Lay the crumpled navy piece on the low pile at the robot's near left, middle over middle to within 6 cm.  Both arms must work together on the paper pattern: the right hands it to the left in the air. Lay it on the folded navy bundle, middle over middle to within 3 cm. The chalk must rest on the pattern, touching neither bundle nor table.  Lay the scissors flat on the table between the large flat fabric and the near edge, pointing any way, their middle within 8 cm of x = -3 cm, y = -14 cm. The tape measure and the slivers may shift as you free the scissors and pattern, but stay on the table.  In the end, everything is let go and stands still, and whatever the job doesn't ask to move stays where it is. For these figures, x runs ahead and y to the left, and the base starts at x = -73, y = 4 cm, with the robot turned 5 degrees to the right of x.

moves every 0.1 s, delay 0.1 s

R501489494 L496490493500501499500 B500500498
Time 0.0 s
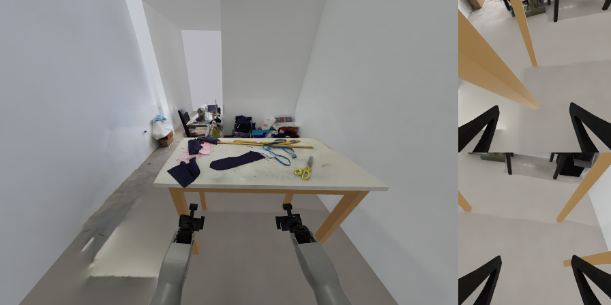C533 R589690365506563578599486504089e585655214 L451690365492563577599515498089e457655214 E500533

R503476489500499501500 L492478488500502498500
R504462481500498502500 L485465480499502499500
R509455478500498501500 L480460475499502499500
R509450477500498500500 L483453476500504498500
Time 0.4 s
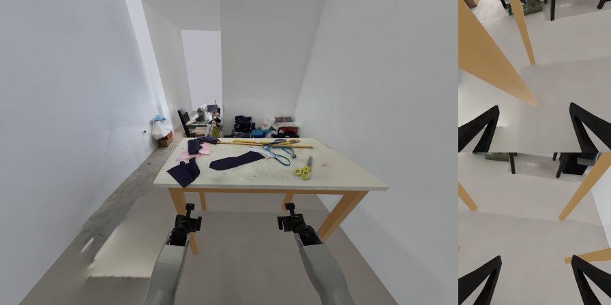C533 R589681360502564576599489506089e588654210 L448682359495565576599513495089e452654210 E500533

R505449478500497501500 L486452478499504498500
R501446484500497502500 L490448486499504498500
R500444489500498501500 L494444492500504498500
R501440494500497500500e629455521 L495440498499504499500e364446520
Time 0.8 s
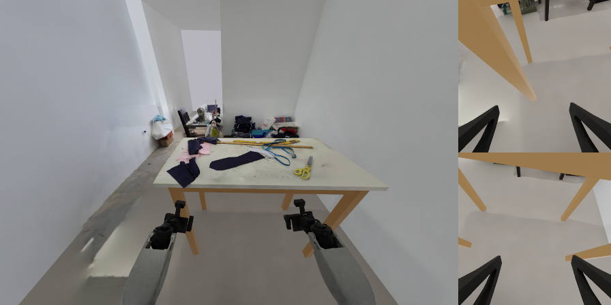C533 R590663352497565576599493509089e597652206 L443664351502567574599509490089e441651205 E500533

R496432495498496500500e635443534 L497435498497505499500e355431529
R493418495497495501500e637432546 L497420497496506498500e352418538
R494425496497496500500e623433544 L497427496496506499500e366419537
R492417494496495500500e620426551 L498417495495506499500e365407543
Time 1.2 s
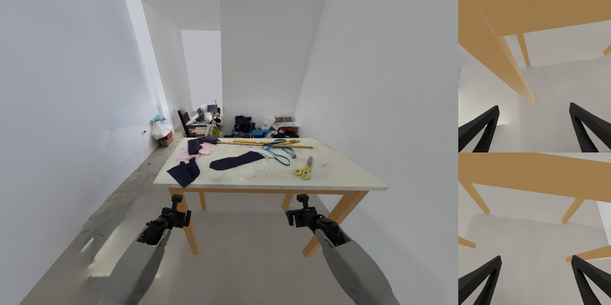C533 R590653352495564577599495511089e617646209 L443654352505566575599507487089e421645208 E500533

R493432492496495500500e606428545 L499430493494506499500e379409539
R492423492495495500500e596428549 L499419492493506499500e386406542
R495435492495496499500e584432543 L499430491494505500500e399409538
R493426493496496499500e572435546 L498419492494506500500e407408540
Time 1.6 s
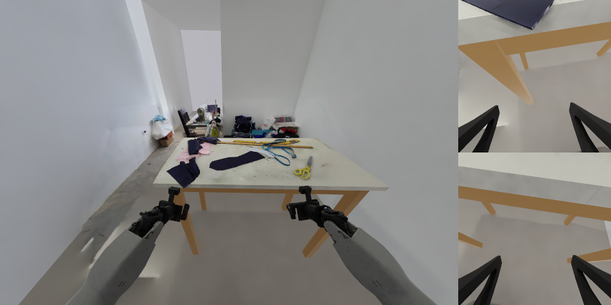C533 R588640352491565575599498514089e636635217 L443643353509566574599505484089e402634213 E500533

R492418496496496500500e565433552 L499410492493507499500e411401543
R494433498498497499500e554440543 L499423493494505500500e423406537
R495429502500497499500e540449543 L499415495495506500500e432409538
R494430507500497499500e529454545 L499410497495505500500e439408538
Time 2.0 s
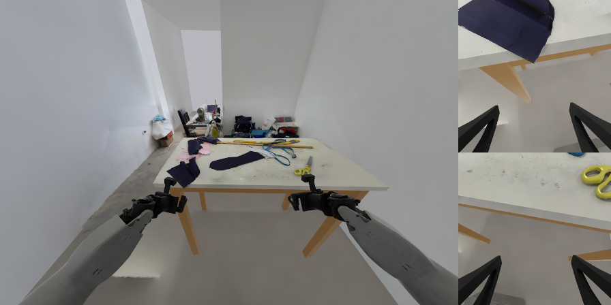C533 R585623351487569572598500518089e651621229 L443628352513568572598503480089e386619221 E500533

R496448508e522462533 L498426498497504500500e449416531
R493448510e515467535 L498423501498504500500e458422530
R494451511502499500500 L498429502498503500500e467430527
R495450514e520452533 L498433504e475440524
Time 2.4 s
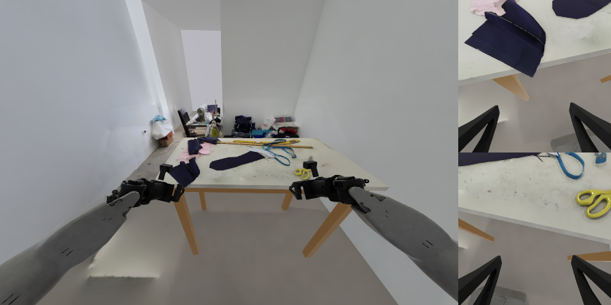C533 R582607353485570570598500520089e659608241 L443611352517571568597500476089e374600229 E500533

R496466510e517460522 L497451504e485461516
R501480506e513471512 L499471503e492479508
R505485505e507485506 L500488501
R503491503 L503501499
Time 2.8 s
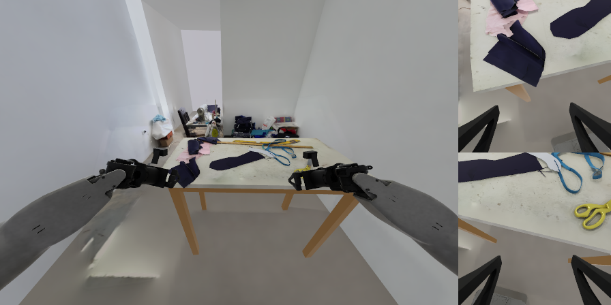C533 R580598355484569571598500522089e663598247 L441595354517571569597501475089e368587234 E500533

R501496501 L503502499
R500498501 L503500499
R500498501 L502499500
R500498501
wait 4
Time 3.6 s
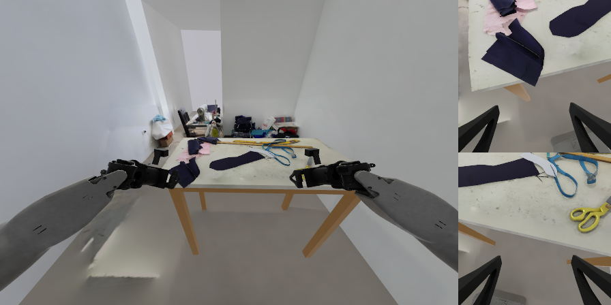C533 R581596356485568572598500521089e664597248 L442596353517571568597501475089e369587234 E500533

Re507486501
Re513473501
R503496500e517463501
R505491503e516462501
R503494502e514463502
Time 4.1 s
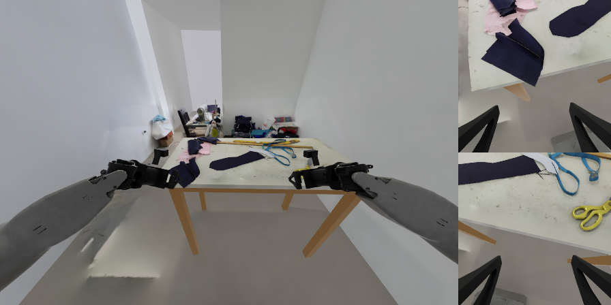C533 R581597356485568572598500520089e667590248 L442596353517571568597501475089e369587234 E500533

R500503499e512466500
R502501499e511467500
R504499500e510467500
R504498501e509469500
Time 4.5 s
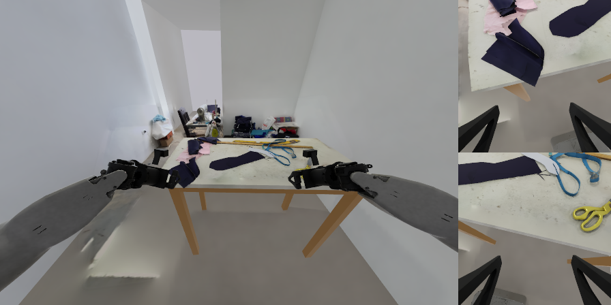C533 R580597356485569571598500521089e670580249 L442596353517571568597501475089e369587234 E500533

R504499501e508471500
R502502499e506474500
R502501499e505476500
R503499500e505477500
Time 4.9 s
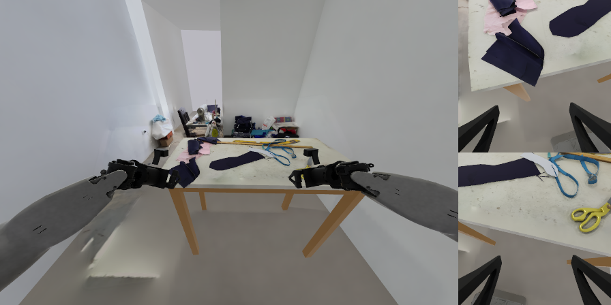C533 R581596356485568572598500521089e672572250 L442596353517571568597501475089e369587234 E500533

Re504478501
Re503480501
Re503481501
Re502481501
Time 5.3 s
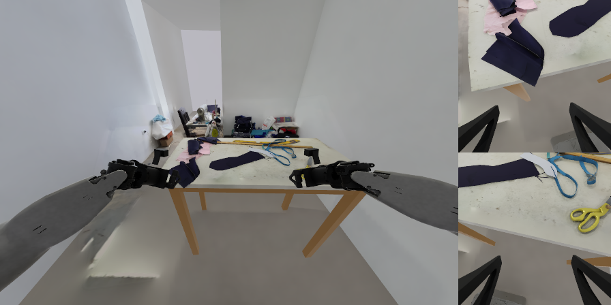C533 R581596356485568572598500521089e674566250 L442596353517571568597501475089e369587234 E500533

Re502482502
Re502482502
Re501482502
Re501483502
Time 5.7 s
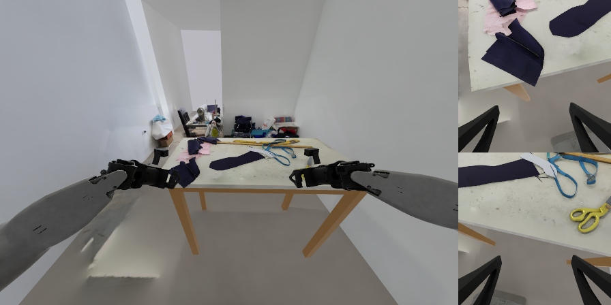C533 R581596356485568572598500521089e674560250 L442596353517571568597501475089e369587234 E500533

Re501483502
Re501483502
Re500482502
Re500482502
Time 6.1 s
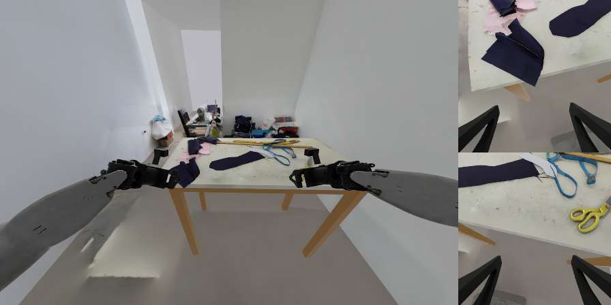C533 R581596356485568572598500520089e674555250 L442596353517571568597501475089e369587234 E500533

Re500472503
Re499468503
Re499468504
R501495500e499470503 L500497499
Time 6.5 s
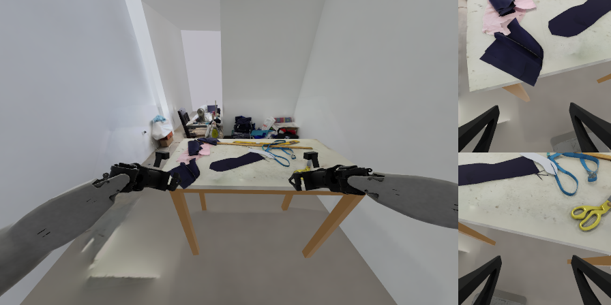C533 R576601356485568572598500520089e669553249 L438601354518571568597500474089e363589234 E500533

R502501498e499472503 L499495501
R502506496497500500500e499473503
R502505496497500500500e498472503 L501502499
R502505496e498472504 L501503499
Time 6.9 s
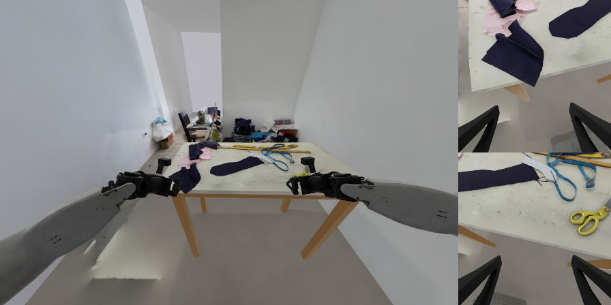C533 R576608351484567573598500521089e670554247 L438607347517571568597500475089e365590224 E500533

R501501498e498473504 L500502499
R500502499e498476505
R501505497e497477505 L500502499
R501506497e497479504 L500503499
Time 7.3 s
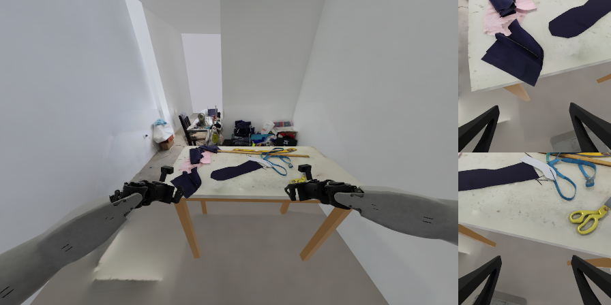C532 R577617354485568572598500520089e669556249 L439617351518571568597500474089e366592227 E500533

R500504498e497479505 L501502499
R499502500e496479506 L500502499
R500503499e496479506 L500502500
R500503499e496480506 L500503500
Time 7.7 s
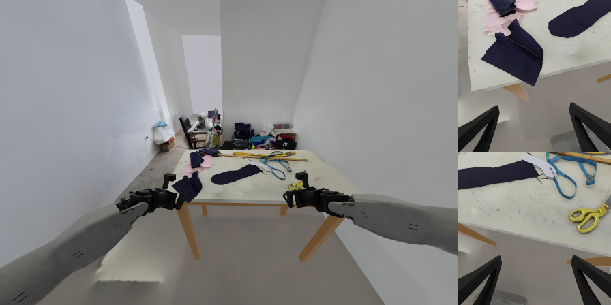C533 R580630354485568572598500520089e671562252 L442630351518571568597500475089e370598225 E500533

R500504499e496480506 L500503500
R499503499e495480507 L501502499
R500502499e495480507 L501502499
R500502499e495481506 L500502500
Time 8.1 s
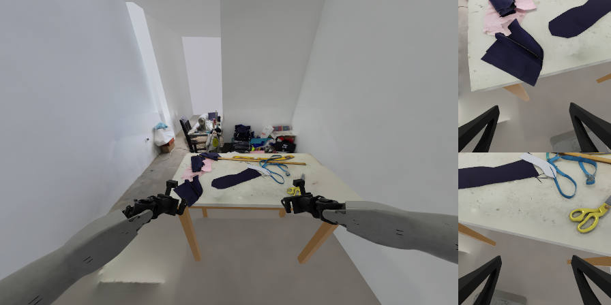C533 R574638353484568572598500521089e665563253 L436638348517571568597500476089e367599220 E500533

R500503499e495481507 L500503499
R499503499e495483507 L500503499
R500503499e496487505 L501503499
R500503500 L501504500
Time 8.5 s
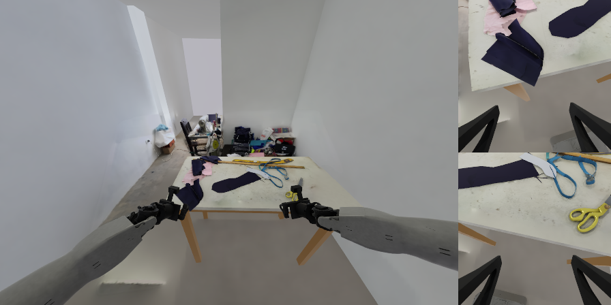C533 R579654354485568572598500520089e668574255 L440654351517571568597500475089e372609223 E500533

R501504501 L501505500
R501505501 L500506499
R500504500 L500504500
hold
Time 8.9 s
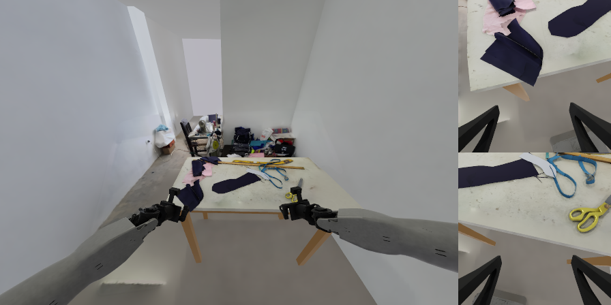C533 R580657354485568572598500520089e668576256 L441657351518571568597500475089e373610222 E500533

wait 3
L500498500
R500498500
R500498500
R500498500
R500498500
R500498500 L500498500
R500498500 L500498500
R500498500
R500498500
R500498500
R500498500
R500498500
R500498500 L500498500
R500498500 L500498500
R500498500 L500498500
R500498500 L500498500
L500498500
R500498500 B505500500
L500498500 B510499500
R500498500 B515499500
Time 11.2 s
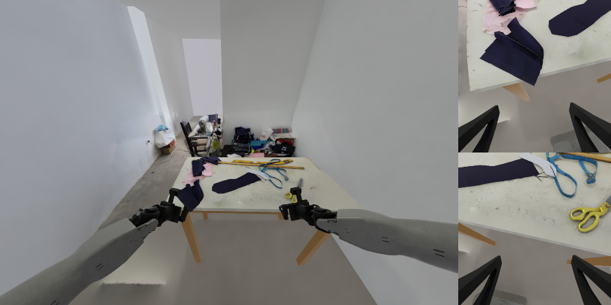C533 R579657354485568572598500520089e668576256 L440658351518571568597500475089e373611223 E500533

R500498500 L500498500 B518499500
L500498500 B520498500
R500498500 B520498500
B520498500
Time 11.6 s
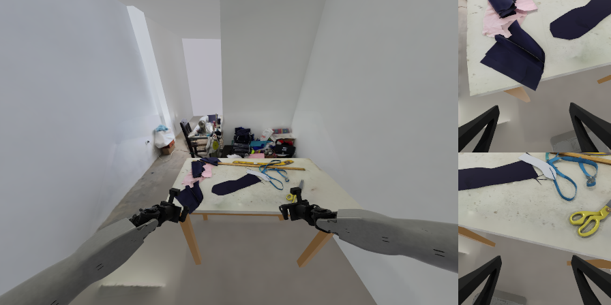C533 R582651354486568572598500519089e669570255 L443651352518571568596500473089e374604225 E500533

R500498500 L500498500 B520498500
R500498500 B520497500
B520497500
R500498500 B520497500
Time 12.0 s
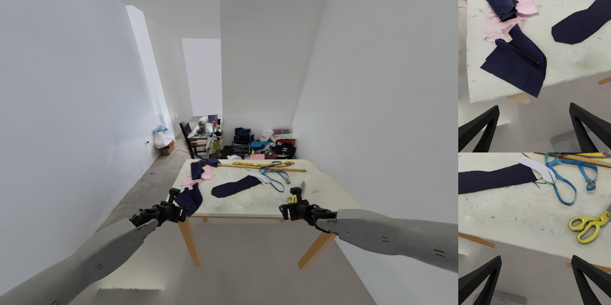C534 R573656354485568572598500520089e662574256 L434656350517571568597500475089e367609222 E500533

B520497500
R500498500 L500498500 B520498500
L500498500 B520498500
R500498500 B520498500
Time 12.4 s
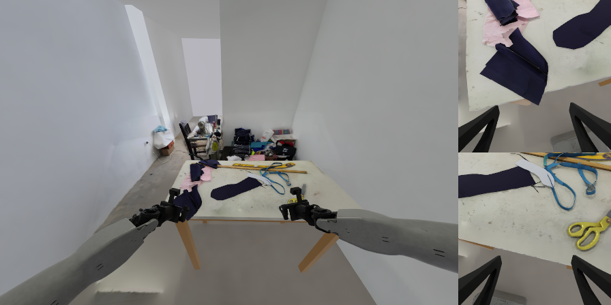C533 R578653355485568572598500520089e666571257 L439653352518571568597500474089e371606224 E500533

L500498500 B520497500
B520497500
R500498501 B520497500
B520497500
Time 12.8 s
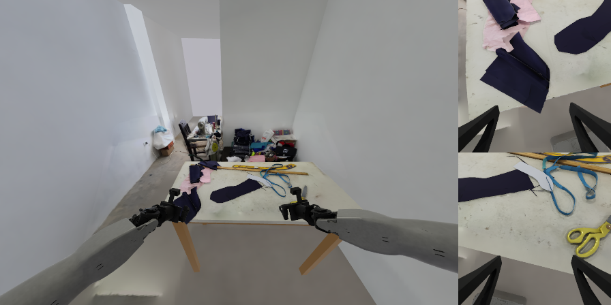C533 R576654351485568572598500520089e664572252 L437654348518571568597500474089e369607220 E500533

L500498500 B520497500
R500498500 B520498500
R500498500 B520498500
R500498500 B520498500
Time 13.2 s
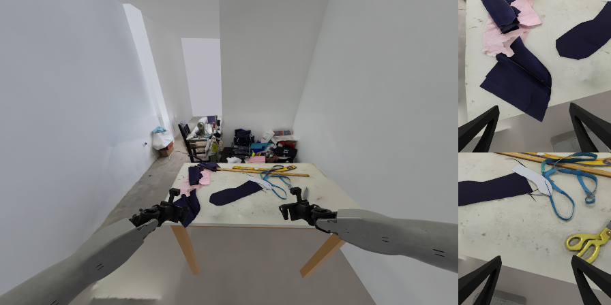C533 R579654356485568572598500520089e668572259 L440654353517571568597500475089e373607224 E500533

R500498500 B520497500
B520497500
R500498500 B520497500
R500498500 B520497500
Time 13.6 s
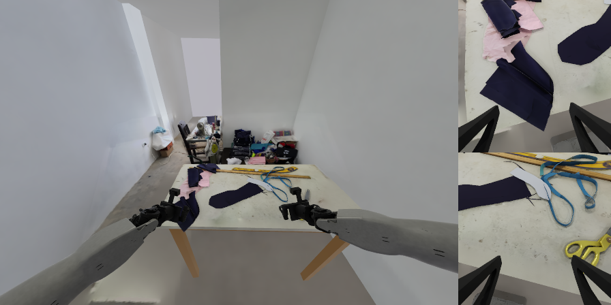C533 R581654355485568572598500520089e669573257 L442654352518571568597500475089e375607224 E500533

L499498500 B520498500
R500498500 B520498500
R500498500 B520498500
B520497500
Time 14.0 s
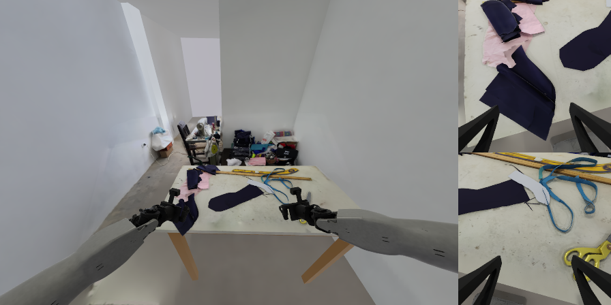C533 R579647358485568572598500520089e667566260 L440648355518571568597500475089e373601226 E500533

L500498500 B521497500
L500498501 B521497500
B521497500
R500498500 L500497500 B520497500
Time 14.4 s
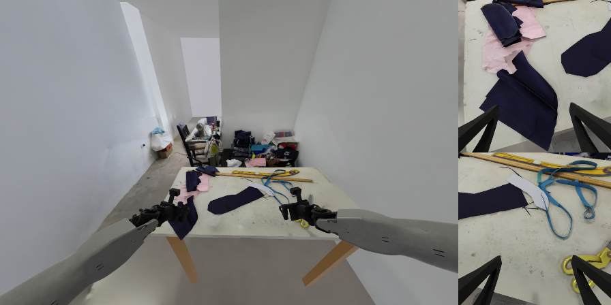C533 R578656353485568572598500520089e666575256 L439657350517571568597500475089e371610221 E500533

L500498500 B520497500
B520498500
L500498500 B520498500
L500498500 B520498500
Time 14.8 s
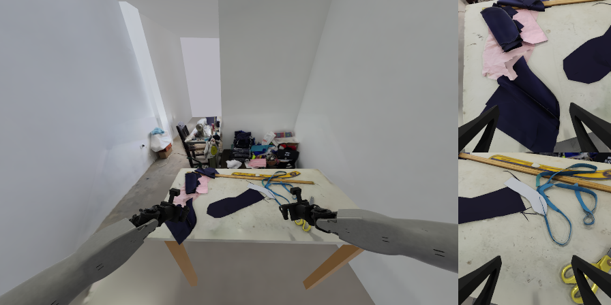C533 R578653355484568572598500521089e668571258 L440653350517571568597500476089e373606221 E500533

L500498500 B520497500
L500498500 B520497500
B520497500
B520497500
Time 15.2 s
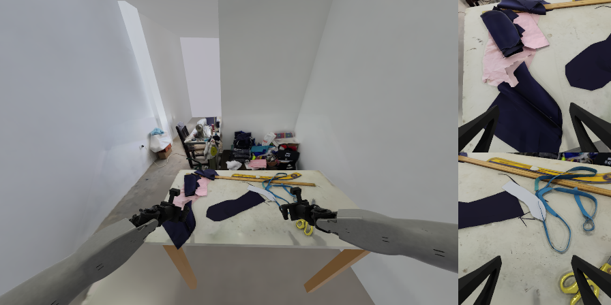C533 R574654356485568572598500520089e661572257 L435654353518571568597500474089e367607225 E500533

B520498500
B520498500
B520498500
B520497500
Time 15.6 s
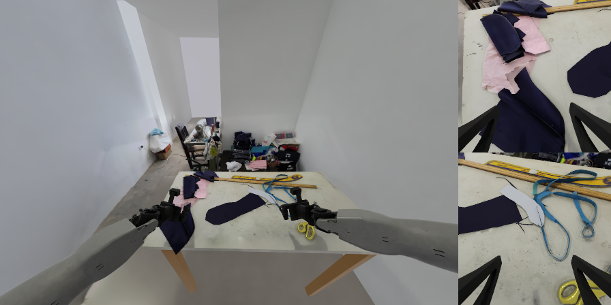C533 R575653350486568572598500519089e662571251 L436653349518571568596500474089e367606221 E500533

L500498500 B520497500
B520497500
B520497500
B520498500
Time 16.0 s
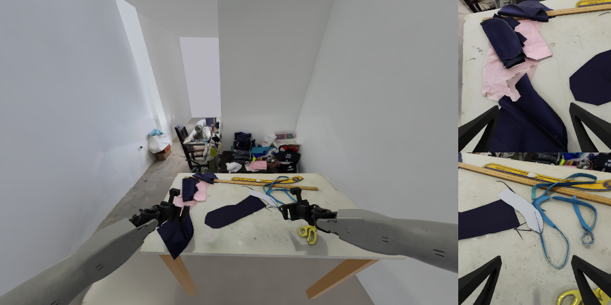C533 R578649354486568572598500519089e665567255 L439649353518571568596500474089e370602225 E500533

B520498500
B520498500
L500498501 B520497500
R500498501 B520497500
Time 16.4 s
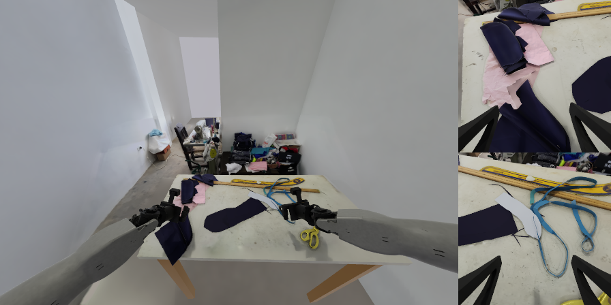C533 R577649354484568572598500521089e666568257 L438649349517571568597500476089e371602220 E500533

B520497500
B520497500
B520497500
B520497500
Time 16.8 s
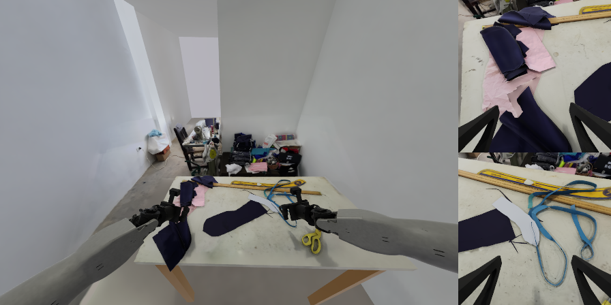C533 R575651350485568572598500520089e663569252 L436651347518571568597500475089e368604219 E500533

B520498500
B520498500
B520498500
B520497500
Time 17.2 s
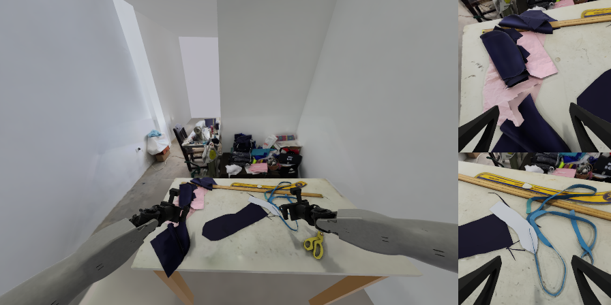C533 R577652355485568572598500521089e666570257 L438652351517571568597500475089e371605222 E500533

B520497500
B520497500
B520497500
B521498500
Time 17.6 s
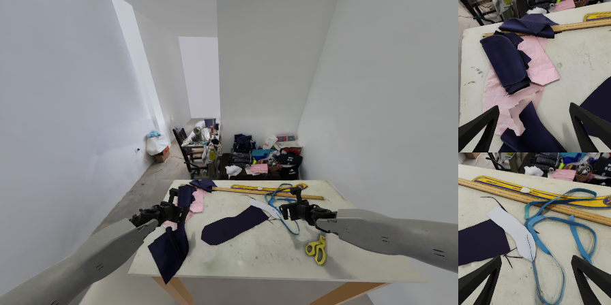C533 R574647351485568572598500520089e662565254 L435647348517571568597500475089e367600219 E500533

B521498500
B521498500
B520497500
B520497500
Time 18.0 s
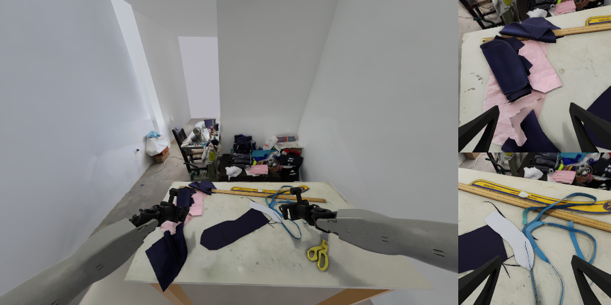C533 R577651355485568572598500520089e666570258 L438652351517571568597500475089e371605223 E500533

R500498499 B520497500
B520497500
B520498500
B520498500
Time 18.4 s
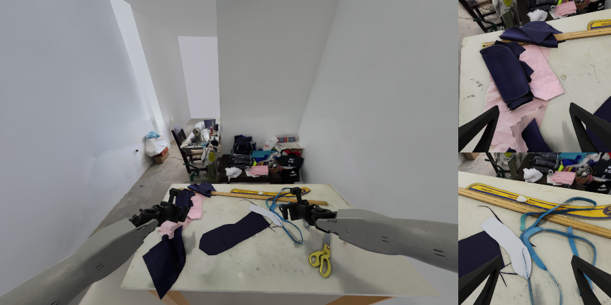C533 R575651359486568572598500519089e662569260 L436651357518571568597500474089e367604229 E500533

B520498500
B520497500
B520497500
L500498500 B520497500
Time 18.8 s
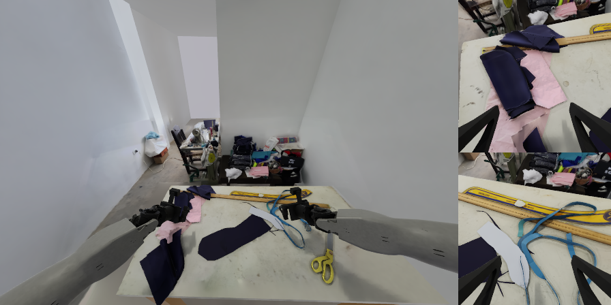C533 R576651351485568572598500520089e664570253 L437652348518571568597500474089e369604220 E500533

B520497500
B520497500
L500498500 B520498500
L500498500 B520498500
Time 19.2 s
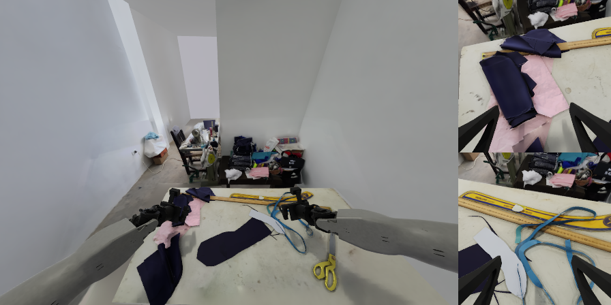C533 R576652355485568572598500520089e664570257 L437652352517571568597500475089e370605223 E500533

B520498500
B520497500
B520497500
L500498500 B520497500
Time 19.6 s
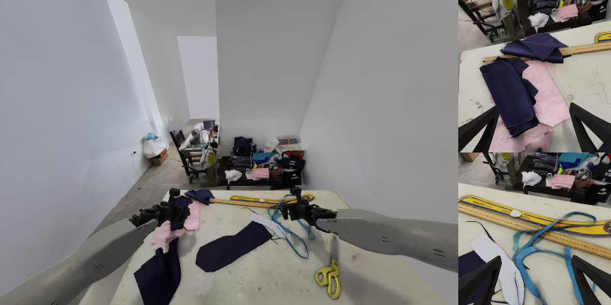C533 R579652352485568572598500521089e667571255 L440653348517571568597500475089e373605219 E500533

B520497500
B520498500
B520498500
B520498500
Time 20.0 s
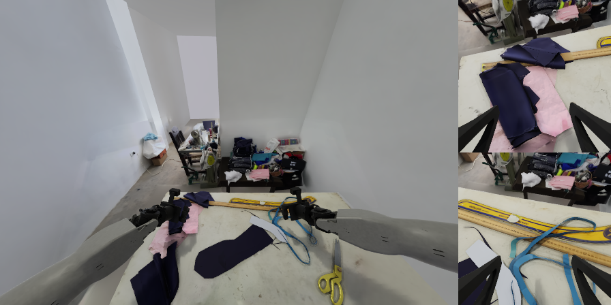C533 R578650356485568572598500520089e666568258 L439650353518571568597500474089e371603225 E500533

L500498500 B520497500
L500498500 B520497500
L500498500 B520497500
L500498500 B520497500
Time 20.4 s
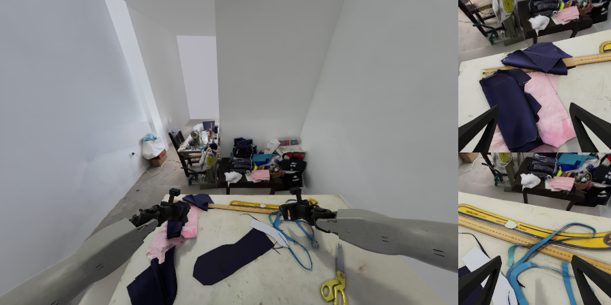C533 R574651349485568572598500520089e662570251 L435652347518571568597500474089e367604218 E500533

B520497500
L500498500 B515498500
B511498500
L500498500 B506499500
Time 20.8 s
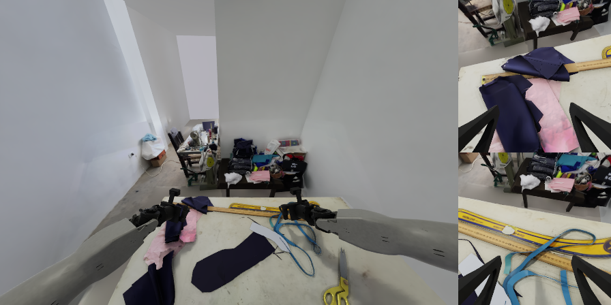C533 R574654357485568572598500520089e662572259 L435654354518571568597500475089e368607225 E500533

L500498500
R500498501
R500498501
L500498500
R504500492498503500500 L500500503498505502500
R509503484497506500500 L501503507497509504500
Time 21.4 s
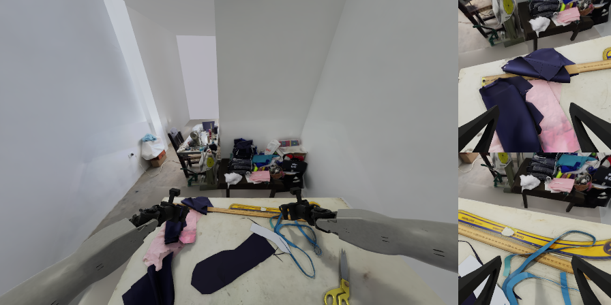C532 R577649357484568571598500522089e667568261 L438650351517572568597500475089e373602222 E500533

R513506474495508501495 L498502513496511506500
R518509468494510502495e509509472 L496499518496513508500
R520509466494512502495e509510469 L497498520495514508500e497482532
R522512461493514502500e509509468 L497498521495515508500e498480534
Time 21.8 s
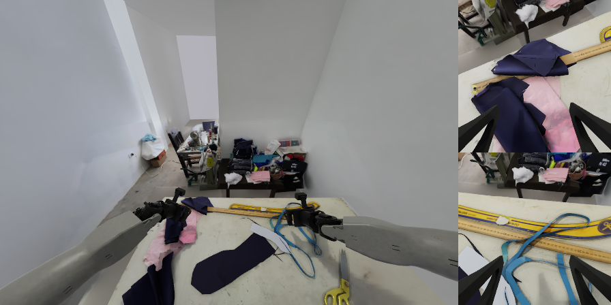C532 R581651349490572569599502512084e669569256 L440654353522578559591505459089e373601228 E500533

R517513464493511501500e507507474 L496497517496512507500e497481528
R518514463493510501500e507504475 L495497520496513509500e499482531
R518515463493511501500 L496498522495516509500e502483535
R513509474495508501500 L496496519496513507500e502484529
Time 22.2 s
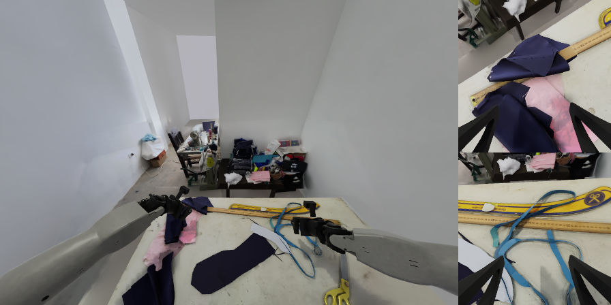C532 R588655337499577564600504497082e672571247 L440657357525583550584507446089e373597236 E500533

R513506476495507501494 L496498521495514508500e504485532
R516506472495510502494 L497499522495516509500e506484536
R512503478497508501500e503501482 L498497520496513507500e505486530
R514507476496508500500e503500481 L500498520495515508500e508486534
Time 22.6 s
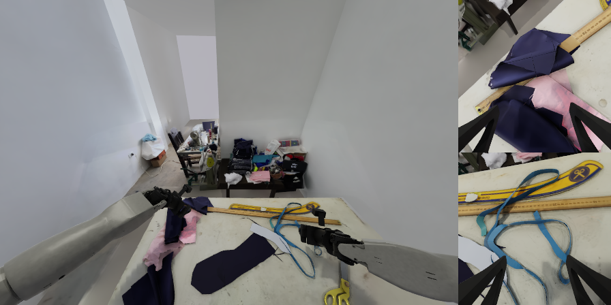C532 R593658328505580559599505485076e674570241 L439659361525588541574510433089e373593245 E500533

R516510469494510501500 L501498522495517509500e511486537
R513511470494508501500 L500496520496513507500e509487530
R516509469494508501494 L501496522496514507500e511487533
R517507472495510501494 L502497523496515507500
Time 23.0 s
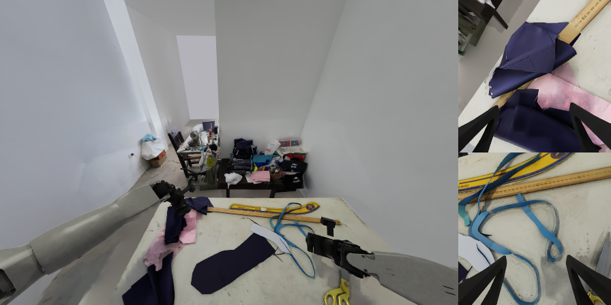C532 R599661319510584554596505474075e675569235 L438662364523593529560510421089e376590255 E500533

R512504478496508501500 L502495519498511505500
R513504477495508500500 L504495519498511505500
R516507471494510501500 L504498517496514506500
R511506477496507501500 L502501514497509506500
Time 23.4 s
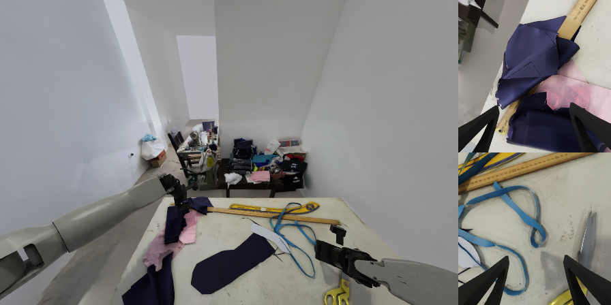C532 R604663311515587547592504462070e676567231 L438663369520596519544508411089e380587264 E500533

R514506475496508501494 L506496517497510504500
R515506474495509501494 L505498516496513505500
R512505477496507501500 L501499515498510505500
R512504479496507500500 L505496513498508503500
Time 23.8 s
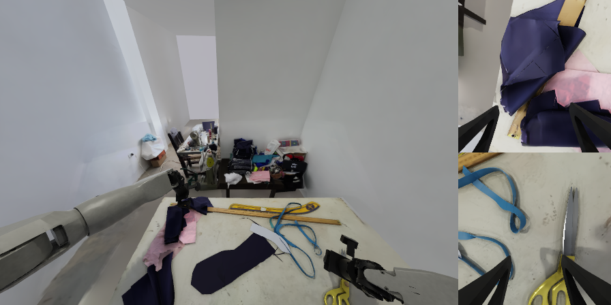C532 R609666301519590540588503452063e677564226 L438666374514598510529505404089e385585273 E500533

R510503481497507500500 L504498510497508504500
R509503482497506501500 L501500511498507505500
R508503484497505501500 L505498509498506503500
R506501490498503500500 L504497506499504501500
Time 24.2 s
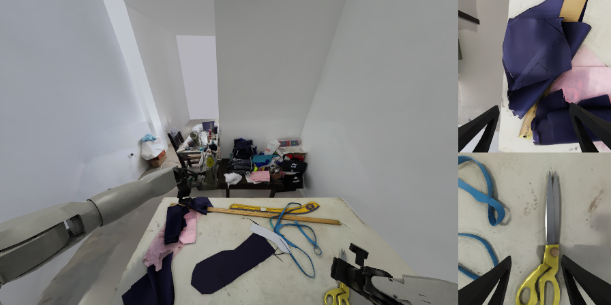C532 R613668294521591534583502444063e678562223 L438666377510599504519502402089e389584279 E500533

R504501492499502500500 L502498506499503501500
R503501492499502500500 L500499504499503501500
R503501491498503500500 L500500504499503502500
R504501492498503500500 L502498504499504501500
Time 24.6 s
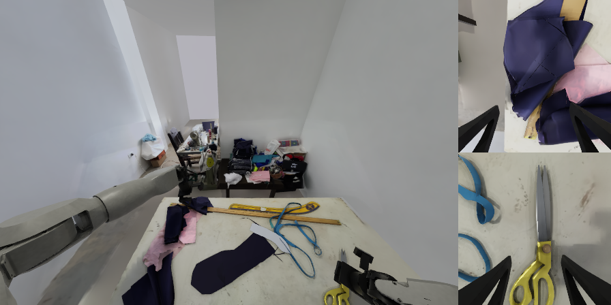C532 R615669292522592532581501442063e678561221 L438667379508600502515501401089e391584282 E500533

R504500492498502501500 L503498504499504501500
R504501491498502501500 L502498505499503501500
R503500494 L502498503
R501499497 L502497502
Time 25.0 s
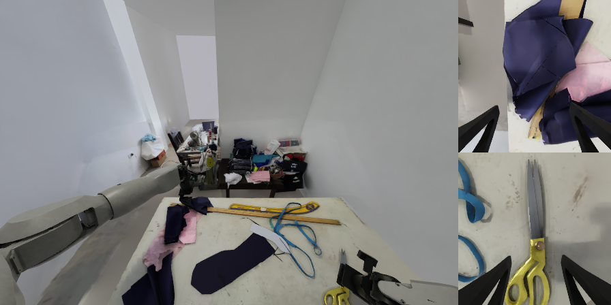C532 R617669289523593530579500439063e678560220 L439667380507600500510499401089e393584284 E500533

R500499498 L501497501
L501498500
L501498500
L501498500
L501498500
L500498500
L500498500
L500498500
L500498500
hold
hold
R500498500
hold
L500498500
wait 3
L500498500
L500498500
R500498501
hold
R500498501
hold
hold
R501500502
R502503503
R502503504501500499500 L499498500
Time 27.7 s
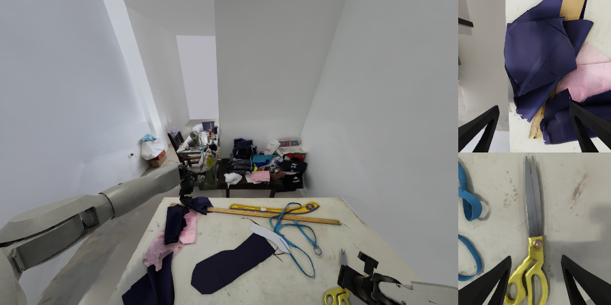C532 R617670289523593529579500439063e678560220 L439667380507600500510499400089e393584284 E500533

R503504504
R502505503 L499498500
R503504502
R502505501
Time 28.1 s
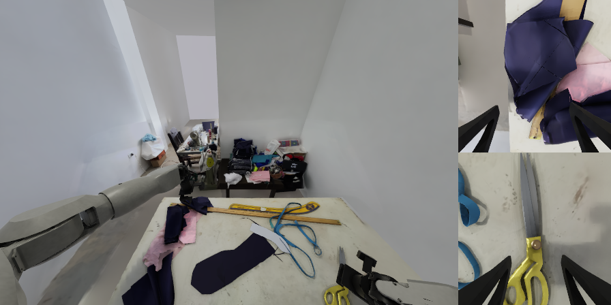C532 R618672290523593530579500439063e678561221 L439667380507600500510499400089e393584284 E500533

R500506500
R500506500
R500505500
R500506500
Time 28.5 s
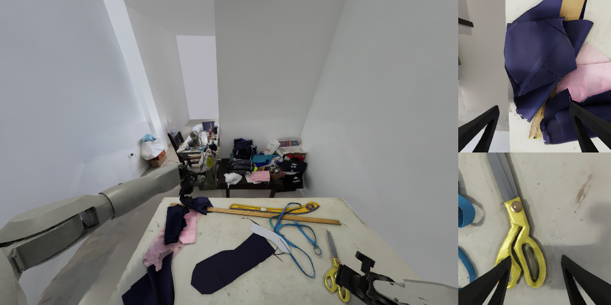C532 R618674291523593530579500439063e678562222 L439667380507600500510499400089e393584284 E500533

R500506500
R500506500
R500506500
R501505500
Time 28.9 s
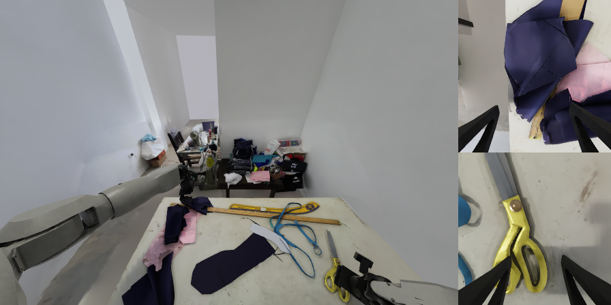C532 R618676291523593530579500439063e678563223 L439667380507600500510499400089e393584284 E500533

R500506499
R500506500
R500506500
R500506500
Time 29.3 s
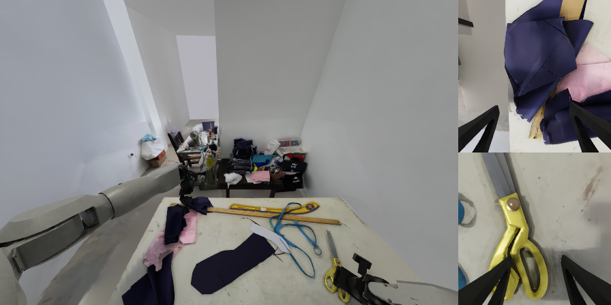C532 R618679291523593530579500439063e677564224 L439667380507600500510499400089e393584284 E500533

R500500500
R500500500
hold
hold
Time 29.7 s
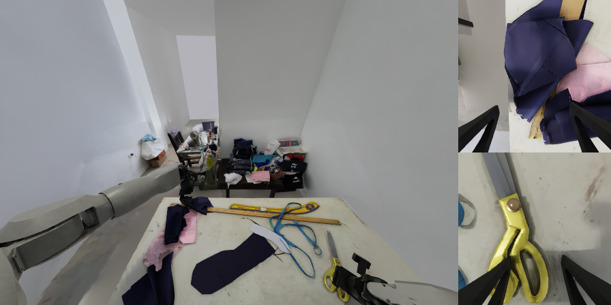C532 R618680291524592531579500439063e677565225 L439667380507600500510499400089e393584284 E500533

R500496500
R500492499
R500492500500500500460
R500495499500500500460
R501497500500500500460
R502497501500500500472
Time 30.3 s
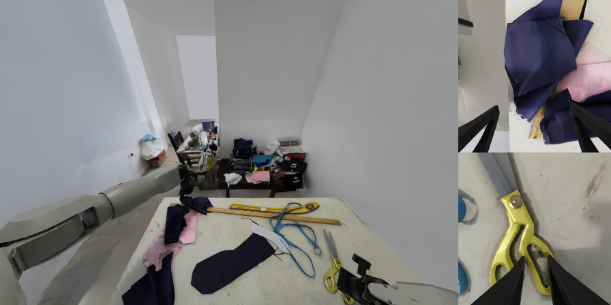C532 R617679290523593530579500439021e677564224 L439667380507600500510499400089e393584284 E500533

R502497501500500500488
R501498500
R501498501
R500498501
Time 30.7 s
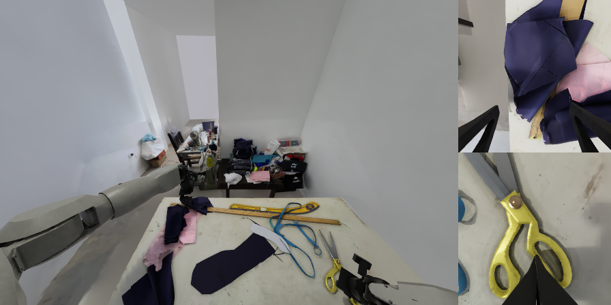C532 R618679290523593530579500439000e678564224 L439667380507600500510499400089e393584284 E500533

R500498501
R500498501
R500498501
R500498500
hold
hold
hold
R500498500
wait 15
L501498501
hold
R502492506500496500522
R504485513500491500522
R506484519501486499530
R507486523502483499515
R506491521500482500520
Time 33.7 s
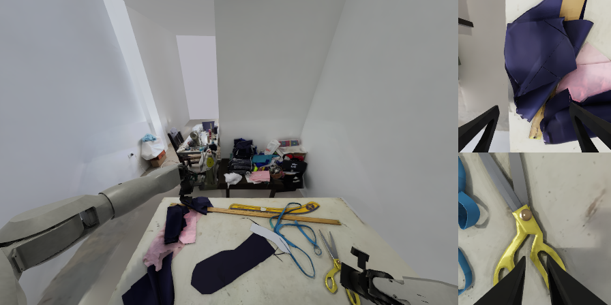C532 R619675295518593532588499452030e678561222 L439667380507600500510499400089e393584284 E500533

R508493519500484500514
R507495514501490500508
R505496510500492500514
R503497510500491500513
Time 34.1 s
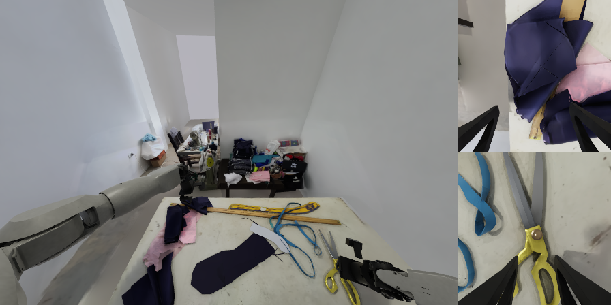C532 R621673301511593535595500470049e678559221 L439667380507600500510499400089e393584284 E500533

R504495512501491499507
R504495510501492499500
R502497506500496500500
R502497506500496500500
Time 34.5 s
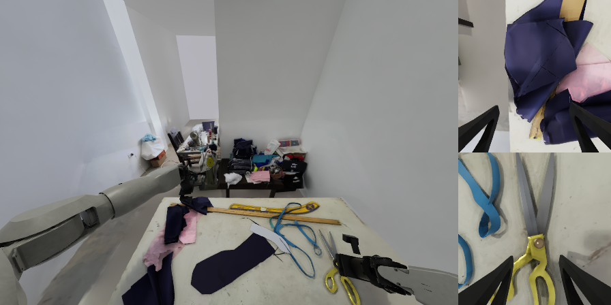C532 R622673304507593537598500481058e678559220 L439667380507600500510499400089e393584284 E500533

R502497508500494500500
R502496509500493500500
R503496508500495500500
R502497504
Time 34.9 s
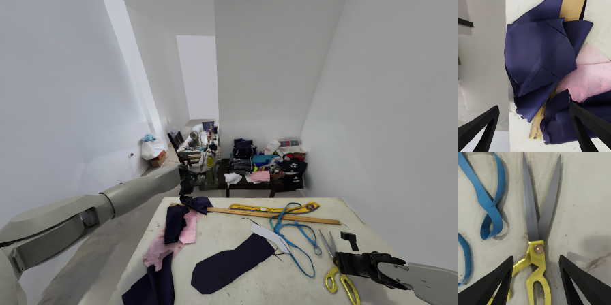C532 R622673306504593536599500489058e678559220 L439667380507600500510499400089e393584285 E500533

R501498502
R500498501
R500498501
R499498501
R500498501
R500498501
R500498501
R499498500
R499498500
R500498500
R500498500
R500498500
R500498500
hold
R500498500
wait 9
R499501500500499500500
R499504500500497500500
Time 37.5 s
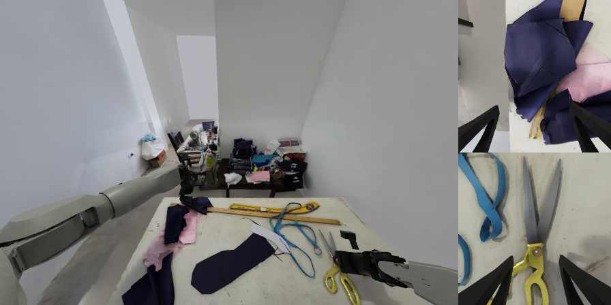C532 R622672307504593537600500491058e678559220 L439667380507600500510499400089e393584285 E500533

R499505499500497500500
R500507498
R499507498
R499508497
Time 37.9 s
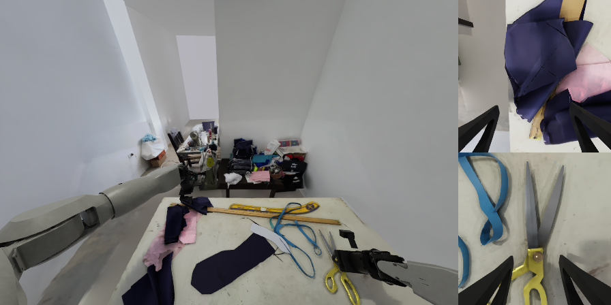C532 R622673309503592538600500494058e678559221 L439667380507600500510499400089e393584285 E500533

R499508497
R500508497
R500507498
R500508497
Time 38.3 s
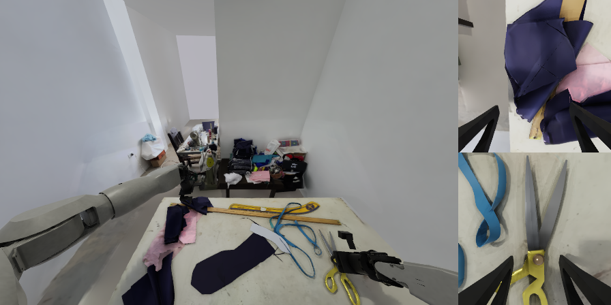C532 R622676309503592538600500494058e678560222 L439667380507600500510499400089e393584285 E500533

R500509497
R499508497
R500508497
R499508498
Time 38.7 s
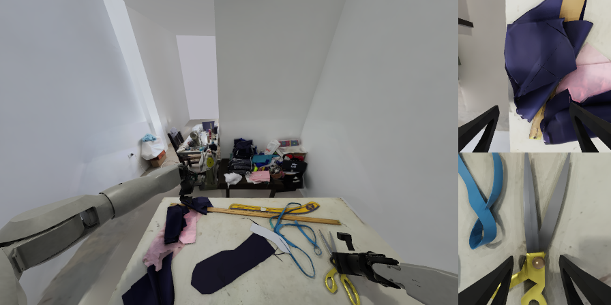C532 R622678309503592538600500494058e678562223 L439667380507600500510499400089e393584285 E500533

R500508497
R500508496
R500508497
R500508497
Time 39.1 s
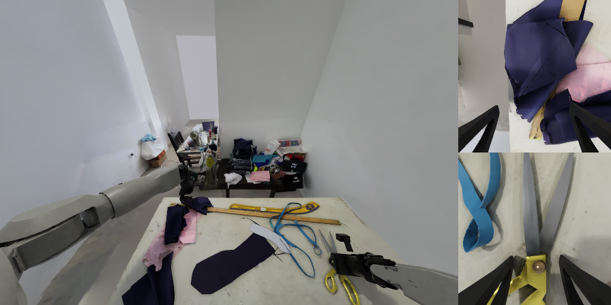C532 R622681309503592538600500494058e678563224 L439667380507600500510499400089e393584285 E500533

R500500500
hold
R500500499
hold
R500496499
R501493499
R500494498500500500460
R500497498500500500460
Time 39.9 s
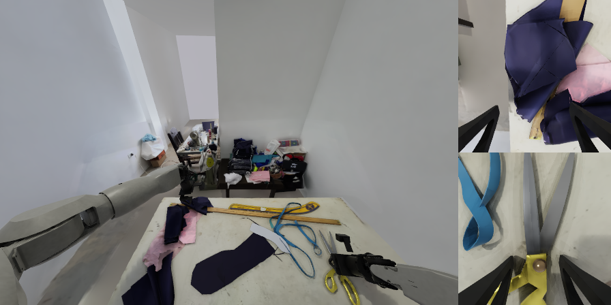C532 R622681308502593537600500494051e678563224 L439667380507600500510499400089e393584285 E500533

R501498499500500500460
R501499499500500500472
R501499498500500500476
R501499498500500499476
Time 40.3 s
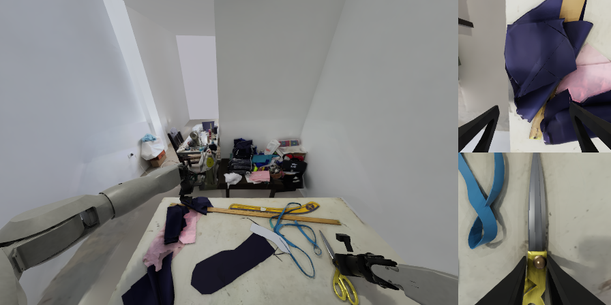C532 R622680308501593538600501494025e678562224 L439667380507600500510499400089e393584285 E500533

R501499499500500499477
R502499500
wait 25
R500490498
R500481498
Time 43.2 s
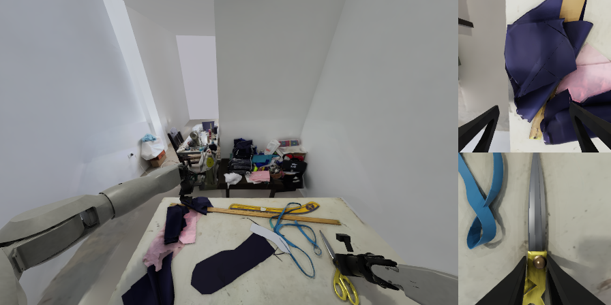C532 R622680308502593538600500494025e678562223 L439667380507600500510499400089e393584285 E500533

R499472495
R497465499
R497465502
R499470501
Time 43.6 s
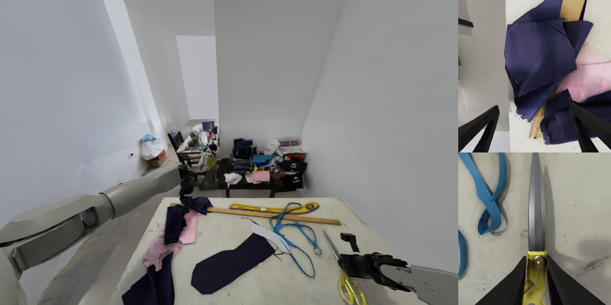C532 R623672306503593536600499495025e678558219 L439667380507600500510499400089e393584285 E500533

R499481500
R498490501
R497495502
R497495503
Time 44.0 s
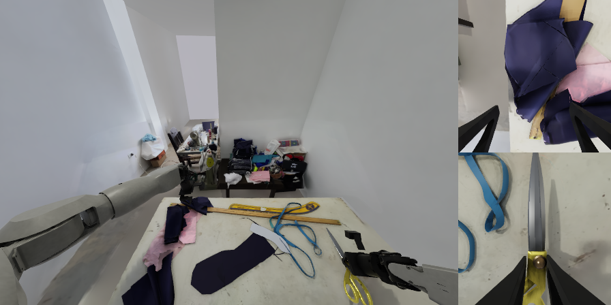C532 R624667305504593537600498494025e679555216 L439667380507600500510499400089e393584285 E500533

R497495503
R496495503
R497495502
R498496502
R499498501
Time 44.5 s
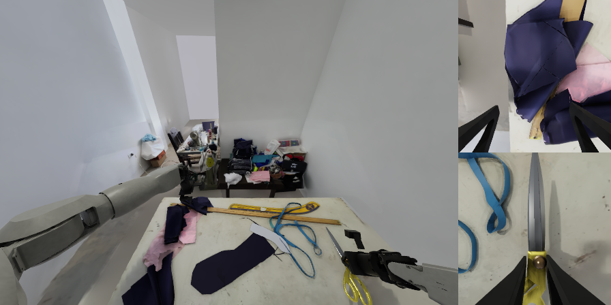C532 R623666306503593537600499494025e679555216 L439667380507600500510499400089e393584285 E500533

hold
hold
R500498500
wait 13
R492498497500496500490
R484499495500491500490
R475500490499486500490
R471502486498483500490
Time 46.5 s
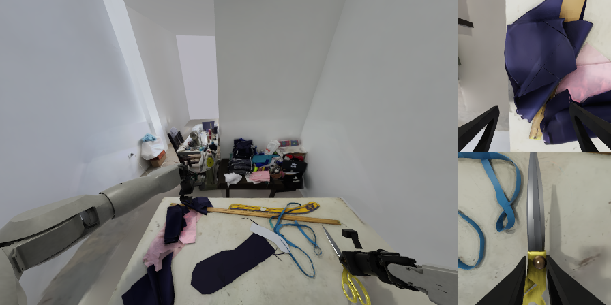C532 R619665306500592539600499502025e679555216 L439667380507600500510499400089e393584285 E500533

R467502484498482500490
R466503483498481500490
R465502484499481500490
R466502484499481500490
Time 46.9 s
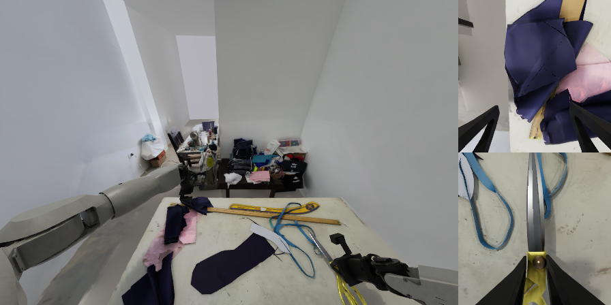C532 R606665301490593536596499528025e679557218 L439667380507600500510499400089e393584285 E500533

R466502484499481500490
R466502485499481500490
R465503484498481500490
R465503484498481500490
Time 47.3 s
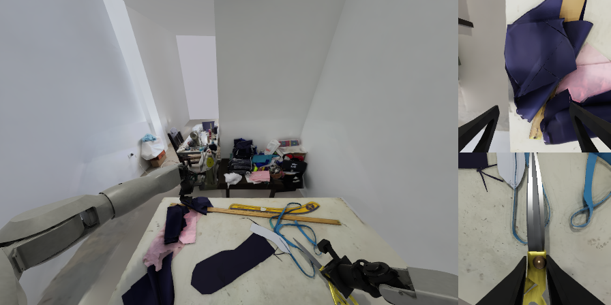C532 R593666296481593532585499552025e678560222 L439667380507600500510499400089e393584285 E500533

R464502484499480500490
R465502484499480500490
R465501484499481500490
R465501484499481500490
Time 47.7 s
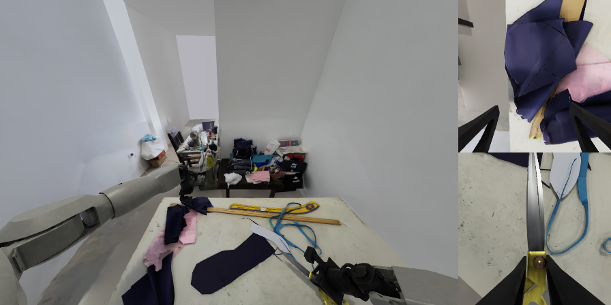C532 R580666291473593526568499574025e677565227 L439667380507600500510499400089e393584285 E500533

R464501484499481500490
R464502484499481500490e493523516
R464501485499481500490e491525517
R462501483499478500490e490526520
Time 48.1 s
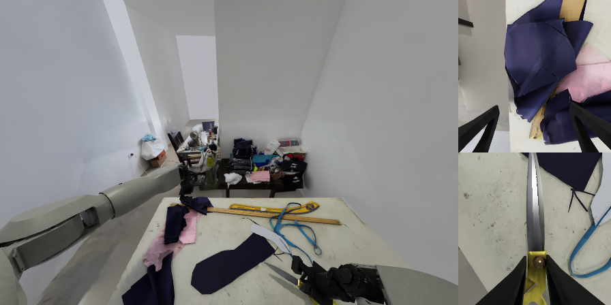C532 R567666287467593518547499588025e675572234 L439667380507600500510499400089e393584284 E500533

R461506475496478500490
R460503479497480501490
R465502487500483500490
R466502492502485500490
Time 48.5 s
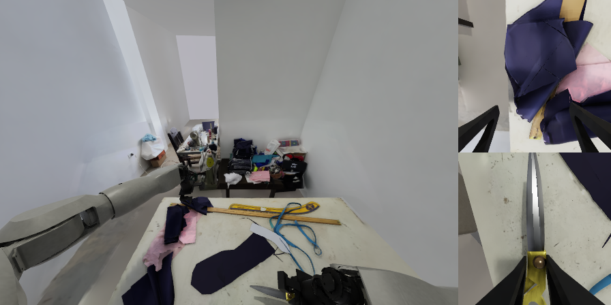C532 R554668279464593505520502598025e670582243 L439667380507600500510499400089e393584284 E500533

R468508489500489500490
R469513489499492500490
R475518489499496500490
R480520490e485526504
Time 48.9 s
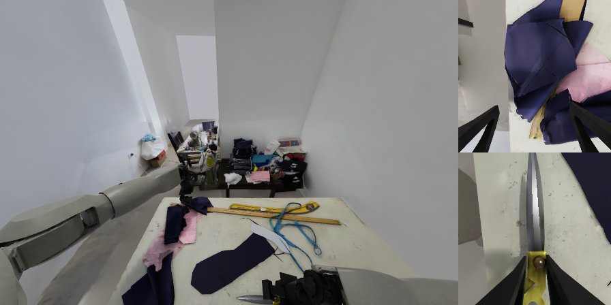C532 R542671276463593502507501600025e664590251 L439667380507600500510499400089e393584284 E500533

R488519492e490521497
R494518490
R498514491
R500508496
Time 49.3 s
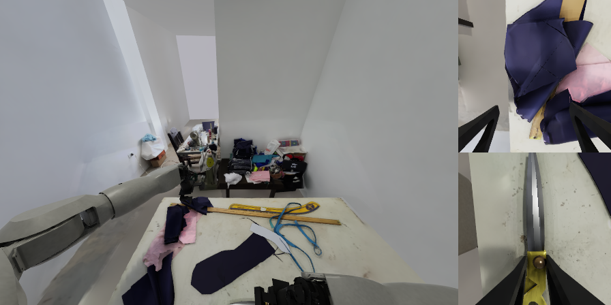C532 R537678274463593501506501600025e660598252 L439667380507600500510499400089e393584284 E500533

R500504498
R499503497
R500503497500499500531
R499502497500499500531
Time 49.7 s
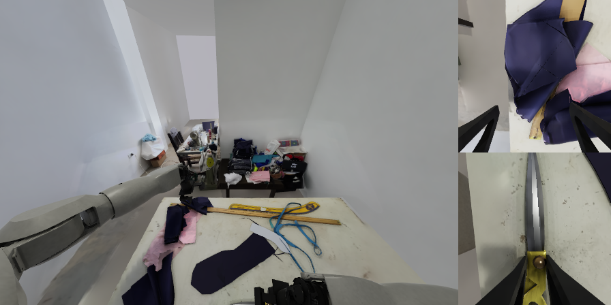C532 R537679274463593501506501600026e659598252 L439667380507600500510499400089e393584284 E500533

R500501498500500500527e500502495
R502502498499500499508e500502495
R502502496
R502501496
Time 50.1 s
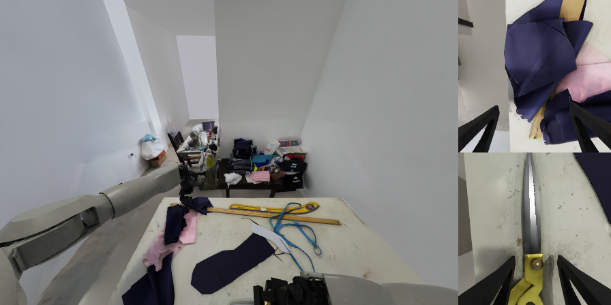C532 R536679275462593502505500600054e659599252 L439667380507600500510499400089e393584284 E500533

hold
R501487501
R500474500
R499465500
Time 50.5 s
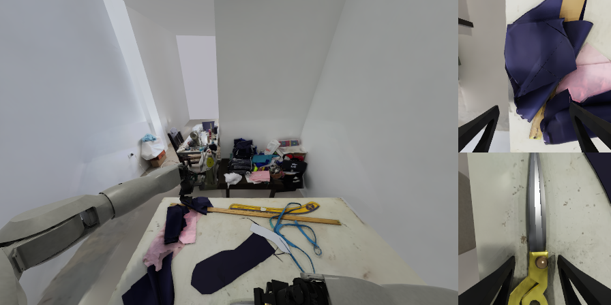C532 R537678273464593500505502600054e659598252 L439667380507600500510499400089e393584284 E500533

R500463502
R501477503
R501487505
R500494505
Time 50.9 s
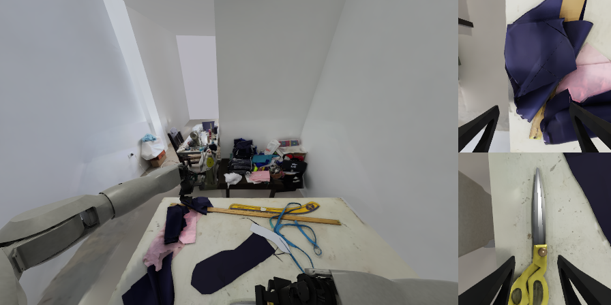C532 R536668273463593500505502600054e661594254 L439667380507600500510499400089e393584284 E500533

R500497502
R501498501
R500498500
R500498500
R500498500
R500498501
R500498501
R500498500
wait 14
L498501500
L496503501
L496504500500500501500
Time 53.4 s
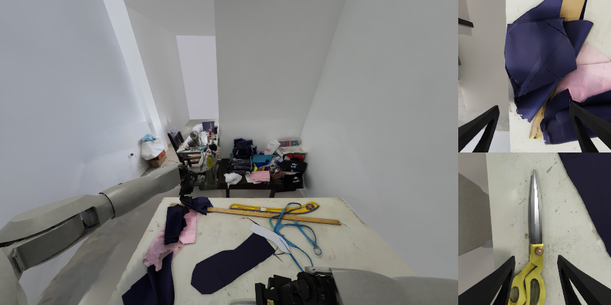C532 R537667274463593501505501600054e661593254 L439667380507600500510499400089e393584285 E500533

L498505500
L499507500
L500506500
L500507499
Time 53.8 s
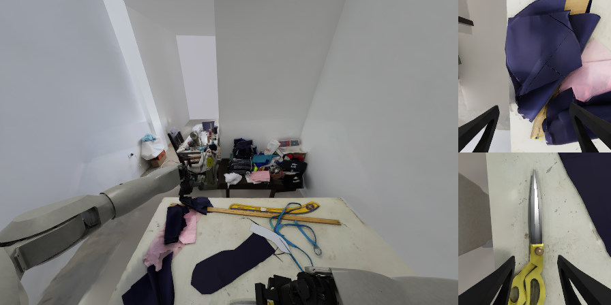C532 R537667274463593501505501600054e661593254 L438669381506600500510500400089e394584285 E500533

L500507499
L500507499
L501507498
L501508499
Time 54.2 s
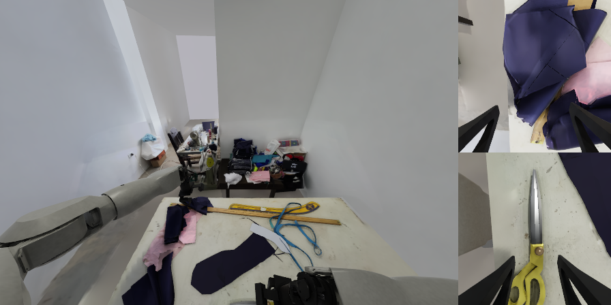C532 R537667274463593501505501600054e661593254 L437671381506600500510500400089e395585285 E500533

L501507499
L501507499
L501507499
L501507499
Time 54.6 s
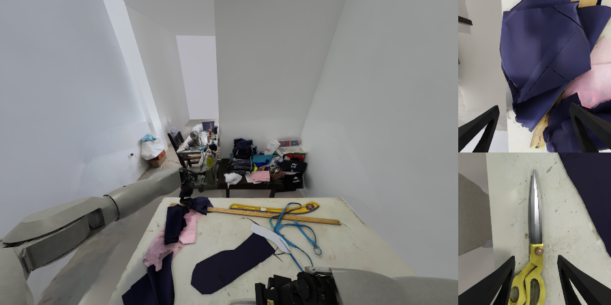C532 R537667274463593501505501600054e661593254 L437674381506600500510500400089e395586285 E500533

L501507498
L501508498
L501507498
L501508498
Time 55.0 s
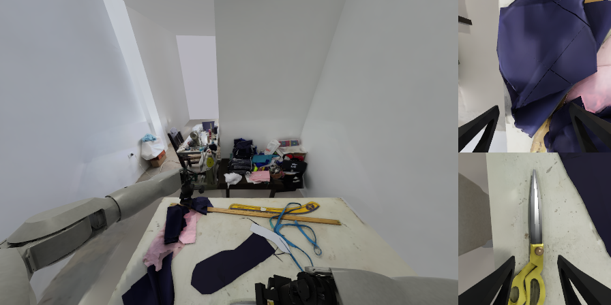C532 R537667274463593501505501600054e661593254 L437676381506600500510500400089e396587285 E500533

L501508499
L501507499
L501507499
L501507499
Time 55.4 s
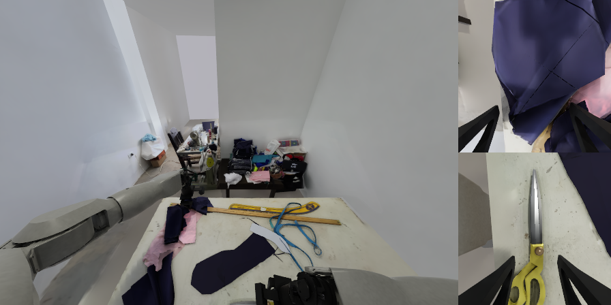C532 R537667274463593501505501600054e661593254 L437679381506600500510500400089e397589285 E500533

L501506499
L500500500
L500500500
hold
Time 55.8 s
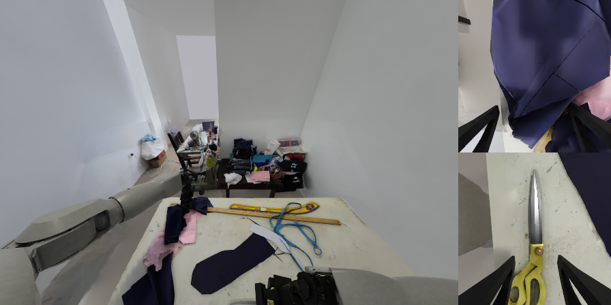C532 R537667274463593501505501600054e661593254 L437680381506600500510499400089e397589286 E500533

hold
L500497500
L500492500
L500493500500500500460
L500495499500500500460
L498496500500499500460
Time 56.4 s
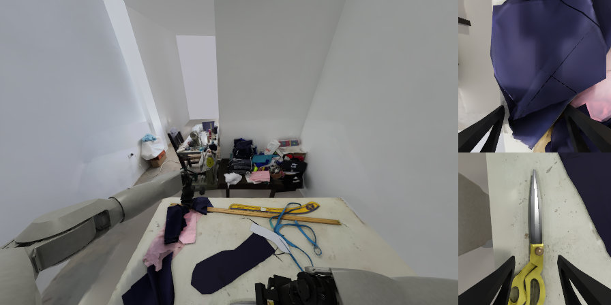C532 R537667274463593501505501600054e661593254 L438679381506600500509499400065e397589286 E500533

L498497500500499500460
L498497499500500500460
L498498499500500500467
L498498499500499500468
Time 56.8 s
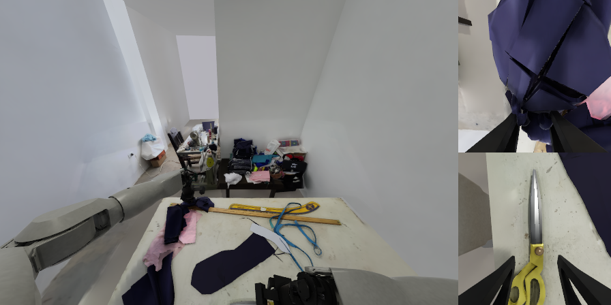C532 R537667274463593501505501600054e661593254 L438678381506600500509500400033e397589286 E500533

L498498500500499500468
hold
hold
hold
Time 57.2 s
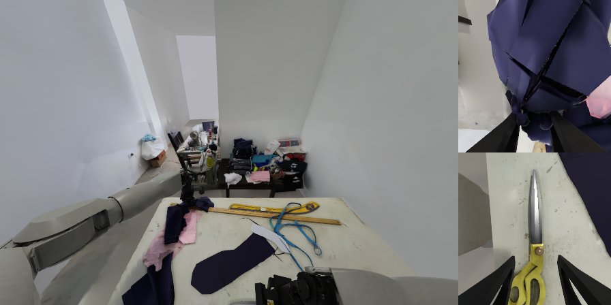C532 R537667274463593501505501600054e661593254 L437678381506600500510500400033e397588285 E500533

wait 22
R506498510501505500500 L500485499
R511498520501509501500 L500472499
R516499527500512501500 L499461498501497499490
R519501530500514500500 L498455501503495499490
R516501525500512500500 L498461499502495499490
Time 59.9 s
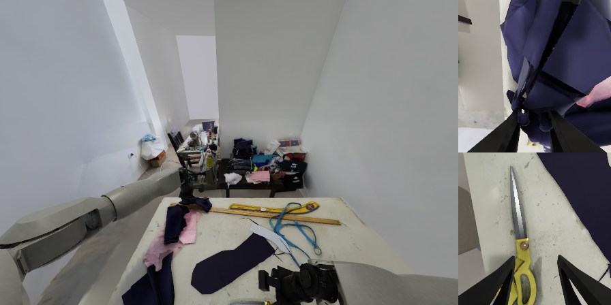C532 R541667282463593506517501598054e663592252 L438670380506600501512500401031e393585284 E500533

R515501523500512501500e505488498 L497465495502492498490
R516500527500513501500e505486501 L499463492502490497490
R517497531501512500500 L499466491502490497490
R517496537503513500500 L496468489503488498490
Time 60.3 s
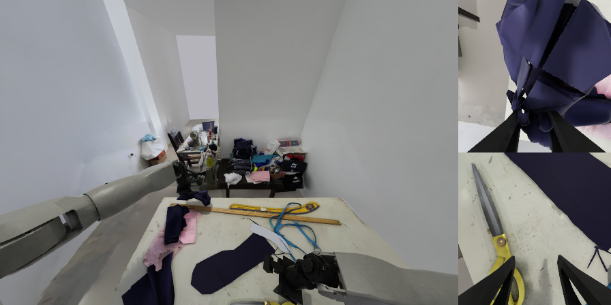C532 R546668291464593511534502594054e665589250 L438656377509600504523501403031e387580279 E500533

R518499533501514501500 L498466486504486497490
R515500525501511501500e503489503 L499471486503489497490
R516503524500512501505e502489505 L495478480503488497490
R517501531501514501505 L496481473503485497490
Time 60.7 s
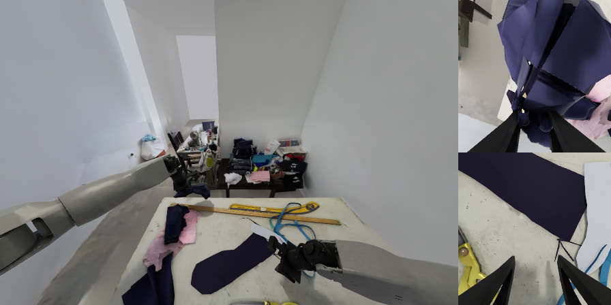C532 R552669302466592519550501587055e666587250 L437644373511599512540506409031e380576272 E500533

R513497530503510500500 L498488474501490497490
R513500525502509500505 L494487474502488498490e478440487
R512502523500510501500 L494477474505485497490
R511503520500509501500e499493507 L496476476506485497490e480438483
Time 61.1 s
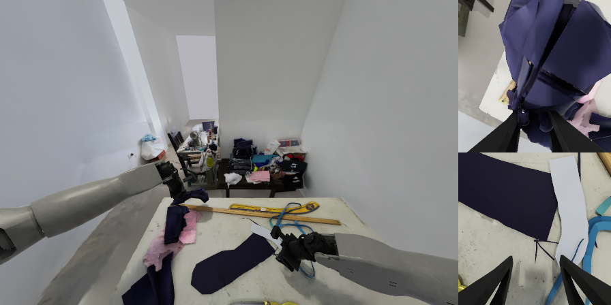C532 R557669313468591525562500578061e666585251 L437644364513598514552505415031e374570266 E500533

R512502521501508500500e499492508 L495479462505480496490e475446468
R510500523501509501500 L491482449505476495490e472451456
R507497521501508501500 L489483450505476495490e473463453
R506500512500506500500e499493507 L488486447504476495490e473478447
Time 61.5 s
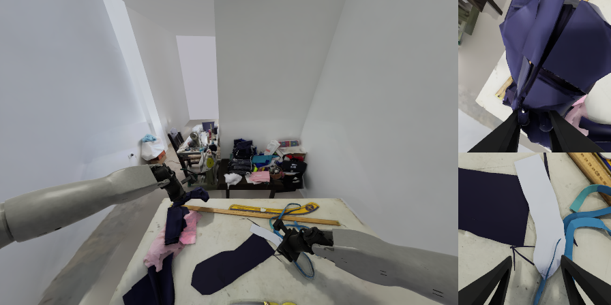C533 R561675318472591531573499568062e663589247 L438644356515597521560508421031e368564260 E500533

R505502509500505501500e499493507 L489491445503477496490e477492446
R503499510500504501500 L493495450502482496490e482502451
R503495512 L495499453502485496490e485507453
R500495507 L495504455502486497490
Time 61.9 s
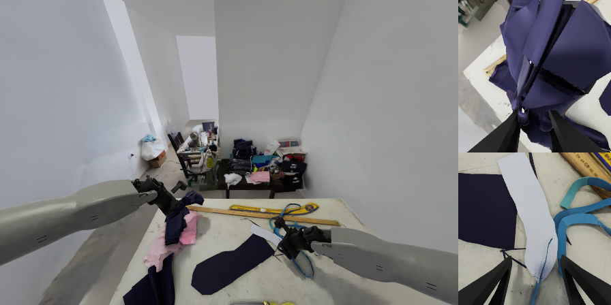C533 R563678321474591531577501563062e663588249 L435641341513595530579509439031e361561244 E500533

R499498503 L495509453501487496490
R499498502 L498506471500493497490
R500498501 L497502475501493498490
R499497501 L497501473503490498490
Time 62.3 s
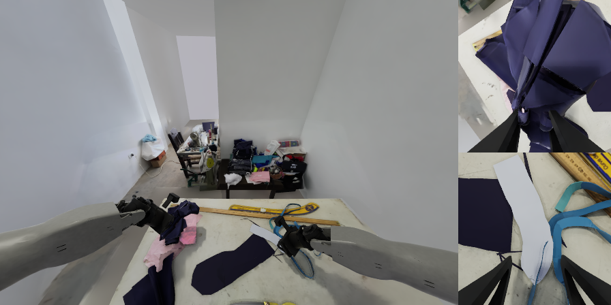C533 R564678322474591532578500563062e662588249 L433644326511593534587507452031e357562230 E500533

R499497501 L500502461502488496490
R499498501 L497505470500492498490
R499498501 L497504473501492498490
R500498500 L498502471503490497490
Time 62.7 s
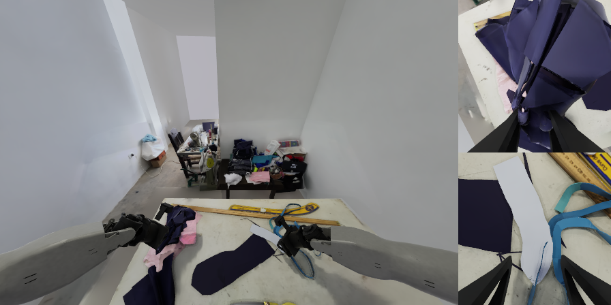C533 R564677322474591532578500563062e662588249 L432646315509592538593506464031e356562219 E500533

R500498500 L499502462502489496490
L496505470499492498490e498486480
L496505475501492498490e499483485
L498507471503490498490e499479486
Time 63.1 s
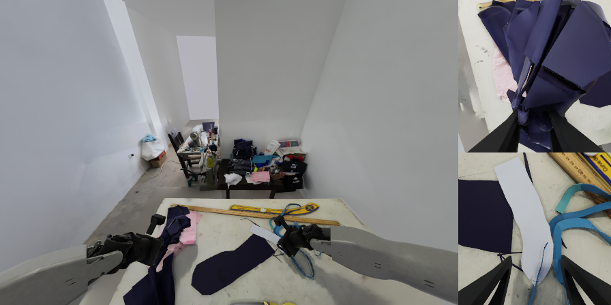C533 R563677322474591532578500563062e662588249 L431646305508591542597503475031e355560210 E500533

L498514458502488497490e499477481
L498525447501487497490e500476480
L494531441500486497490e500476480
L494530446501487498490e500478484
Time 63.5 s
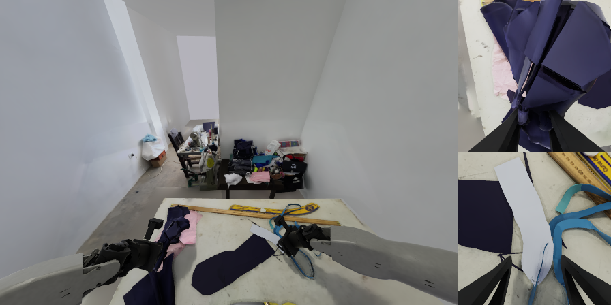C533 R563677322474591532578500563062e662588249 L432648301507590544598502481031e355558208 E500533

L495537444498489498490e500482490
L495544442496491499490e500486495
R500498500 L495540448495493499490e500489498
L495543445492494500490e500492500
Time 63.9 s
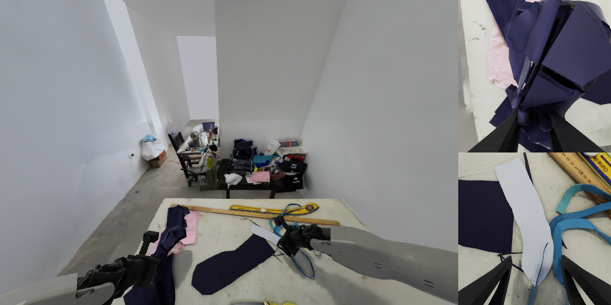C533 R563677322474591532578500563062e662588249 L431655292505590544599501487031e355555206 E500533

L495544443489496501490
L496537450490497501490
L499528461489499500490
L501514484493500500490
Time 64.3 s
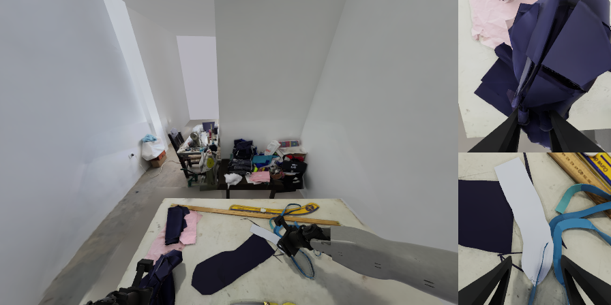C533 R563677322474591532578500563062e662588249 L429669274502594533600501492031e355555205 E500533

L502512488494501500490
L501513487494501500490e500503510
L501512487494500500490e500503510
L501513487493500500490
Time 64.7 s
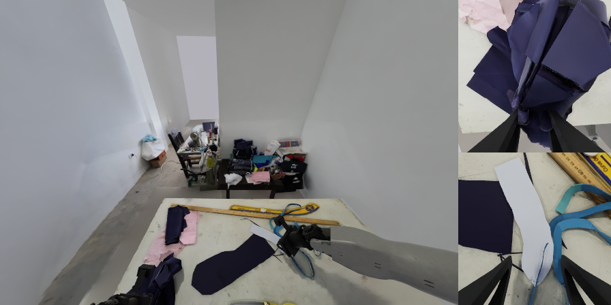C533 R563677322474591532578500563062e662588249 L428672271502596527600501491031e355556206 E500533

L502515483492500500490
L503510489495500500490
L502505496497500500490
L502505497497500500490
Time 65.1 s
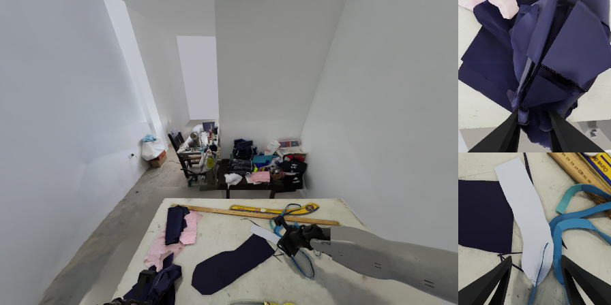C533 R563677322474591532578500563062e662588249 L428677266501598520600500491031e355558208 E500533

L502505497497500500490
L502505497497500500490
L502503497
L502501499
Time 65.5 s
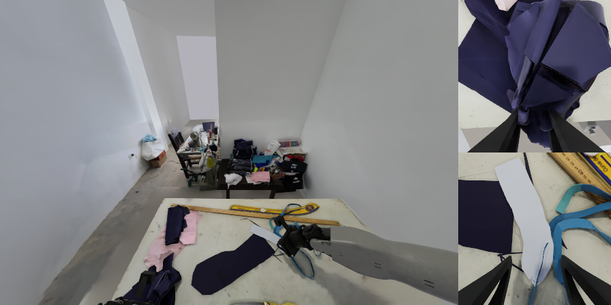C533 R563677322474591532578500563062e662588249 L428679265501599516600501492031e355559209 E500533

L502499500
L502499500
L502499500
L502499500
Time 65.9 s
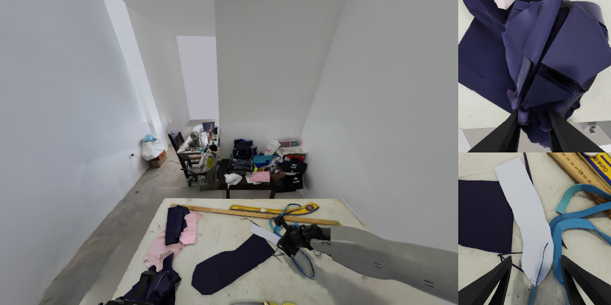C533 R563677322474591532578500563062e662588249 L428679265501599516600501492031e355560210 E500533

hold
hold
hold
hold
hold
hold
hold
hold
L500498500
L500498500
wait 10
R500501501500502500500
R500504503500504500500
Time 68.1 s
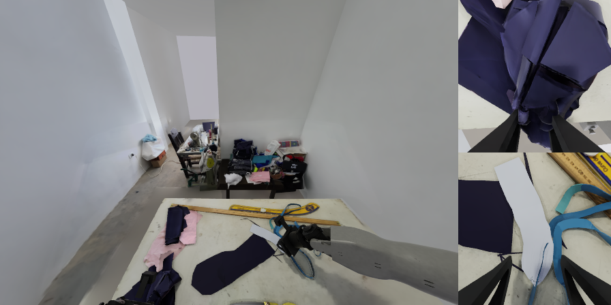C533 R563677322474591532578500563062e662588249 L428680265501599516600500492031e355560210 E500533

R500504503500504500500
R499505500
R499506499500502500500
R500505500
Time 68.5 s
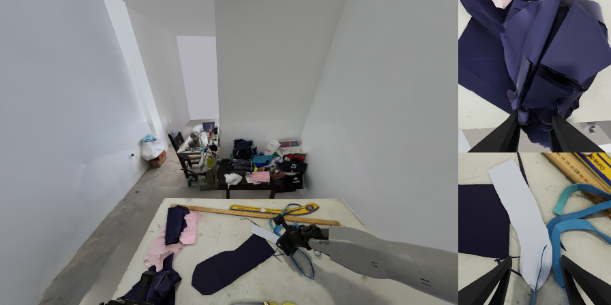C533 R563679323475591534580500560062e662589250 L428680265501599516600500492031e355560210 E500533

R500506499
R500506499
R500506499
R499506499
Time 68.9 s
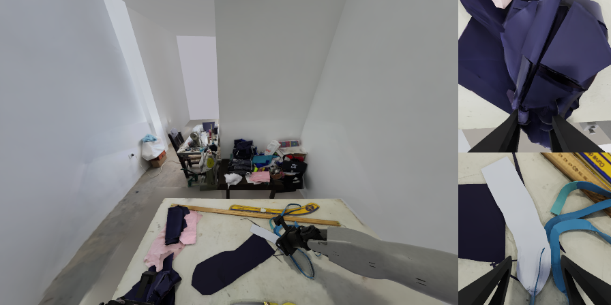C533 R564681324476591535581500558062e661590250 L428680265501599516600500492031e355560210 E500533

R499507498
R499506498
R500507497
R500507498
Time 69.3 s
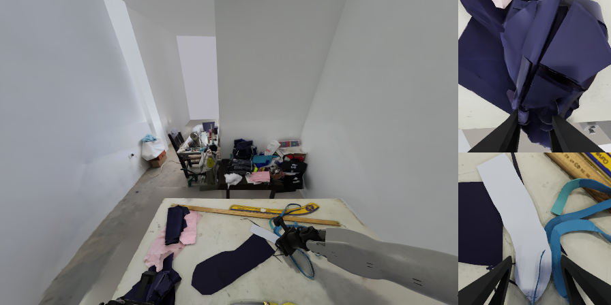C533 R564683325476590535581500558062e660591250 L428680265501599516600500492031e355560210 E500533

R500506498
R499507498
R499507498
R499507497
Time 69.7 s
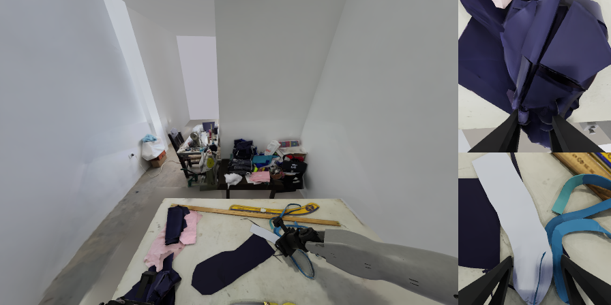C533 R564685325476590535581499558062e660592251 L428680265501599516600500492031e355560210 E500533

R499507497
R500500500500500500500 L500500500
R500500500
hold
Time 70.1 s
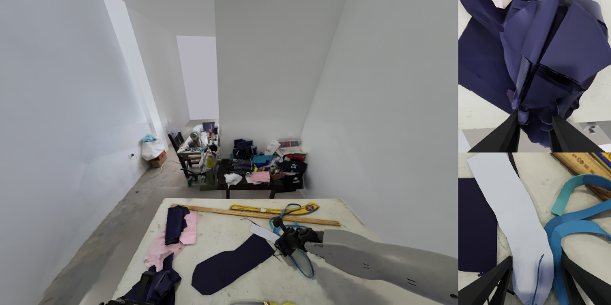C533 R564686325476590536581499558062e660593251 L428680265501599516600500492031e355560210 E500533

hold
R500500499500500500475 L500499500500500500540
R500500499500500500475 L500499500500500500540
R500500499500500500487 L500498500500500500540
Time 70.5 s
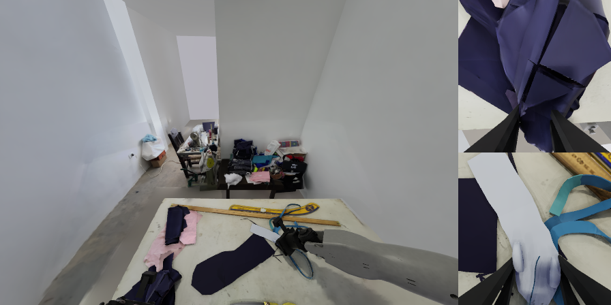C533 R564686326476590536581499558051e660593251 L428680265501599516600500492045e355560210 E500533

R500499498500500500488 L500498500500500500519
R500499498500500500488 L500498500500500500505
R500499499500500500488
hold
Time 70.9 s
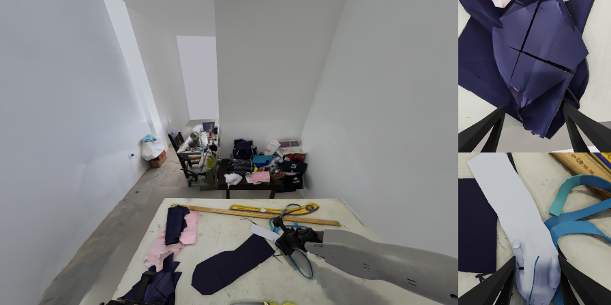C533 R564686326476590536581499558051e660593251 L428680265501599516600500492074e355560210 E500533

hold
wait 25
R500493500501500501490
R500488500502500502490
R499477500505500504490
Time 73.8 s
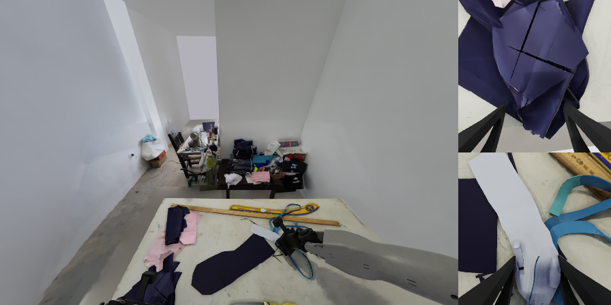C533 R563686325475590536581499558050e660592250 L428680265501599516600500492075e355560210 E500533

R501467504509500505490
R502460505511500507490
R503456505513500508490
R503458506512501507490
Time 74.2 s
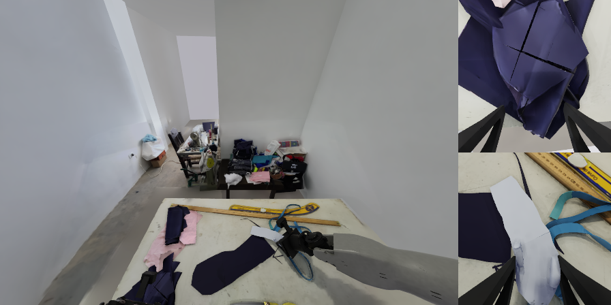C533 R562676324467583545581500559050e664588245 L428680265501599516600500492075e355560210 E500533

R504464505510501506490
R503478504506500503490
R502488504503500501490
R500493505
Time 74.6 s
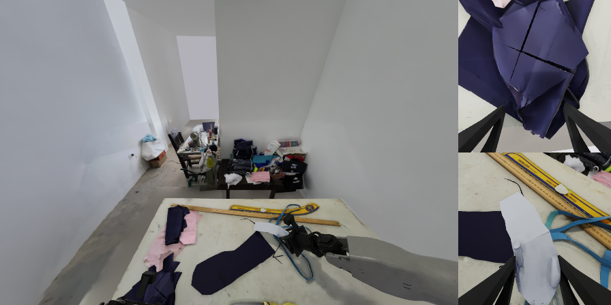C533 R563667324462576553581499558050e667583240 L428680265501599516600500492075e355560210 E500533

R500494505
R500494505
R500493505
R500494504
R500496503
R501497502
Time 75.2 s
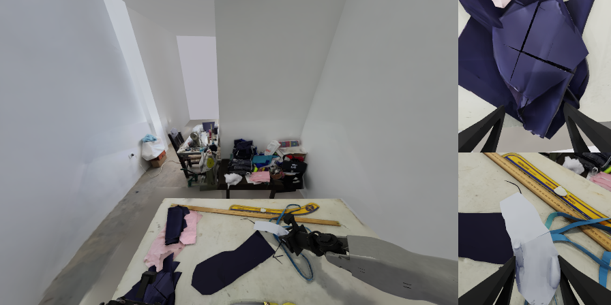C533 R563666325462575554581499558050e667583240 L428680265501599516600500492075e355560210 E500533

R500497501
R500497501
R501498500
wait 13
R494497502500498501490 L501485500
R488496504500495501490 L500471500
R483495507501493501490 L503462505501502499506
R479494509501492501490 L502461512503504500506
R485495507501494501490 L503473510502504500500
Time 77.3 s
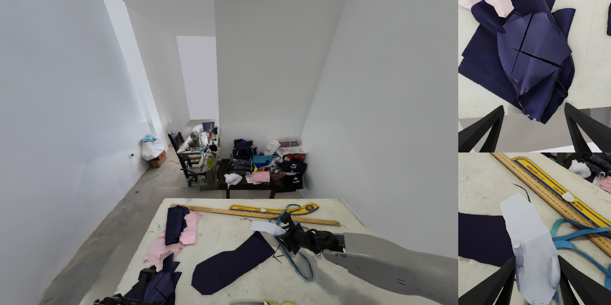C533 R558665326457574551577500564050e666584242 L430671266502599515599500489078e355555207 E500533

R484495507501494501490 L510479514503507498500
R481494507501492501490 L515481521503510497500
R487495507501494501490 L512484520503508498500
R484494507501494501490 L516487524505510498500
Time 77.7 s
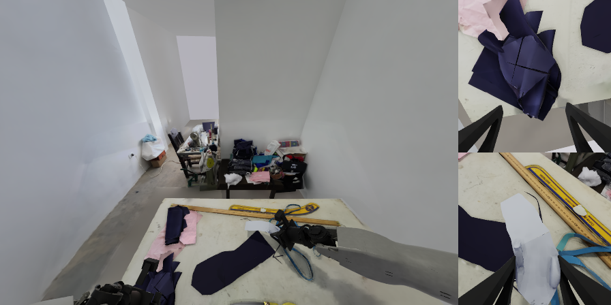C533 R552664328451573547570501571050e664586246 L433663272506598518598498480080e355554207 E500533

R483495507500493501490 L521491525505513497500
R485495508501494501490 L521492525504512497500
R482494507501493501490 L520491529505512497500
R481495506501492501490 L521490529505514497500
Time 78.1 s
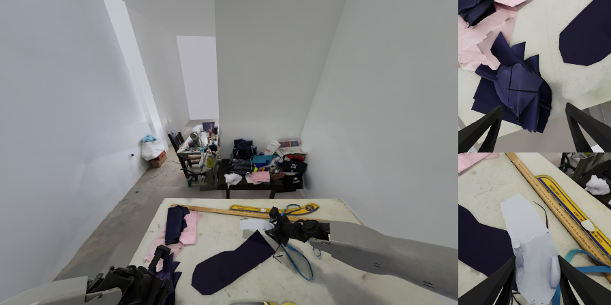C533 R546663330445572543563502578050e662588251 L440660280512597522594496465080e355558211 E500533

R484495508501494501490 L519491526505512497500
R483495507501494501490 L520491527505511497505
R482495506501492501490 L521491528504513497505
R484496507501493501490 L519491527504512498500
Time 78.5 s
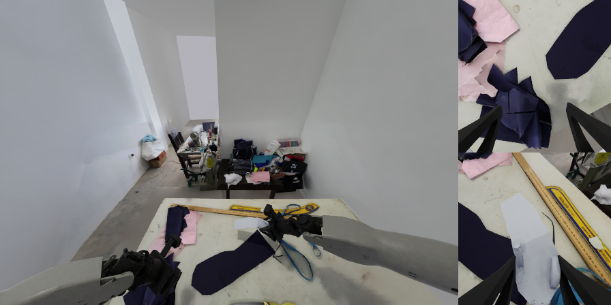C533 R539661332440570538555502584050e659589256 L447657290520595524586495449082e356563217 E500533

R483495507500494501490 L520489529505512497500
R482495507500493501490 L521490528505513497500
R484495506501493501490 L518491527505511497500
R483495507501493501490 L520490528505512497500
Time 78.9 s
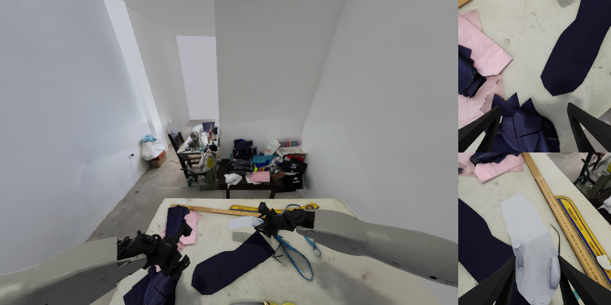C533 R532660335435569532546502589050e656590261 L455654301529592526575495435084e357569224 E500533

R482496506501493501490 L521490528505514497500
R484496507501494501490 L519490528505512498500
R481494506501493502490 L520489528505511497500
R481494506501492501490e488505513 L521490528505513497500
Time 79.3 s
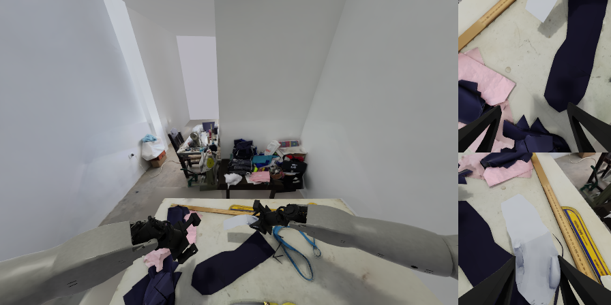C533 R526659336432568526538502593050e652592266 L462651311537590525563496422084e359574232 E500533

R484495507501494501490e489505511 L519490527505511498500
R482495507501494502490 L521489528505512497505
R481497505500492501490 L522489529505514497505
R484497506500493501490 L519490528505511497500
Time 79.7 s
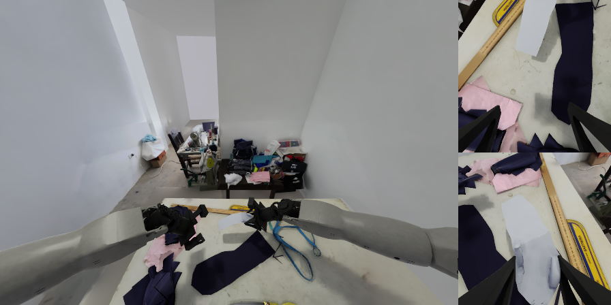C533 R520658338428567520528502596050e648593271 L469648320544587523548499412086e362578241 E500533

R484493507501494501490 L518491525504510497500
R486494506501495501490 L516492520503510498500
R488495506501496501490 L514493519504508499500
R490496504501496501490 L513492517504507498500
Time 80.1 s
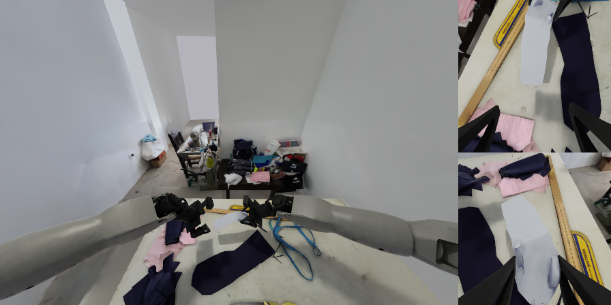C533 R514657340426566514520502598050e643594276 L475646330550584521536502407088e366580249 E500533

R493497502 L509495510502504499500
R494498502500498500490 L506497508501503500500
R495498502500498500490e495504502 L506497507501504499500
R495498502e495504501 L506496507501504499500
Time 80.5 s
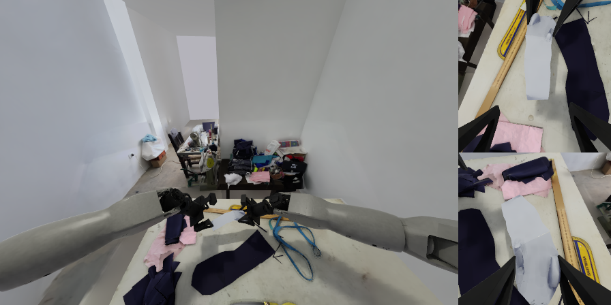C533 R512656341425565511516502599050e641594278 L478645334553583520530504405088e368581253 E500533

R495497502500499501490 L505496507501503499500
R496500501500498500490 L506497506501503500500
R496499501 L506497507501504500500
R496499501500499500490 L506497506501503499500
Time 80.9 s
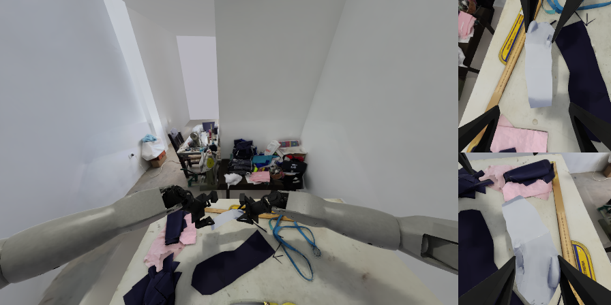C533 R510656342424565510514501599050e640595279 L480644336554582519526505403088e369581255 E500533

R497499500 L504496504
L501498501
hold
L501498500
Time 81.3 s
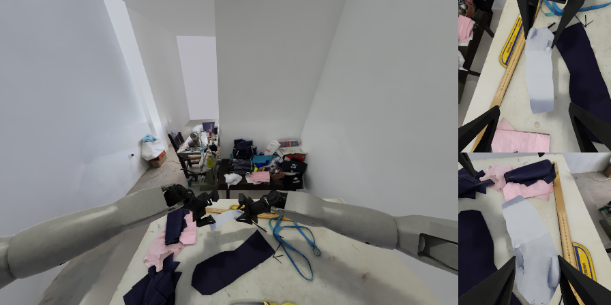C533 R509656342424565509513501599050e639595279 L481644337555581518524505403088e370582257 E500533

L501498500
L501498500
R500498500
R500498500
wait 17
L504504500501499500496
L508511499501497501500
L514517496500495500491
L516522493499495500494
L512516492
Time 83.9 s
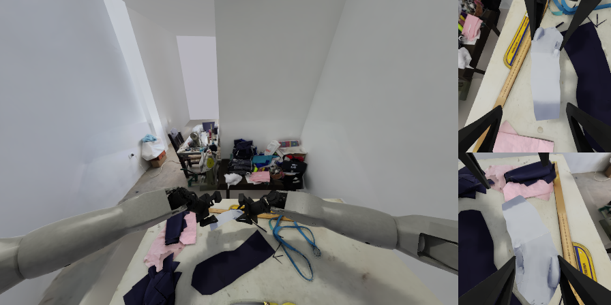C533 R509656342424565509513501599050e639595279 L483648339553581524529509405079e371584258 E500533

L510513495498499500500
L508512499499498500500
L509511501
L507508497
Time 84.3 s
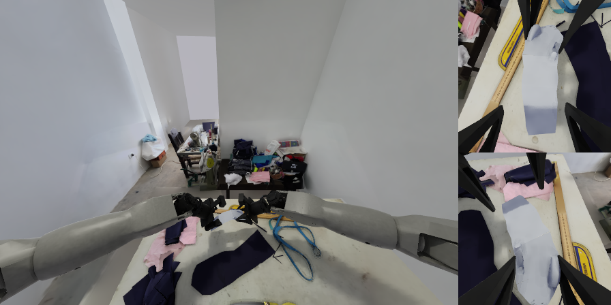C533 R509656342424565509513501599050e639595279 L487653338552581526531509406078e374588260 E500533

L505506498
L503506500
L504507501499499500500
L505507500
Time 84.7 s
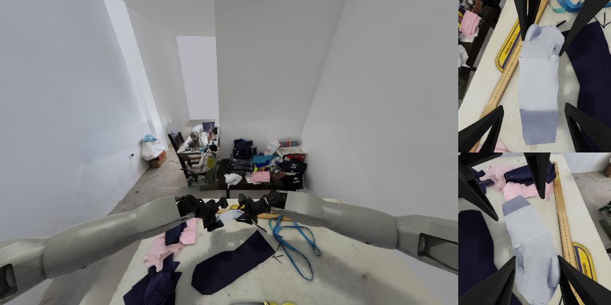C533 R509656342424565509513501599050e639595279 L489656338552581525532509406078e375590261 E500533

L505506499e503497506
L504506499e502495506
L502501501
L502495505
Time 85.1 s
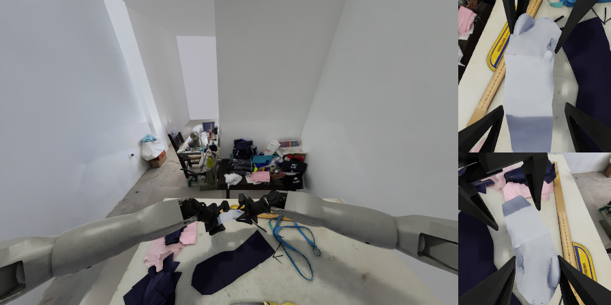C533 R509656342424565509513501599050e639595279 L491660337552582524532507405078e376590263 E500533

L501496503501499500460
L500498500500499500460
L500498499499500500473
L500498499499500500489
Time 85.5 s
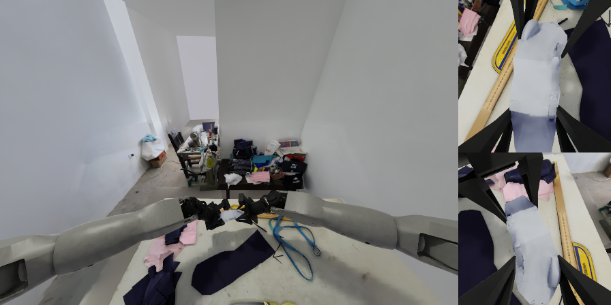C533 R509656342424565509513501599050e639595279 L491659339552582525532509406049e377590263 E500533

L500498500500500500489
L500498500500500500489
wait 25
R500498500500500500521
R500498500500500500521
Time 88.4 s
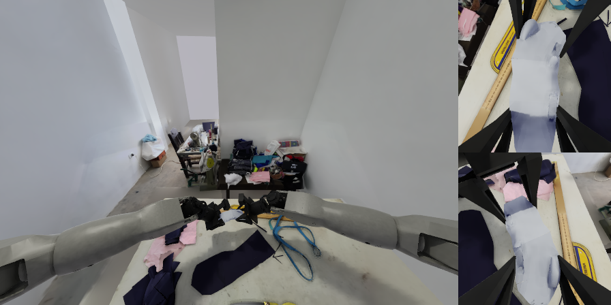C533 R509656342424565509513501599052e639595279 L491659338552582525532508406049e377590263 E500533

R500498500500500500516
hold
hold
hold
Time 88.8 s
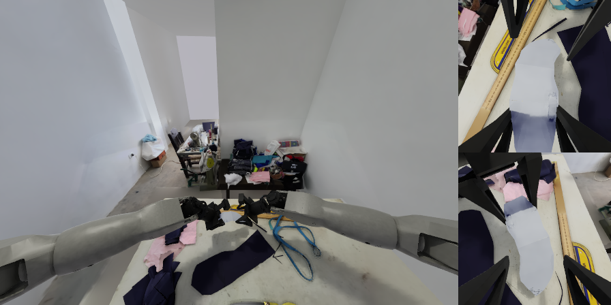C533 R509656342424565509513501599069e639595279 L491659338552582525532508406049e377590263 E500533

hold
R508492499 L496499500500499500490
R517485498 L492499500500498500490
R524483501499504500500 L480499501499495499490
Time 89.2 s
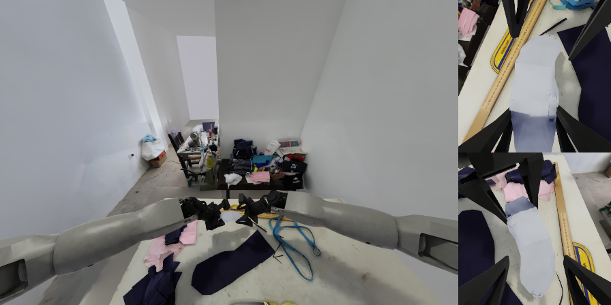C533 R510655341424565508512502599069e640595279 L491659338552582525533508406049e376590262 E500533

R528486505499508499500 L468500502499492500490
R524494508498512497500 L458503502499488500490
R519500507497514497500 L457504502499486500490
R511502505497510498500 L470503499499490500490
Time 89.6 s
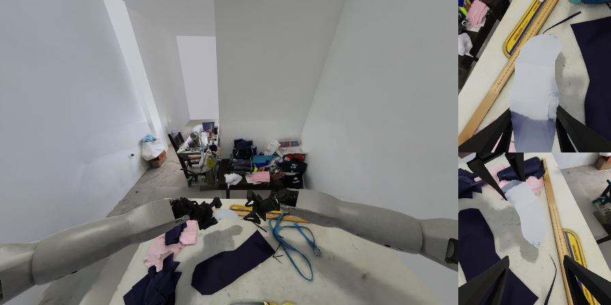C533 R520651344427567517525503597069e646591274 L480659340549581531544507411049e372588257 E500533

R509507502496511498500 L474502499498489500490
R512510508495516497500 L474501501498484500490
R514512509495519497500 L471501501498481500490
R514513508495519497500 L469504498497481500490
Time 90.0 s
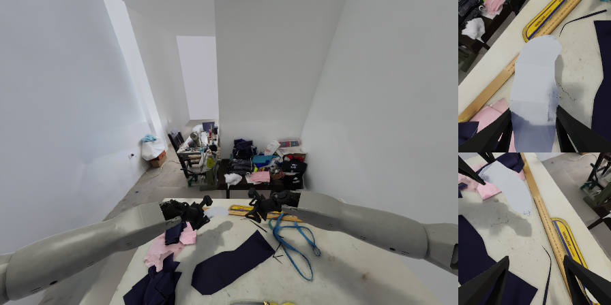C533 R524654348434570527544506590069e647594272 L470659342543581539561506421049e368586250 E500533

R514513506494518497495 L470505498497481500490
R513513507494518497495e498505498 L472504499497481500490
R513512508495518497500e497504500 L473503499498481500490
R512510509495518497500 L473502499498481500490
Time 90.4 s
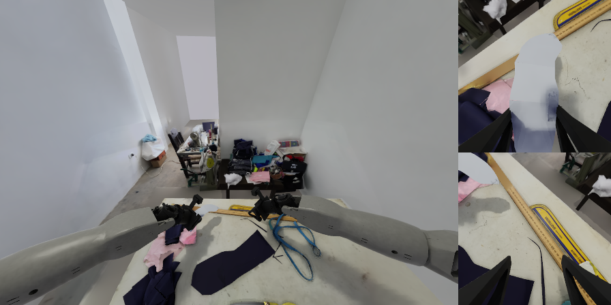C533 R531659352447575539567510574064e647597269 L458661342531583547581504441049e366585244 E500533

R512510509495518497500 L473502500498480499490
R512512508494518497500 L473502501498480499490
R512514508494518497500 L473502500498481500490
R512513509494518497500e491505506 L473502500498481500490
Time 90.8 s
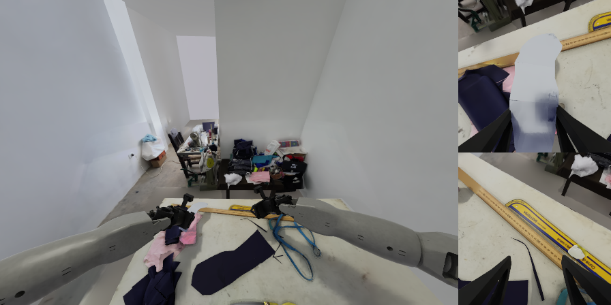C533 R537663357462581546584510553064e644601270 L448661343517584552594502466049e365585241 E500533

R512512509495518497495e490503508 L473501501498481500490
R512510511496518496495 L473501501498481499490
R512509512496518497500 L472502501498480499490
R510509512495518498500 L470502502498480500490
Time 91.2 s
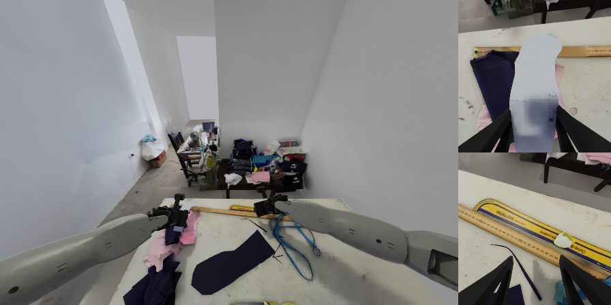C533 R543668361479586547596507528059e641603272 L438662344504585553600500492049e364585240 E500533

R511511510495519497500 L473504501498480500490
R512513509495519497500e487499513 L476504501498481500490
R510512509495518498500e492470530 L483512497496483499490
R512507512496517497500 L489517495495484499490
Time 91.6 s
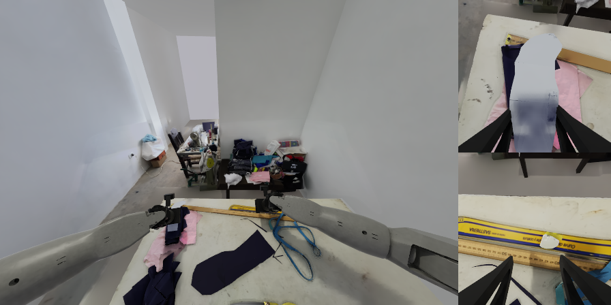C533 R547674363494590544600505502059e636605276 L427664344489586549598501520049e364585239 E500533

R514497519498517496500e492439546 L499524491494488498490
R517495521498518496500e489438546 L505527489493493497490
R515495520499515496500e489448538 L505525490493496497490
R513495516499512496500e490458530 L503522490493498498490
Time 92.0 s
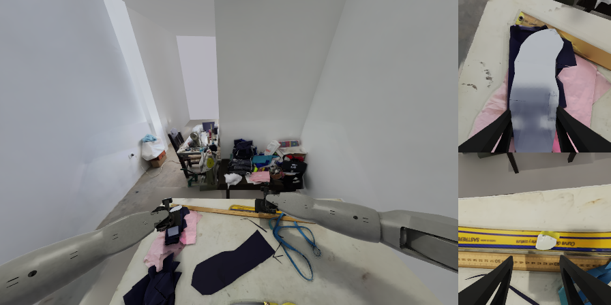C533 R549677365501591541599504490059e634595285 L426672341486590540594500534049e366589241 E500533

R511494513500509497500e493471520 L502515493495500499490
R506491512501505498500e496482511 L502510496497500499490
R501492507 L501505497
R499496502 L501503498e500493505
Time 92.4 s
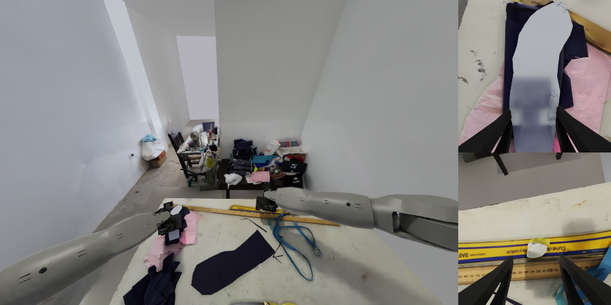C533 R552677368508592540598500481059e632586291 L426678339486593535593500536049e367591242 E500533

R499498500 L501501498499500500518e499493505
L500498500499500500518
L500498500500500500514
hold
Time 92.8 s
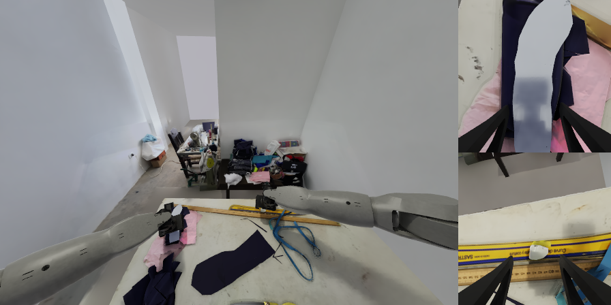C533 R552676369507591540598500481059e632585292 L427679339487593534593500536065e367590243 E500533

hold
R500498500
R500498500
R500498500 L500490500
L500481500
L494472498501503500500
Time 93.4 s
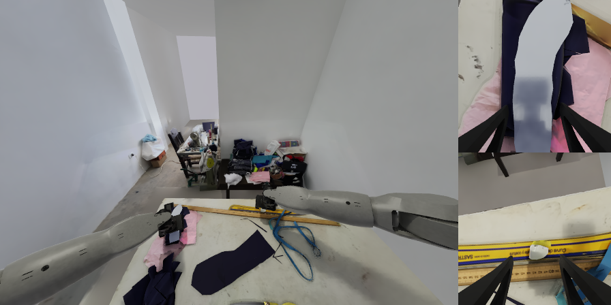C533 R552676369508591540598500481059e632585292 L427678338487593533594500535065e367589243 E500533

L488464500503505500500
L478464497505509500500
L473472491505512501500
L466476486505513502500
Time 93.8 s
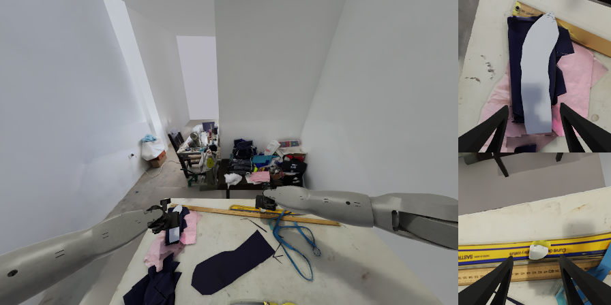C533 R552676369508591540598500481059e632585292 L424667337492592538597498525065e363580238 E500533

L465479484505514502500
L464480483506515502500
L466482483505514502500
L475488487502508502500
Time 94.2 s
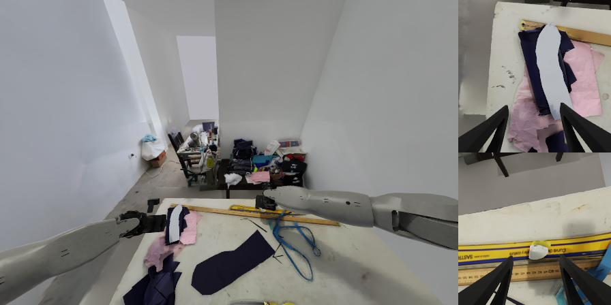C533 R552676369508591540598500481059e632585292 L413659332501588547600497503065e357568225 E500533

L480490490502506502500
L487490492503508501500
L487491491502508501500
L482492492502505501500
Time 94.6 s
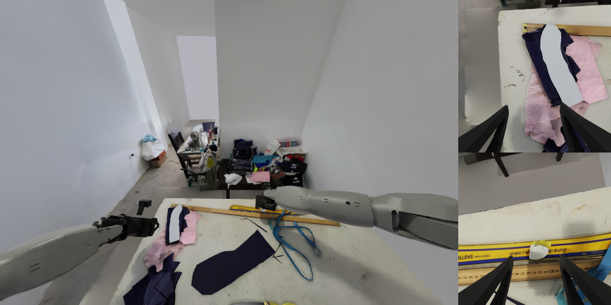C533 R552676369508591540598500481059e632585292 L408655328506587550600498491065e355561217 E500533

L488494495
L491495496501502501500
L493496496501503501500
L493495496501504501500
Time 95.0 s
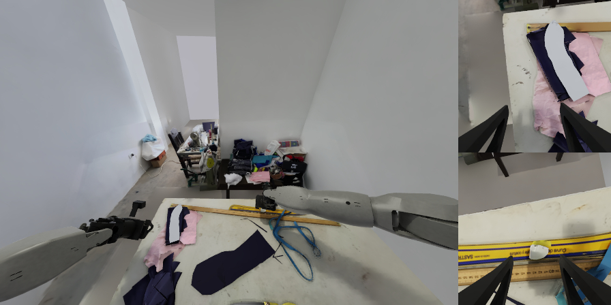C533 R552676369508591540598500481059e632585292 L404653327508586551599499486065e355557213 E500533

L491495495501503501500
L491494496501503500500
L492495497
L494497498
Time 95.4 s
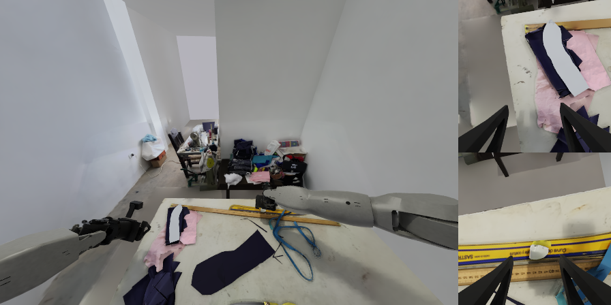C533 R552676369508591540598500481059e632585292 L402652325511585551598499481065e355555210 E500533

L497498499
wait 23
R502501499
R503503498
R503503499500501500500
R502506498e501508495
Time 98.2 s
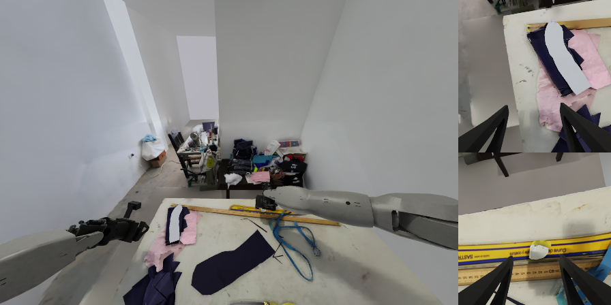C533 R552676369508591540598500480059e632586292 L401652325511585552598499481065e355554209 E500533

R503507498e501510494
R503508497
R503507498
R502505501
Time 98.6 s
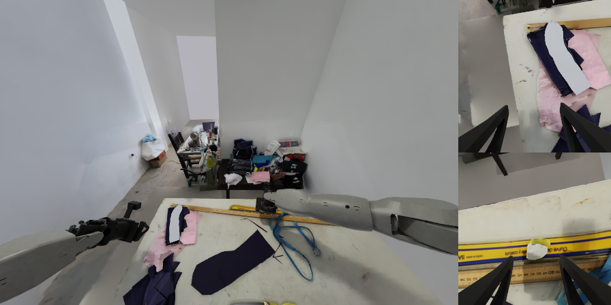C533 R553679368508591540598500480059e632589290 L401652325511585552598499481065e355554209 E500533

R500504501e499509495
R500506500e499512494
R500509498
R501509497
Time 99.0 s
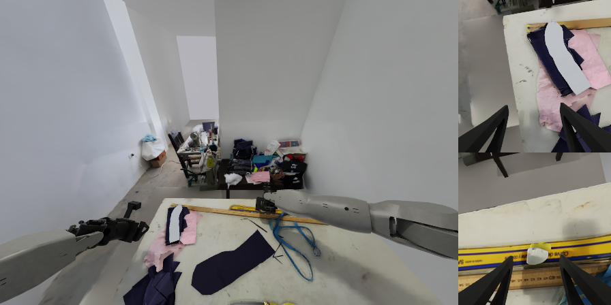C533 R553680369508591541598501479059e631591289 L401652325511585552598499481065e355554209 E500533

R501507499
R499506499
R499506499e499512494
R500507499e499515492
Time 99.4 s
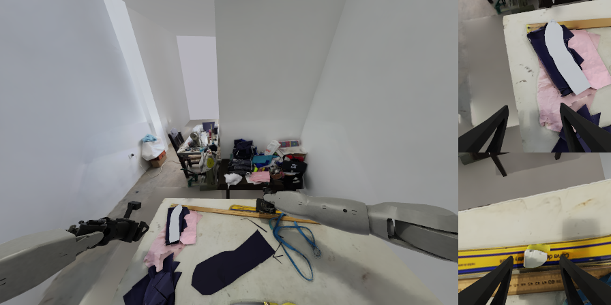C533 R553683369508591540598500479059e631593288 L401652325511585552598499481065e355554209 E500533

R500511496
R501509497
R500506499
R499506499e498511494
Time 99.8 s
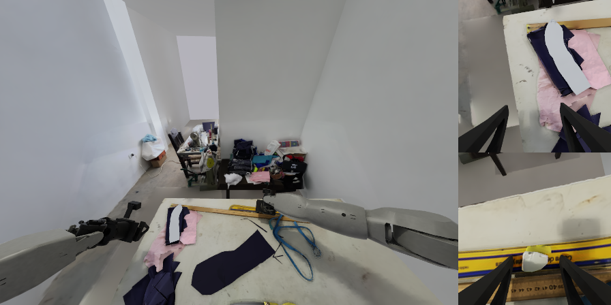C533 R554686369508591540598500479059e630597287 L401652325511585552598499481065e355554209 E500533

R500507499e498513492
R500500500500500500500
R500500500
hold
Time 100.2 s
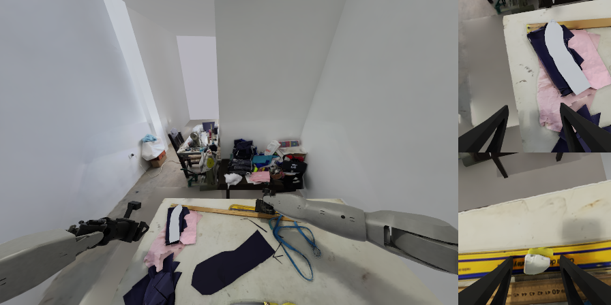C533 R553686370508591542598501479059e630599286 L401652325511585552598499481065e355554209 E500533

hold
R500500499
R500499499
R500499499500500500460
R500499499500500500460
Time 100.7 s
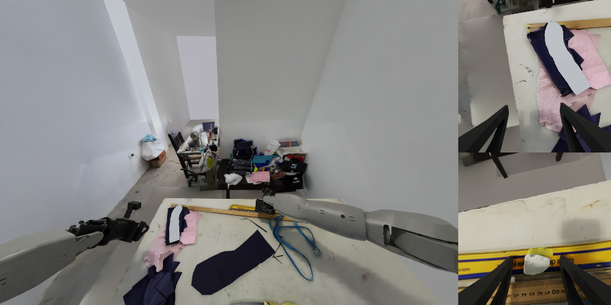C533 R553686370508591542598501479052e630599286 L401652325511585552598499481065e355554209 E500533

R501499499499500500471
R501499499499500500486
R501499499500500500486
R501499499500500500486
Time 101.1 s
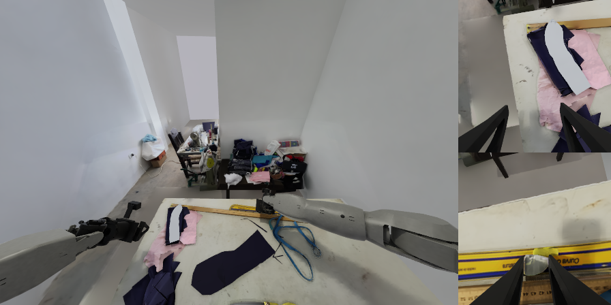C533 R552686370507591542598502479031e630598286 L401652325511585552598499481065e355554209 E500533

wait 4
R497489499
R495479499500498500490
R483470497499495500490
R473462502501492500490
R464462506503491500490
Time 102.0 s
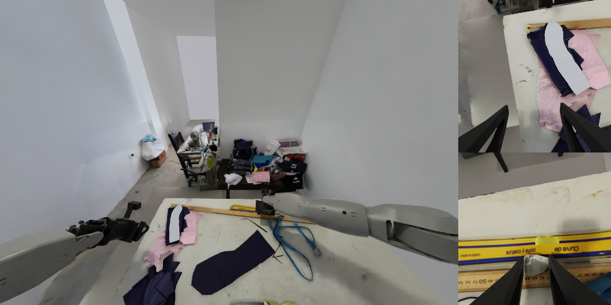C533 R550683366507592539599499483031e630593289 L401652325511585552598499481065e355554209 E500533

R457468504503490501490
R457475500502489501490
R475487498500493501490
R475490497500493501490
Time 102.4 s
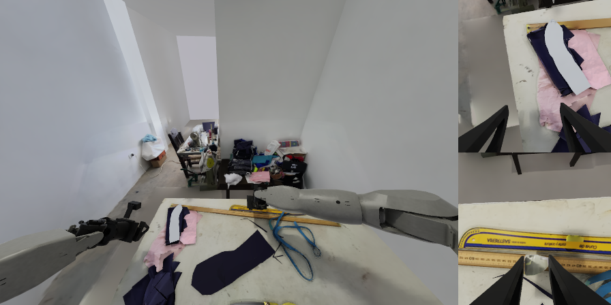C533 R535672367501591542600501496031e625586296 L401652325511585552598499481065e355554209 E500533

R472489497501492500490
R463486497501490500490
R469487498501493501490
R469487499501493501490
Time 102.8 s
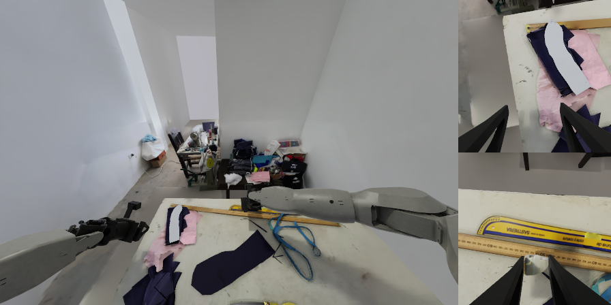C533 R526671364498592540600500506031e620586299 L401652325511585552598499481065e355554209 E500533

R467489498501492501490
R461489498501491500490
R469490499501494501490e483506506
R469492499501494501490e483510504
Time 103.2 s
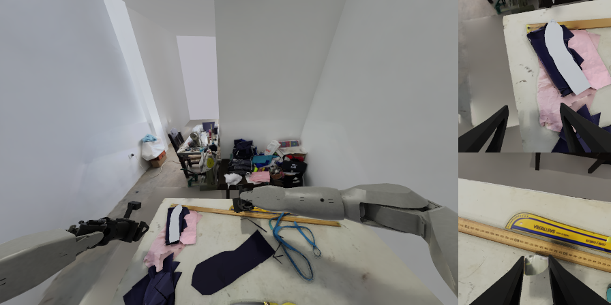C533 R514669362493592540599500516031e614587302 L401652325511585552598499481065e355554209 E500533

R468496498501494501490
R464500495500492500490
R470498494500494500490
R468496495500494501490e481512502
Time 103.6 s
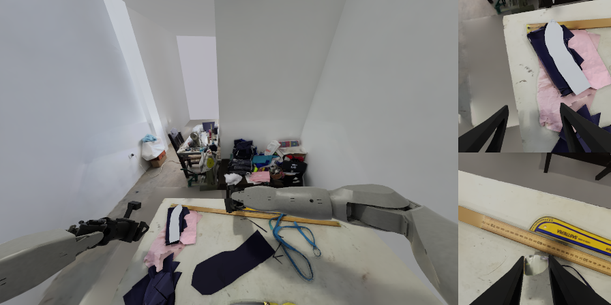C533 R503668361490591540597500524031e607590304 L401652325511585552598499481065e355554209 E500533

R466496497501493501490e478516500
R463500495500492500490
R471499494500494500490
R469496495500494501490
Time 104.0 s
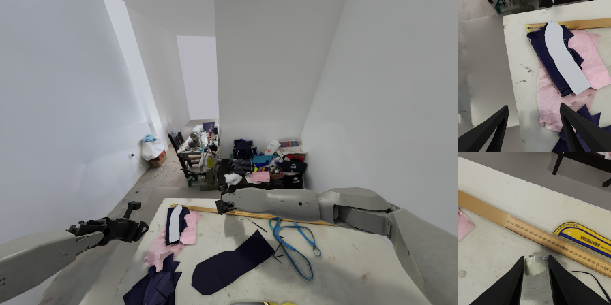C533 R491669359487591539594500533031e599594305 L401652325511585552598499481065e355554209 E500533

R465496496500493501490e476510501
R462497498501492500490e471511501
R470499494500495501490
R469497493500494501490
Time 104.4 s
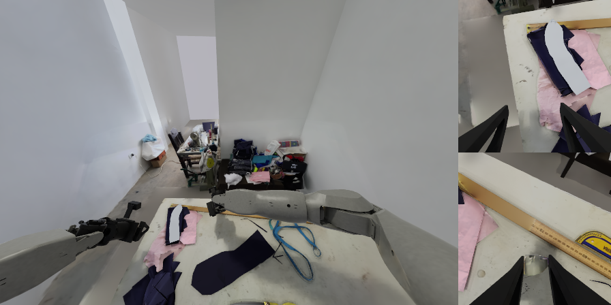C533 R480669357484591537591500541031e590597306 L401652325511585552598499481065e355554209 E500533

R466496496500493501490
R462497498500492500490
R470495496500494501490
R469494496501494501490e477502501
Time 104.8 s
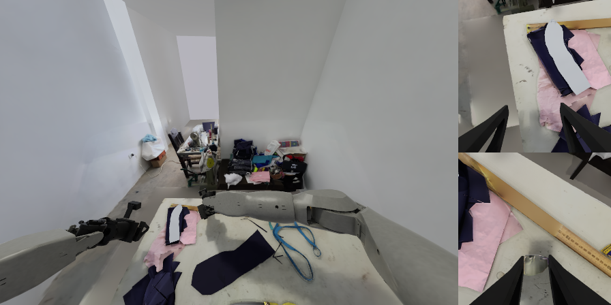C533 R468671354480592534587501549031e581598307 L401652325511585552598499481065e355554209 E500533

R466494497501493501490e473501501
R462497497501493500490
R470496495500495501490
R468494494500494501490
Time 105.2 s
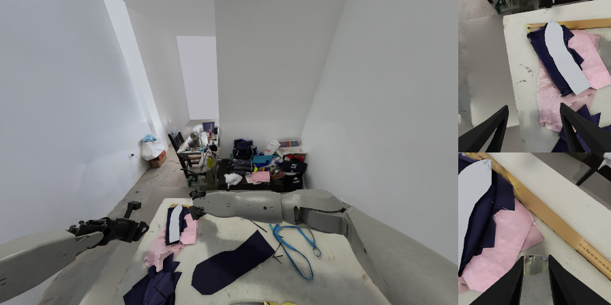C533 R456670353477591533583500556031e571599307 L401652325511585552598499481065e355554209 E500533

R466496495500492500490
R463497498501492500490
R470494496501495501490
R469492496501495501490
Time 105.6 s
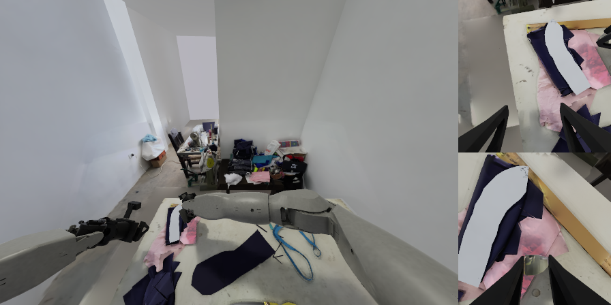C533 R445672350474592530577501564031e561599307 L401652325511585552598499481065e355554209 E500533

R470494498500494500490
R473495501501494500490
R474493498501495501490e479501495
R483493498501497501490e487503495
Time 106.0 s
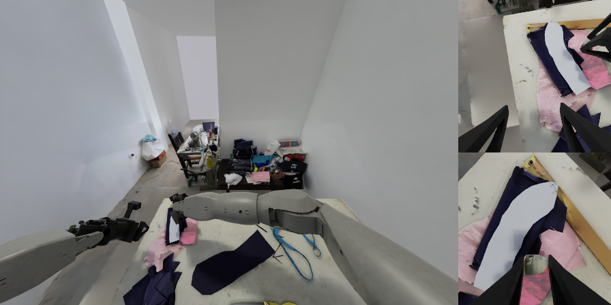C533 R435672349472592528572500570031e552598306 L401652325511585552598499481065e355554209 E500533

R487496499500498501490
R488497498499498500490
R489497501500498500490
R489496500
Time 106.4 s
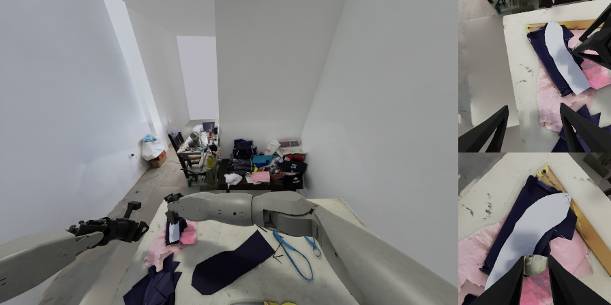C533 R430671348471592527570501572031e548599305 L401652325511585552598499481065e355554209 E500533

R489495499501498501490
R489495499501498500490
R491495501500498500490e492502496
R491495500e493503495
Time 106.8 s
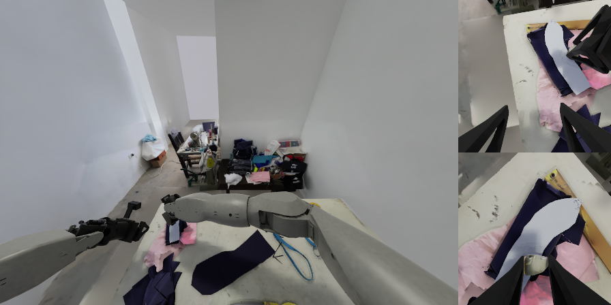C533 R427671347471592527567500574031e545599304 L401652325511585552598499481065e355554209 E500533

R494496500
R497497500
R498497500
R499496501
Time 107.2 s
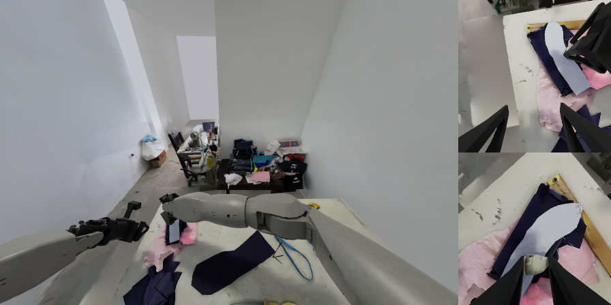C533 R425671348470592526567501574031e543599303 L401652325511585552598499481065e355554209 E500533

R499496501
R499497501
R499497500
R499497501
R499498500
R500498500
R500497500
R500498500
hold
hold
R500498500
R500498500
hold
R500498501
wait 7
R499500502
R498502504
R497502504
R497502503
R497503503
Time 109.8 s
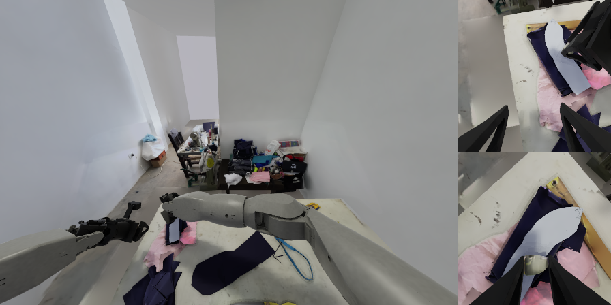C533 R424671349470592526567501574031e542599303 L401652325511585552598499481065e355554209 E500533

R498502503
R497502504
R497503504e494504495
R497503504e495505495
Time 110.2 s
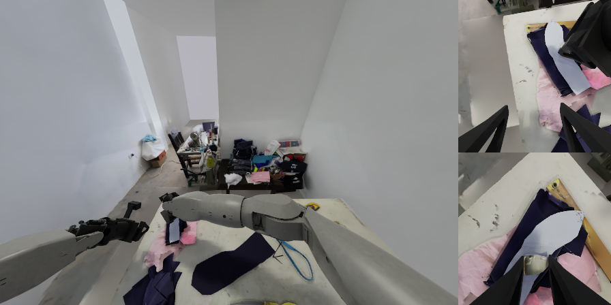C533 R423673351470591527567500574031e540599302 L401652325511585552598499481065e355554209 E500533

R498506499
R498507499
R499504500
R500504500
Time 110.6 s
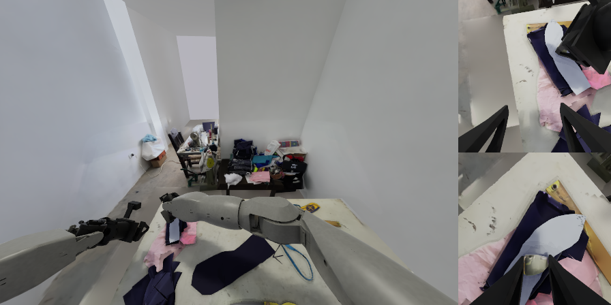C533 R422674352470592527567501574031e538601301 L401652325511585552598499481065e355554209 E500533

R499506498
R500506498
R500506498
R499507499e498507494
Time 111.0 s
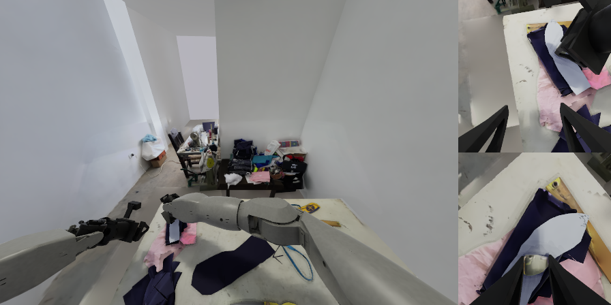C533 R422677352470592526567501574031e537602300 L401652325511585552598499481065e355554209 E500533

R500506500e498508494
R500508497
R500500500500500500490
R500500500
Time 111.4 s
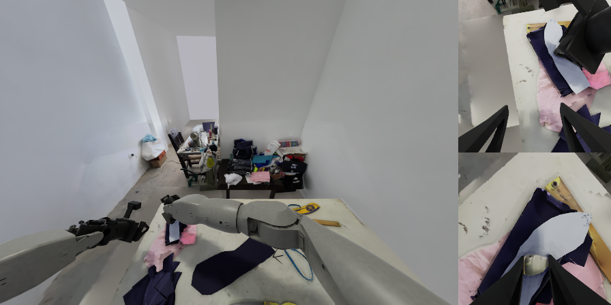C533 R422678353470591527567500574031e537604299 L401652325511585552598499481065e355554209 E500533

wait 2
R501498499
R501495499
R500495499
R500496499
R501498500
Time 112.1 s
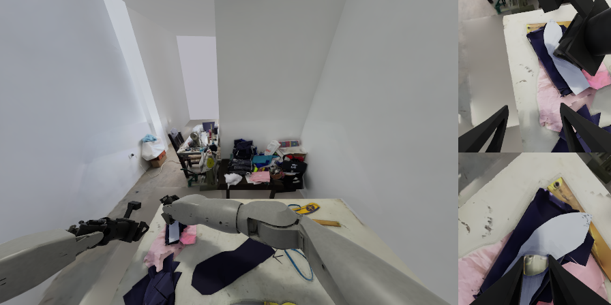C533 R422678352470591528567500574031e537604299 L401652325511585552598499481065e355554209 E500533

R501498500
R501498500
R501498500
R501498501
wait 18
R499498499500500500514
R500498499500500500512
R500498500500500500510
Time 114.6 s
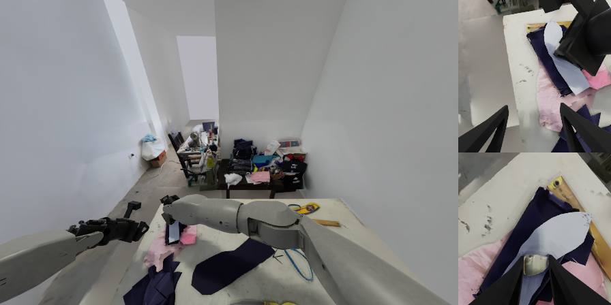C533 R422678352470591527567500574036e537604299 L401652325511585552598499481065e355554209 E500533

hold
hold
hold
R500491500
R500484500
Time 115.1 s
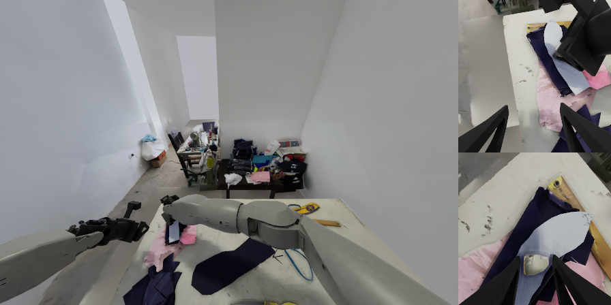C533 R422678352470591527567500574041e537604299 L401652325511585552598499481065e355554209 E500533

R504476495500500501508
R509471493501500502508
R520471486502500503517
R529475483503500503513e547491515
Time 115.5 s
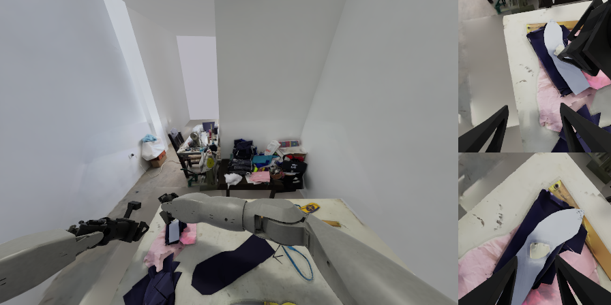C533 R424669348469591528567500575050e543603301 L401652325511585552598499481065e355554209 E500533

R530481481502500503519e546488515
R527484488503500502513
R519485492503500502508
R515489491
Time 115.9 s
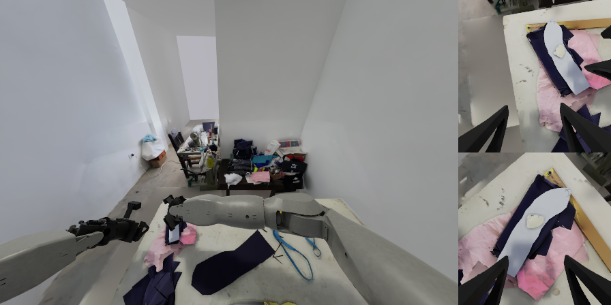C533 R434663341466589530567500575071e558601306 L401652325511585552598499481065e355554209 E500533

R508492493500500502500e512489506
R506492495e510487506
R507490499502500501500
R507492497
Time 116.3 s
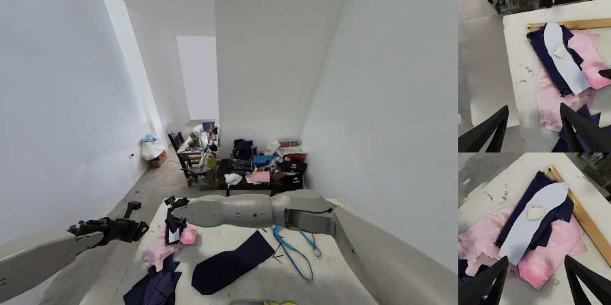C533 R437660338464588531566501575072e563599307 L401652325511585552598499481065e355554209 E500533

R506494497
R505495497501501501500
R505495496
R506495495e509493503
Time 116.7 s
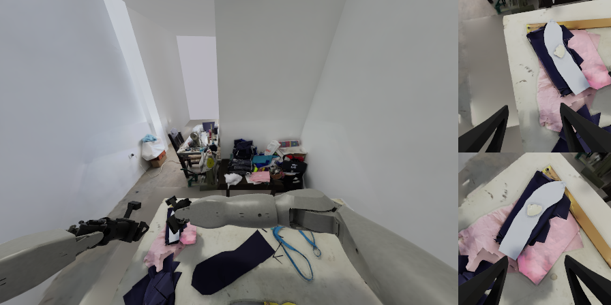C533 R440659337464587532566500575072e566598308 L401652325511585552598499481065e355554209 E500533

R504496497500500501500e506492503
R502496501
R500496502
R500497501
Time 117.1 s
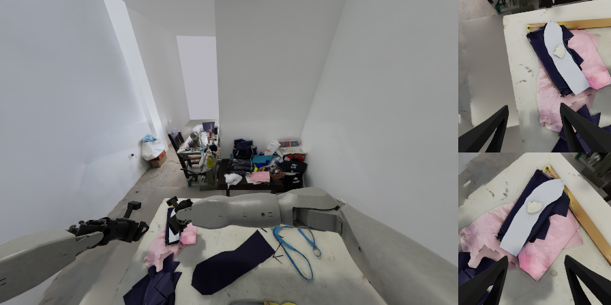C533 R441658336463587532567501574072e568597308 L401652325511585552598499481065e355554209 E500533

R499497501
R499497501
R500497501
R500498500
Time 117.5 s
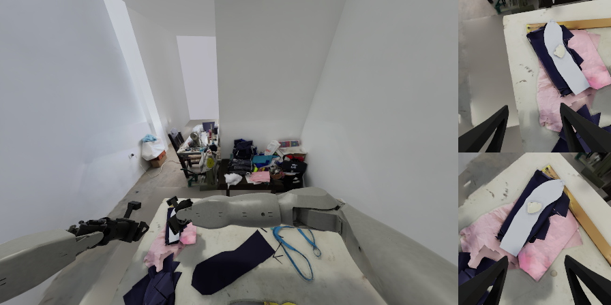C533 R441658336463587532567501574072e568597308 L401652325511585552598499481065e355554209 E500533

hold
hold
hold
hold
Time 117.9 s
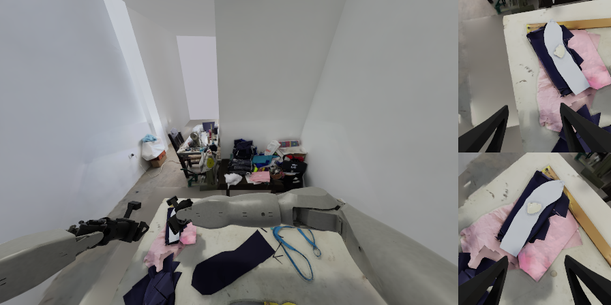C533 R441658336463587532567501574072e568597308 L401652325511585552598499481065e355554209 E500533

hold
hold
hold
hold
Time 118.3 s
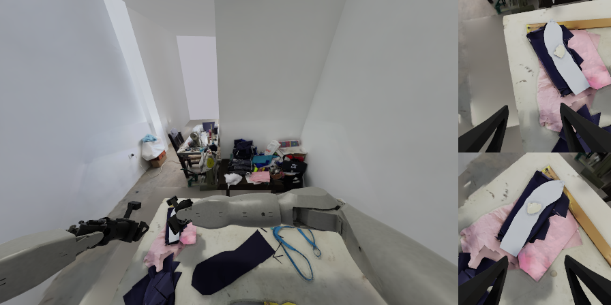C533 R441658336463587532567501574072e568597308 L401652325511585552598499481065e355554209 E500533

done
